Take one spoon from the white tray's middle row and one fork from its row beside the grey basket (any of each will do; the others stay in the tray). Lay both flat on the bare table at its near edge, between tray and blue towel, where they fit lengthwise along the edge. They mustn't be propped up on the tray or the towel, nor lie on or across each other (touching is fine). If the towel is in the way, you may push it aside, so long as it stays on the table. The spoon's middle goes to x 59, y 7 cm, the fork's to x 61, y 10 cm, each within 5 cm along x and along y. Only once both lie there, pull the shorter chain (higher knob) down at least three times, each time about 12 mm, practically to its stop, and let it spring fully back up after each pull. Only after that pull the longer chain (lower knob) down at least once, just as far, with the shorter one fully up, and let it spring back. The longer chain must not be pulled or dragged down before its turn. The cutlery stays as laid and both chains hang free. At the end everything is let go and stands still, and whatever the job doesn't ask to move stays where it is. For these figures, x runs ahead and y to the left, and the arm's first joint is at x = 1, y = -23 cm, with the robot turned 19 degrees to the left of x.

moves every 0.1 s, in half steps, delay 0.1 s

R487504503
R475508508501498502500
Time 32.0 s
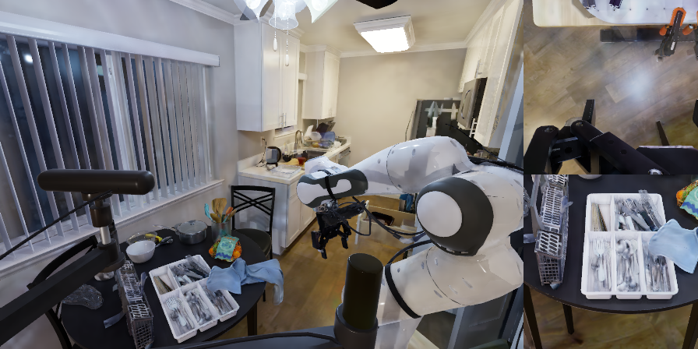C516 R567636450523596485411515458088e593543350

R449518516
R424526524503498505500
R417528525
R411530527499498504500
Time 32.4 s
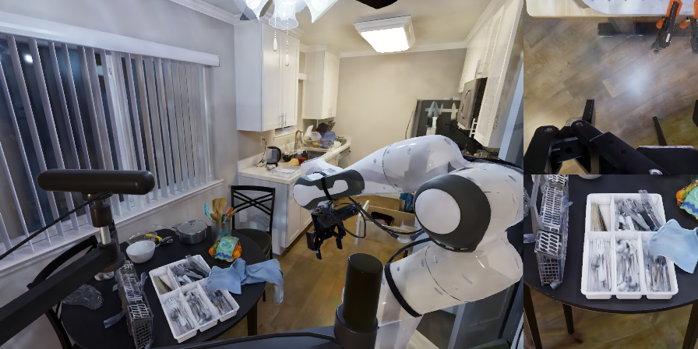C516 R561638452522597488411515457088e592542353

R408528530499498506500
R402526535500498506500
R400526537500500506500
R398526536500500506500
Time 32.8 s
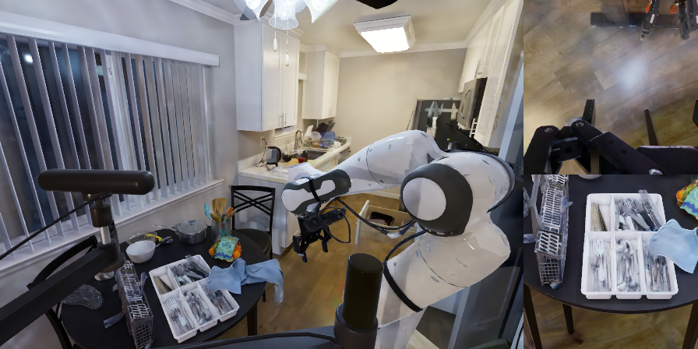C516 R549643455520597490412514455088e589539361

R399526534500500506500
R399526534500498506500
R399528534498498508500
R399528534498498508500
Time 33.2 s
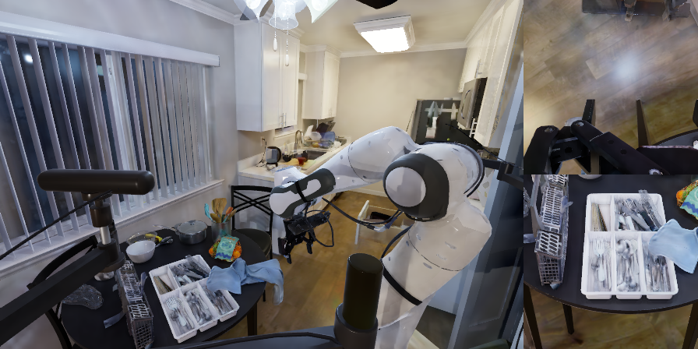C516 R536647460518598492413512453088e584536371

R398528536500500508500
R396528536500500506500
R397528534500500506500
R395528533500500506500
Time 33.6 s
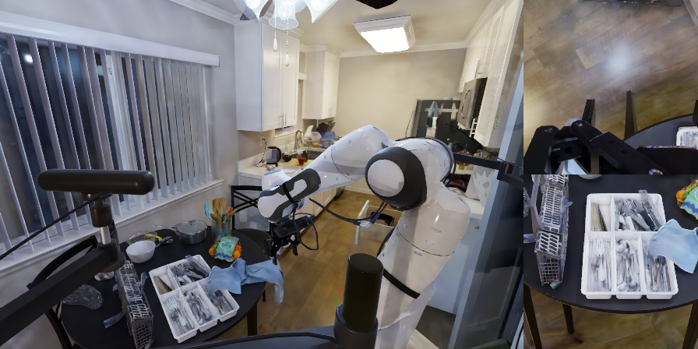C516 R523652464515599493413510451088e578536381

R395528533500498508500
R397528534500498508500
R399530534500500508500
R398530536500500506500
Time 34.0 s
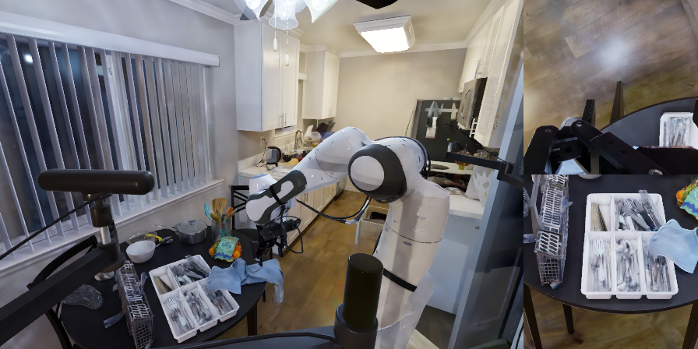C516 R509656468512599495414508449088e572536391

R398530536500500506500
R398530538500498506500
R398530538503498505500
R399530541503498505500
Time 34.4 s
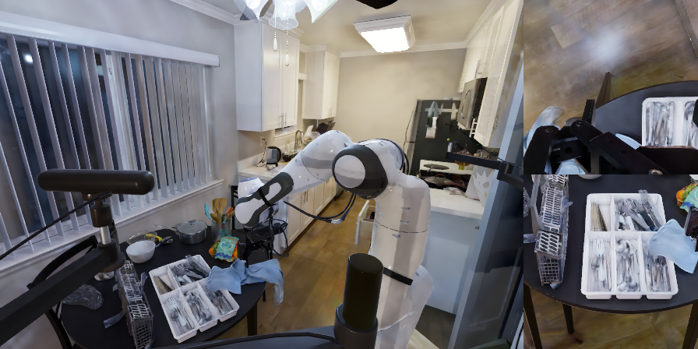C516 R495661472508600495415504448088e565539401

R401530541503496503500
R400530543505496503500
R400530543505496503500
R400530543505498505500
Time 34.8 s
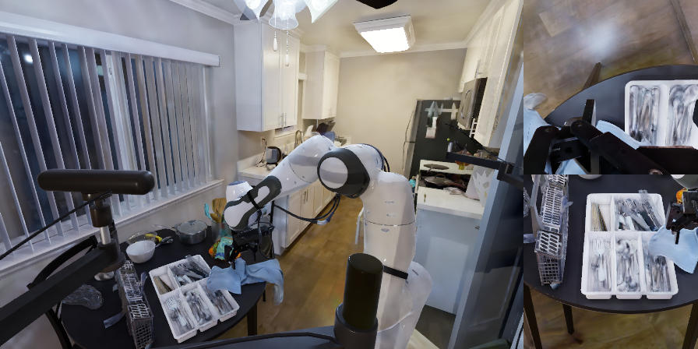C516 R482666476506600496416503446088e558543410

R400530543505498505500
R403530542505498505500
R428520533
R433518530
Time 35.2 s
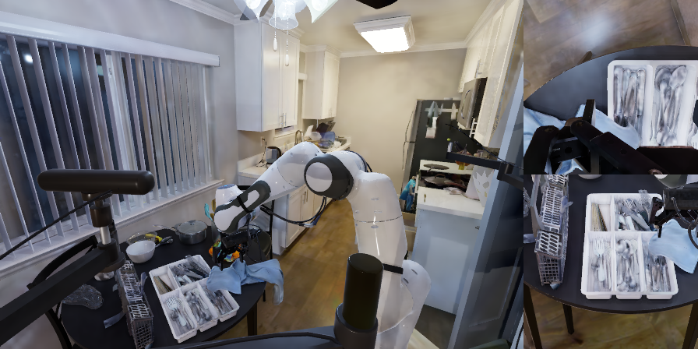C516 R469670480503600497416501445088e552549417

R439514530504498501500
R443510529
R448510526504498501500
R457510522
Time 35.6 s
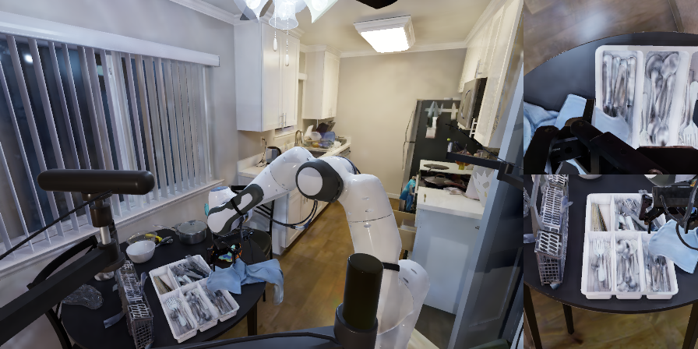C516 R461673483501600498417500444088e547553421

R464508520
R475502516
R478500515504500499500
R480500515
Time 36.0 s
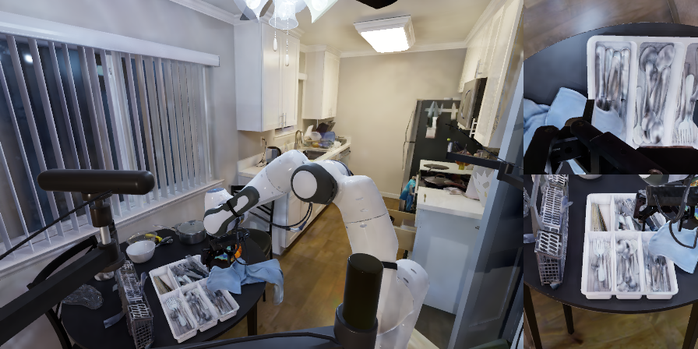C516 R456675484500600498418499443088e544556424

R478500515
R478502515
R478502515
R484502513
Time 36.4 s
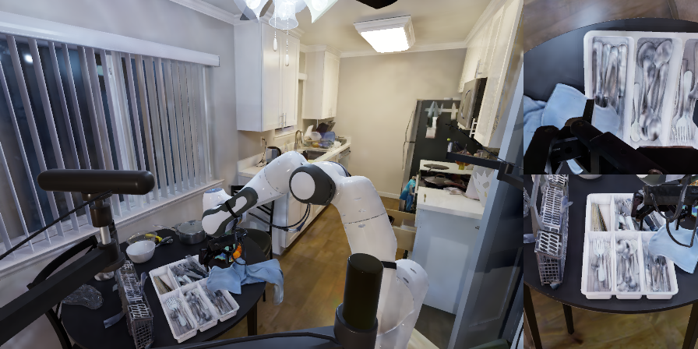C516 R454675485499600498418499443088e543557424

R489500512
R493498511
R495496511
R498494510
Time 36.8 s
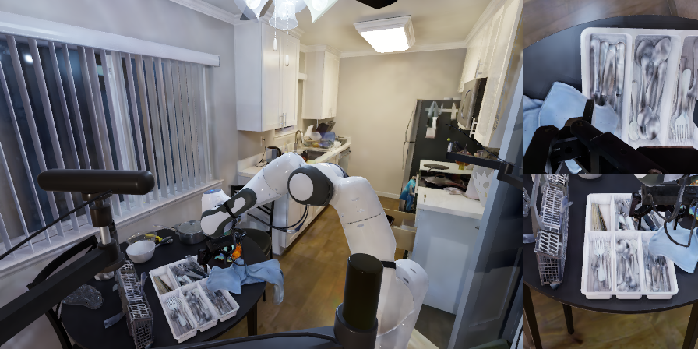C516 R453676486499600498418498443088e542558425

R498494510
R498496508
R497498503
hold
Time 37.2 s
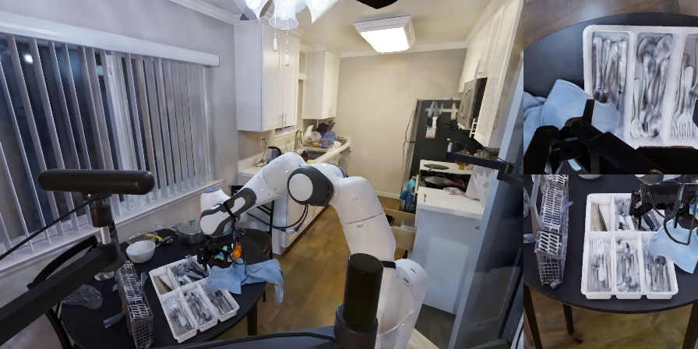C516 R452675487500600500418500443088e542559425

hold
hold
hold
hold
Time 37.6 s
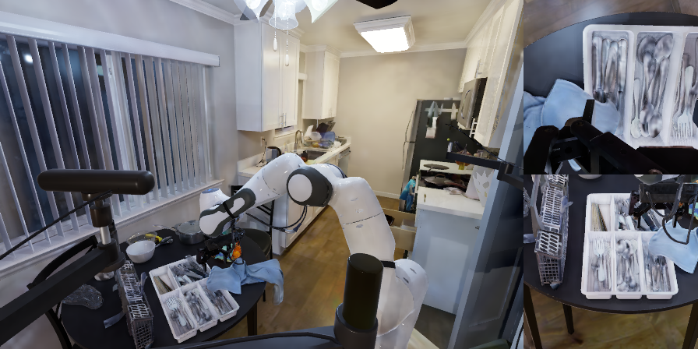C516 R452675487501600500418500443088e542559425

hold
R510508509500500502460
R518516517500502502460
R535534534500506502460
R546548545500508502460
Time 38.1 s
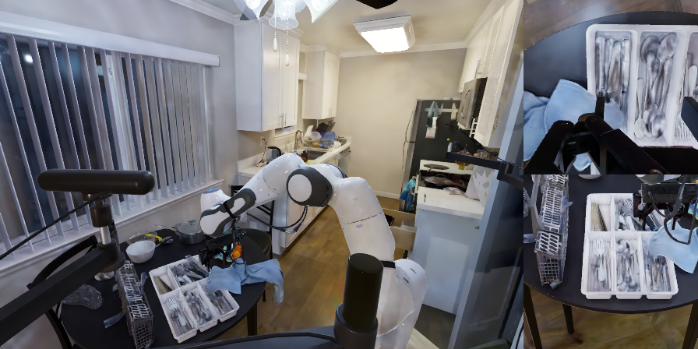C516 R454676488501600500417501444063e542560426

R549556550499508504460
R551560552500508506467
R551562550500506506481
R553560551500506506500
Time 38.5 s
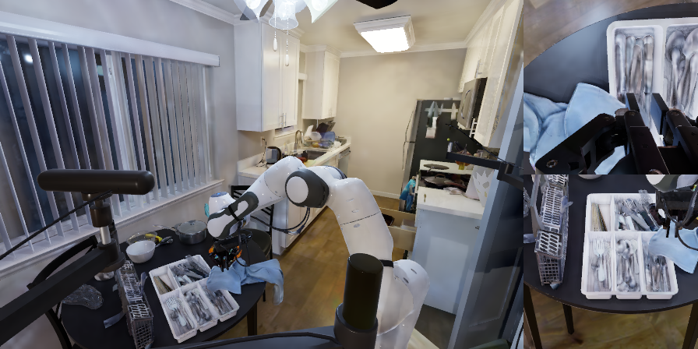C516 R461684496502600500414502450017e542562430

R539544535
R539542535501504504500
R542544537501504504500
R548550545501504504500
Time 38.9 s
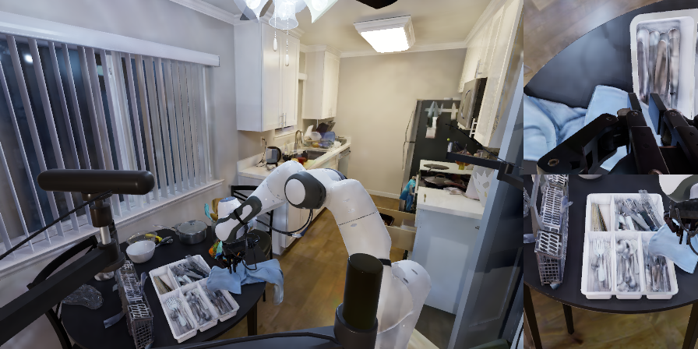C516 R468692503502600499411502454015e543565434

R538540538500502506500
R539544541500504506500
R540546545500504506500
R545552552500506506500
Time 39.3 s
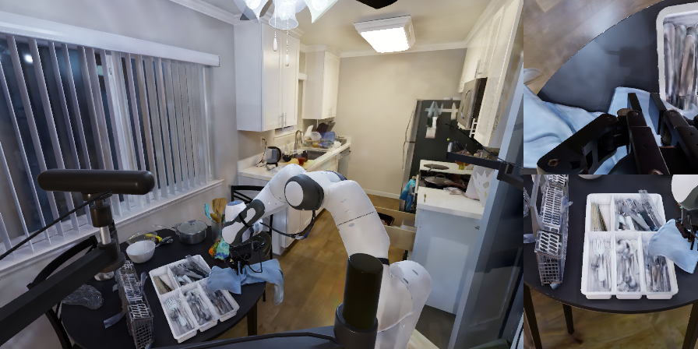C516 R476698509503600499409502458015e544568437

R532542543500502506500
R531544547500504506500
R533548550500504506500
R540552555500506506500
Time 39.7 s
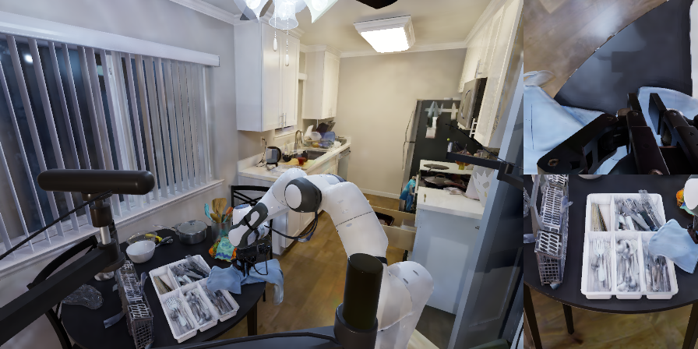C516 R483705515503600499408503461015e545572441

R528542544500504508500
R526550544500504508500
R524556545500504508500
R520554542500504508500
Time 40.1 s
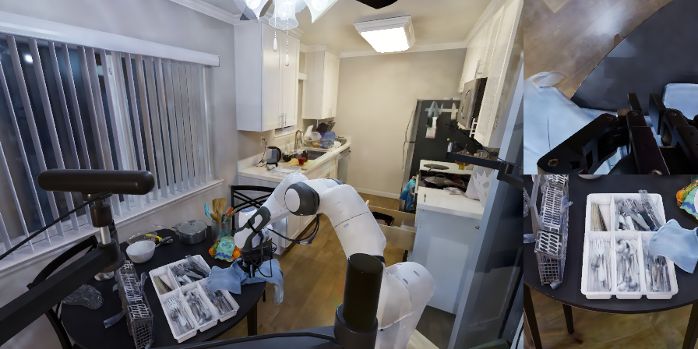C516 R489712521503600499406503465015e546577445

R513566540502502509500
R506572534502500509500
R499562527500500508500
R493556521500498508500
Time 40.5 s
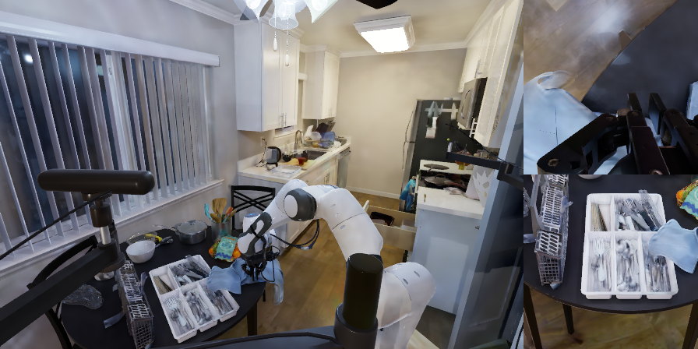C516 R493721526503600499406503467015e545584449

R489548520500498508500
R489540518502498509500
R492534516502498507500
R492524515500498506500
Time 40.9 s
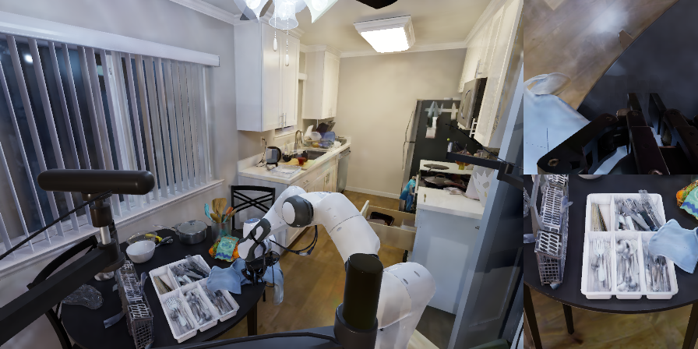C516 R492729528503600499406502467015e544591452

R493520513500498506500
R493518511500498506500
R496518509500498506500
R496520507500498506500
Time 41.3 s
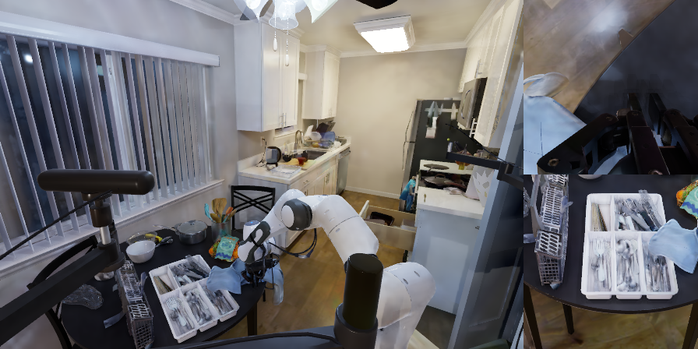C516 R492732528503600499406502467015e544594452

R496516507500498506500
R496514507502498507500
R494510507502498507500
R494508507502498507500
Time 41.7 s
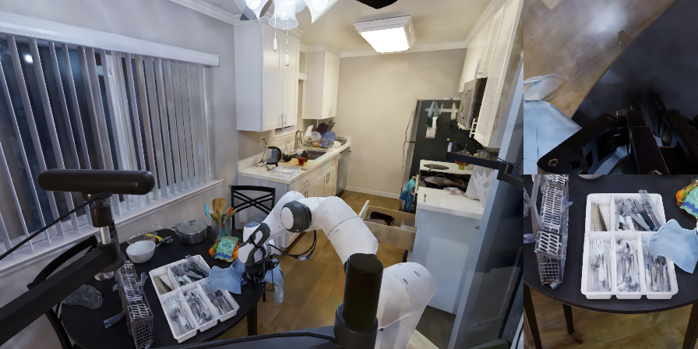C516 R492734529503600499405502467015e544596453

R496504507500498506500
R496502507500498506500
R496502507500498506500
R497502505500498506500
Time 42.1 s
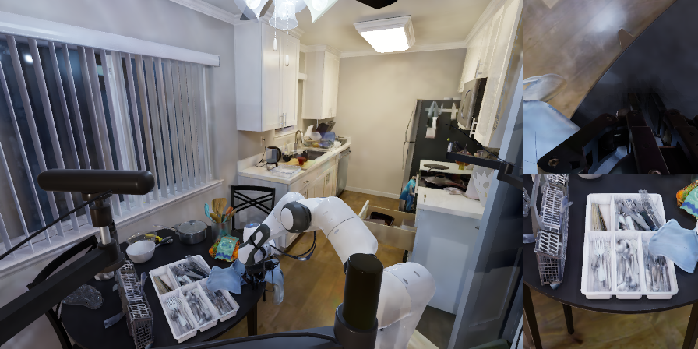C516 R492735529502600499406502467015e544596453

R497502505
hold
hold
hold
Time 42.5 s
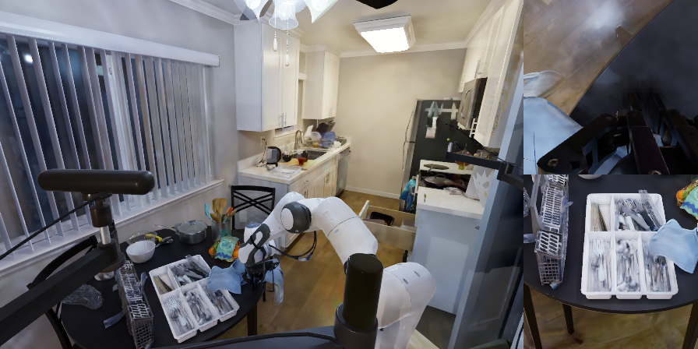C516 R491735530500600500406500466015e544597453

hold
R497498495
R497498495
R497498495
R497498495
R497498495
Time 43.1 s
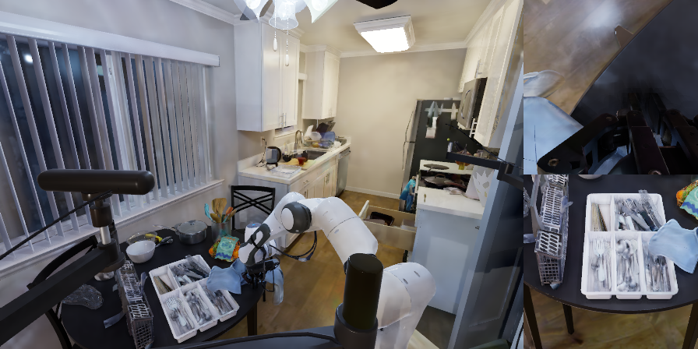C516 R491735530500600500406500467015e544597453

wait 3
R501500502
R500500506
R496500516
R491500527
R486500538
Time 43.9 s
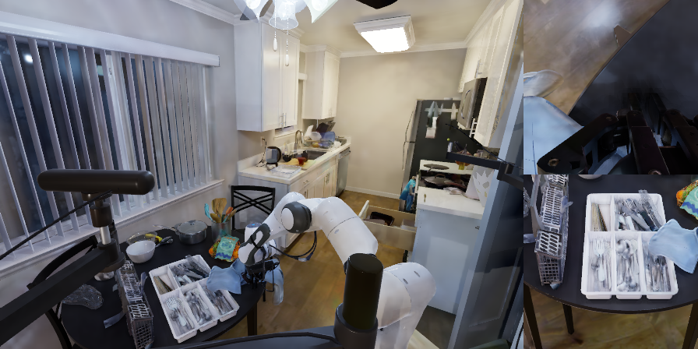C516 R491735530499600500406499467015e544597454

R485502544
R484506546
R484508548
R486508538
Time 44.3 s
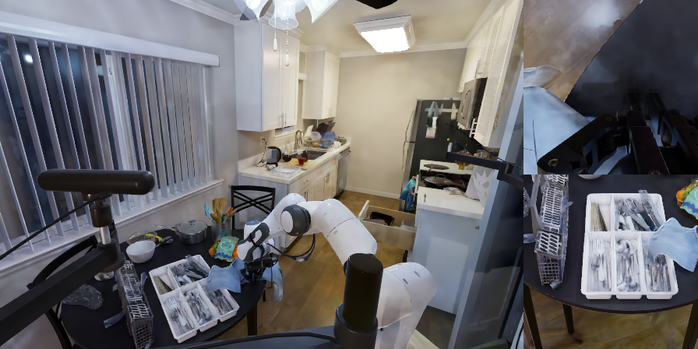C516 R489734535499600500406499467015e544600454

R489506528
R493492511
R500478494
R501452482
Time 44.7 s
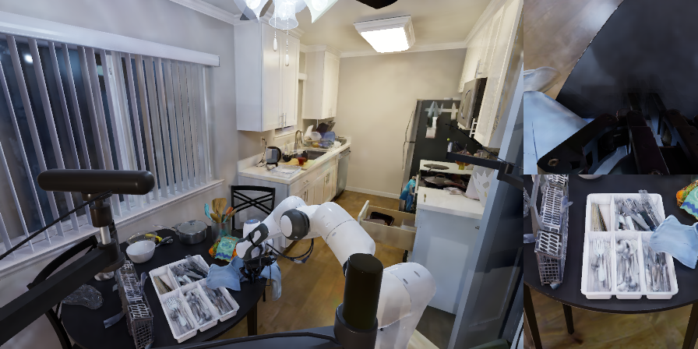C516 R488734539499600501406499467015e544604455

R503428472
R501394465
R498368460
R494354457497500495500
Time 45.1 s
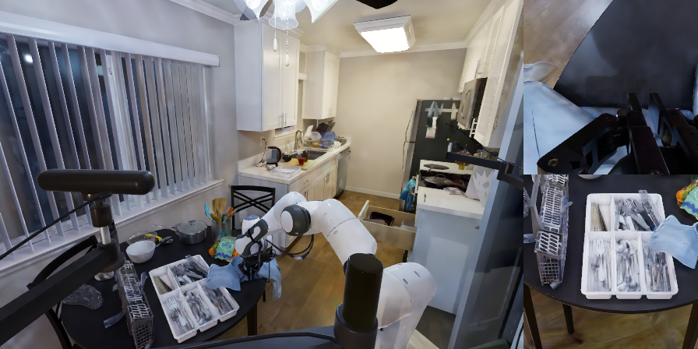C516 R486726538497600501406498466015e544598454

R493352455495500495500
R498382458496502493500
R503414464496504493500
R509454471498504493500
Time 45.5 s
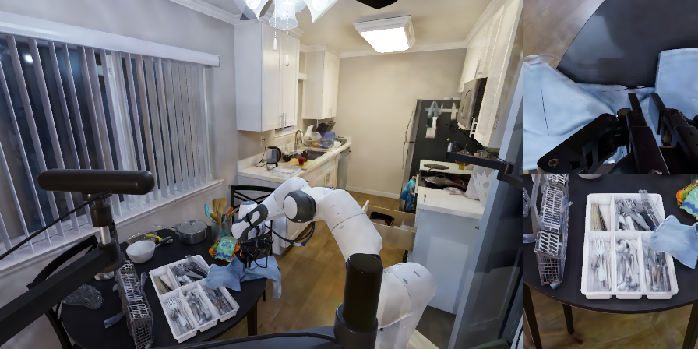C516 R482707535497600501407498465015e545585449

R512482476498504493500
R513494481497506495500
R512496485497506495500
R509492488499506496500
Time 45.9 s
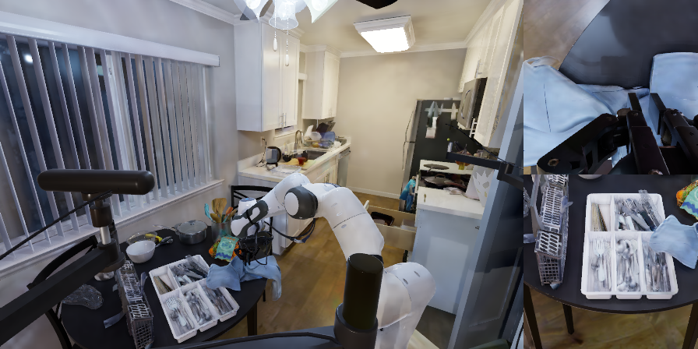C516 R482703533498600500407498464015e546581448

R508490492499506496500
R508490492
R508490494
R507492496
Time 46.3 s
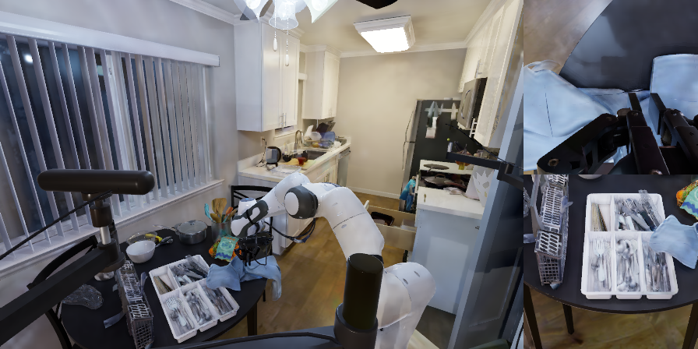C516 R483703533498600499406498467015e546581448

R507496498
R506500501
R504502501
R501504502
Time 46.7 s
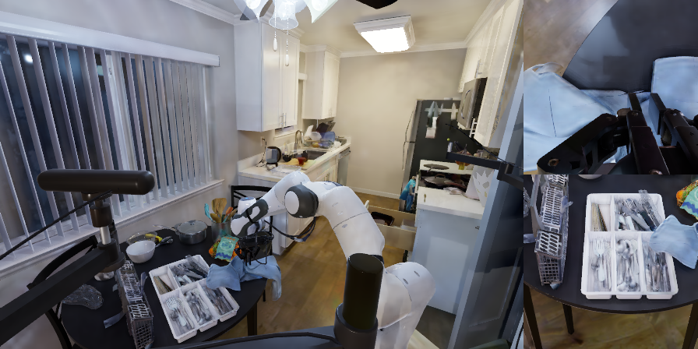C516 R484702532500600499406499467015e546580447

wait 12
R486504497500498500500
R474508489500496502500
R451514475499494504500
R430522466499492506500
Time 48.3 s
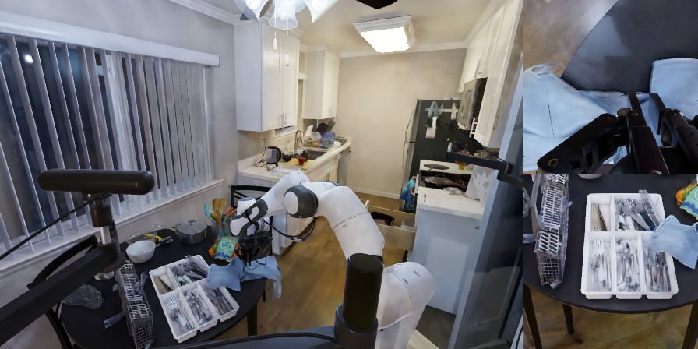C516 R482702531500600499406500466015e545580446

R424524464498494508500
R417528462498494510500
R412528465497494512500
R409528467497494514500
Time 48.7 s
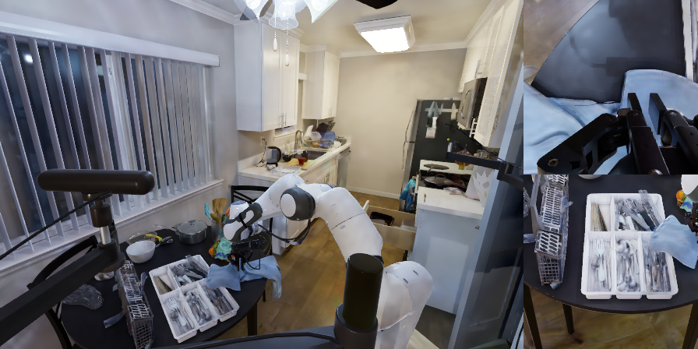C516 R473705524499600498408498462015e541581445

R405528466495494513500
R404528463495496513500
R402528463495496513500
R402530463495496513500
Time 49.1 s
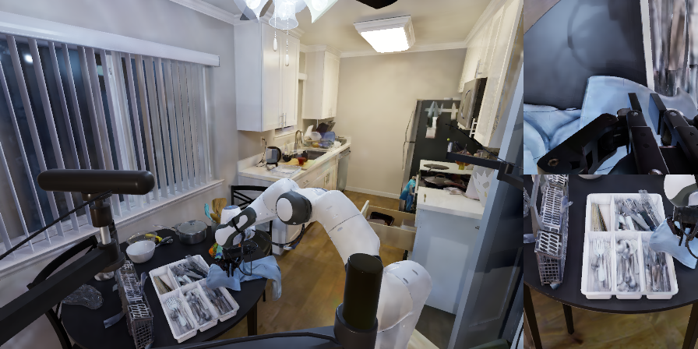C516 R461708517495600496410494457015e537585445

R400528462494496515500
R400528462494496515500
R400528462494496515500
R400528462494496515500
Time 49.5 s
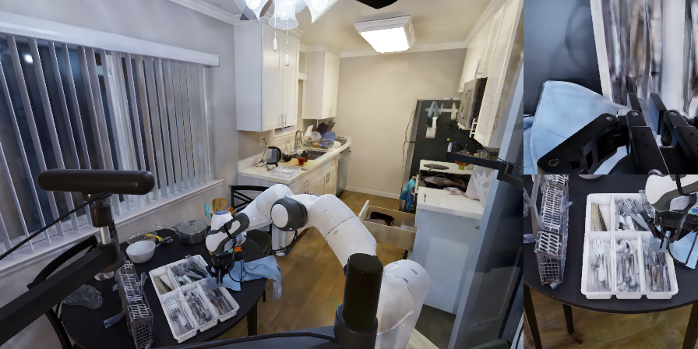C516 R448712510492600494412491453015e533590443

R402528463494496515500
R423520477495500513500
R431518480493500513500
R438516484493500513500
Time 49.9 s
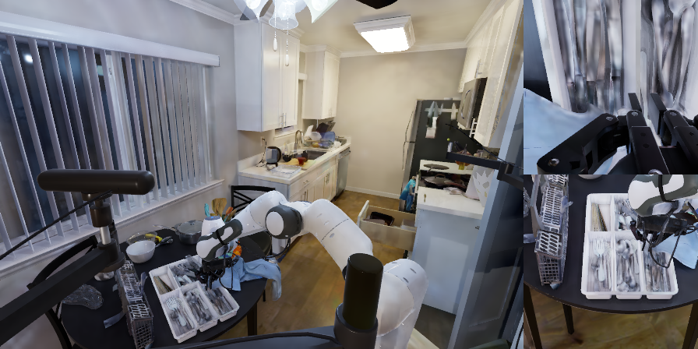C516 R437715503489599493414487450015e528596442

R440514483493500511500
R447512482493500511500
R451512483494500509500
R458508485494500509500
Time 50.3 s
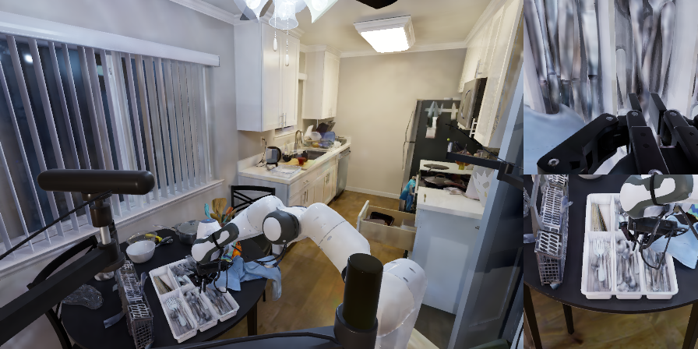C516 R431717501486599493415485449015e526600441

R469506490492500506500
R473504491492502506500
R473504491492502506500
R471504491492502506500
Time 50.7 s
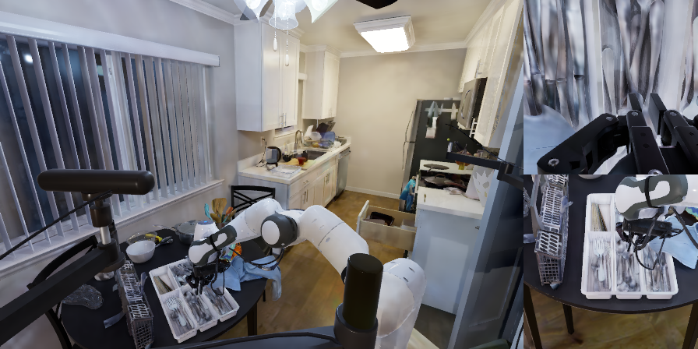C516 R427718499486599492416484448015e525602441

R470506488492500506500
R472506489492500506500
R476504490492502506500
R481504493492502506500
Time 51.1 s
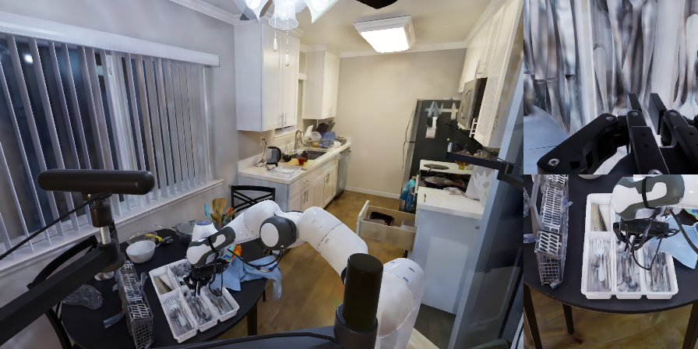C516 R425718498485599492416483448015e524604440

R486502497492502506500
R488500497492502506500
R488500497493502504500
R488500497493502504500
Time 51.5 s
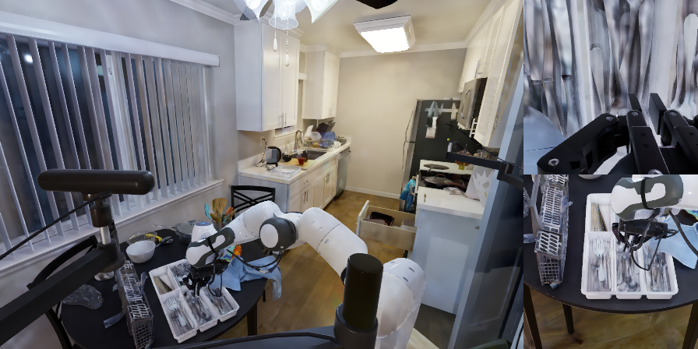C516 R424719498485598491416482448015e523605440

R490500498495500505500
R492502500
hold
hold
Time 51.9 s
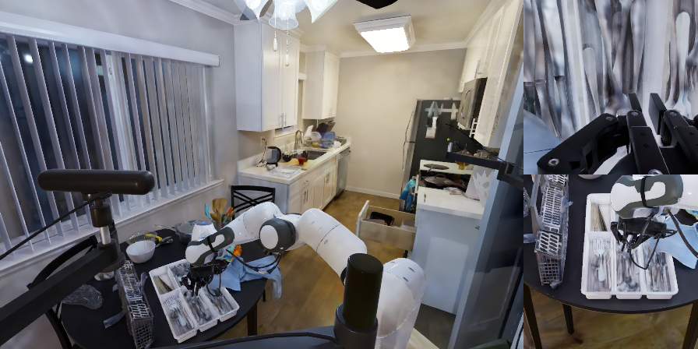C516 R423719497483598489416480450015e523606440

hold
hold
R500496498
R500498498
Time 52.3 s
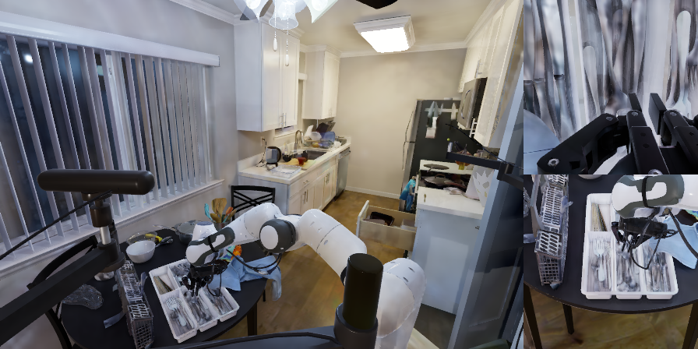C516 R423719498482598489416479449015e524607441

R502498499
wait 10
R502504499
R501510496
R497526495
R493544494
R489556493
R487560495
R481556501
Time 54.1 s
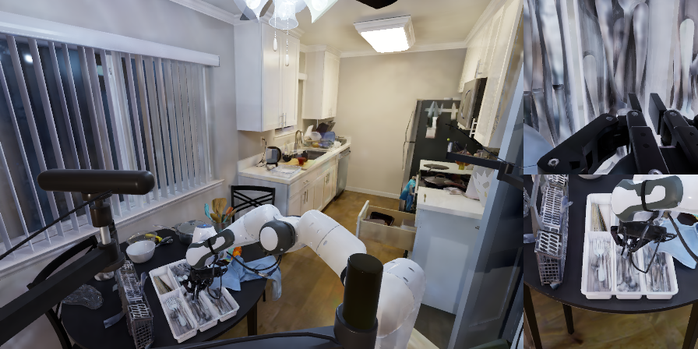C516 R424723496483598487416479449015e523609441

R480542507
R479534511505502503500
R478530513505502503500
R480530514505500503500
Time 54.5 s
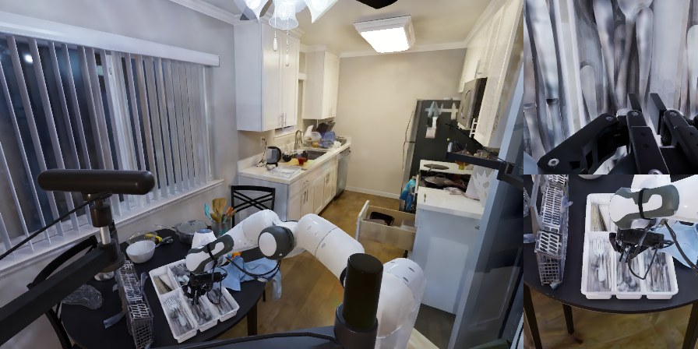C516 R423728494484598486416479449015e522613440

R481528512506500501500
R483530510
R483530508
R485528509
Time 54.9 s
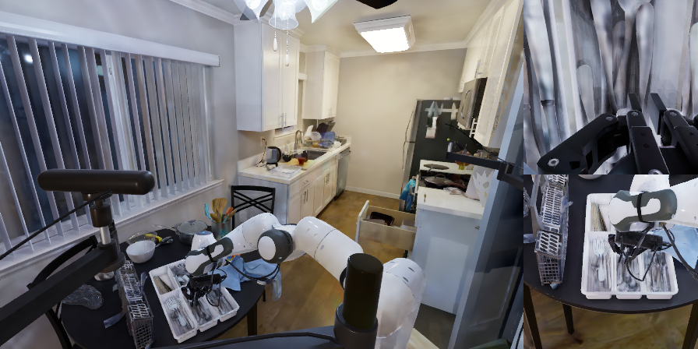C516 R422730494483598487417478449015e522616440

R487524509
R489520512
R491516512
R493514511
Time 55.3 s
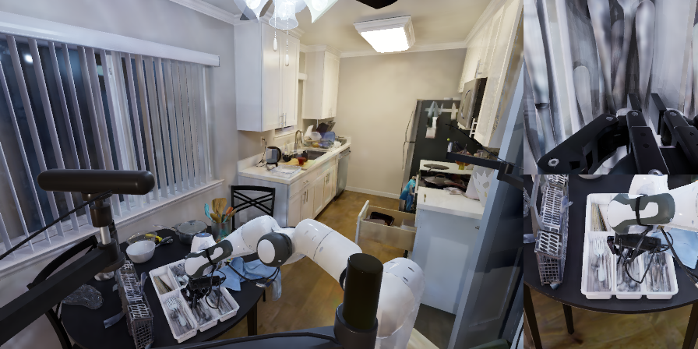C516 R421732494483598487417478449015e521619439

R493512511
R494512509
R492512508
R494508507
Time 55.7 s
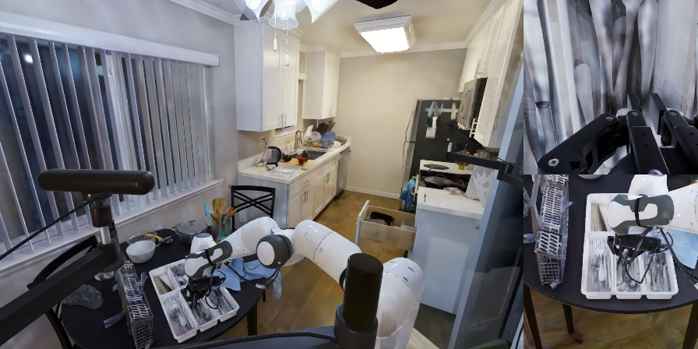C516 R421733495483598488417479449015e521620439

R495504505
R498502501
hold
hold
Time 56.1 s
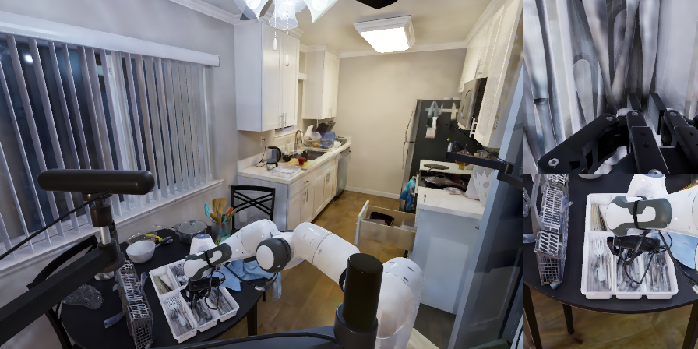C516 R420734496483598489417480449015e521622438

hold
hold
hold
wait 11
R499498498500502502485
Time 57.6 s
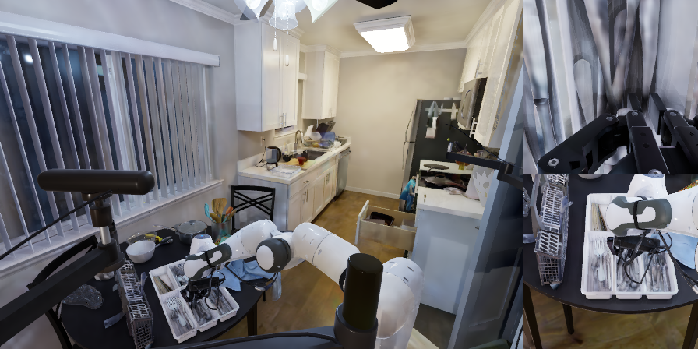C516 R420734496483598489417480449015e521622438

R499496498500502502485
R500496498500502502486
R504498501500500500493
R504498501498500500493
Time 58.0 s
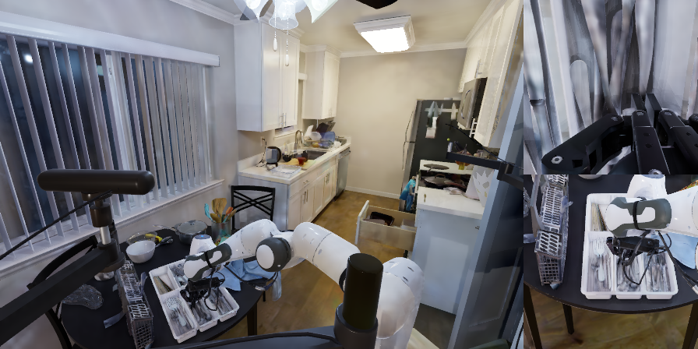C516 R420734495482598489416479449008e521622438

R504498501498500500493
R503496503
R505492503
R507478504
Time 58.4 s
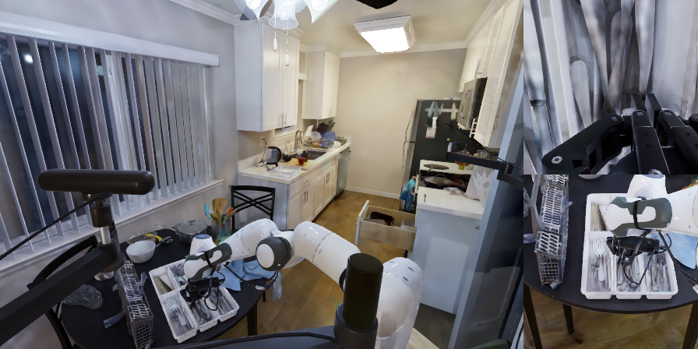C516 R420734495482598489416479450008e521621438

R511466505
R516444508
R522426512
R528414513
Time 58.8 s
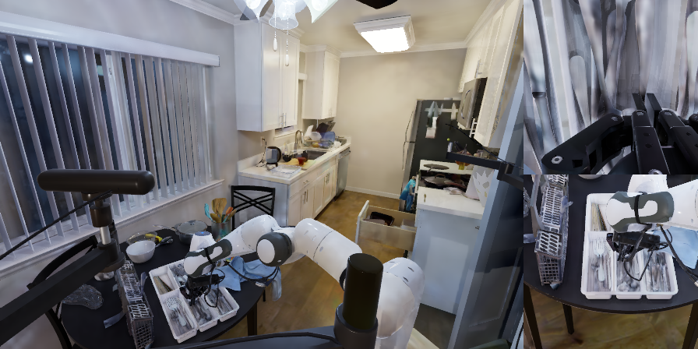C516 R420729496481598489417478449008e521616439

R530406514
R531424510
R528444505
R523472500
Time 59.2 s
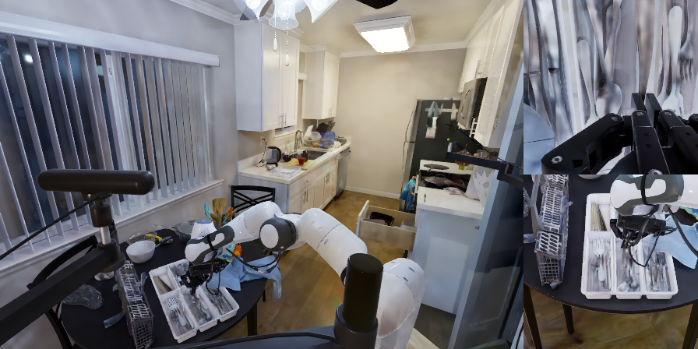C516 R421715498481598490417478449008e524605440

R517492498
R513504499
R510506501
R507504504
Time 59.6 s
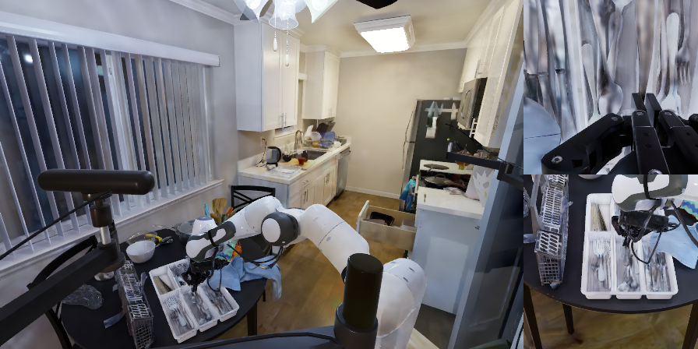C516 R423713497482598490417479449008e525601440

R503500505
R499498504
R497498503
R495498503
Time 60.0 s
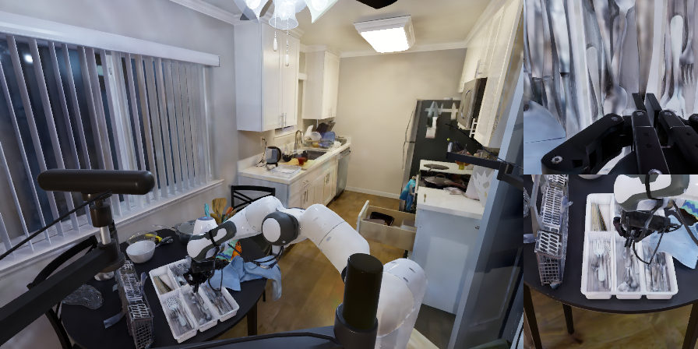C516 R425713498482598489416479450008e525601441

R495498503
R495498503
R497500503
R497502503
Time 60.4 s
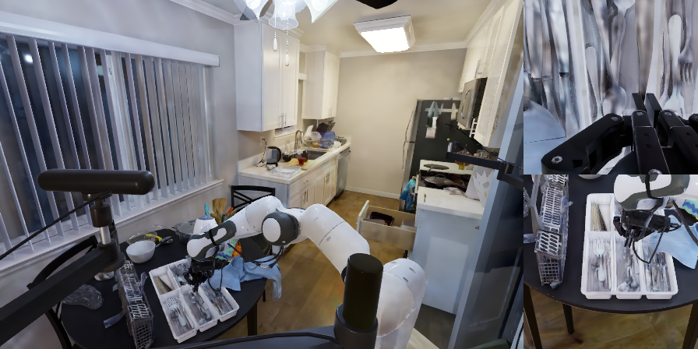C516 R424713498482598488416479450008e525601441

R498502501
R498504501
R498504501
R498504501
R500504502
R500504502
R500504502
R500504502
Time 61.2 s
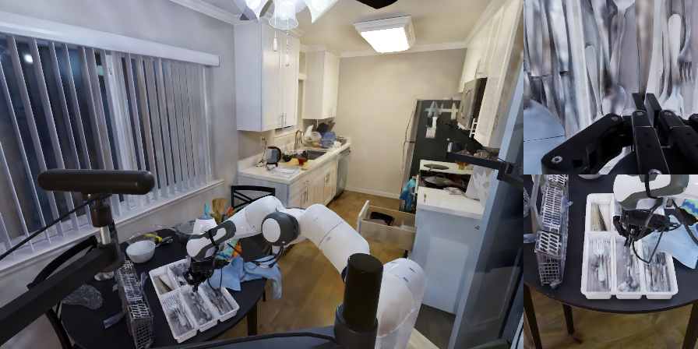C516 R424712498482598489416479450008e525601441

hold
hold
hold
hold
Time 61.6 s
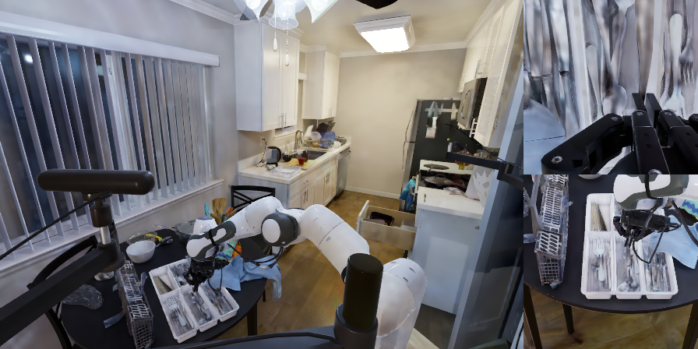C516 R424713498482598489416479450008e525601441

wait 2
R510498502500504500493
R521498505500510500493
R550496513502522500493
R578494518502532500493
R583490513500530498493
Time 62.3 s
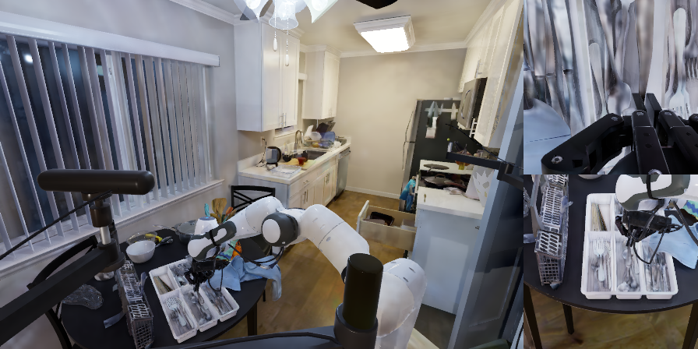C516 R426714500481598490414478453008e526601441

R599482508499534498493
R606474504499538498493
R601474501499536498493
R608474498499538496493
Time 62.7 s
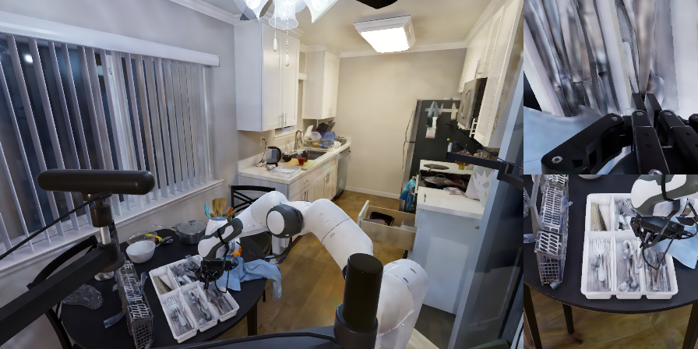C516 R436715505479598493408478468008e530594443

R610476497499540498493
R602476495499538498493
R606478496499538498493
R608478496500540498493
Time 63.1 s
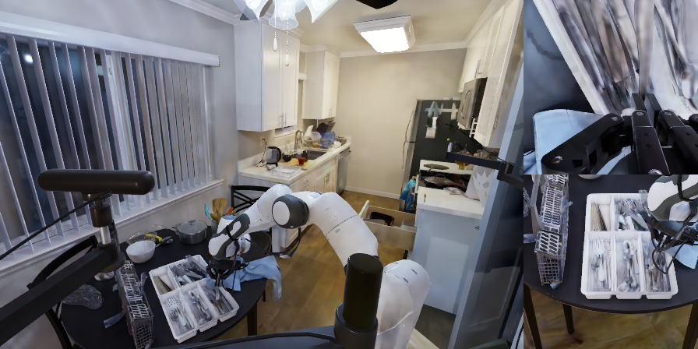C516 R449714509479598496404478485008e535586443

R600478494500538498493
R604476495500540498493
R606476496500540500493
R598476494500538500493
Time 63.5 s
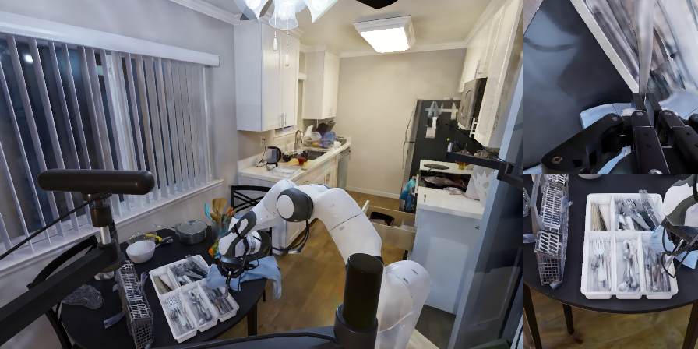C516 R462713512479598501402479503008e539580443

R602476495498538500493
R606478496498540500493
R595478493500536500493
R591490492500534498493
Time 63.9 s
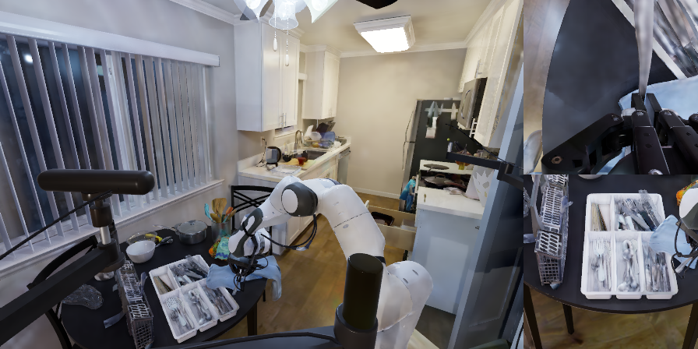C516 R474712516479598504404479520008e543575442

R587502489500534498493
R571526487500528500493
R558546484500522500493
R537562483500514500493
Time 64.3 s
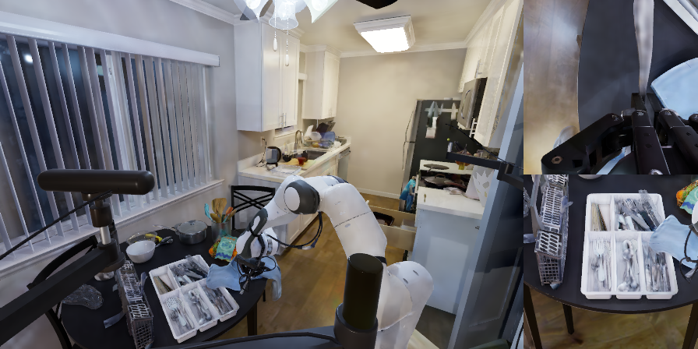C516 R485715518481598507408479534008e545574443

R522570485500510500493
R510568486500508500493
R504546491500506502493
R499536496501506502493
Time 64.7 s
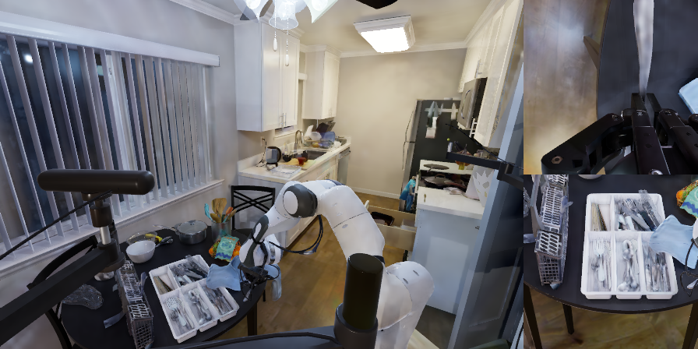C516 R489725516482598507409480537008e544578445

R496528499501506502493
R497524497
R497524497
R497522495
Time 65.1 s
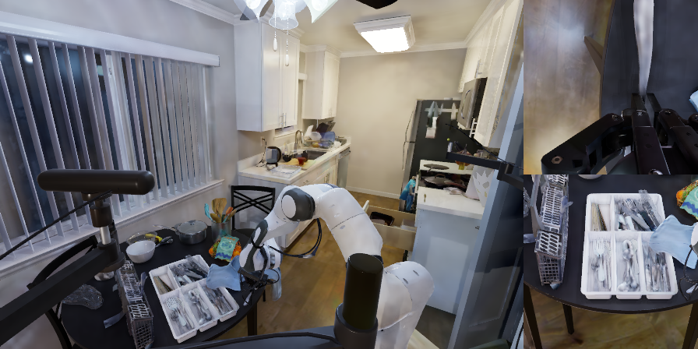C516 R489729516482598507409480537008e543582447

R497520495
R497520495
R497518495
R497514495
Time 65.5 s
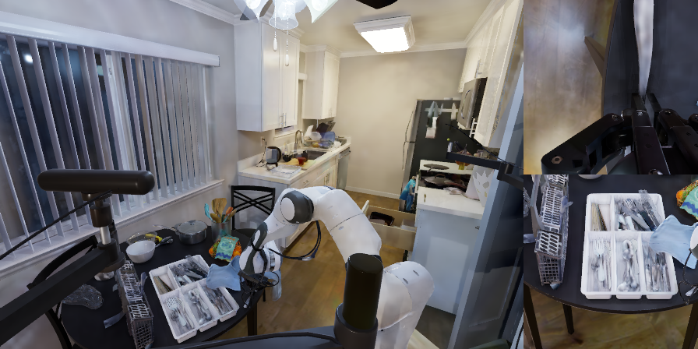C516 R489733516482598507409481537008e543584448

R497512495
R498506493
R498502493
R498500493
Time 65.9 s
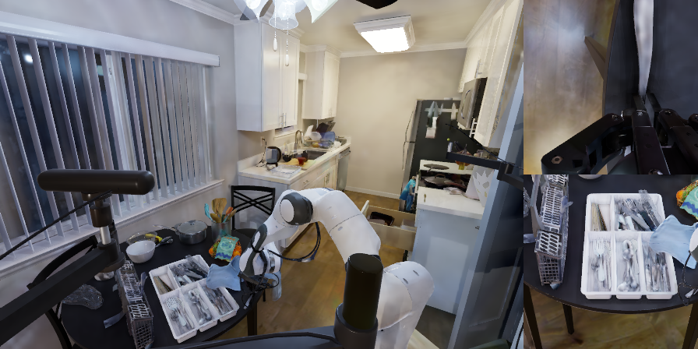C516 R489734516482598507409481537008e542586448

R496498493
R498498493
R498500491
R499500489
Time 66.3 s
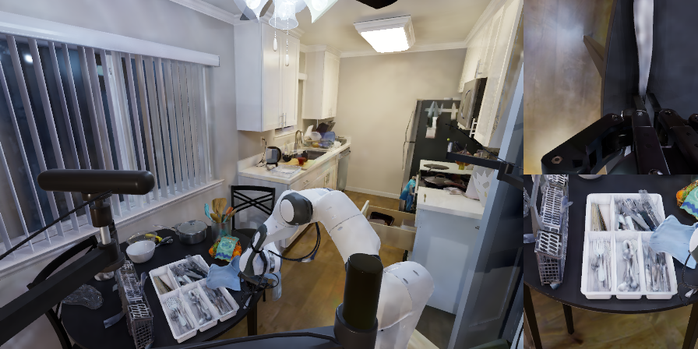C516 R489734517482598508410480538008e542586448

R502500490
R504498493
R505498495
R505496497
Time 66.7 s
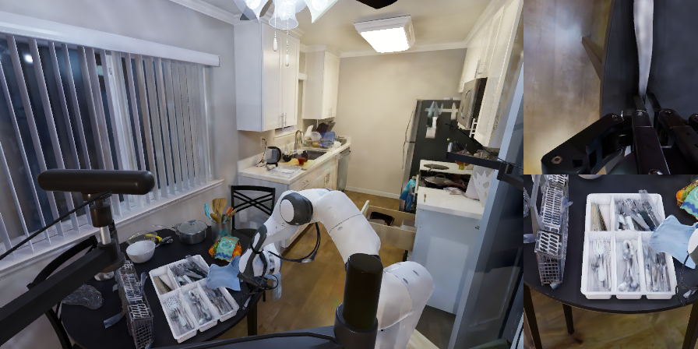C516 R488735516481598509410479539008e542586449

R505496497
R505498497
R505498497
R503498497
R503498497
R503496497
R503496497
R502496499
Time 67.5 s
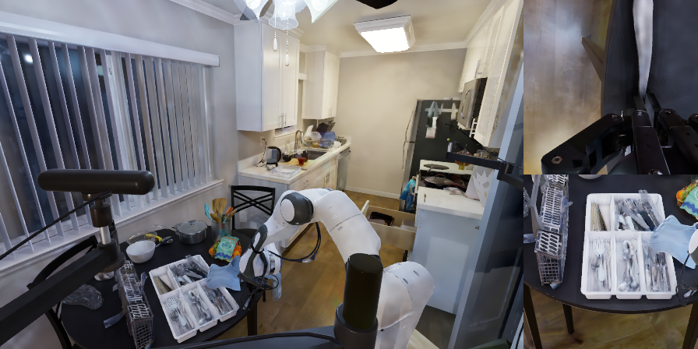C516 R488735516481598508411479539008e543586449

hold
hold
hold
hold
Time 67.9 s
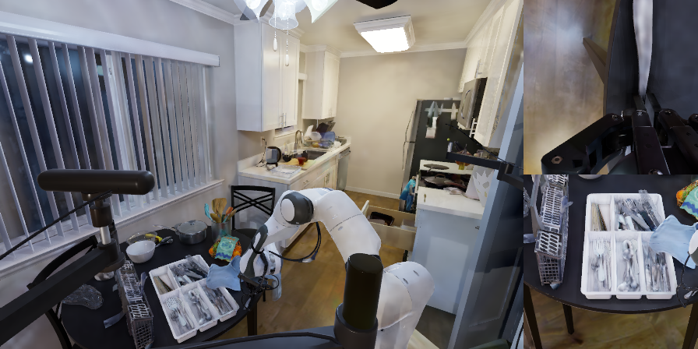C516 R489735515481598508410479539008e543586449

hold
hold
hold
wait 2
R500502500500500500516
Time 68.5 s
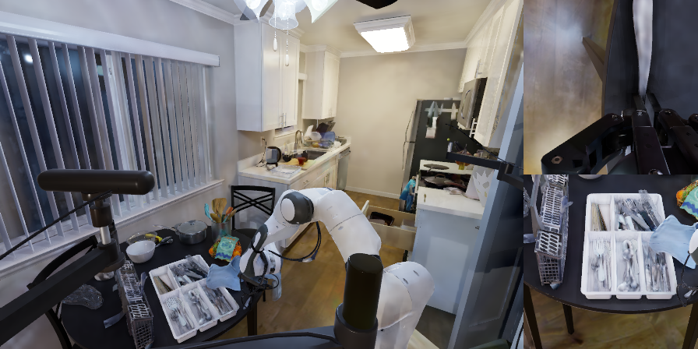C516 R489734516481598508410479539008e543586449

R500502500500500500516
R500500500500500500516
R500502500500500500506
R500488500
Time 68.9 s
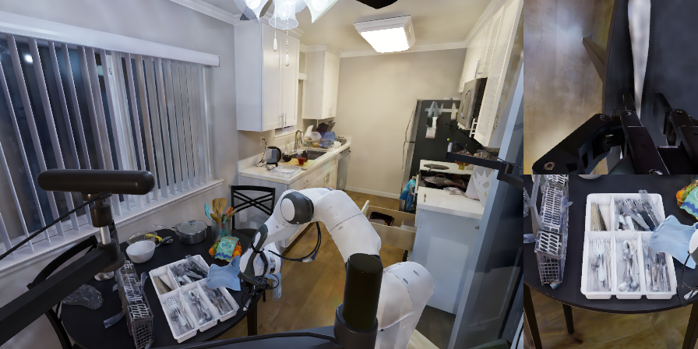C516 R489734516481598508410479539024e543585448

R500476500
R500440500
R503410497
R499392489500498500500
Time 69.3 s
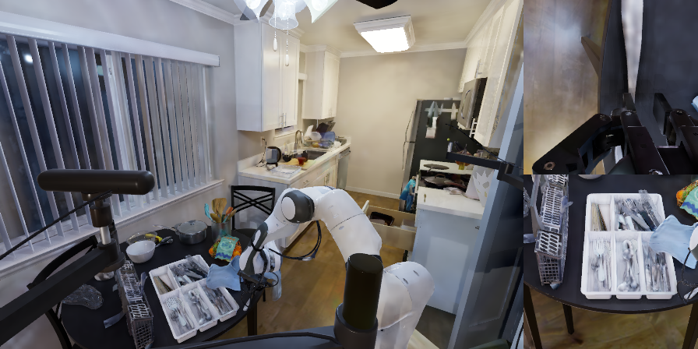C516 R488730516480598508410479538024e544583447

R494384482499494498500
R476404465499486496500
R456426452500480494500
R437462441502474492500
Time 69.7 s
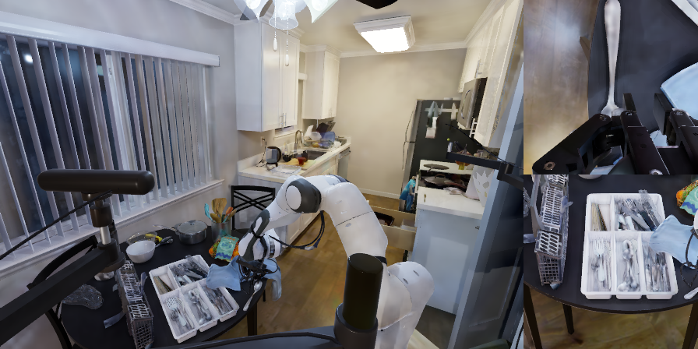C516 R486714515481598507408480534024e546572442

R423488437502470492500
R426506442502470492500
R426514448502468492500
R424516456504468493500
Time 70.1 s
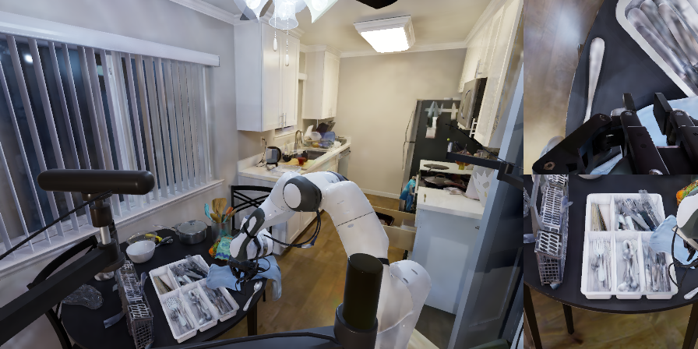C516 R475710505483599504403483519024e542569437

R419516461504466493500
R413518461503464495500
R408522462503464495500
R406528464503462495500
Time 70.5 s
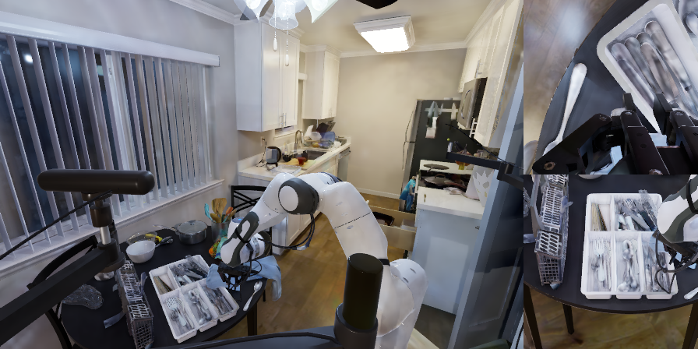C516 R465709495487599502401487503024e538569433

R404532463503462495500
R402532463503462495500
R400532462501462494500
R398532462501462494500
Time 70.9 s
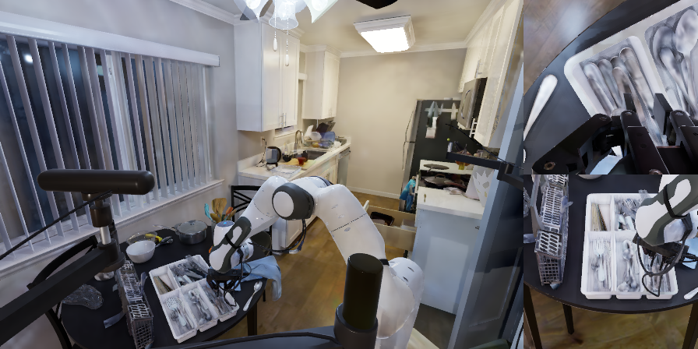C516 R454711487491600501402491485024e532572431

R397532460501460496500
R395532459501460496500
R395532457501462496500
R394532455501462496500
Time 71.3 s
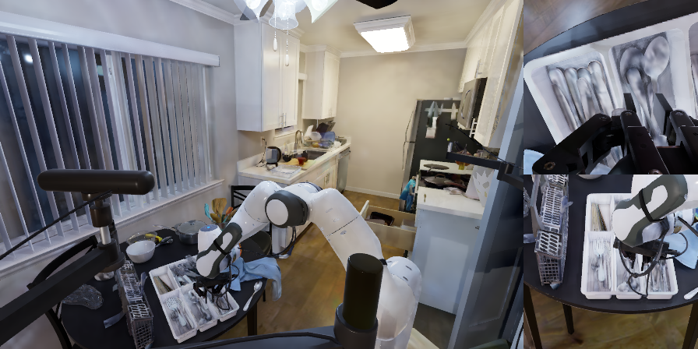C516 R443712480495600500406495467024e526576428

R394532455500462498500
R417532469500472500500
R424532473498474500500
R432530477498476500500
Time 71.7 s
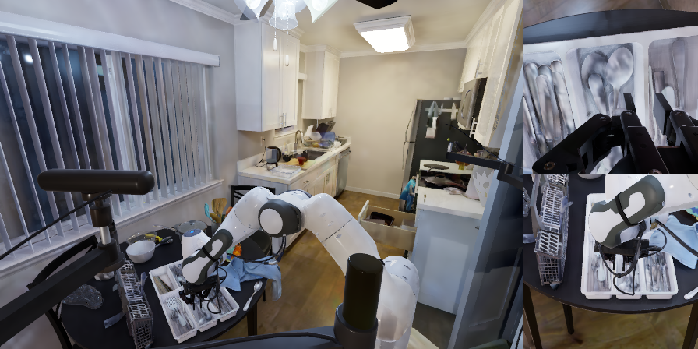C516 R432713472498600500412498453024e521582426

R432528477498476500500
R434526477500478500500
R438526476500480500500
R446526478500482500500
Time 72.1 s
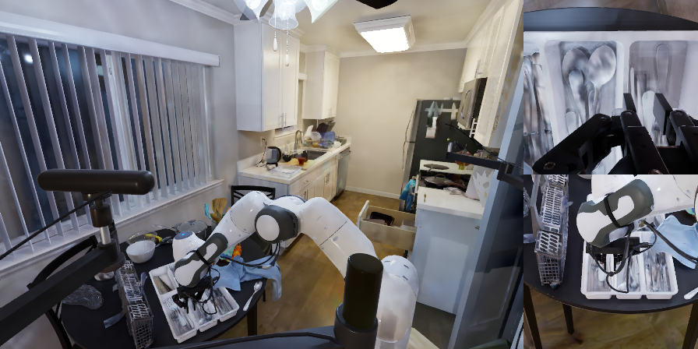C516 R426714469500600500417500445024e518586425

R451526481498486501500
R454526484498486501500
R456526485498488501500
R456526485498488501500
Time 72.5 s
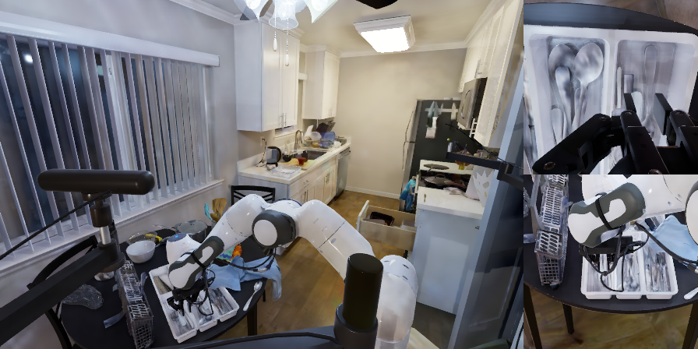C516 R423714467501600501420501441024e516589424

R457526483498488501500
R463524484497490503500
R468524488497492503500
R471522491499492504500
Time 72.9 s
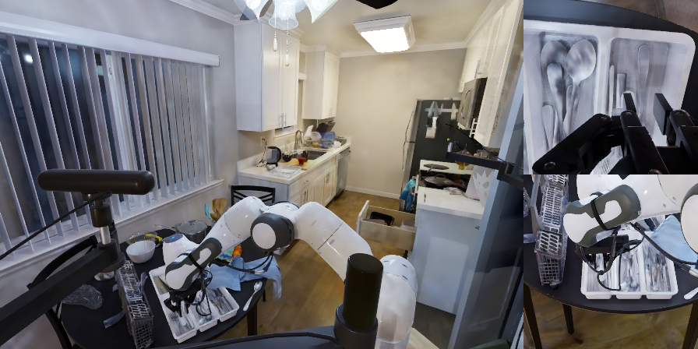C516 R420714466502600501421502438024e515590424

R475522492499494504500
R473522491497494503500
R473522491497494503500
R475520492497496503500
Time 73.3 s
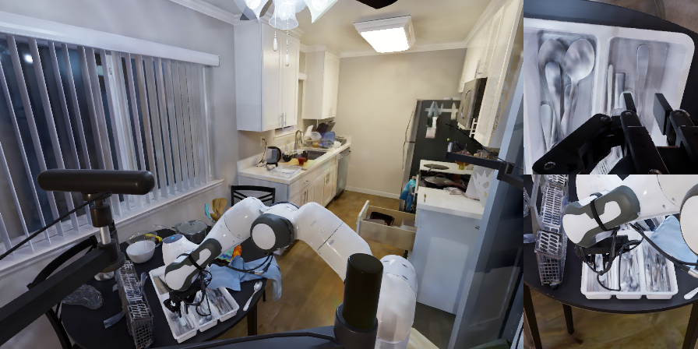C516 R420715466501600501422501437024e515591424

R481514495
R488506499
R494498500
R498494500
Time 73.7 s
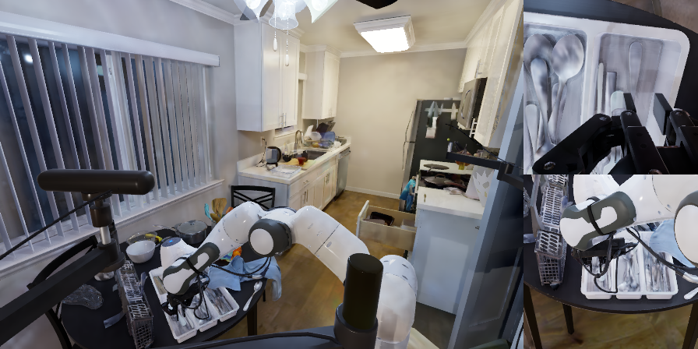C516 R417718465500600500423500436024e514595424

R503494497
R505494495
R505496495
R505496495
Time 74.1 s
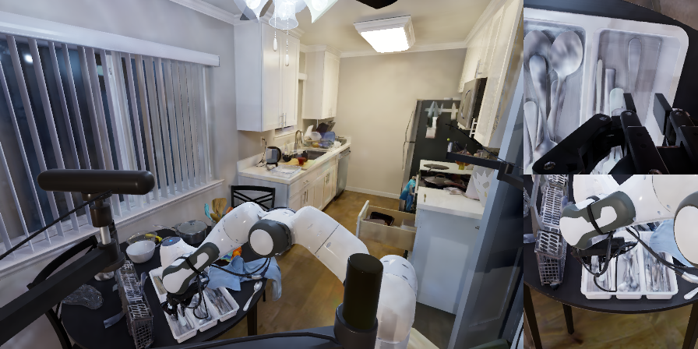C516 R416718465500600500423500436024e513596424

R505496497
R505496497
R505496497
R504496499
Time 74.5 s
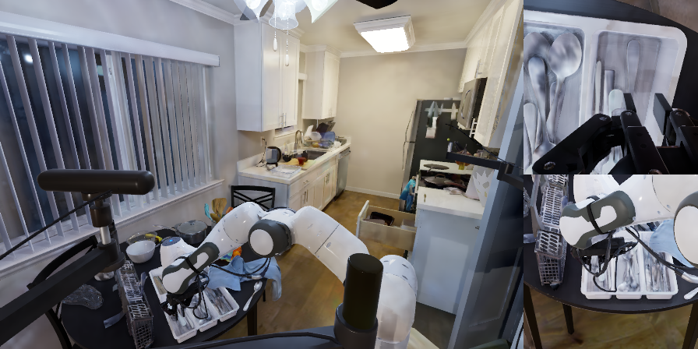C516 R416718465500600500423500436024e513595424

R504496499
R504496499
R504496499
R505498497
R504500499
R504500499
hold
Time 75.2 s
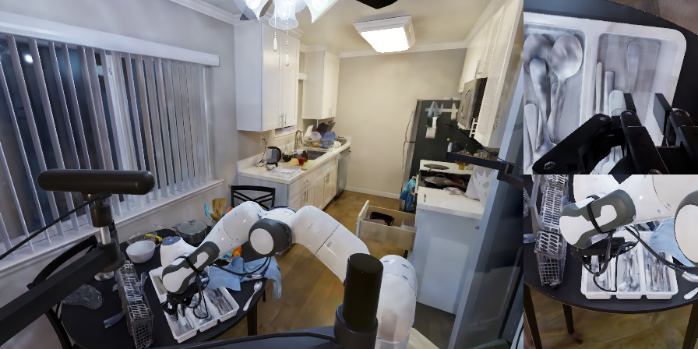C516 R417717465500600499423500436024e514595424

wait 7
R498508501
R498516501
R498536501
R498554501
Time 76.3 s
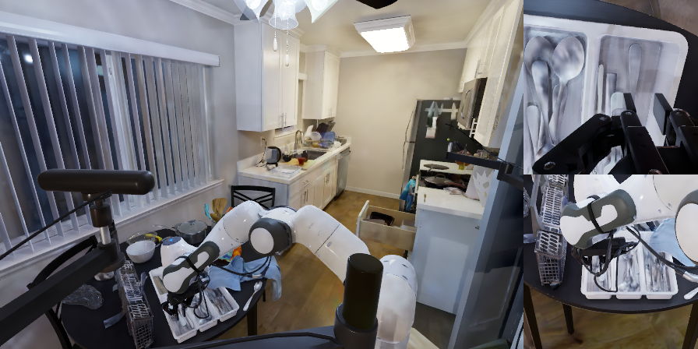C516 R418717465501600499423500436024e514595424

R495568503
R492574506
R489570510
R486560513
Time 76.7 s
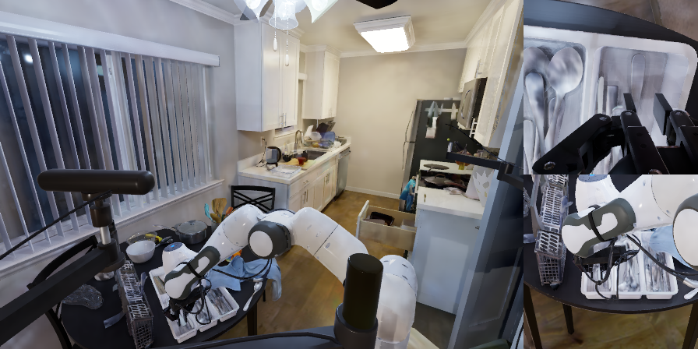C516 R419724463501600498423500436024e513597424

R482548514
R480540515
R480536515
R482530514
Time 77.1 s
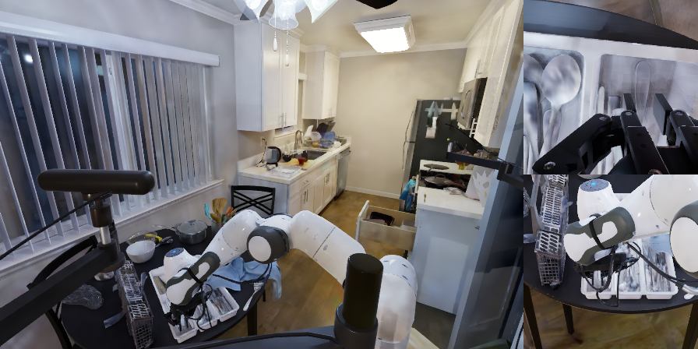C516 R420730463501600498423499437024e512601425

R482530514
R483532512
R482530514
R482530514506498501500
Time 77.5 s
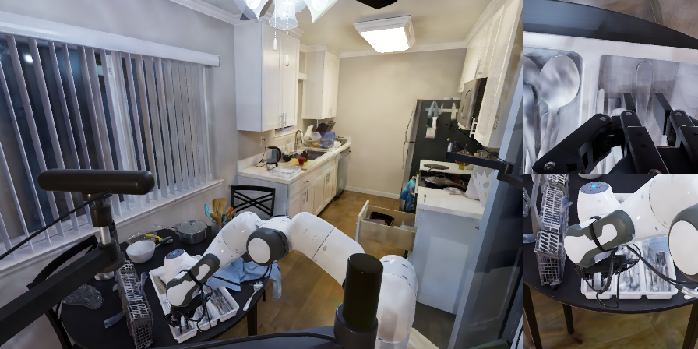C516 R419732463501600498423499437024e512603425

R483528512506498501500
R483524512506498501500
R483522512506498501500
R483520512506498501500
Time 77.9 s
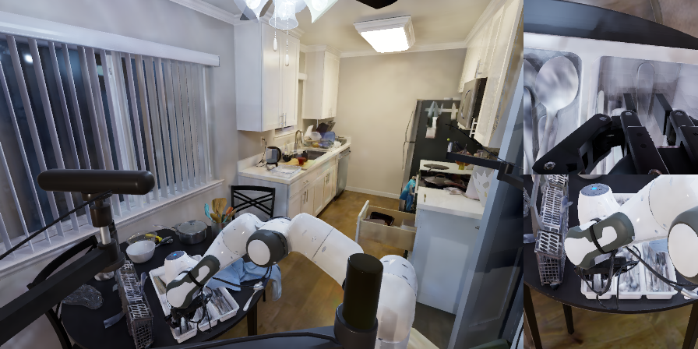C516 R419733463501600497423499437024e512604425

R483518512506498501500
R483516512
R485510511
R489502510
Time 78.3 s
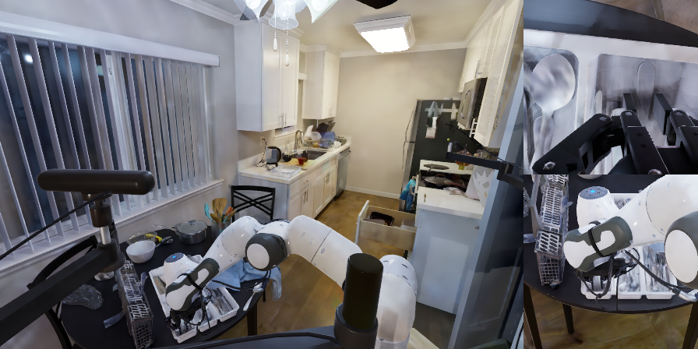C516 R418735464501600499423500436024e511607424

R496500507
hold
hold
hold
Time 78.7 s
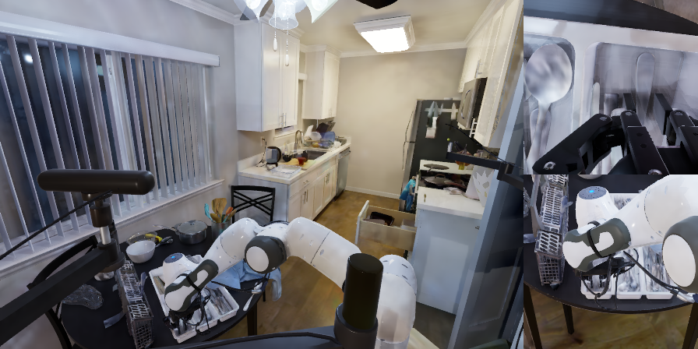C516 R417735465500600500423500436023e511608424

hold
R502500499500500500477
R502500499500500500477
R502500499500500500477
R504494499500500500488
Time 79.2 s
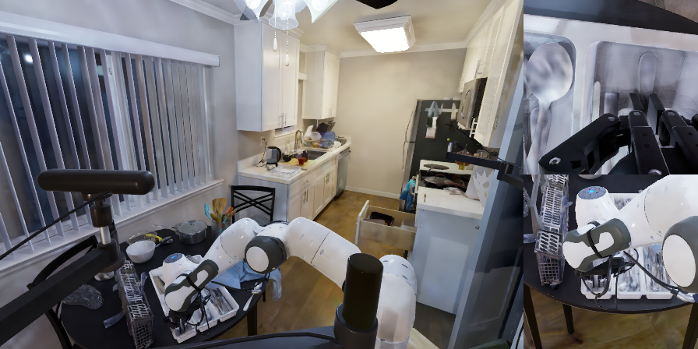C516 R417735465500600500423500436012e511608424

R504494499500500500488
R504494499500500500488
R504490499
R504486499
R504472499
R504458499
R507432498
R509408496
R514390493
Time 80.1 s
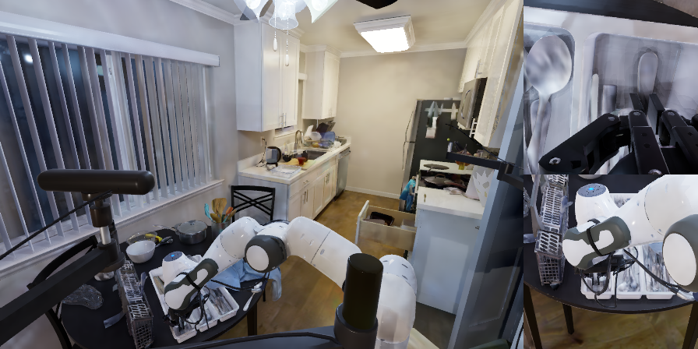C516 R415732466499600501423500436012e511606424

R521378489497500495490
R526394486495502495490
R529416485493502494490
R529446483493502494490
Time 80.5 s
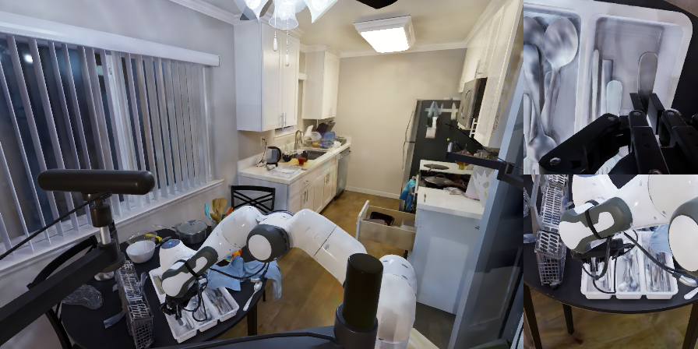C516 R414719467498600503424500435012e512598423

R528470480493502494490
R525484482493502496490
R523486483493502496490
R520484485493502496490
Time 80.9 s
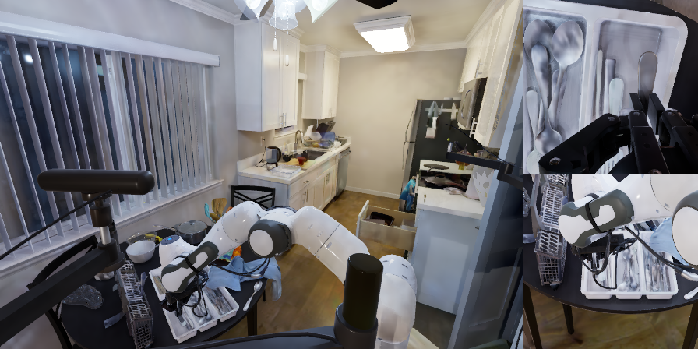C516 R415716467499600503424501435012e513594423

R518480486494502499490
R516480487494502499490
R513482489
R508488492
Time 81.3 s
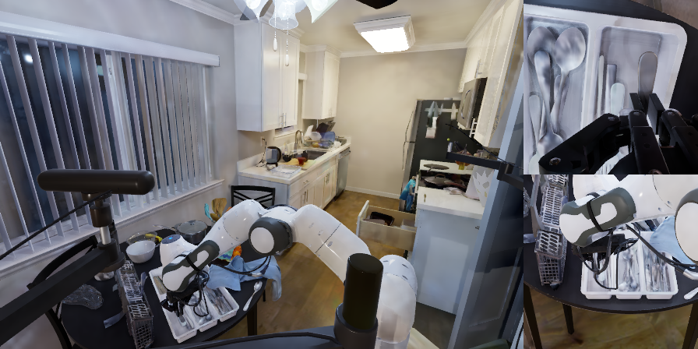C516 R417714466500600501424501435012e514593423

R504496493
R499502496
R499506498
R496506501
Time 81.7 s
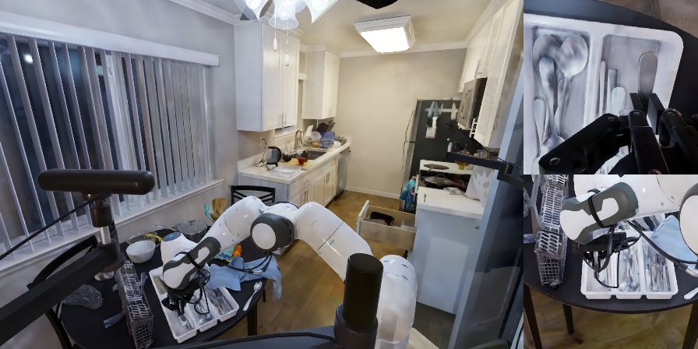C516 R418713465500600500423500436012e515591423

R495504503
R493504504
R495504505
R495504505
R495504505
R495504505
R495504505
R495504505
R495504505
R495504505
R495504503
R495502503
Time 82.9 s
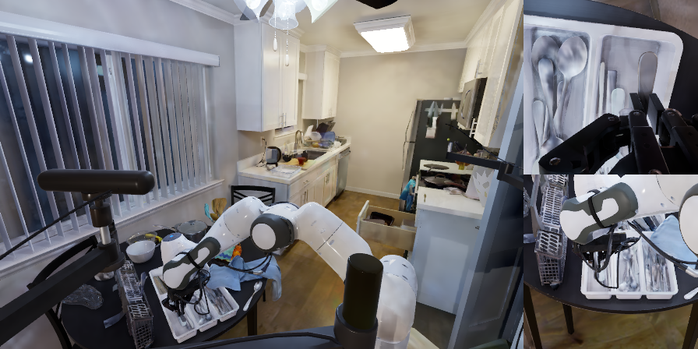C516 R418713465500600500423500436012e515591423

hold
hold
hold
hold
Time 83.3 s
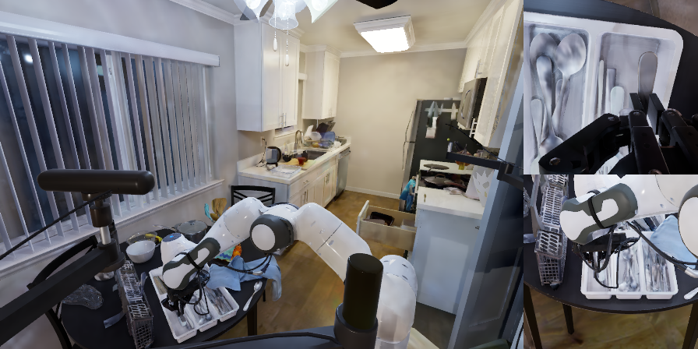C516 R417713465500600500423500436012e515591423

hold
R513500507500506498490
R523498516500512498490
R547498533500522498490
R567494544500532500490
R574492541500534500490
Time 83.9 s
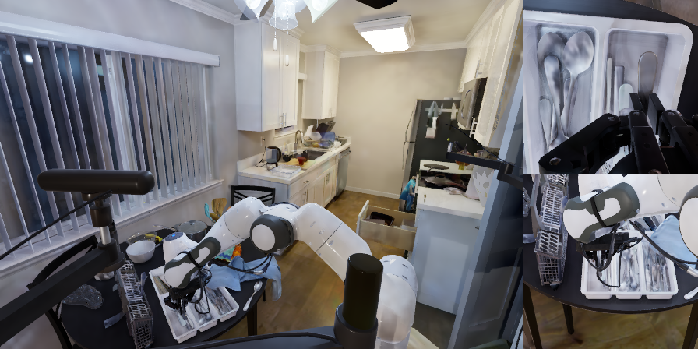C516 R419714469500600500420500440012e515591424

R586486542500536498490
R592480538499538498490
R591476533499538498490
R595474534499540498490
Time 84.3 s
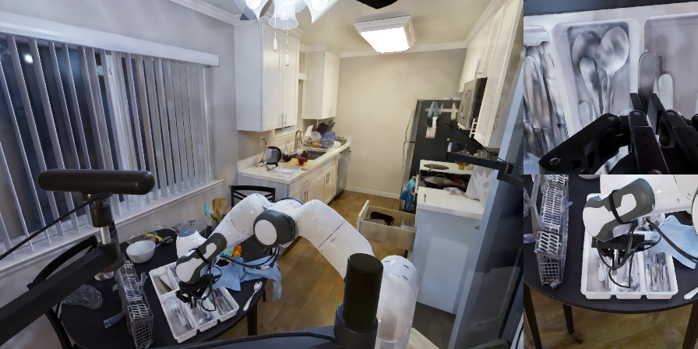C516 R429715478499600500411499454012e518589427

R596474535500540498490
R595476532500540498490
R597478533500540498490
R597478533499540498490
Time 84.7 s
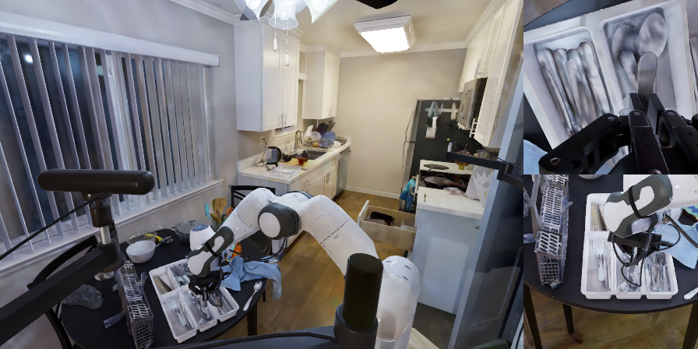C516 R440714487499600500404499471012e522584430

R594478530499540498490
R593478532498540500490
R593478534498542500490
R589480531498540500490
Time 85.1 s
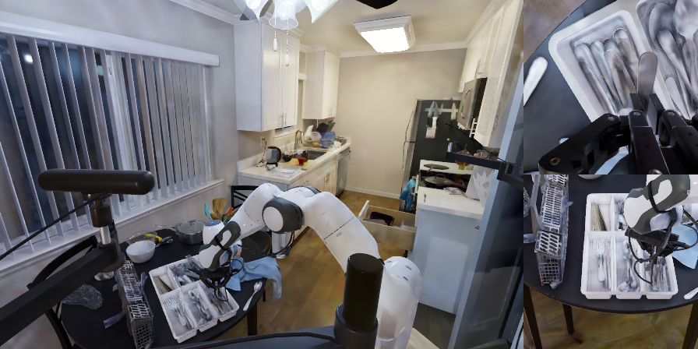C516 R452713496499600500401500490012e526581432

R591480531499540498490
R589480531500540498490
R586480528500540500490
R586490528498540500490
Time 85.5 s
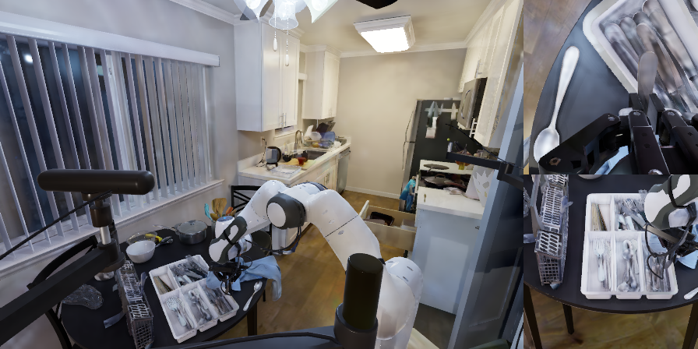C516 R463713504500600501400500508012e530579434

R588498528498540500490
R567498513498530500490
R550520504498524500490
R536538495498520500490
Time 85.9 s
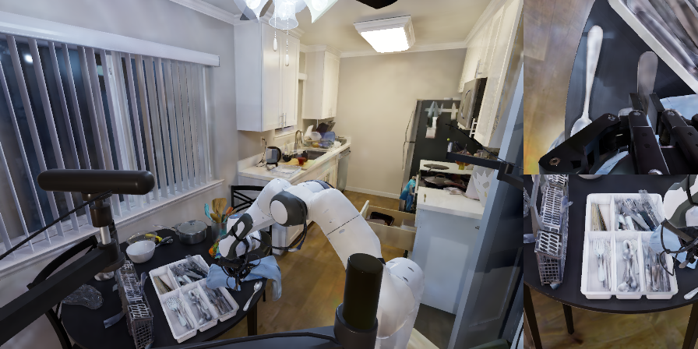C516 R474714511499600500403499524012e533578437

R525562490500514498490
R517576490500510498490
R511576490500508498490
R506566491500506500490
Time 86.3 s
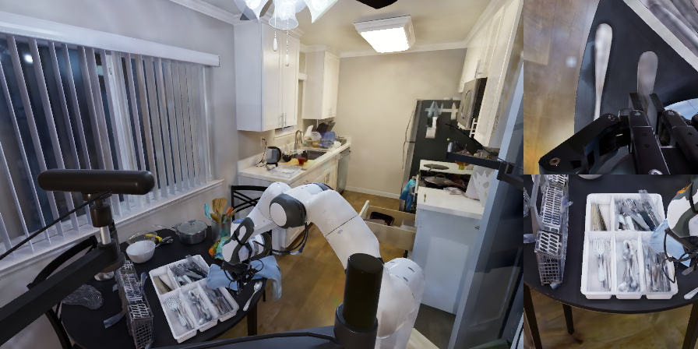C516 R477722511500600500404500529012e532581438

R501550496
R499538498
R496528499
R497522497
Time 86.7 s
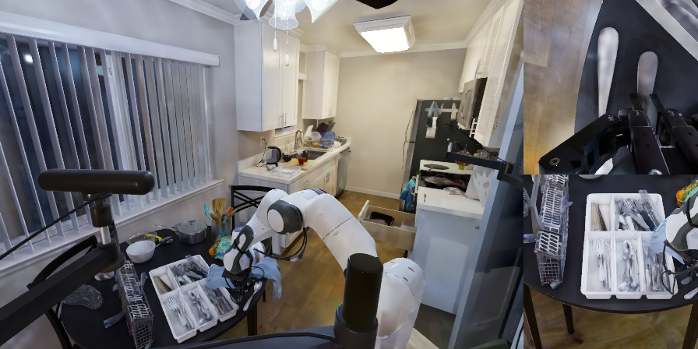C516 R478730511500600501404500529012e531587440

R497520497
R497520495
R499520496
R499518496
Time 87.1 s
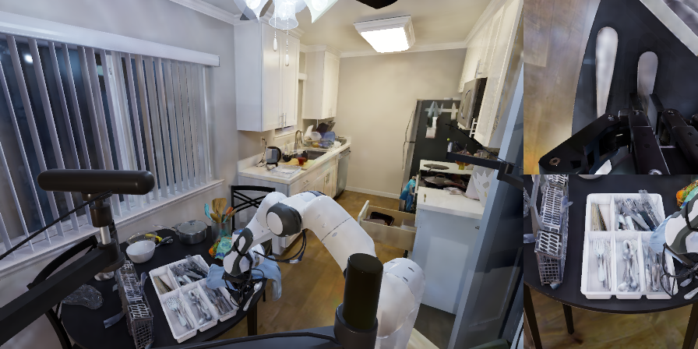C516 R478733511500600501404500529012e530589441

R497516495
R497510495
R497506495
R497504495
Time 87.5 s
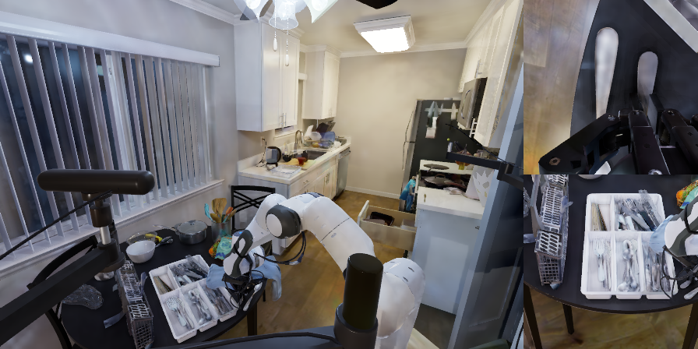C516 R478735511500600501404500529012e530590441

R500502494
R500502494
R500502494
R500502494
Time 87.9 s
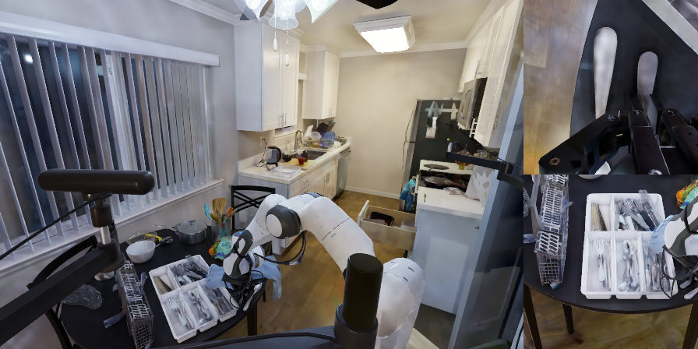C516 R478735511500600501405500530012e530591441

R500502494
R501500496
hold
hold
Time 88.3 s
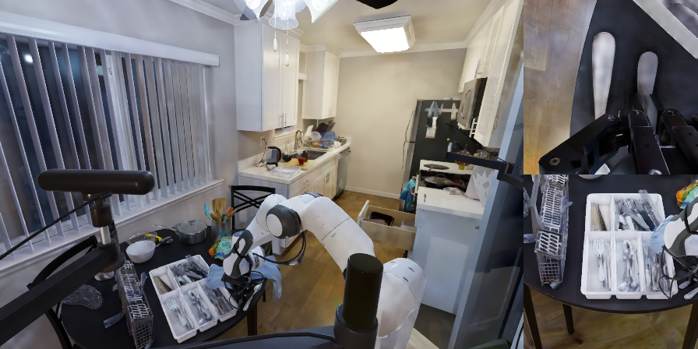C516 R477735511499600500405499532012e530591442

hold
R502498499500500498514
R502498499500500498510
R502498499500500498510
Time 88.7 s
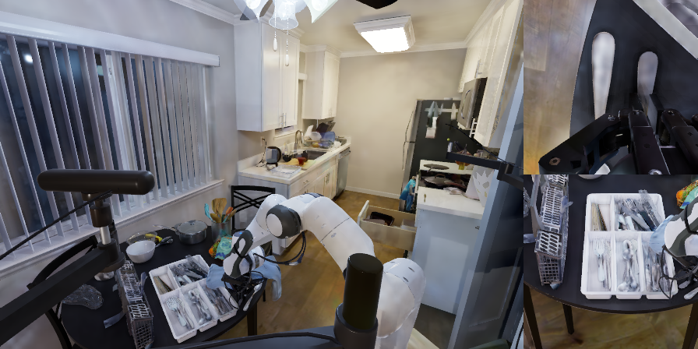C516 R477735511499600500405499532016e530591442

hold
R502486499
R502474499
R502440499
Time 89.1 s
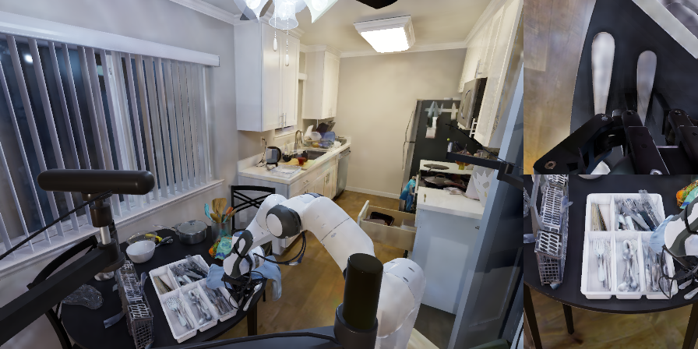C516 R477735511499600500405499532022e530590442

R502408499
R501372496499498498516
R505348489497498495516
R505332487497498495516
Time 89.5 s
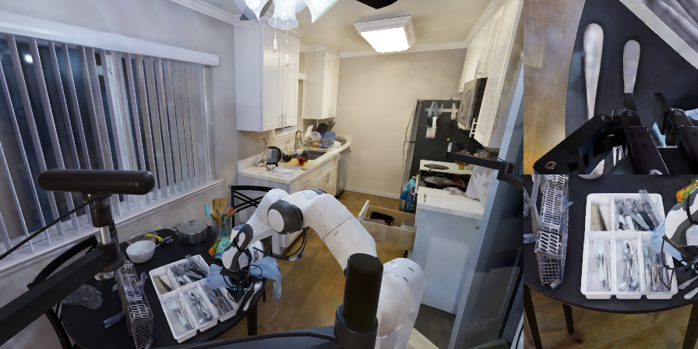C516 R475725513498600501405497532028e532585440

R506326485497500495500
R506328483497500495500
R506334485497500495500
R505338487498500493500
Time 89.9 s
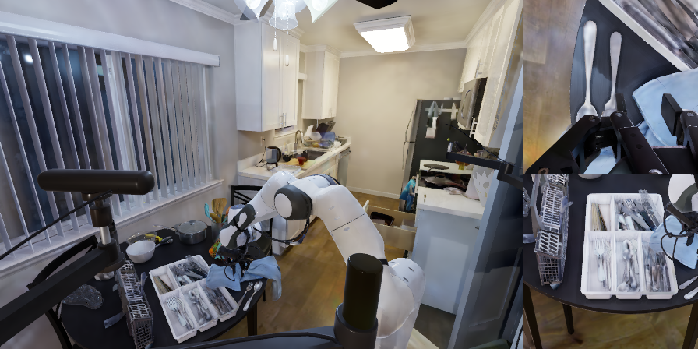C516 R473700513497600501405497532038e537571434

R505340489500500494500
R504346491
R501348494
R501378496
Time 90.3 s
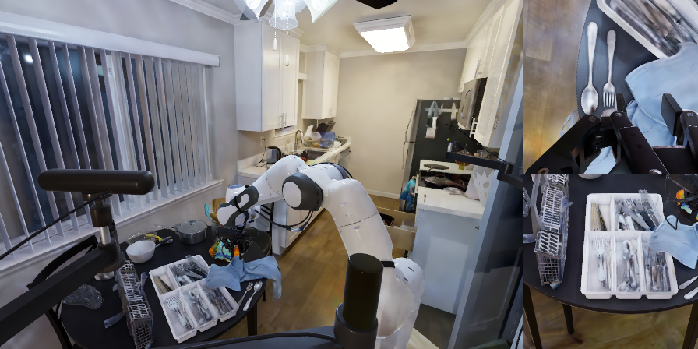C516 R472677513498600501405498532038e542561428

R500406498
R502448499
R504476499
R504492499
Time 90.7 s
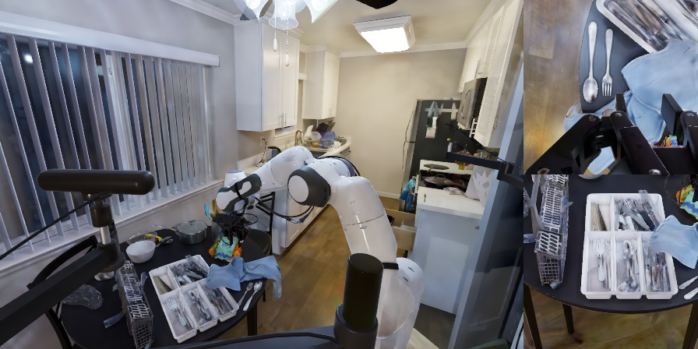C516 R471663512498600501405498532038e544557424

R506496501
R501494502
R499494504
R497496503
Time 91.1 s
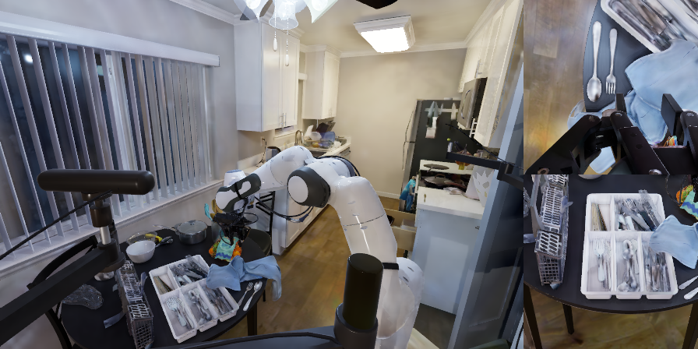C516 R472663512500600500405500532038e544556424

hold
R500504502
R500506502
R500506502
R500504502
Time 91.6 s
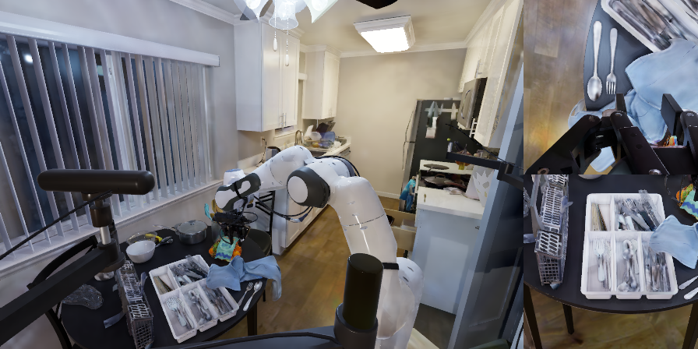C516 R472662512500600500405500532038e544557424

hold
hold
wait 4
R509488498504500499500
R518476494507500498500
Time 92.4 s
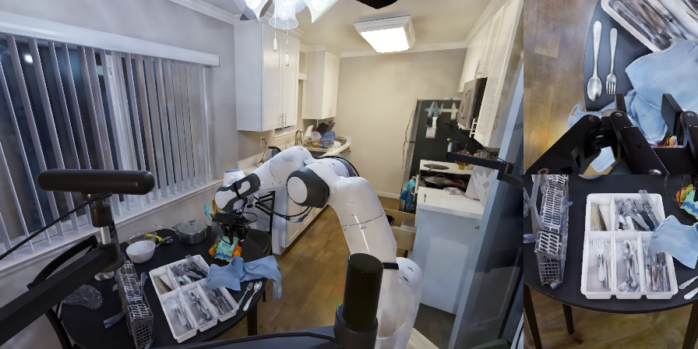C516 R472663512500600500405500532038e544557424

R543444486518500492500
R564412475527502490500
R585386457536502488500
R600372441538502489500
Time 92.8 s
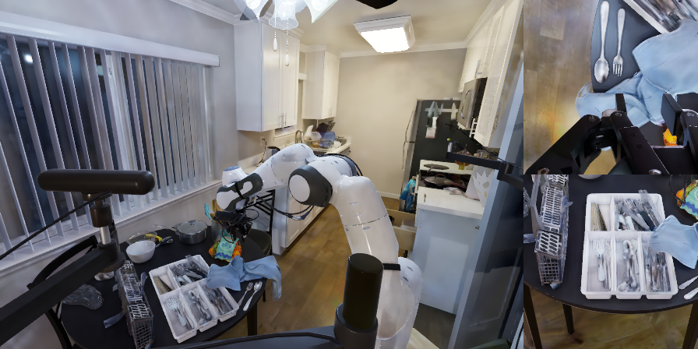C516 R476656515507599510405503532038e546553420

R608370430540500489500
R611374427538500489500
R611382429538500489500
R610388431538500489500
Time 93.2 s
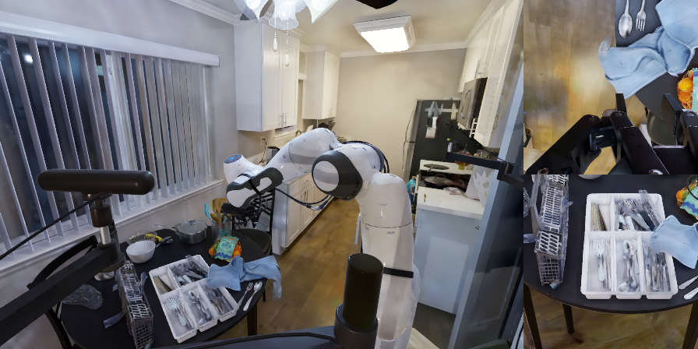C516 R490636512516593532406505534038e559542406

R610392433536500488500
R610392433536500488500
R608390432536498486500
R606390430537498485500
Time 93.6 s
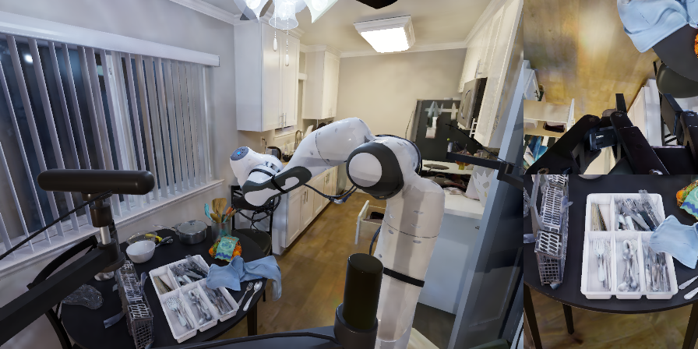C516 R505617507524583551407504537038e574536393

R606390430539498485500
R607390434539500485500
R611392437539500485500
R612392440539500483500
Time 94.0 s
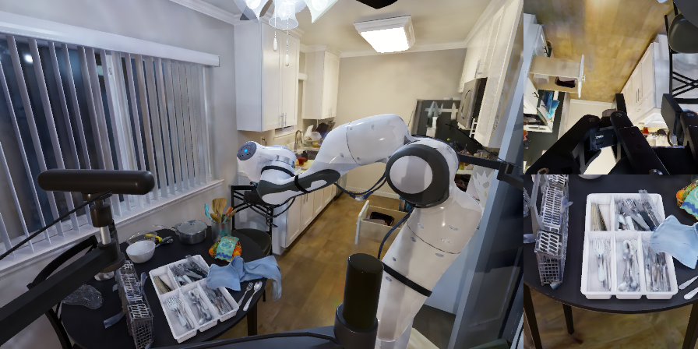C516 R519599502531568567408504538038e588536380

R612392442541498484500
R610394441542498482500
R610396441542500482500
R610398439542500482500
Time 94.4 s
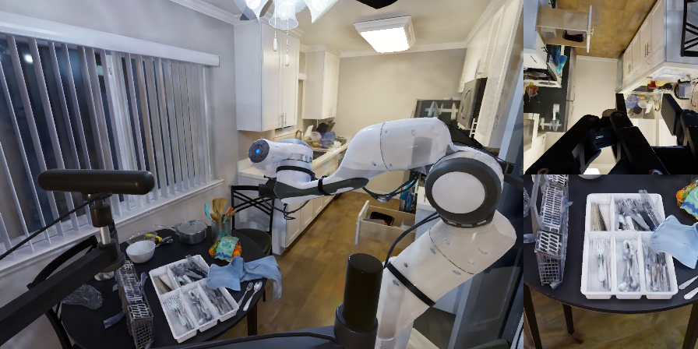C516 R533579497537549579408504540038e600540367

R610398441542500482500
R610398441542500480500
R608400441540500479500
R608400441540500479500
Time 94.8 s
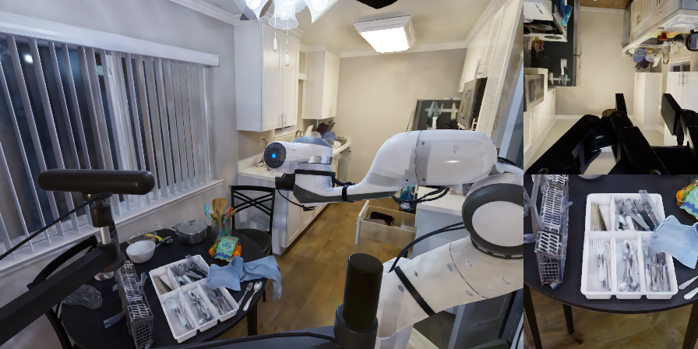C516 R548560493541527587409502542038e609547354

R605402442539500477500
R603402442539500477500
R599404444537498476500
R598406448537498476500
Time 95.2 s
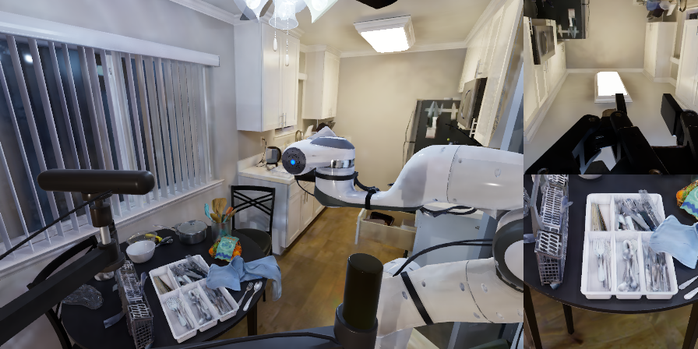C516 R563541487545502589411500545038e616556342

R597408450535498476500
R595412450535498476500
R593412451535498476500
R589414450535498476500
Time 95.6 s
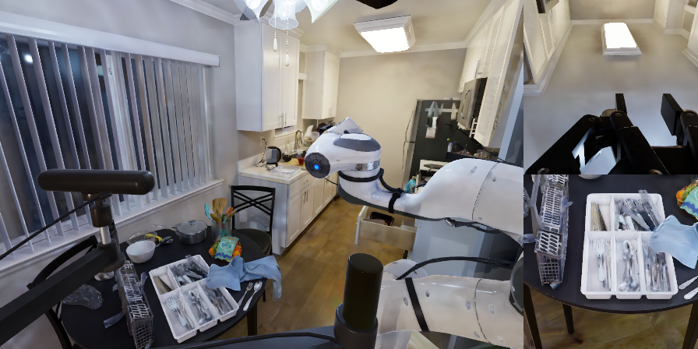C516 R578522482546478586412499547038e619565333

R584418453534498478500
R578422454534496480500
R557442463527496484500
R538460470517496488500
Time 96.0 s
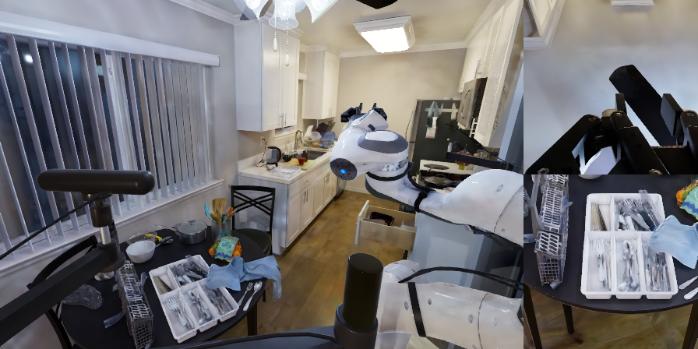C516 R593505476544457579412499548038e623573329

R511484480508496492500
R495500486504494493500
R486510490500494494500
R485514492499494496500
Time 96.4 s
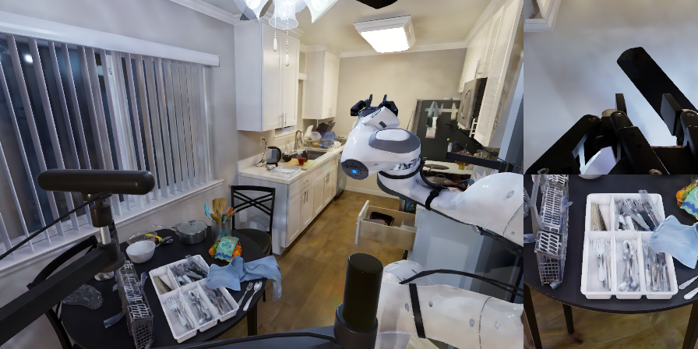C516 R598500474543450575412498548038e624575328

R487514493499494496500
R487514493499494496500
R492514492
R496514491
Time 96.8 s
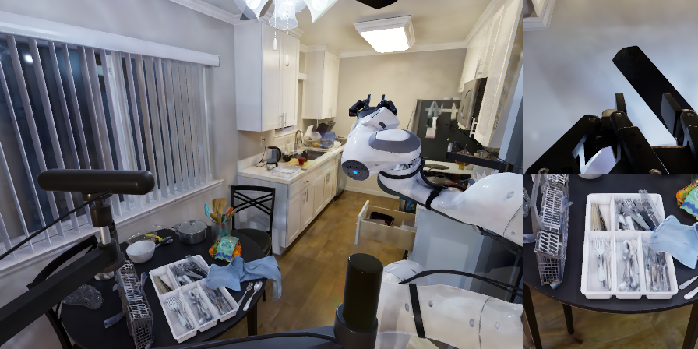C516 R597500474541450576411499547038e624575328

R500512492
R500510492
R501504496
hold
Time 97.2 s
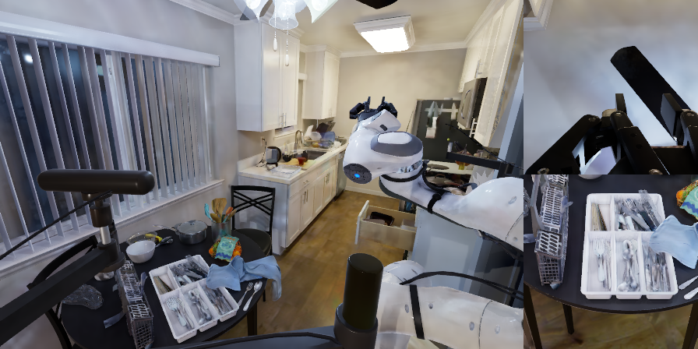C516 R597502473540450577411500546038e624577327

hold
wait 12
R485492509
R474488514
R449478524
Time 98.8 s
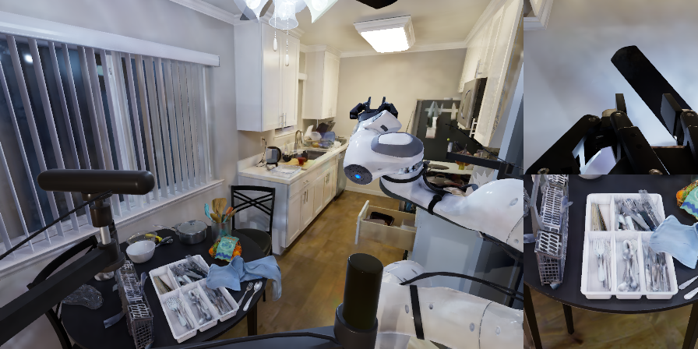C516 R596502473540450577411500546038e624577327

R425468535
R417466541
R412466548
R411466552495502505500
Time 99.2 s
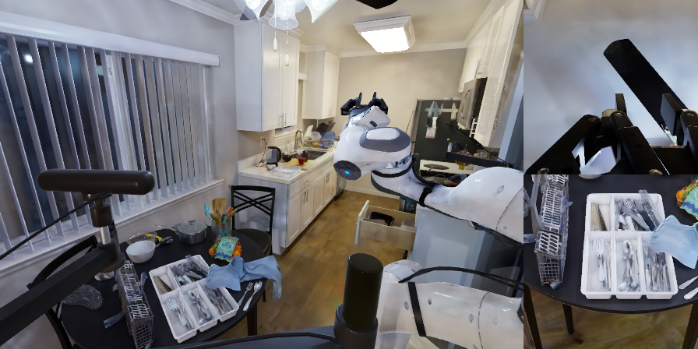C516 R588498475538448576411501546038e622571331

R409464551495502505500
R432474539497502505500
R435474537497502505500
R433474537496502507500
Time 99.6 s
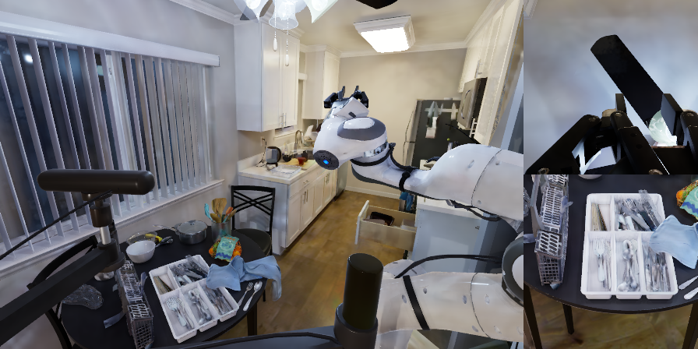C516 R576493481538448576411502546038e617560338

R425470537496502507500
R439478530496500507500
R433478535497500505500
R433476537496502507500
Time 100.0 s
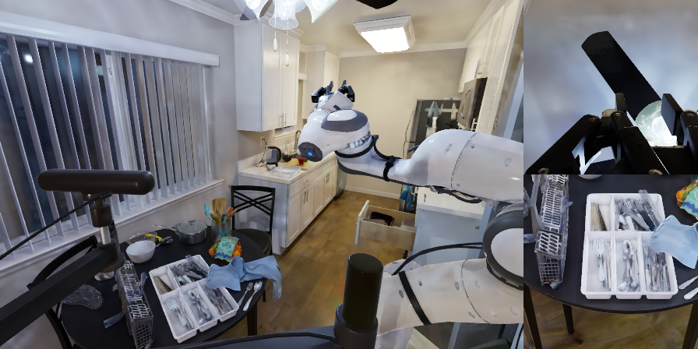C516 R566488485538448576411502546038e612553344

R424472539496502507500
R438480532496502507500
R433478535497502505500
R431478536497502505500
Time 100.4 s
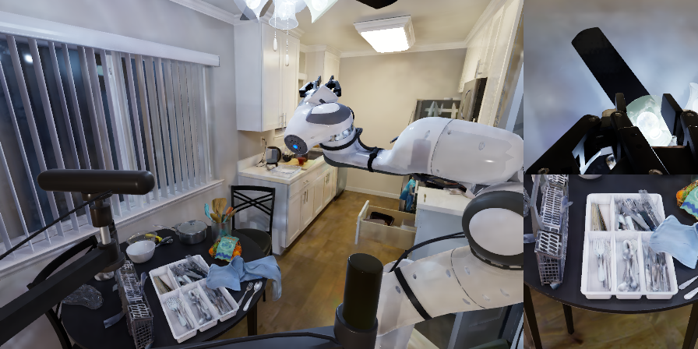C516 R557484489538448576411501545038e607547351

R422472538496502507500
R441480530494502507500
R436478533494504507500
R431476536495504505500
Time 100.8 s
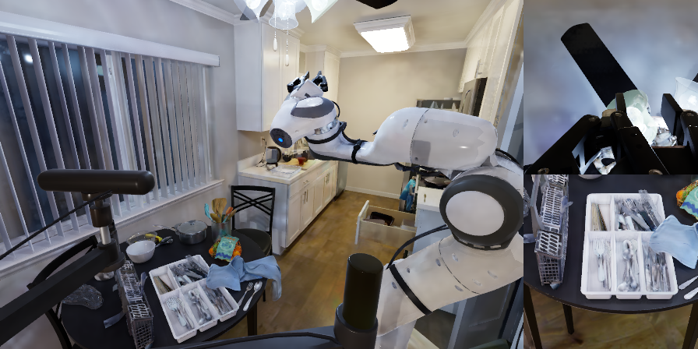C516 R547480494538447576411501545038e601542358

R422472538493504504500
R439482530493504504500
R438480534493506504500
R435478537493506504500
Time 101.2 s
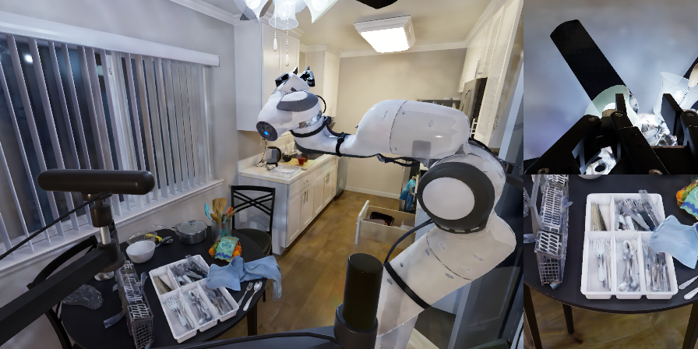C516 R537476498538447576410500544038e594539365

R426472541493506504500
R442480533493504504500
R439478538493504504500
R436478542491504504500
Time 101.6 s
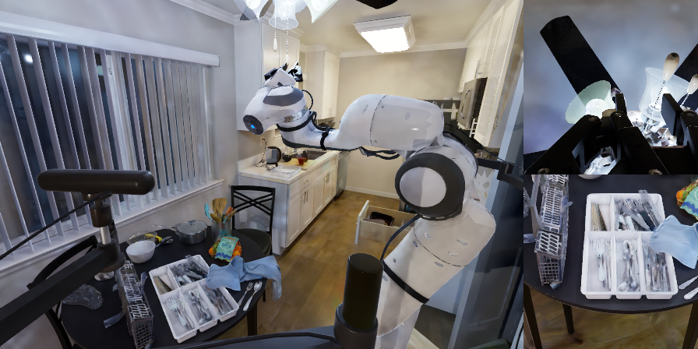C516 R528471503538447576410500544038e587536373

R429472544491506504500
R444480535491506504500
R446482536493506504500
R450486535493504504500
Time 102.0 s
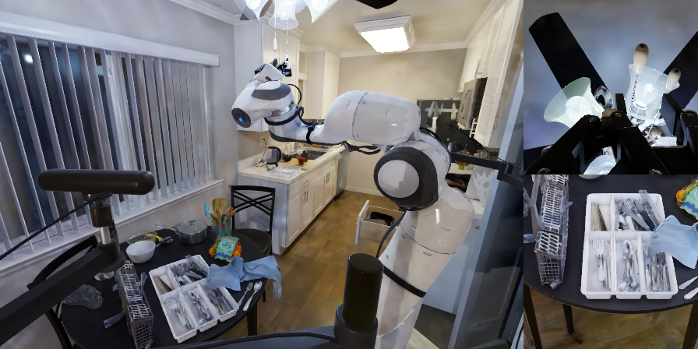C516 R519467509538447576411500545038e580535381

R455486532493504504500
R458486527493504502500
R464488522493504502500
R469492517493504502500
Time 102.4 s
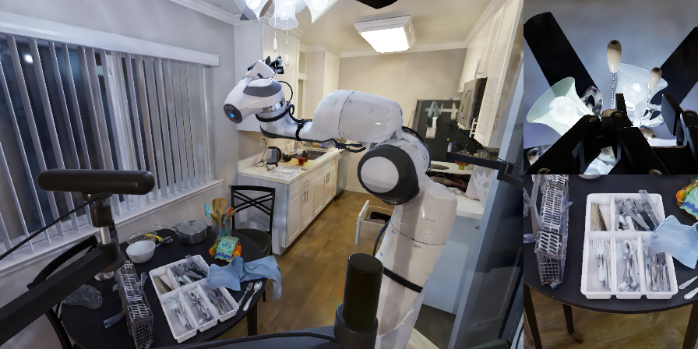C516 R513465513538447576411500545038e574536387

R474494514493504502500
R477494511493504502500
R477496509493504502500
R477496509493504502500
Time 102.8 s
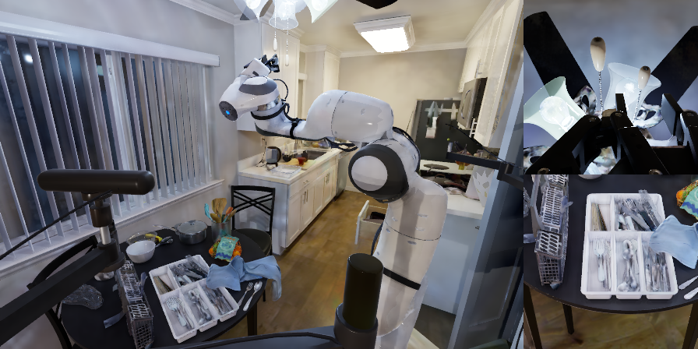C516 R510463516538448576411499545038e571536391

R480498507493504502500
R484500504493504502500
R487502503493504502500
R492504500493504502500
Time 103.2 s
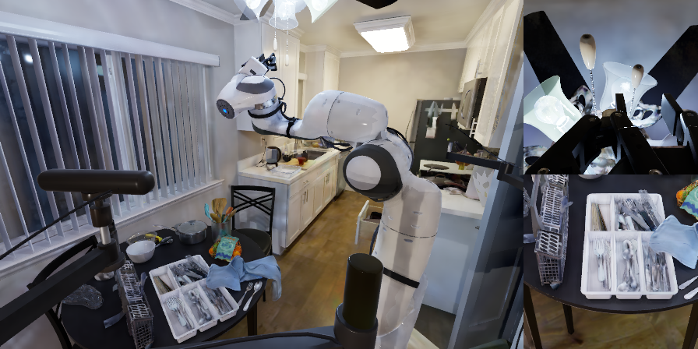C516 R508462517539448576411499545038e569537393

R492504498493504502500
R495506497493504502500
R495506497493504502500
R495508497493502502500
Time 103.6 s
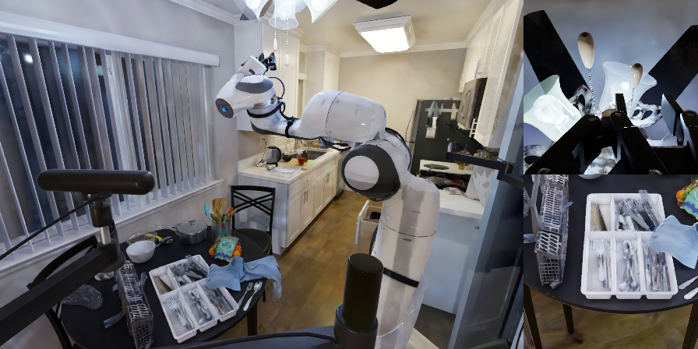C516 R508462517539448576411499546038e568537394

R496506499
R500504500
hold
hold
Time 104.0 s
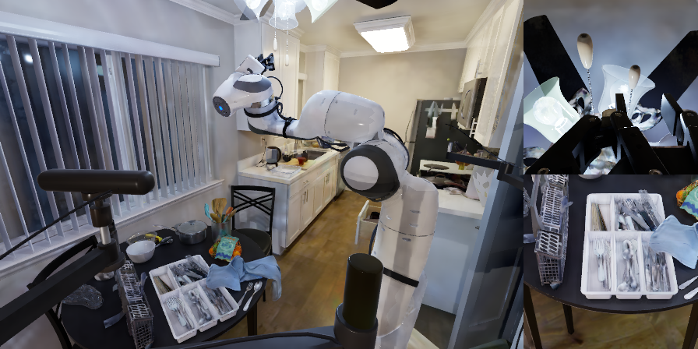C516 R507463517540450577411500546038e568537395

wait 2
R504494507
R507490514
R516476535
R521464555
R526454570
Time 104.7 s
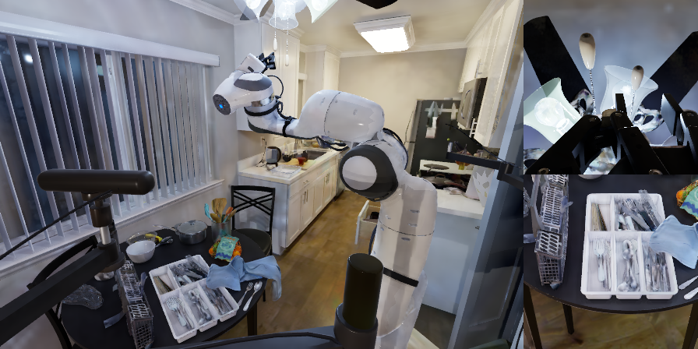C516 R509461518541451577412499547038e567538396

R526448579
R522450576
R520454569
R513464555
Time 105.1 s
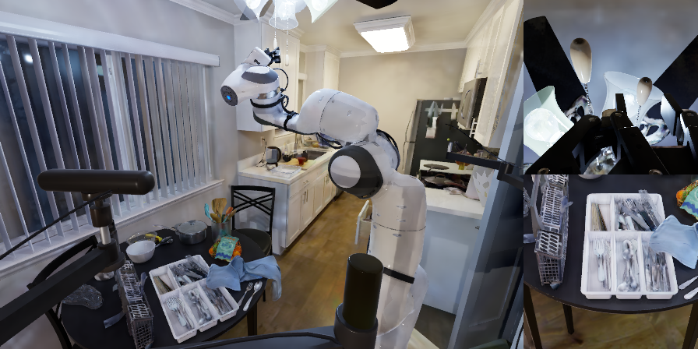C516 R514455528542451577412499547038e564539402

R508472541
R502478532
R502480525
R503482521
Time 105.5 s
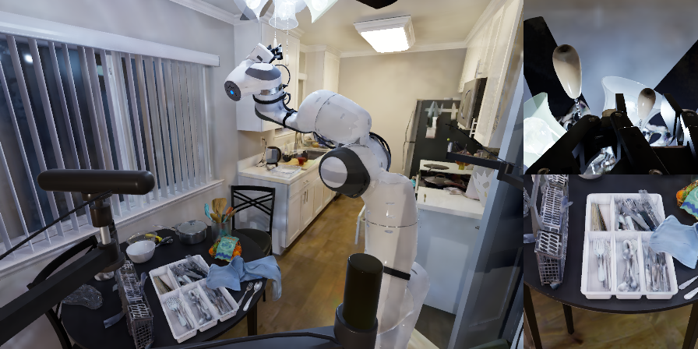C516 R516452533542451576412499548038e561542408

R505484522
R505484522
R504488517
R500490515
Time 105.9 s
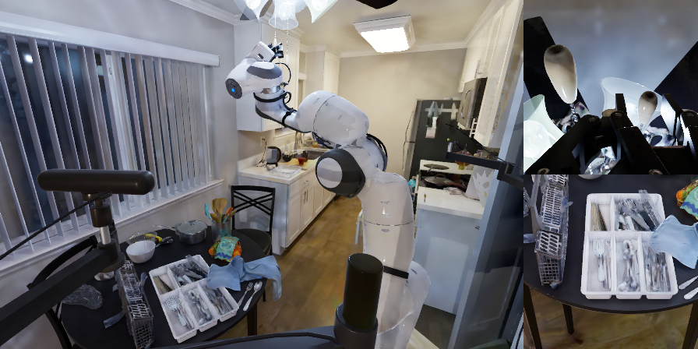C516 R517450535542451576412499548038e560543410

R499492510
R498494508
R498494508
R498496508
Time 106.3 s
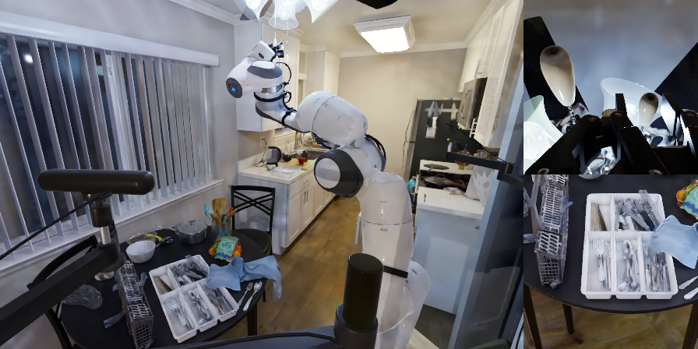C516 R517449536542451576412499547038e559543412

R500496506
R501498504
hold
hold
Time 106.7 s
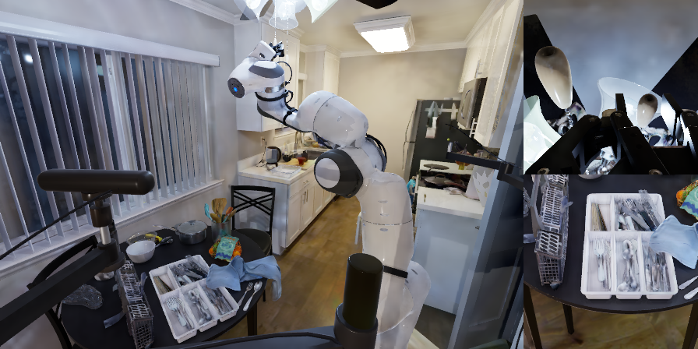C516 R517449537540450577411500546038e559544412

hold
hold
R500500500500500500462
R500500500500500500462
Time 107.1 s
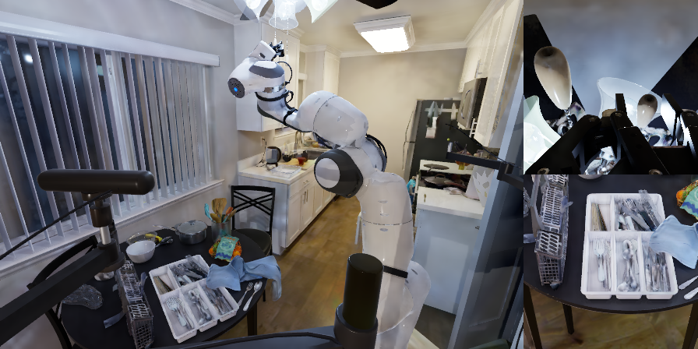C516 R517449537540450577411500546038e559544412

R500500500500500500463
R500500500500500500479
R500500500500500500485
R500500500500500500485
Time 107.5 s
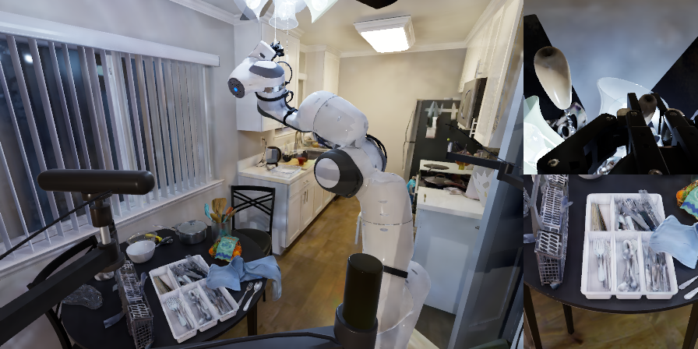C516 R517449537540450577411500546016e559543412

R500512500500500500485
R500522500
R500530500
R500532500
R500538500
R500542498
R501544496
R501546494
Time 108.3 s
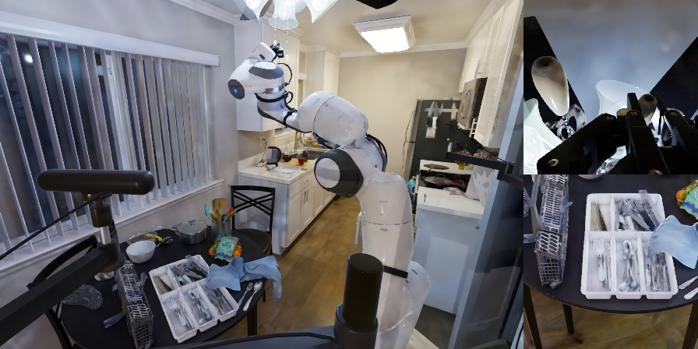C516 R516450538540450577411500546016e560543412

R501548494
R502544492
R502538492
R501538494
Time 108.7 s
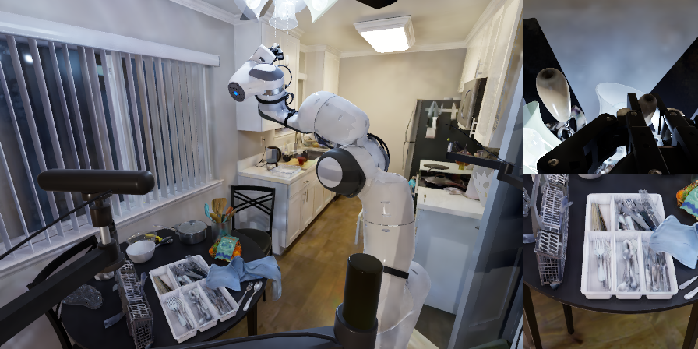C516 R517452538540450577411500546016e561543410

R501538496
R501538496
R499538496
R499538496
R499538498
R499538498
R499522498
R499506498
R499492498
R499476498
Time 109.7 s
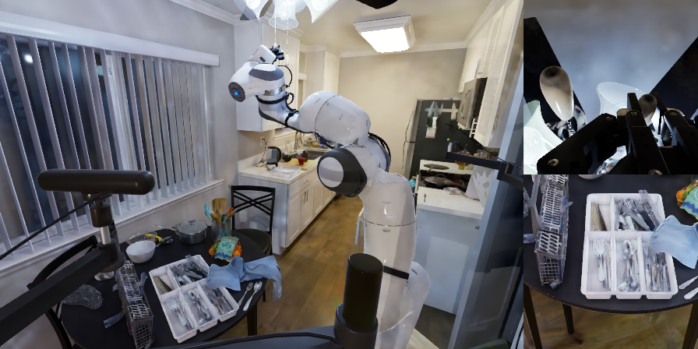C516 R517452537540450577411500546016e561542410

R498480500
R497492503
R497500505
hold
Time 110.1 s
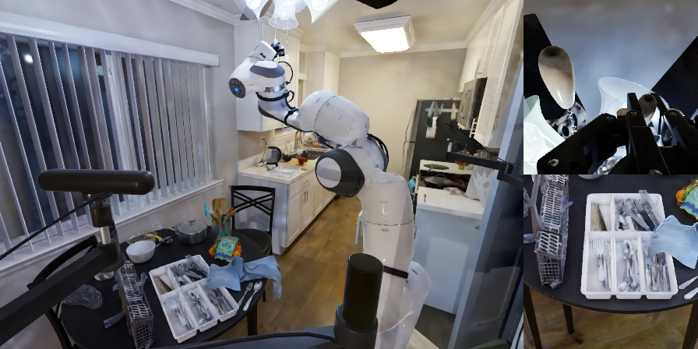C516 R517449537540450577411500546016e560543411

hold
hold
R499512498
R499522498
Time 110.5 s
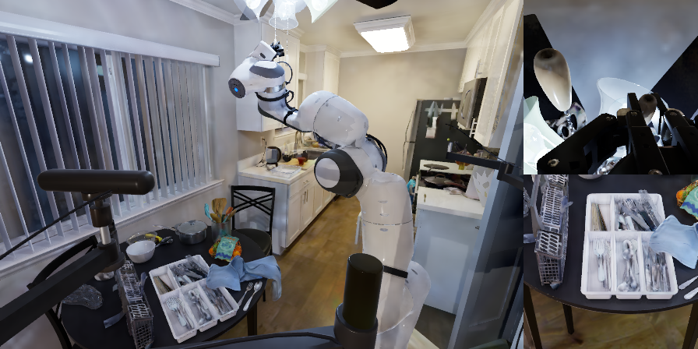C516 R517449537540450577411500546016e560543412

R499530498
R499530498
R499538498
R499542498
R499548496
R500548494
R500550492
R502544490
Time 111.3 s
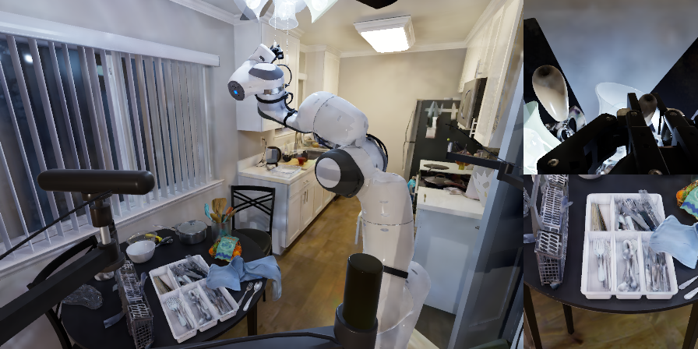C516 R516452538540451577411500546016e560543411

R502538490
R502538492
R501538494
R501538496
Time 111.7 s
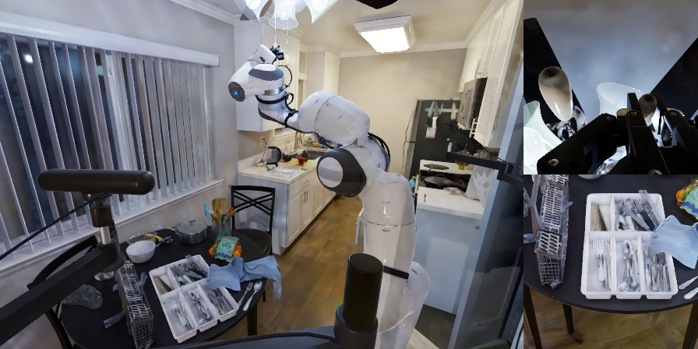C516 R517452537540450577411500546016e561543410

R499538496
R499538496
R501538496
R501538496
R501522496
R501506496
R501492496
R501476496
R499480498
R497492503
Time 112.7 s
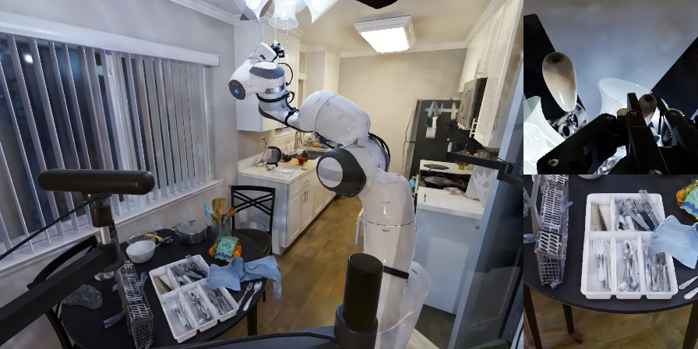C516 R517449536540450577411501546016e561543410

R495500505
R497500503
hold
hold
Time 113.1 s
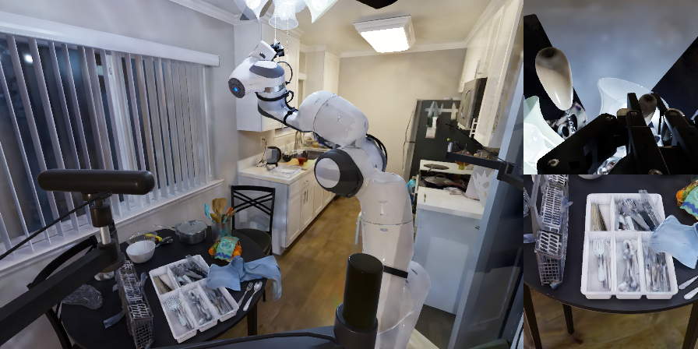C516 R517449537540450577411500546016e560543412

hold
R499512498
R499522498
R499530498
R499532498
R499538498
R499542498
R499546496
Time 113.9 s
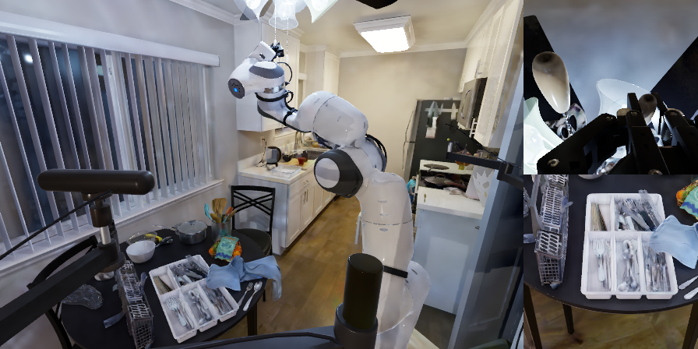C516 R517450537540450577411500546016e559543412

R501548494
R501548494
R504544493
R504538493
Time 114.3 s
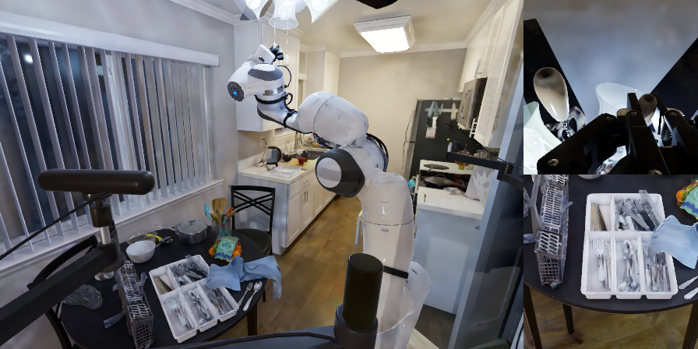C516 R516452538540451577411500546016e560543411

R503538495
R503538497
R502538499
R502538499
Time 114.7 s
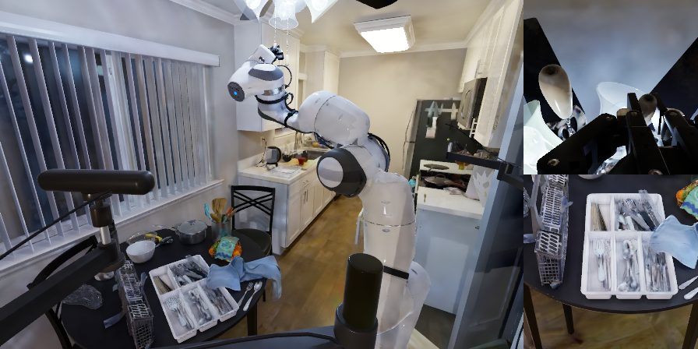C516 R516452537540450577411500546016e561543410

R502538499
R502538499
R502538499
R502518499
R502500499
R502490499
R502480499
R500484502500500500523
R498494508500500502523
R498500508500500500523
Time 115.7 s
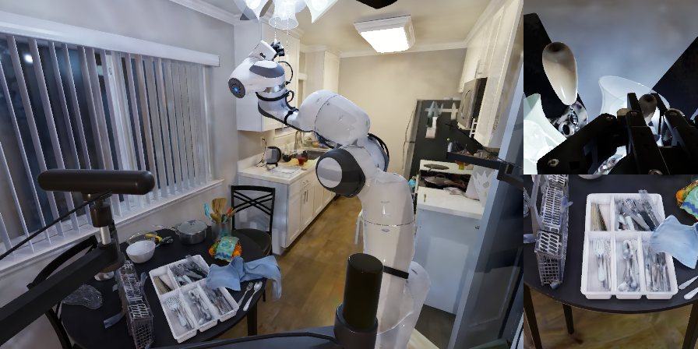C516 R517449536540450577411500546020e560543411

R499500506500500500514
R497502495
R493506486
R484518467
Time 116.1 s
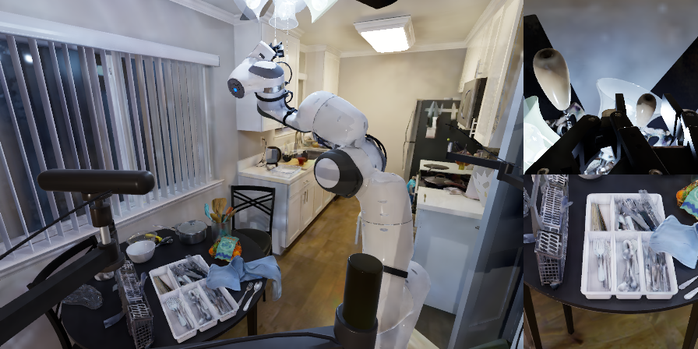C516 R516449537540450577411500546038e559543412

R478530449
R474542432
R474548415
R482548407
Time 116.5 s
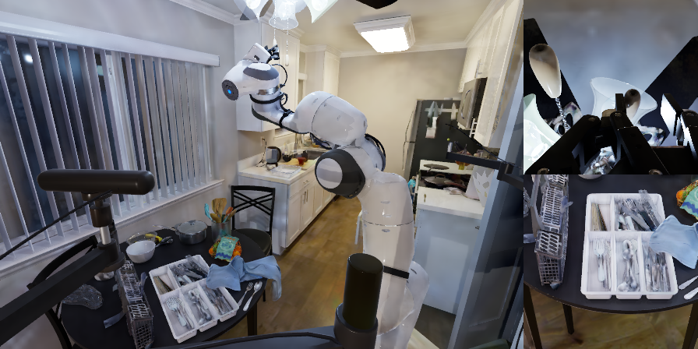C516 R511453534540452578411501546038e559543409

R493548405507500498500
R520546414507500498500
R545546421509500498500
R568544428509502498500
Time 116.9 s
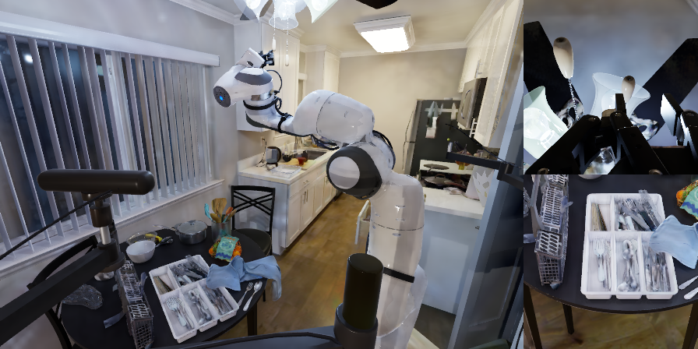C516 R508459524540454579411501546038e564539400

R581544432509502496500
R582540446509500496500
R583536459509500496500
R570524483509500496500
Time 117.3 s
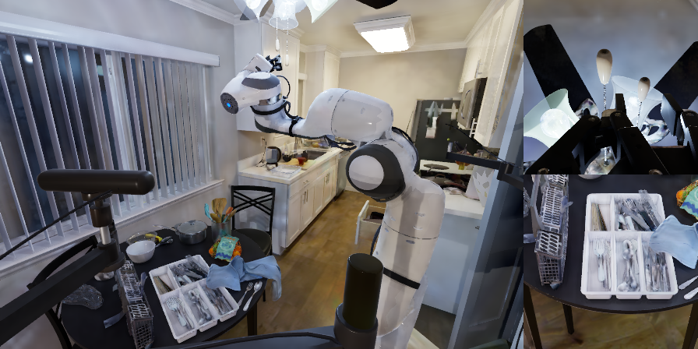C516 R515464518541454578412500547038e571536392

R557514502507498496500
R545504518507496496500
R536498521509496496500
R529494518509498498500
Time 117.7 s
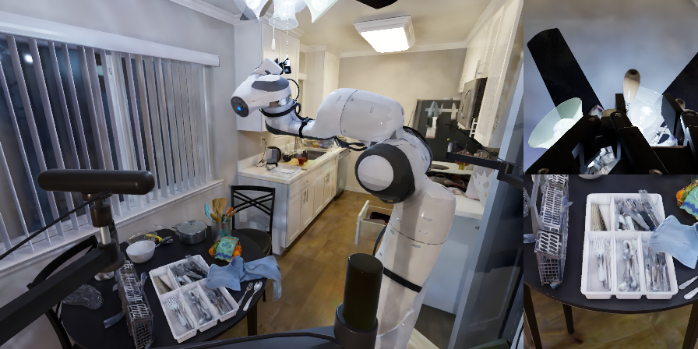C516 R523466520541453578412501547038e575536388

R523492514509498498500
R517492513509498498500
R514490512509496498500
R513488514509496498500
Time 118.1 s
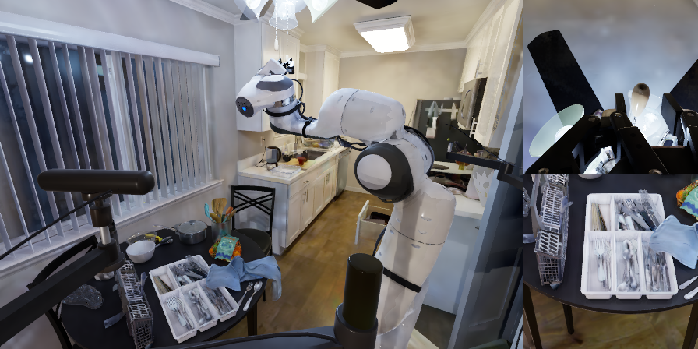C516 R526466523542453578412501548038e576536389

R511488513509496498500
R511488515509498498500
R511490515509498498500
R507492512509498498500
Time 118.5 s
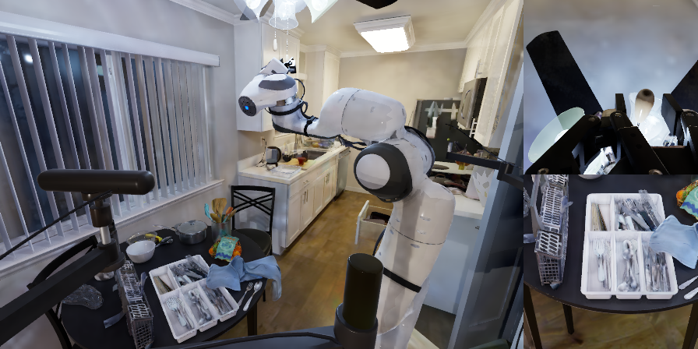C516 R527465525541453578412501547038e576536389

R504492509509498498500
R503492505509498498500
R503492503509498498500
R504492501509498498500
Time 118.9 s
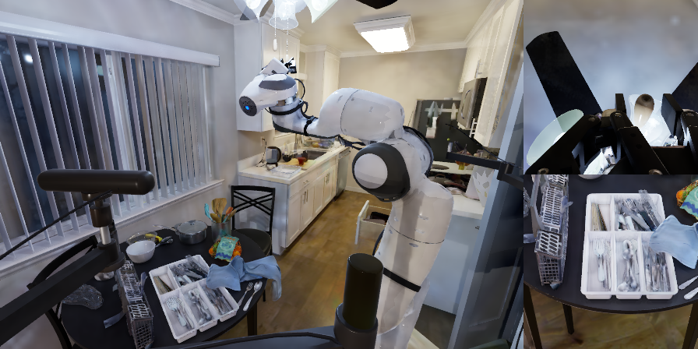C516 R527465526541453578412501547038e575536390

R504492501509498498500
R503494503506498500500
R504498501
R502500500
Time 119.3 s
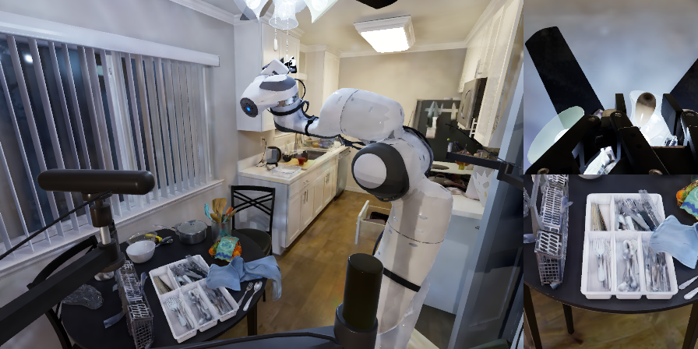C516 R528464526541451577412500547038e575536390

hold
hold
hold
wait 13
R500500498500500500462
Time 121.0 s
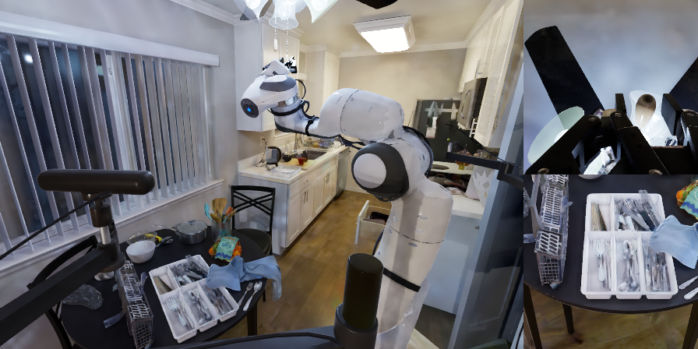C516 R528464526540450577411500547038e575536390

R500500498500500500462
R500500498500500500463
R500500498500500500479
R500500498500500500485
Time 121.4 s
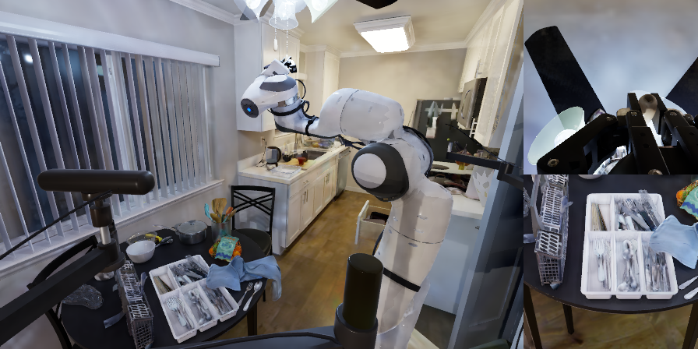C516 R528464526540450577411500547016e575536390

R500500498500500500485
R500512498500500500485
R500522498
R500530498
R500532498
R502536499
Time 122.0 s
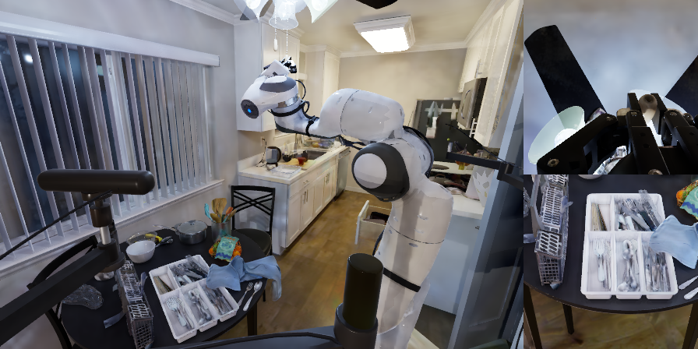C516 R528465526540450577411500546016e575536390

R502538499
R502540499
R502540499
R502542499
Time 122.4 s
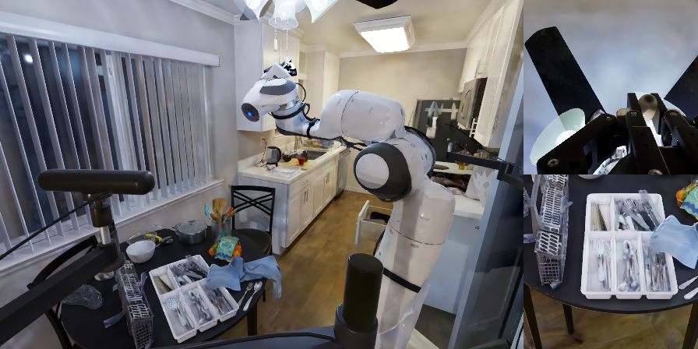C516 R528467526540449576411500546016e576536389

R502538500
R501540502
R501540504
R501540504
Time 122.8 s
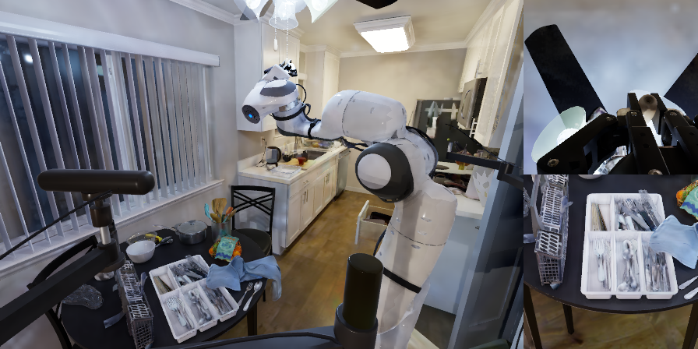C516 R528467525539448576411500546016e577536388

R501540504
R501540504
R500540506
R500540506
R500540506
R500520506
R500500506495502503490
R500490506495502503490
R500480506495502503490
R500484508495502503529
R499492512493502502529
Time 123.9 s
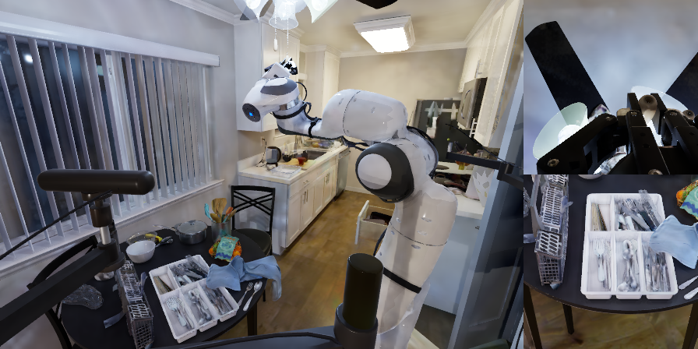C516 R528465524539447576411500546016e577536388

R496502516493502502529
R496502516493502502519
R492504506493502502505
R488508497493502502500
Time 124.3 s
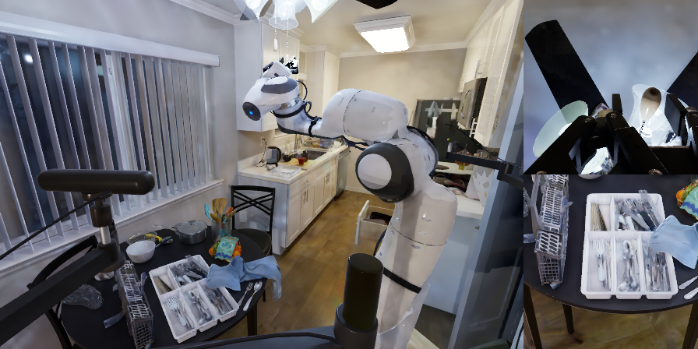C516 R528464524539448576411500546044e577536388

R474516471
R467524452
R472526448
R479530443496504501500
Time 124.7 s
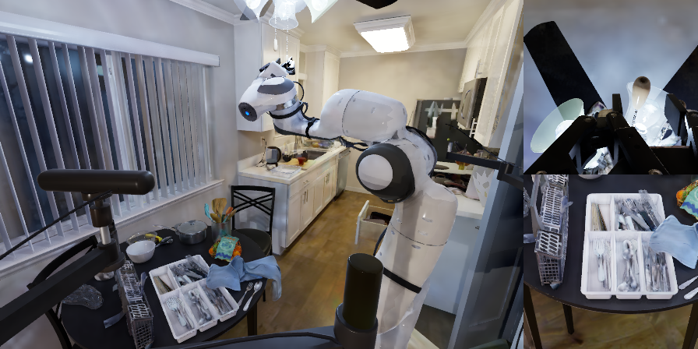C516 R524466522539448576411500545044e576536388

R489526446496504501500
R496524450496504501500
R499522454496504501500
R502520459496504501500
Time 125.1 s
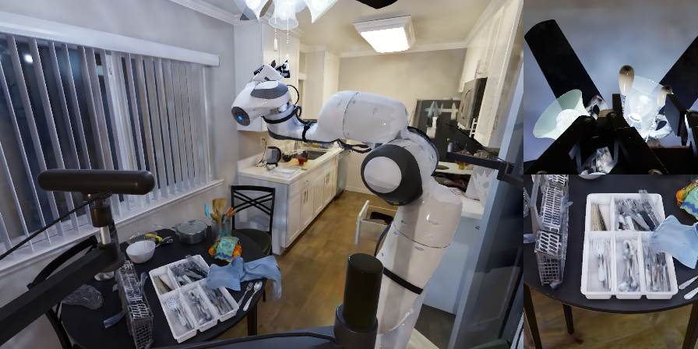C516 R520468515539448576411499545044e577535385

R502518466496504501500
R504518468496504501500
R503516470496504501500
R503516470496504501500
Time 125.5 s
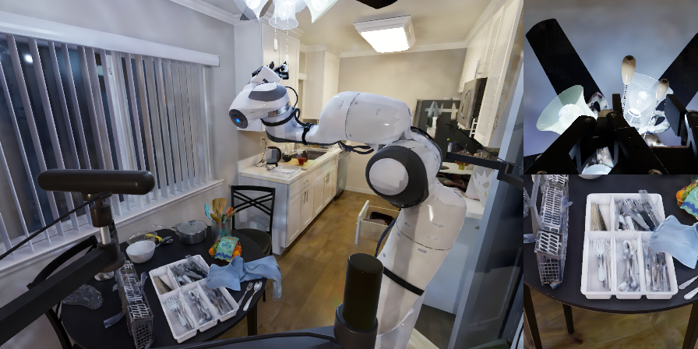C516 R518470512538448577410500545044e578535383

R505514472496504501500
R508512477496504501500
R511510482496504501500
R512508485495506503500
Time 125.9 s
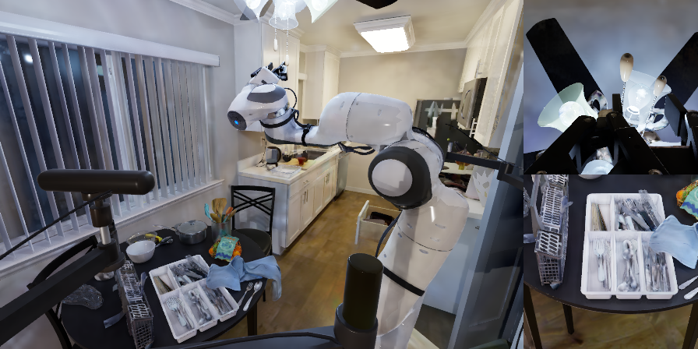C516 R517471510538448577410500544044e579535382

R512508486495506503500
R507506487
R504504491
R503502497
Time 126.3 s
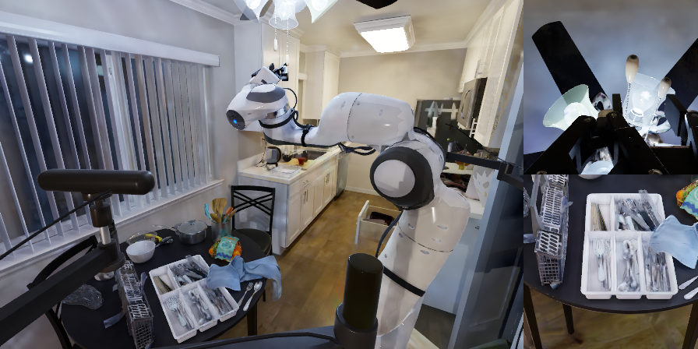C516 R518472509540450577411500546044e579535381

hold
hold
hold
hold
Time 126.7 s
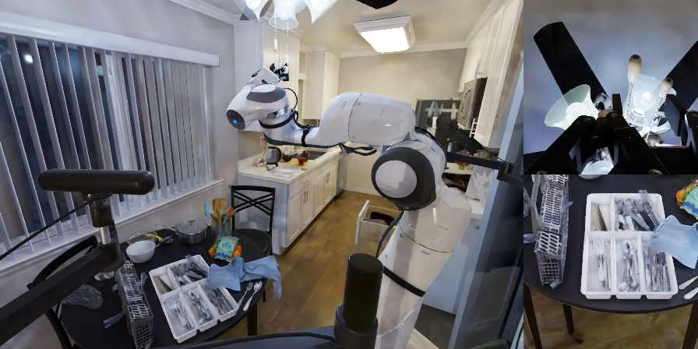C516 R519472508540450577412500547044e579535381

hold
hold
hold
hold
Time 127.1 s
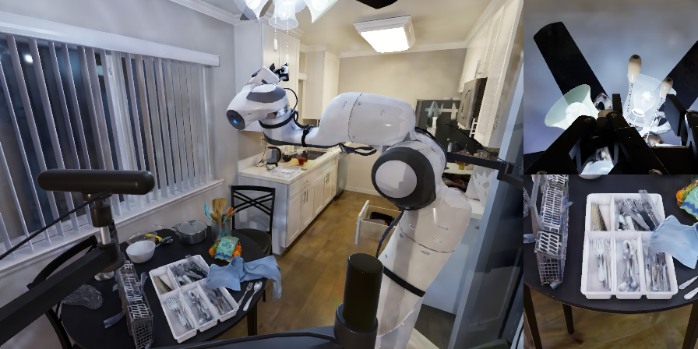C516 R519472508540450577412500547044e579535381

hold
hold
hold
hold
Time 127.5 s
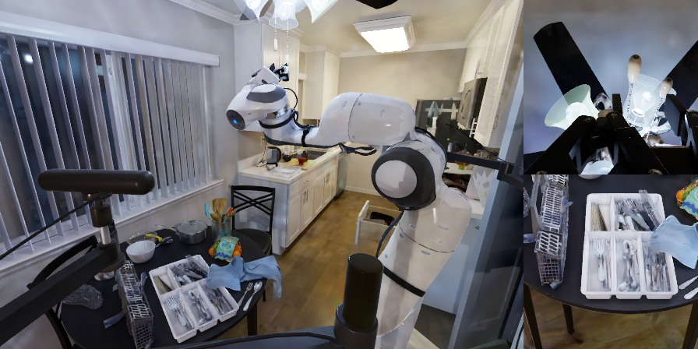C516 R519472508540450577412500547044e579535381

hold
hold
hold
hold
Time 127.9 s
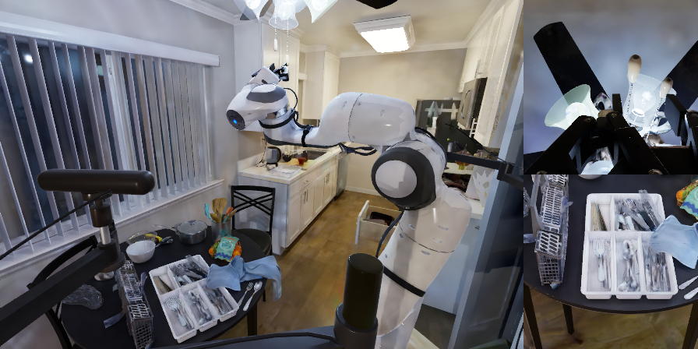C516 R519472508540450577412500547044e579535381

done
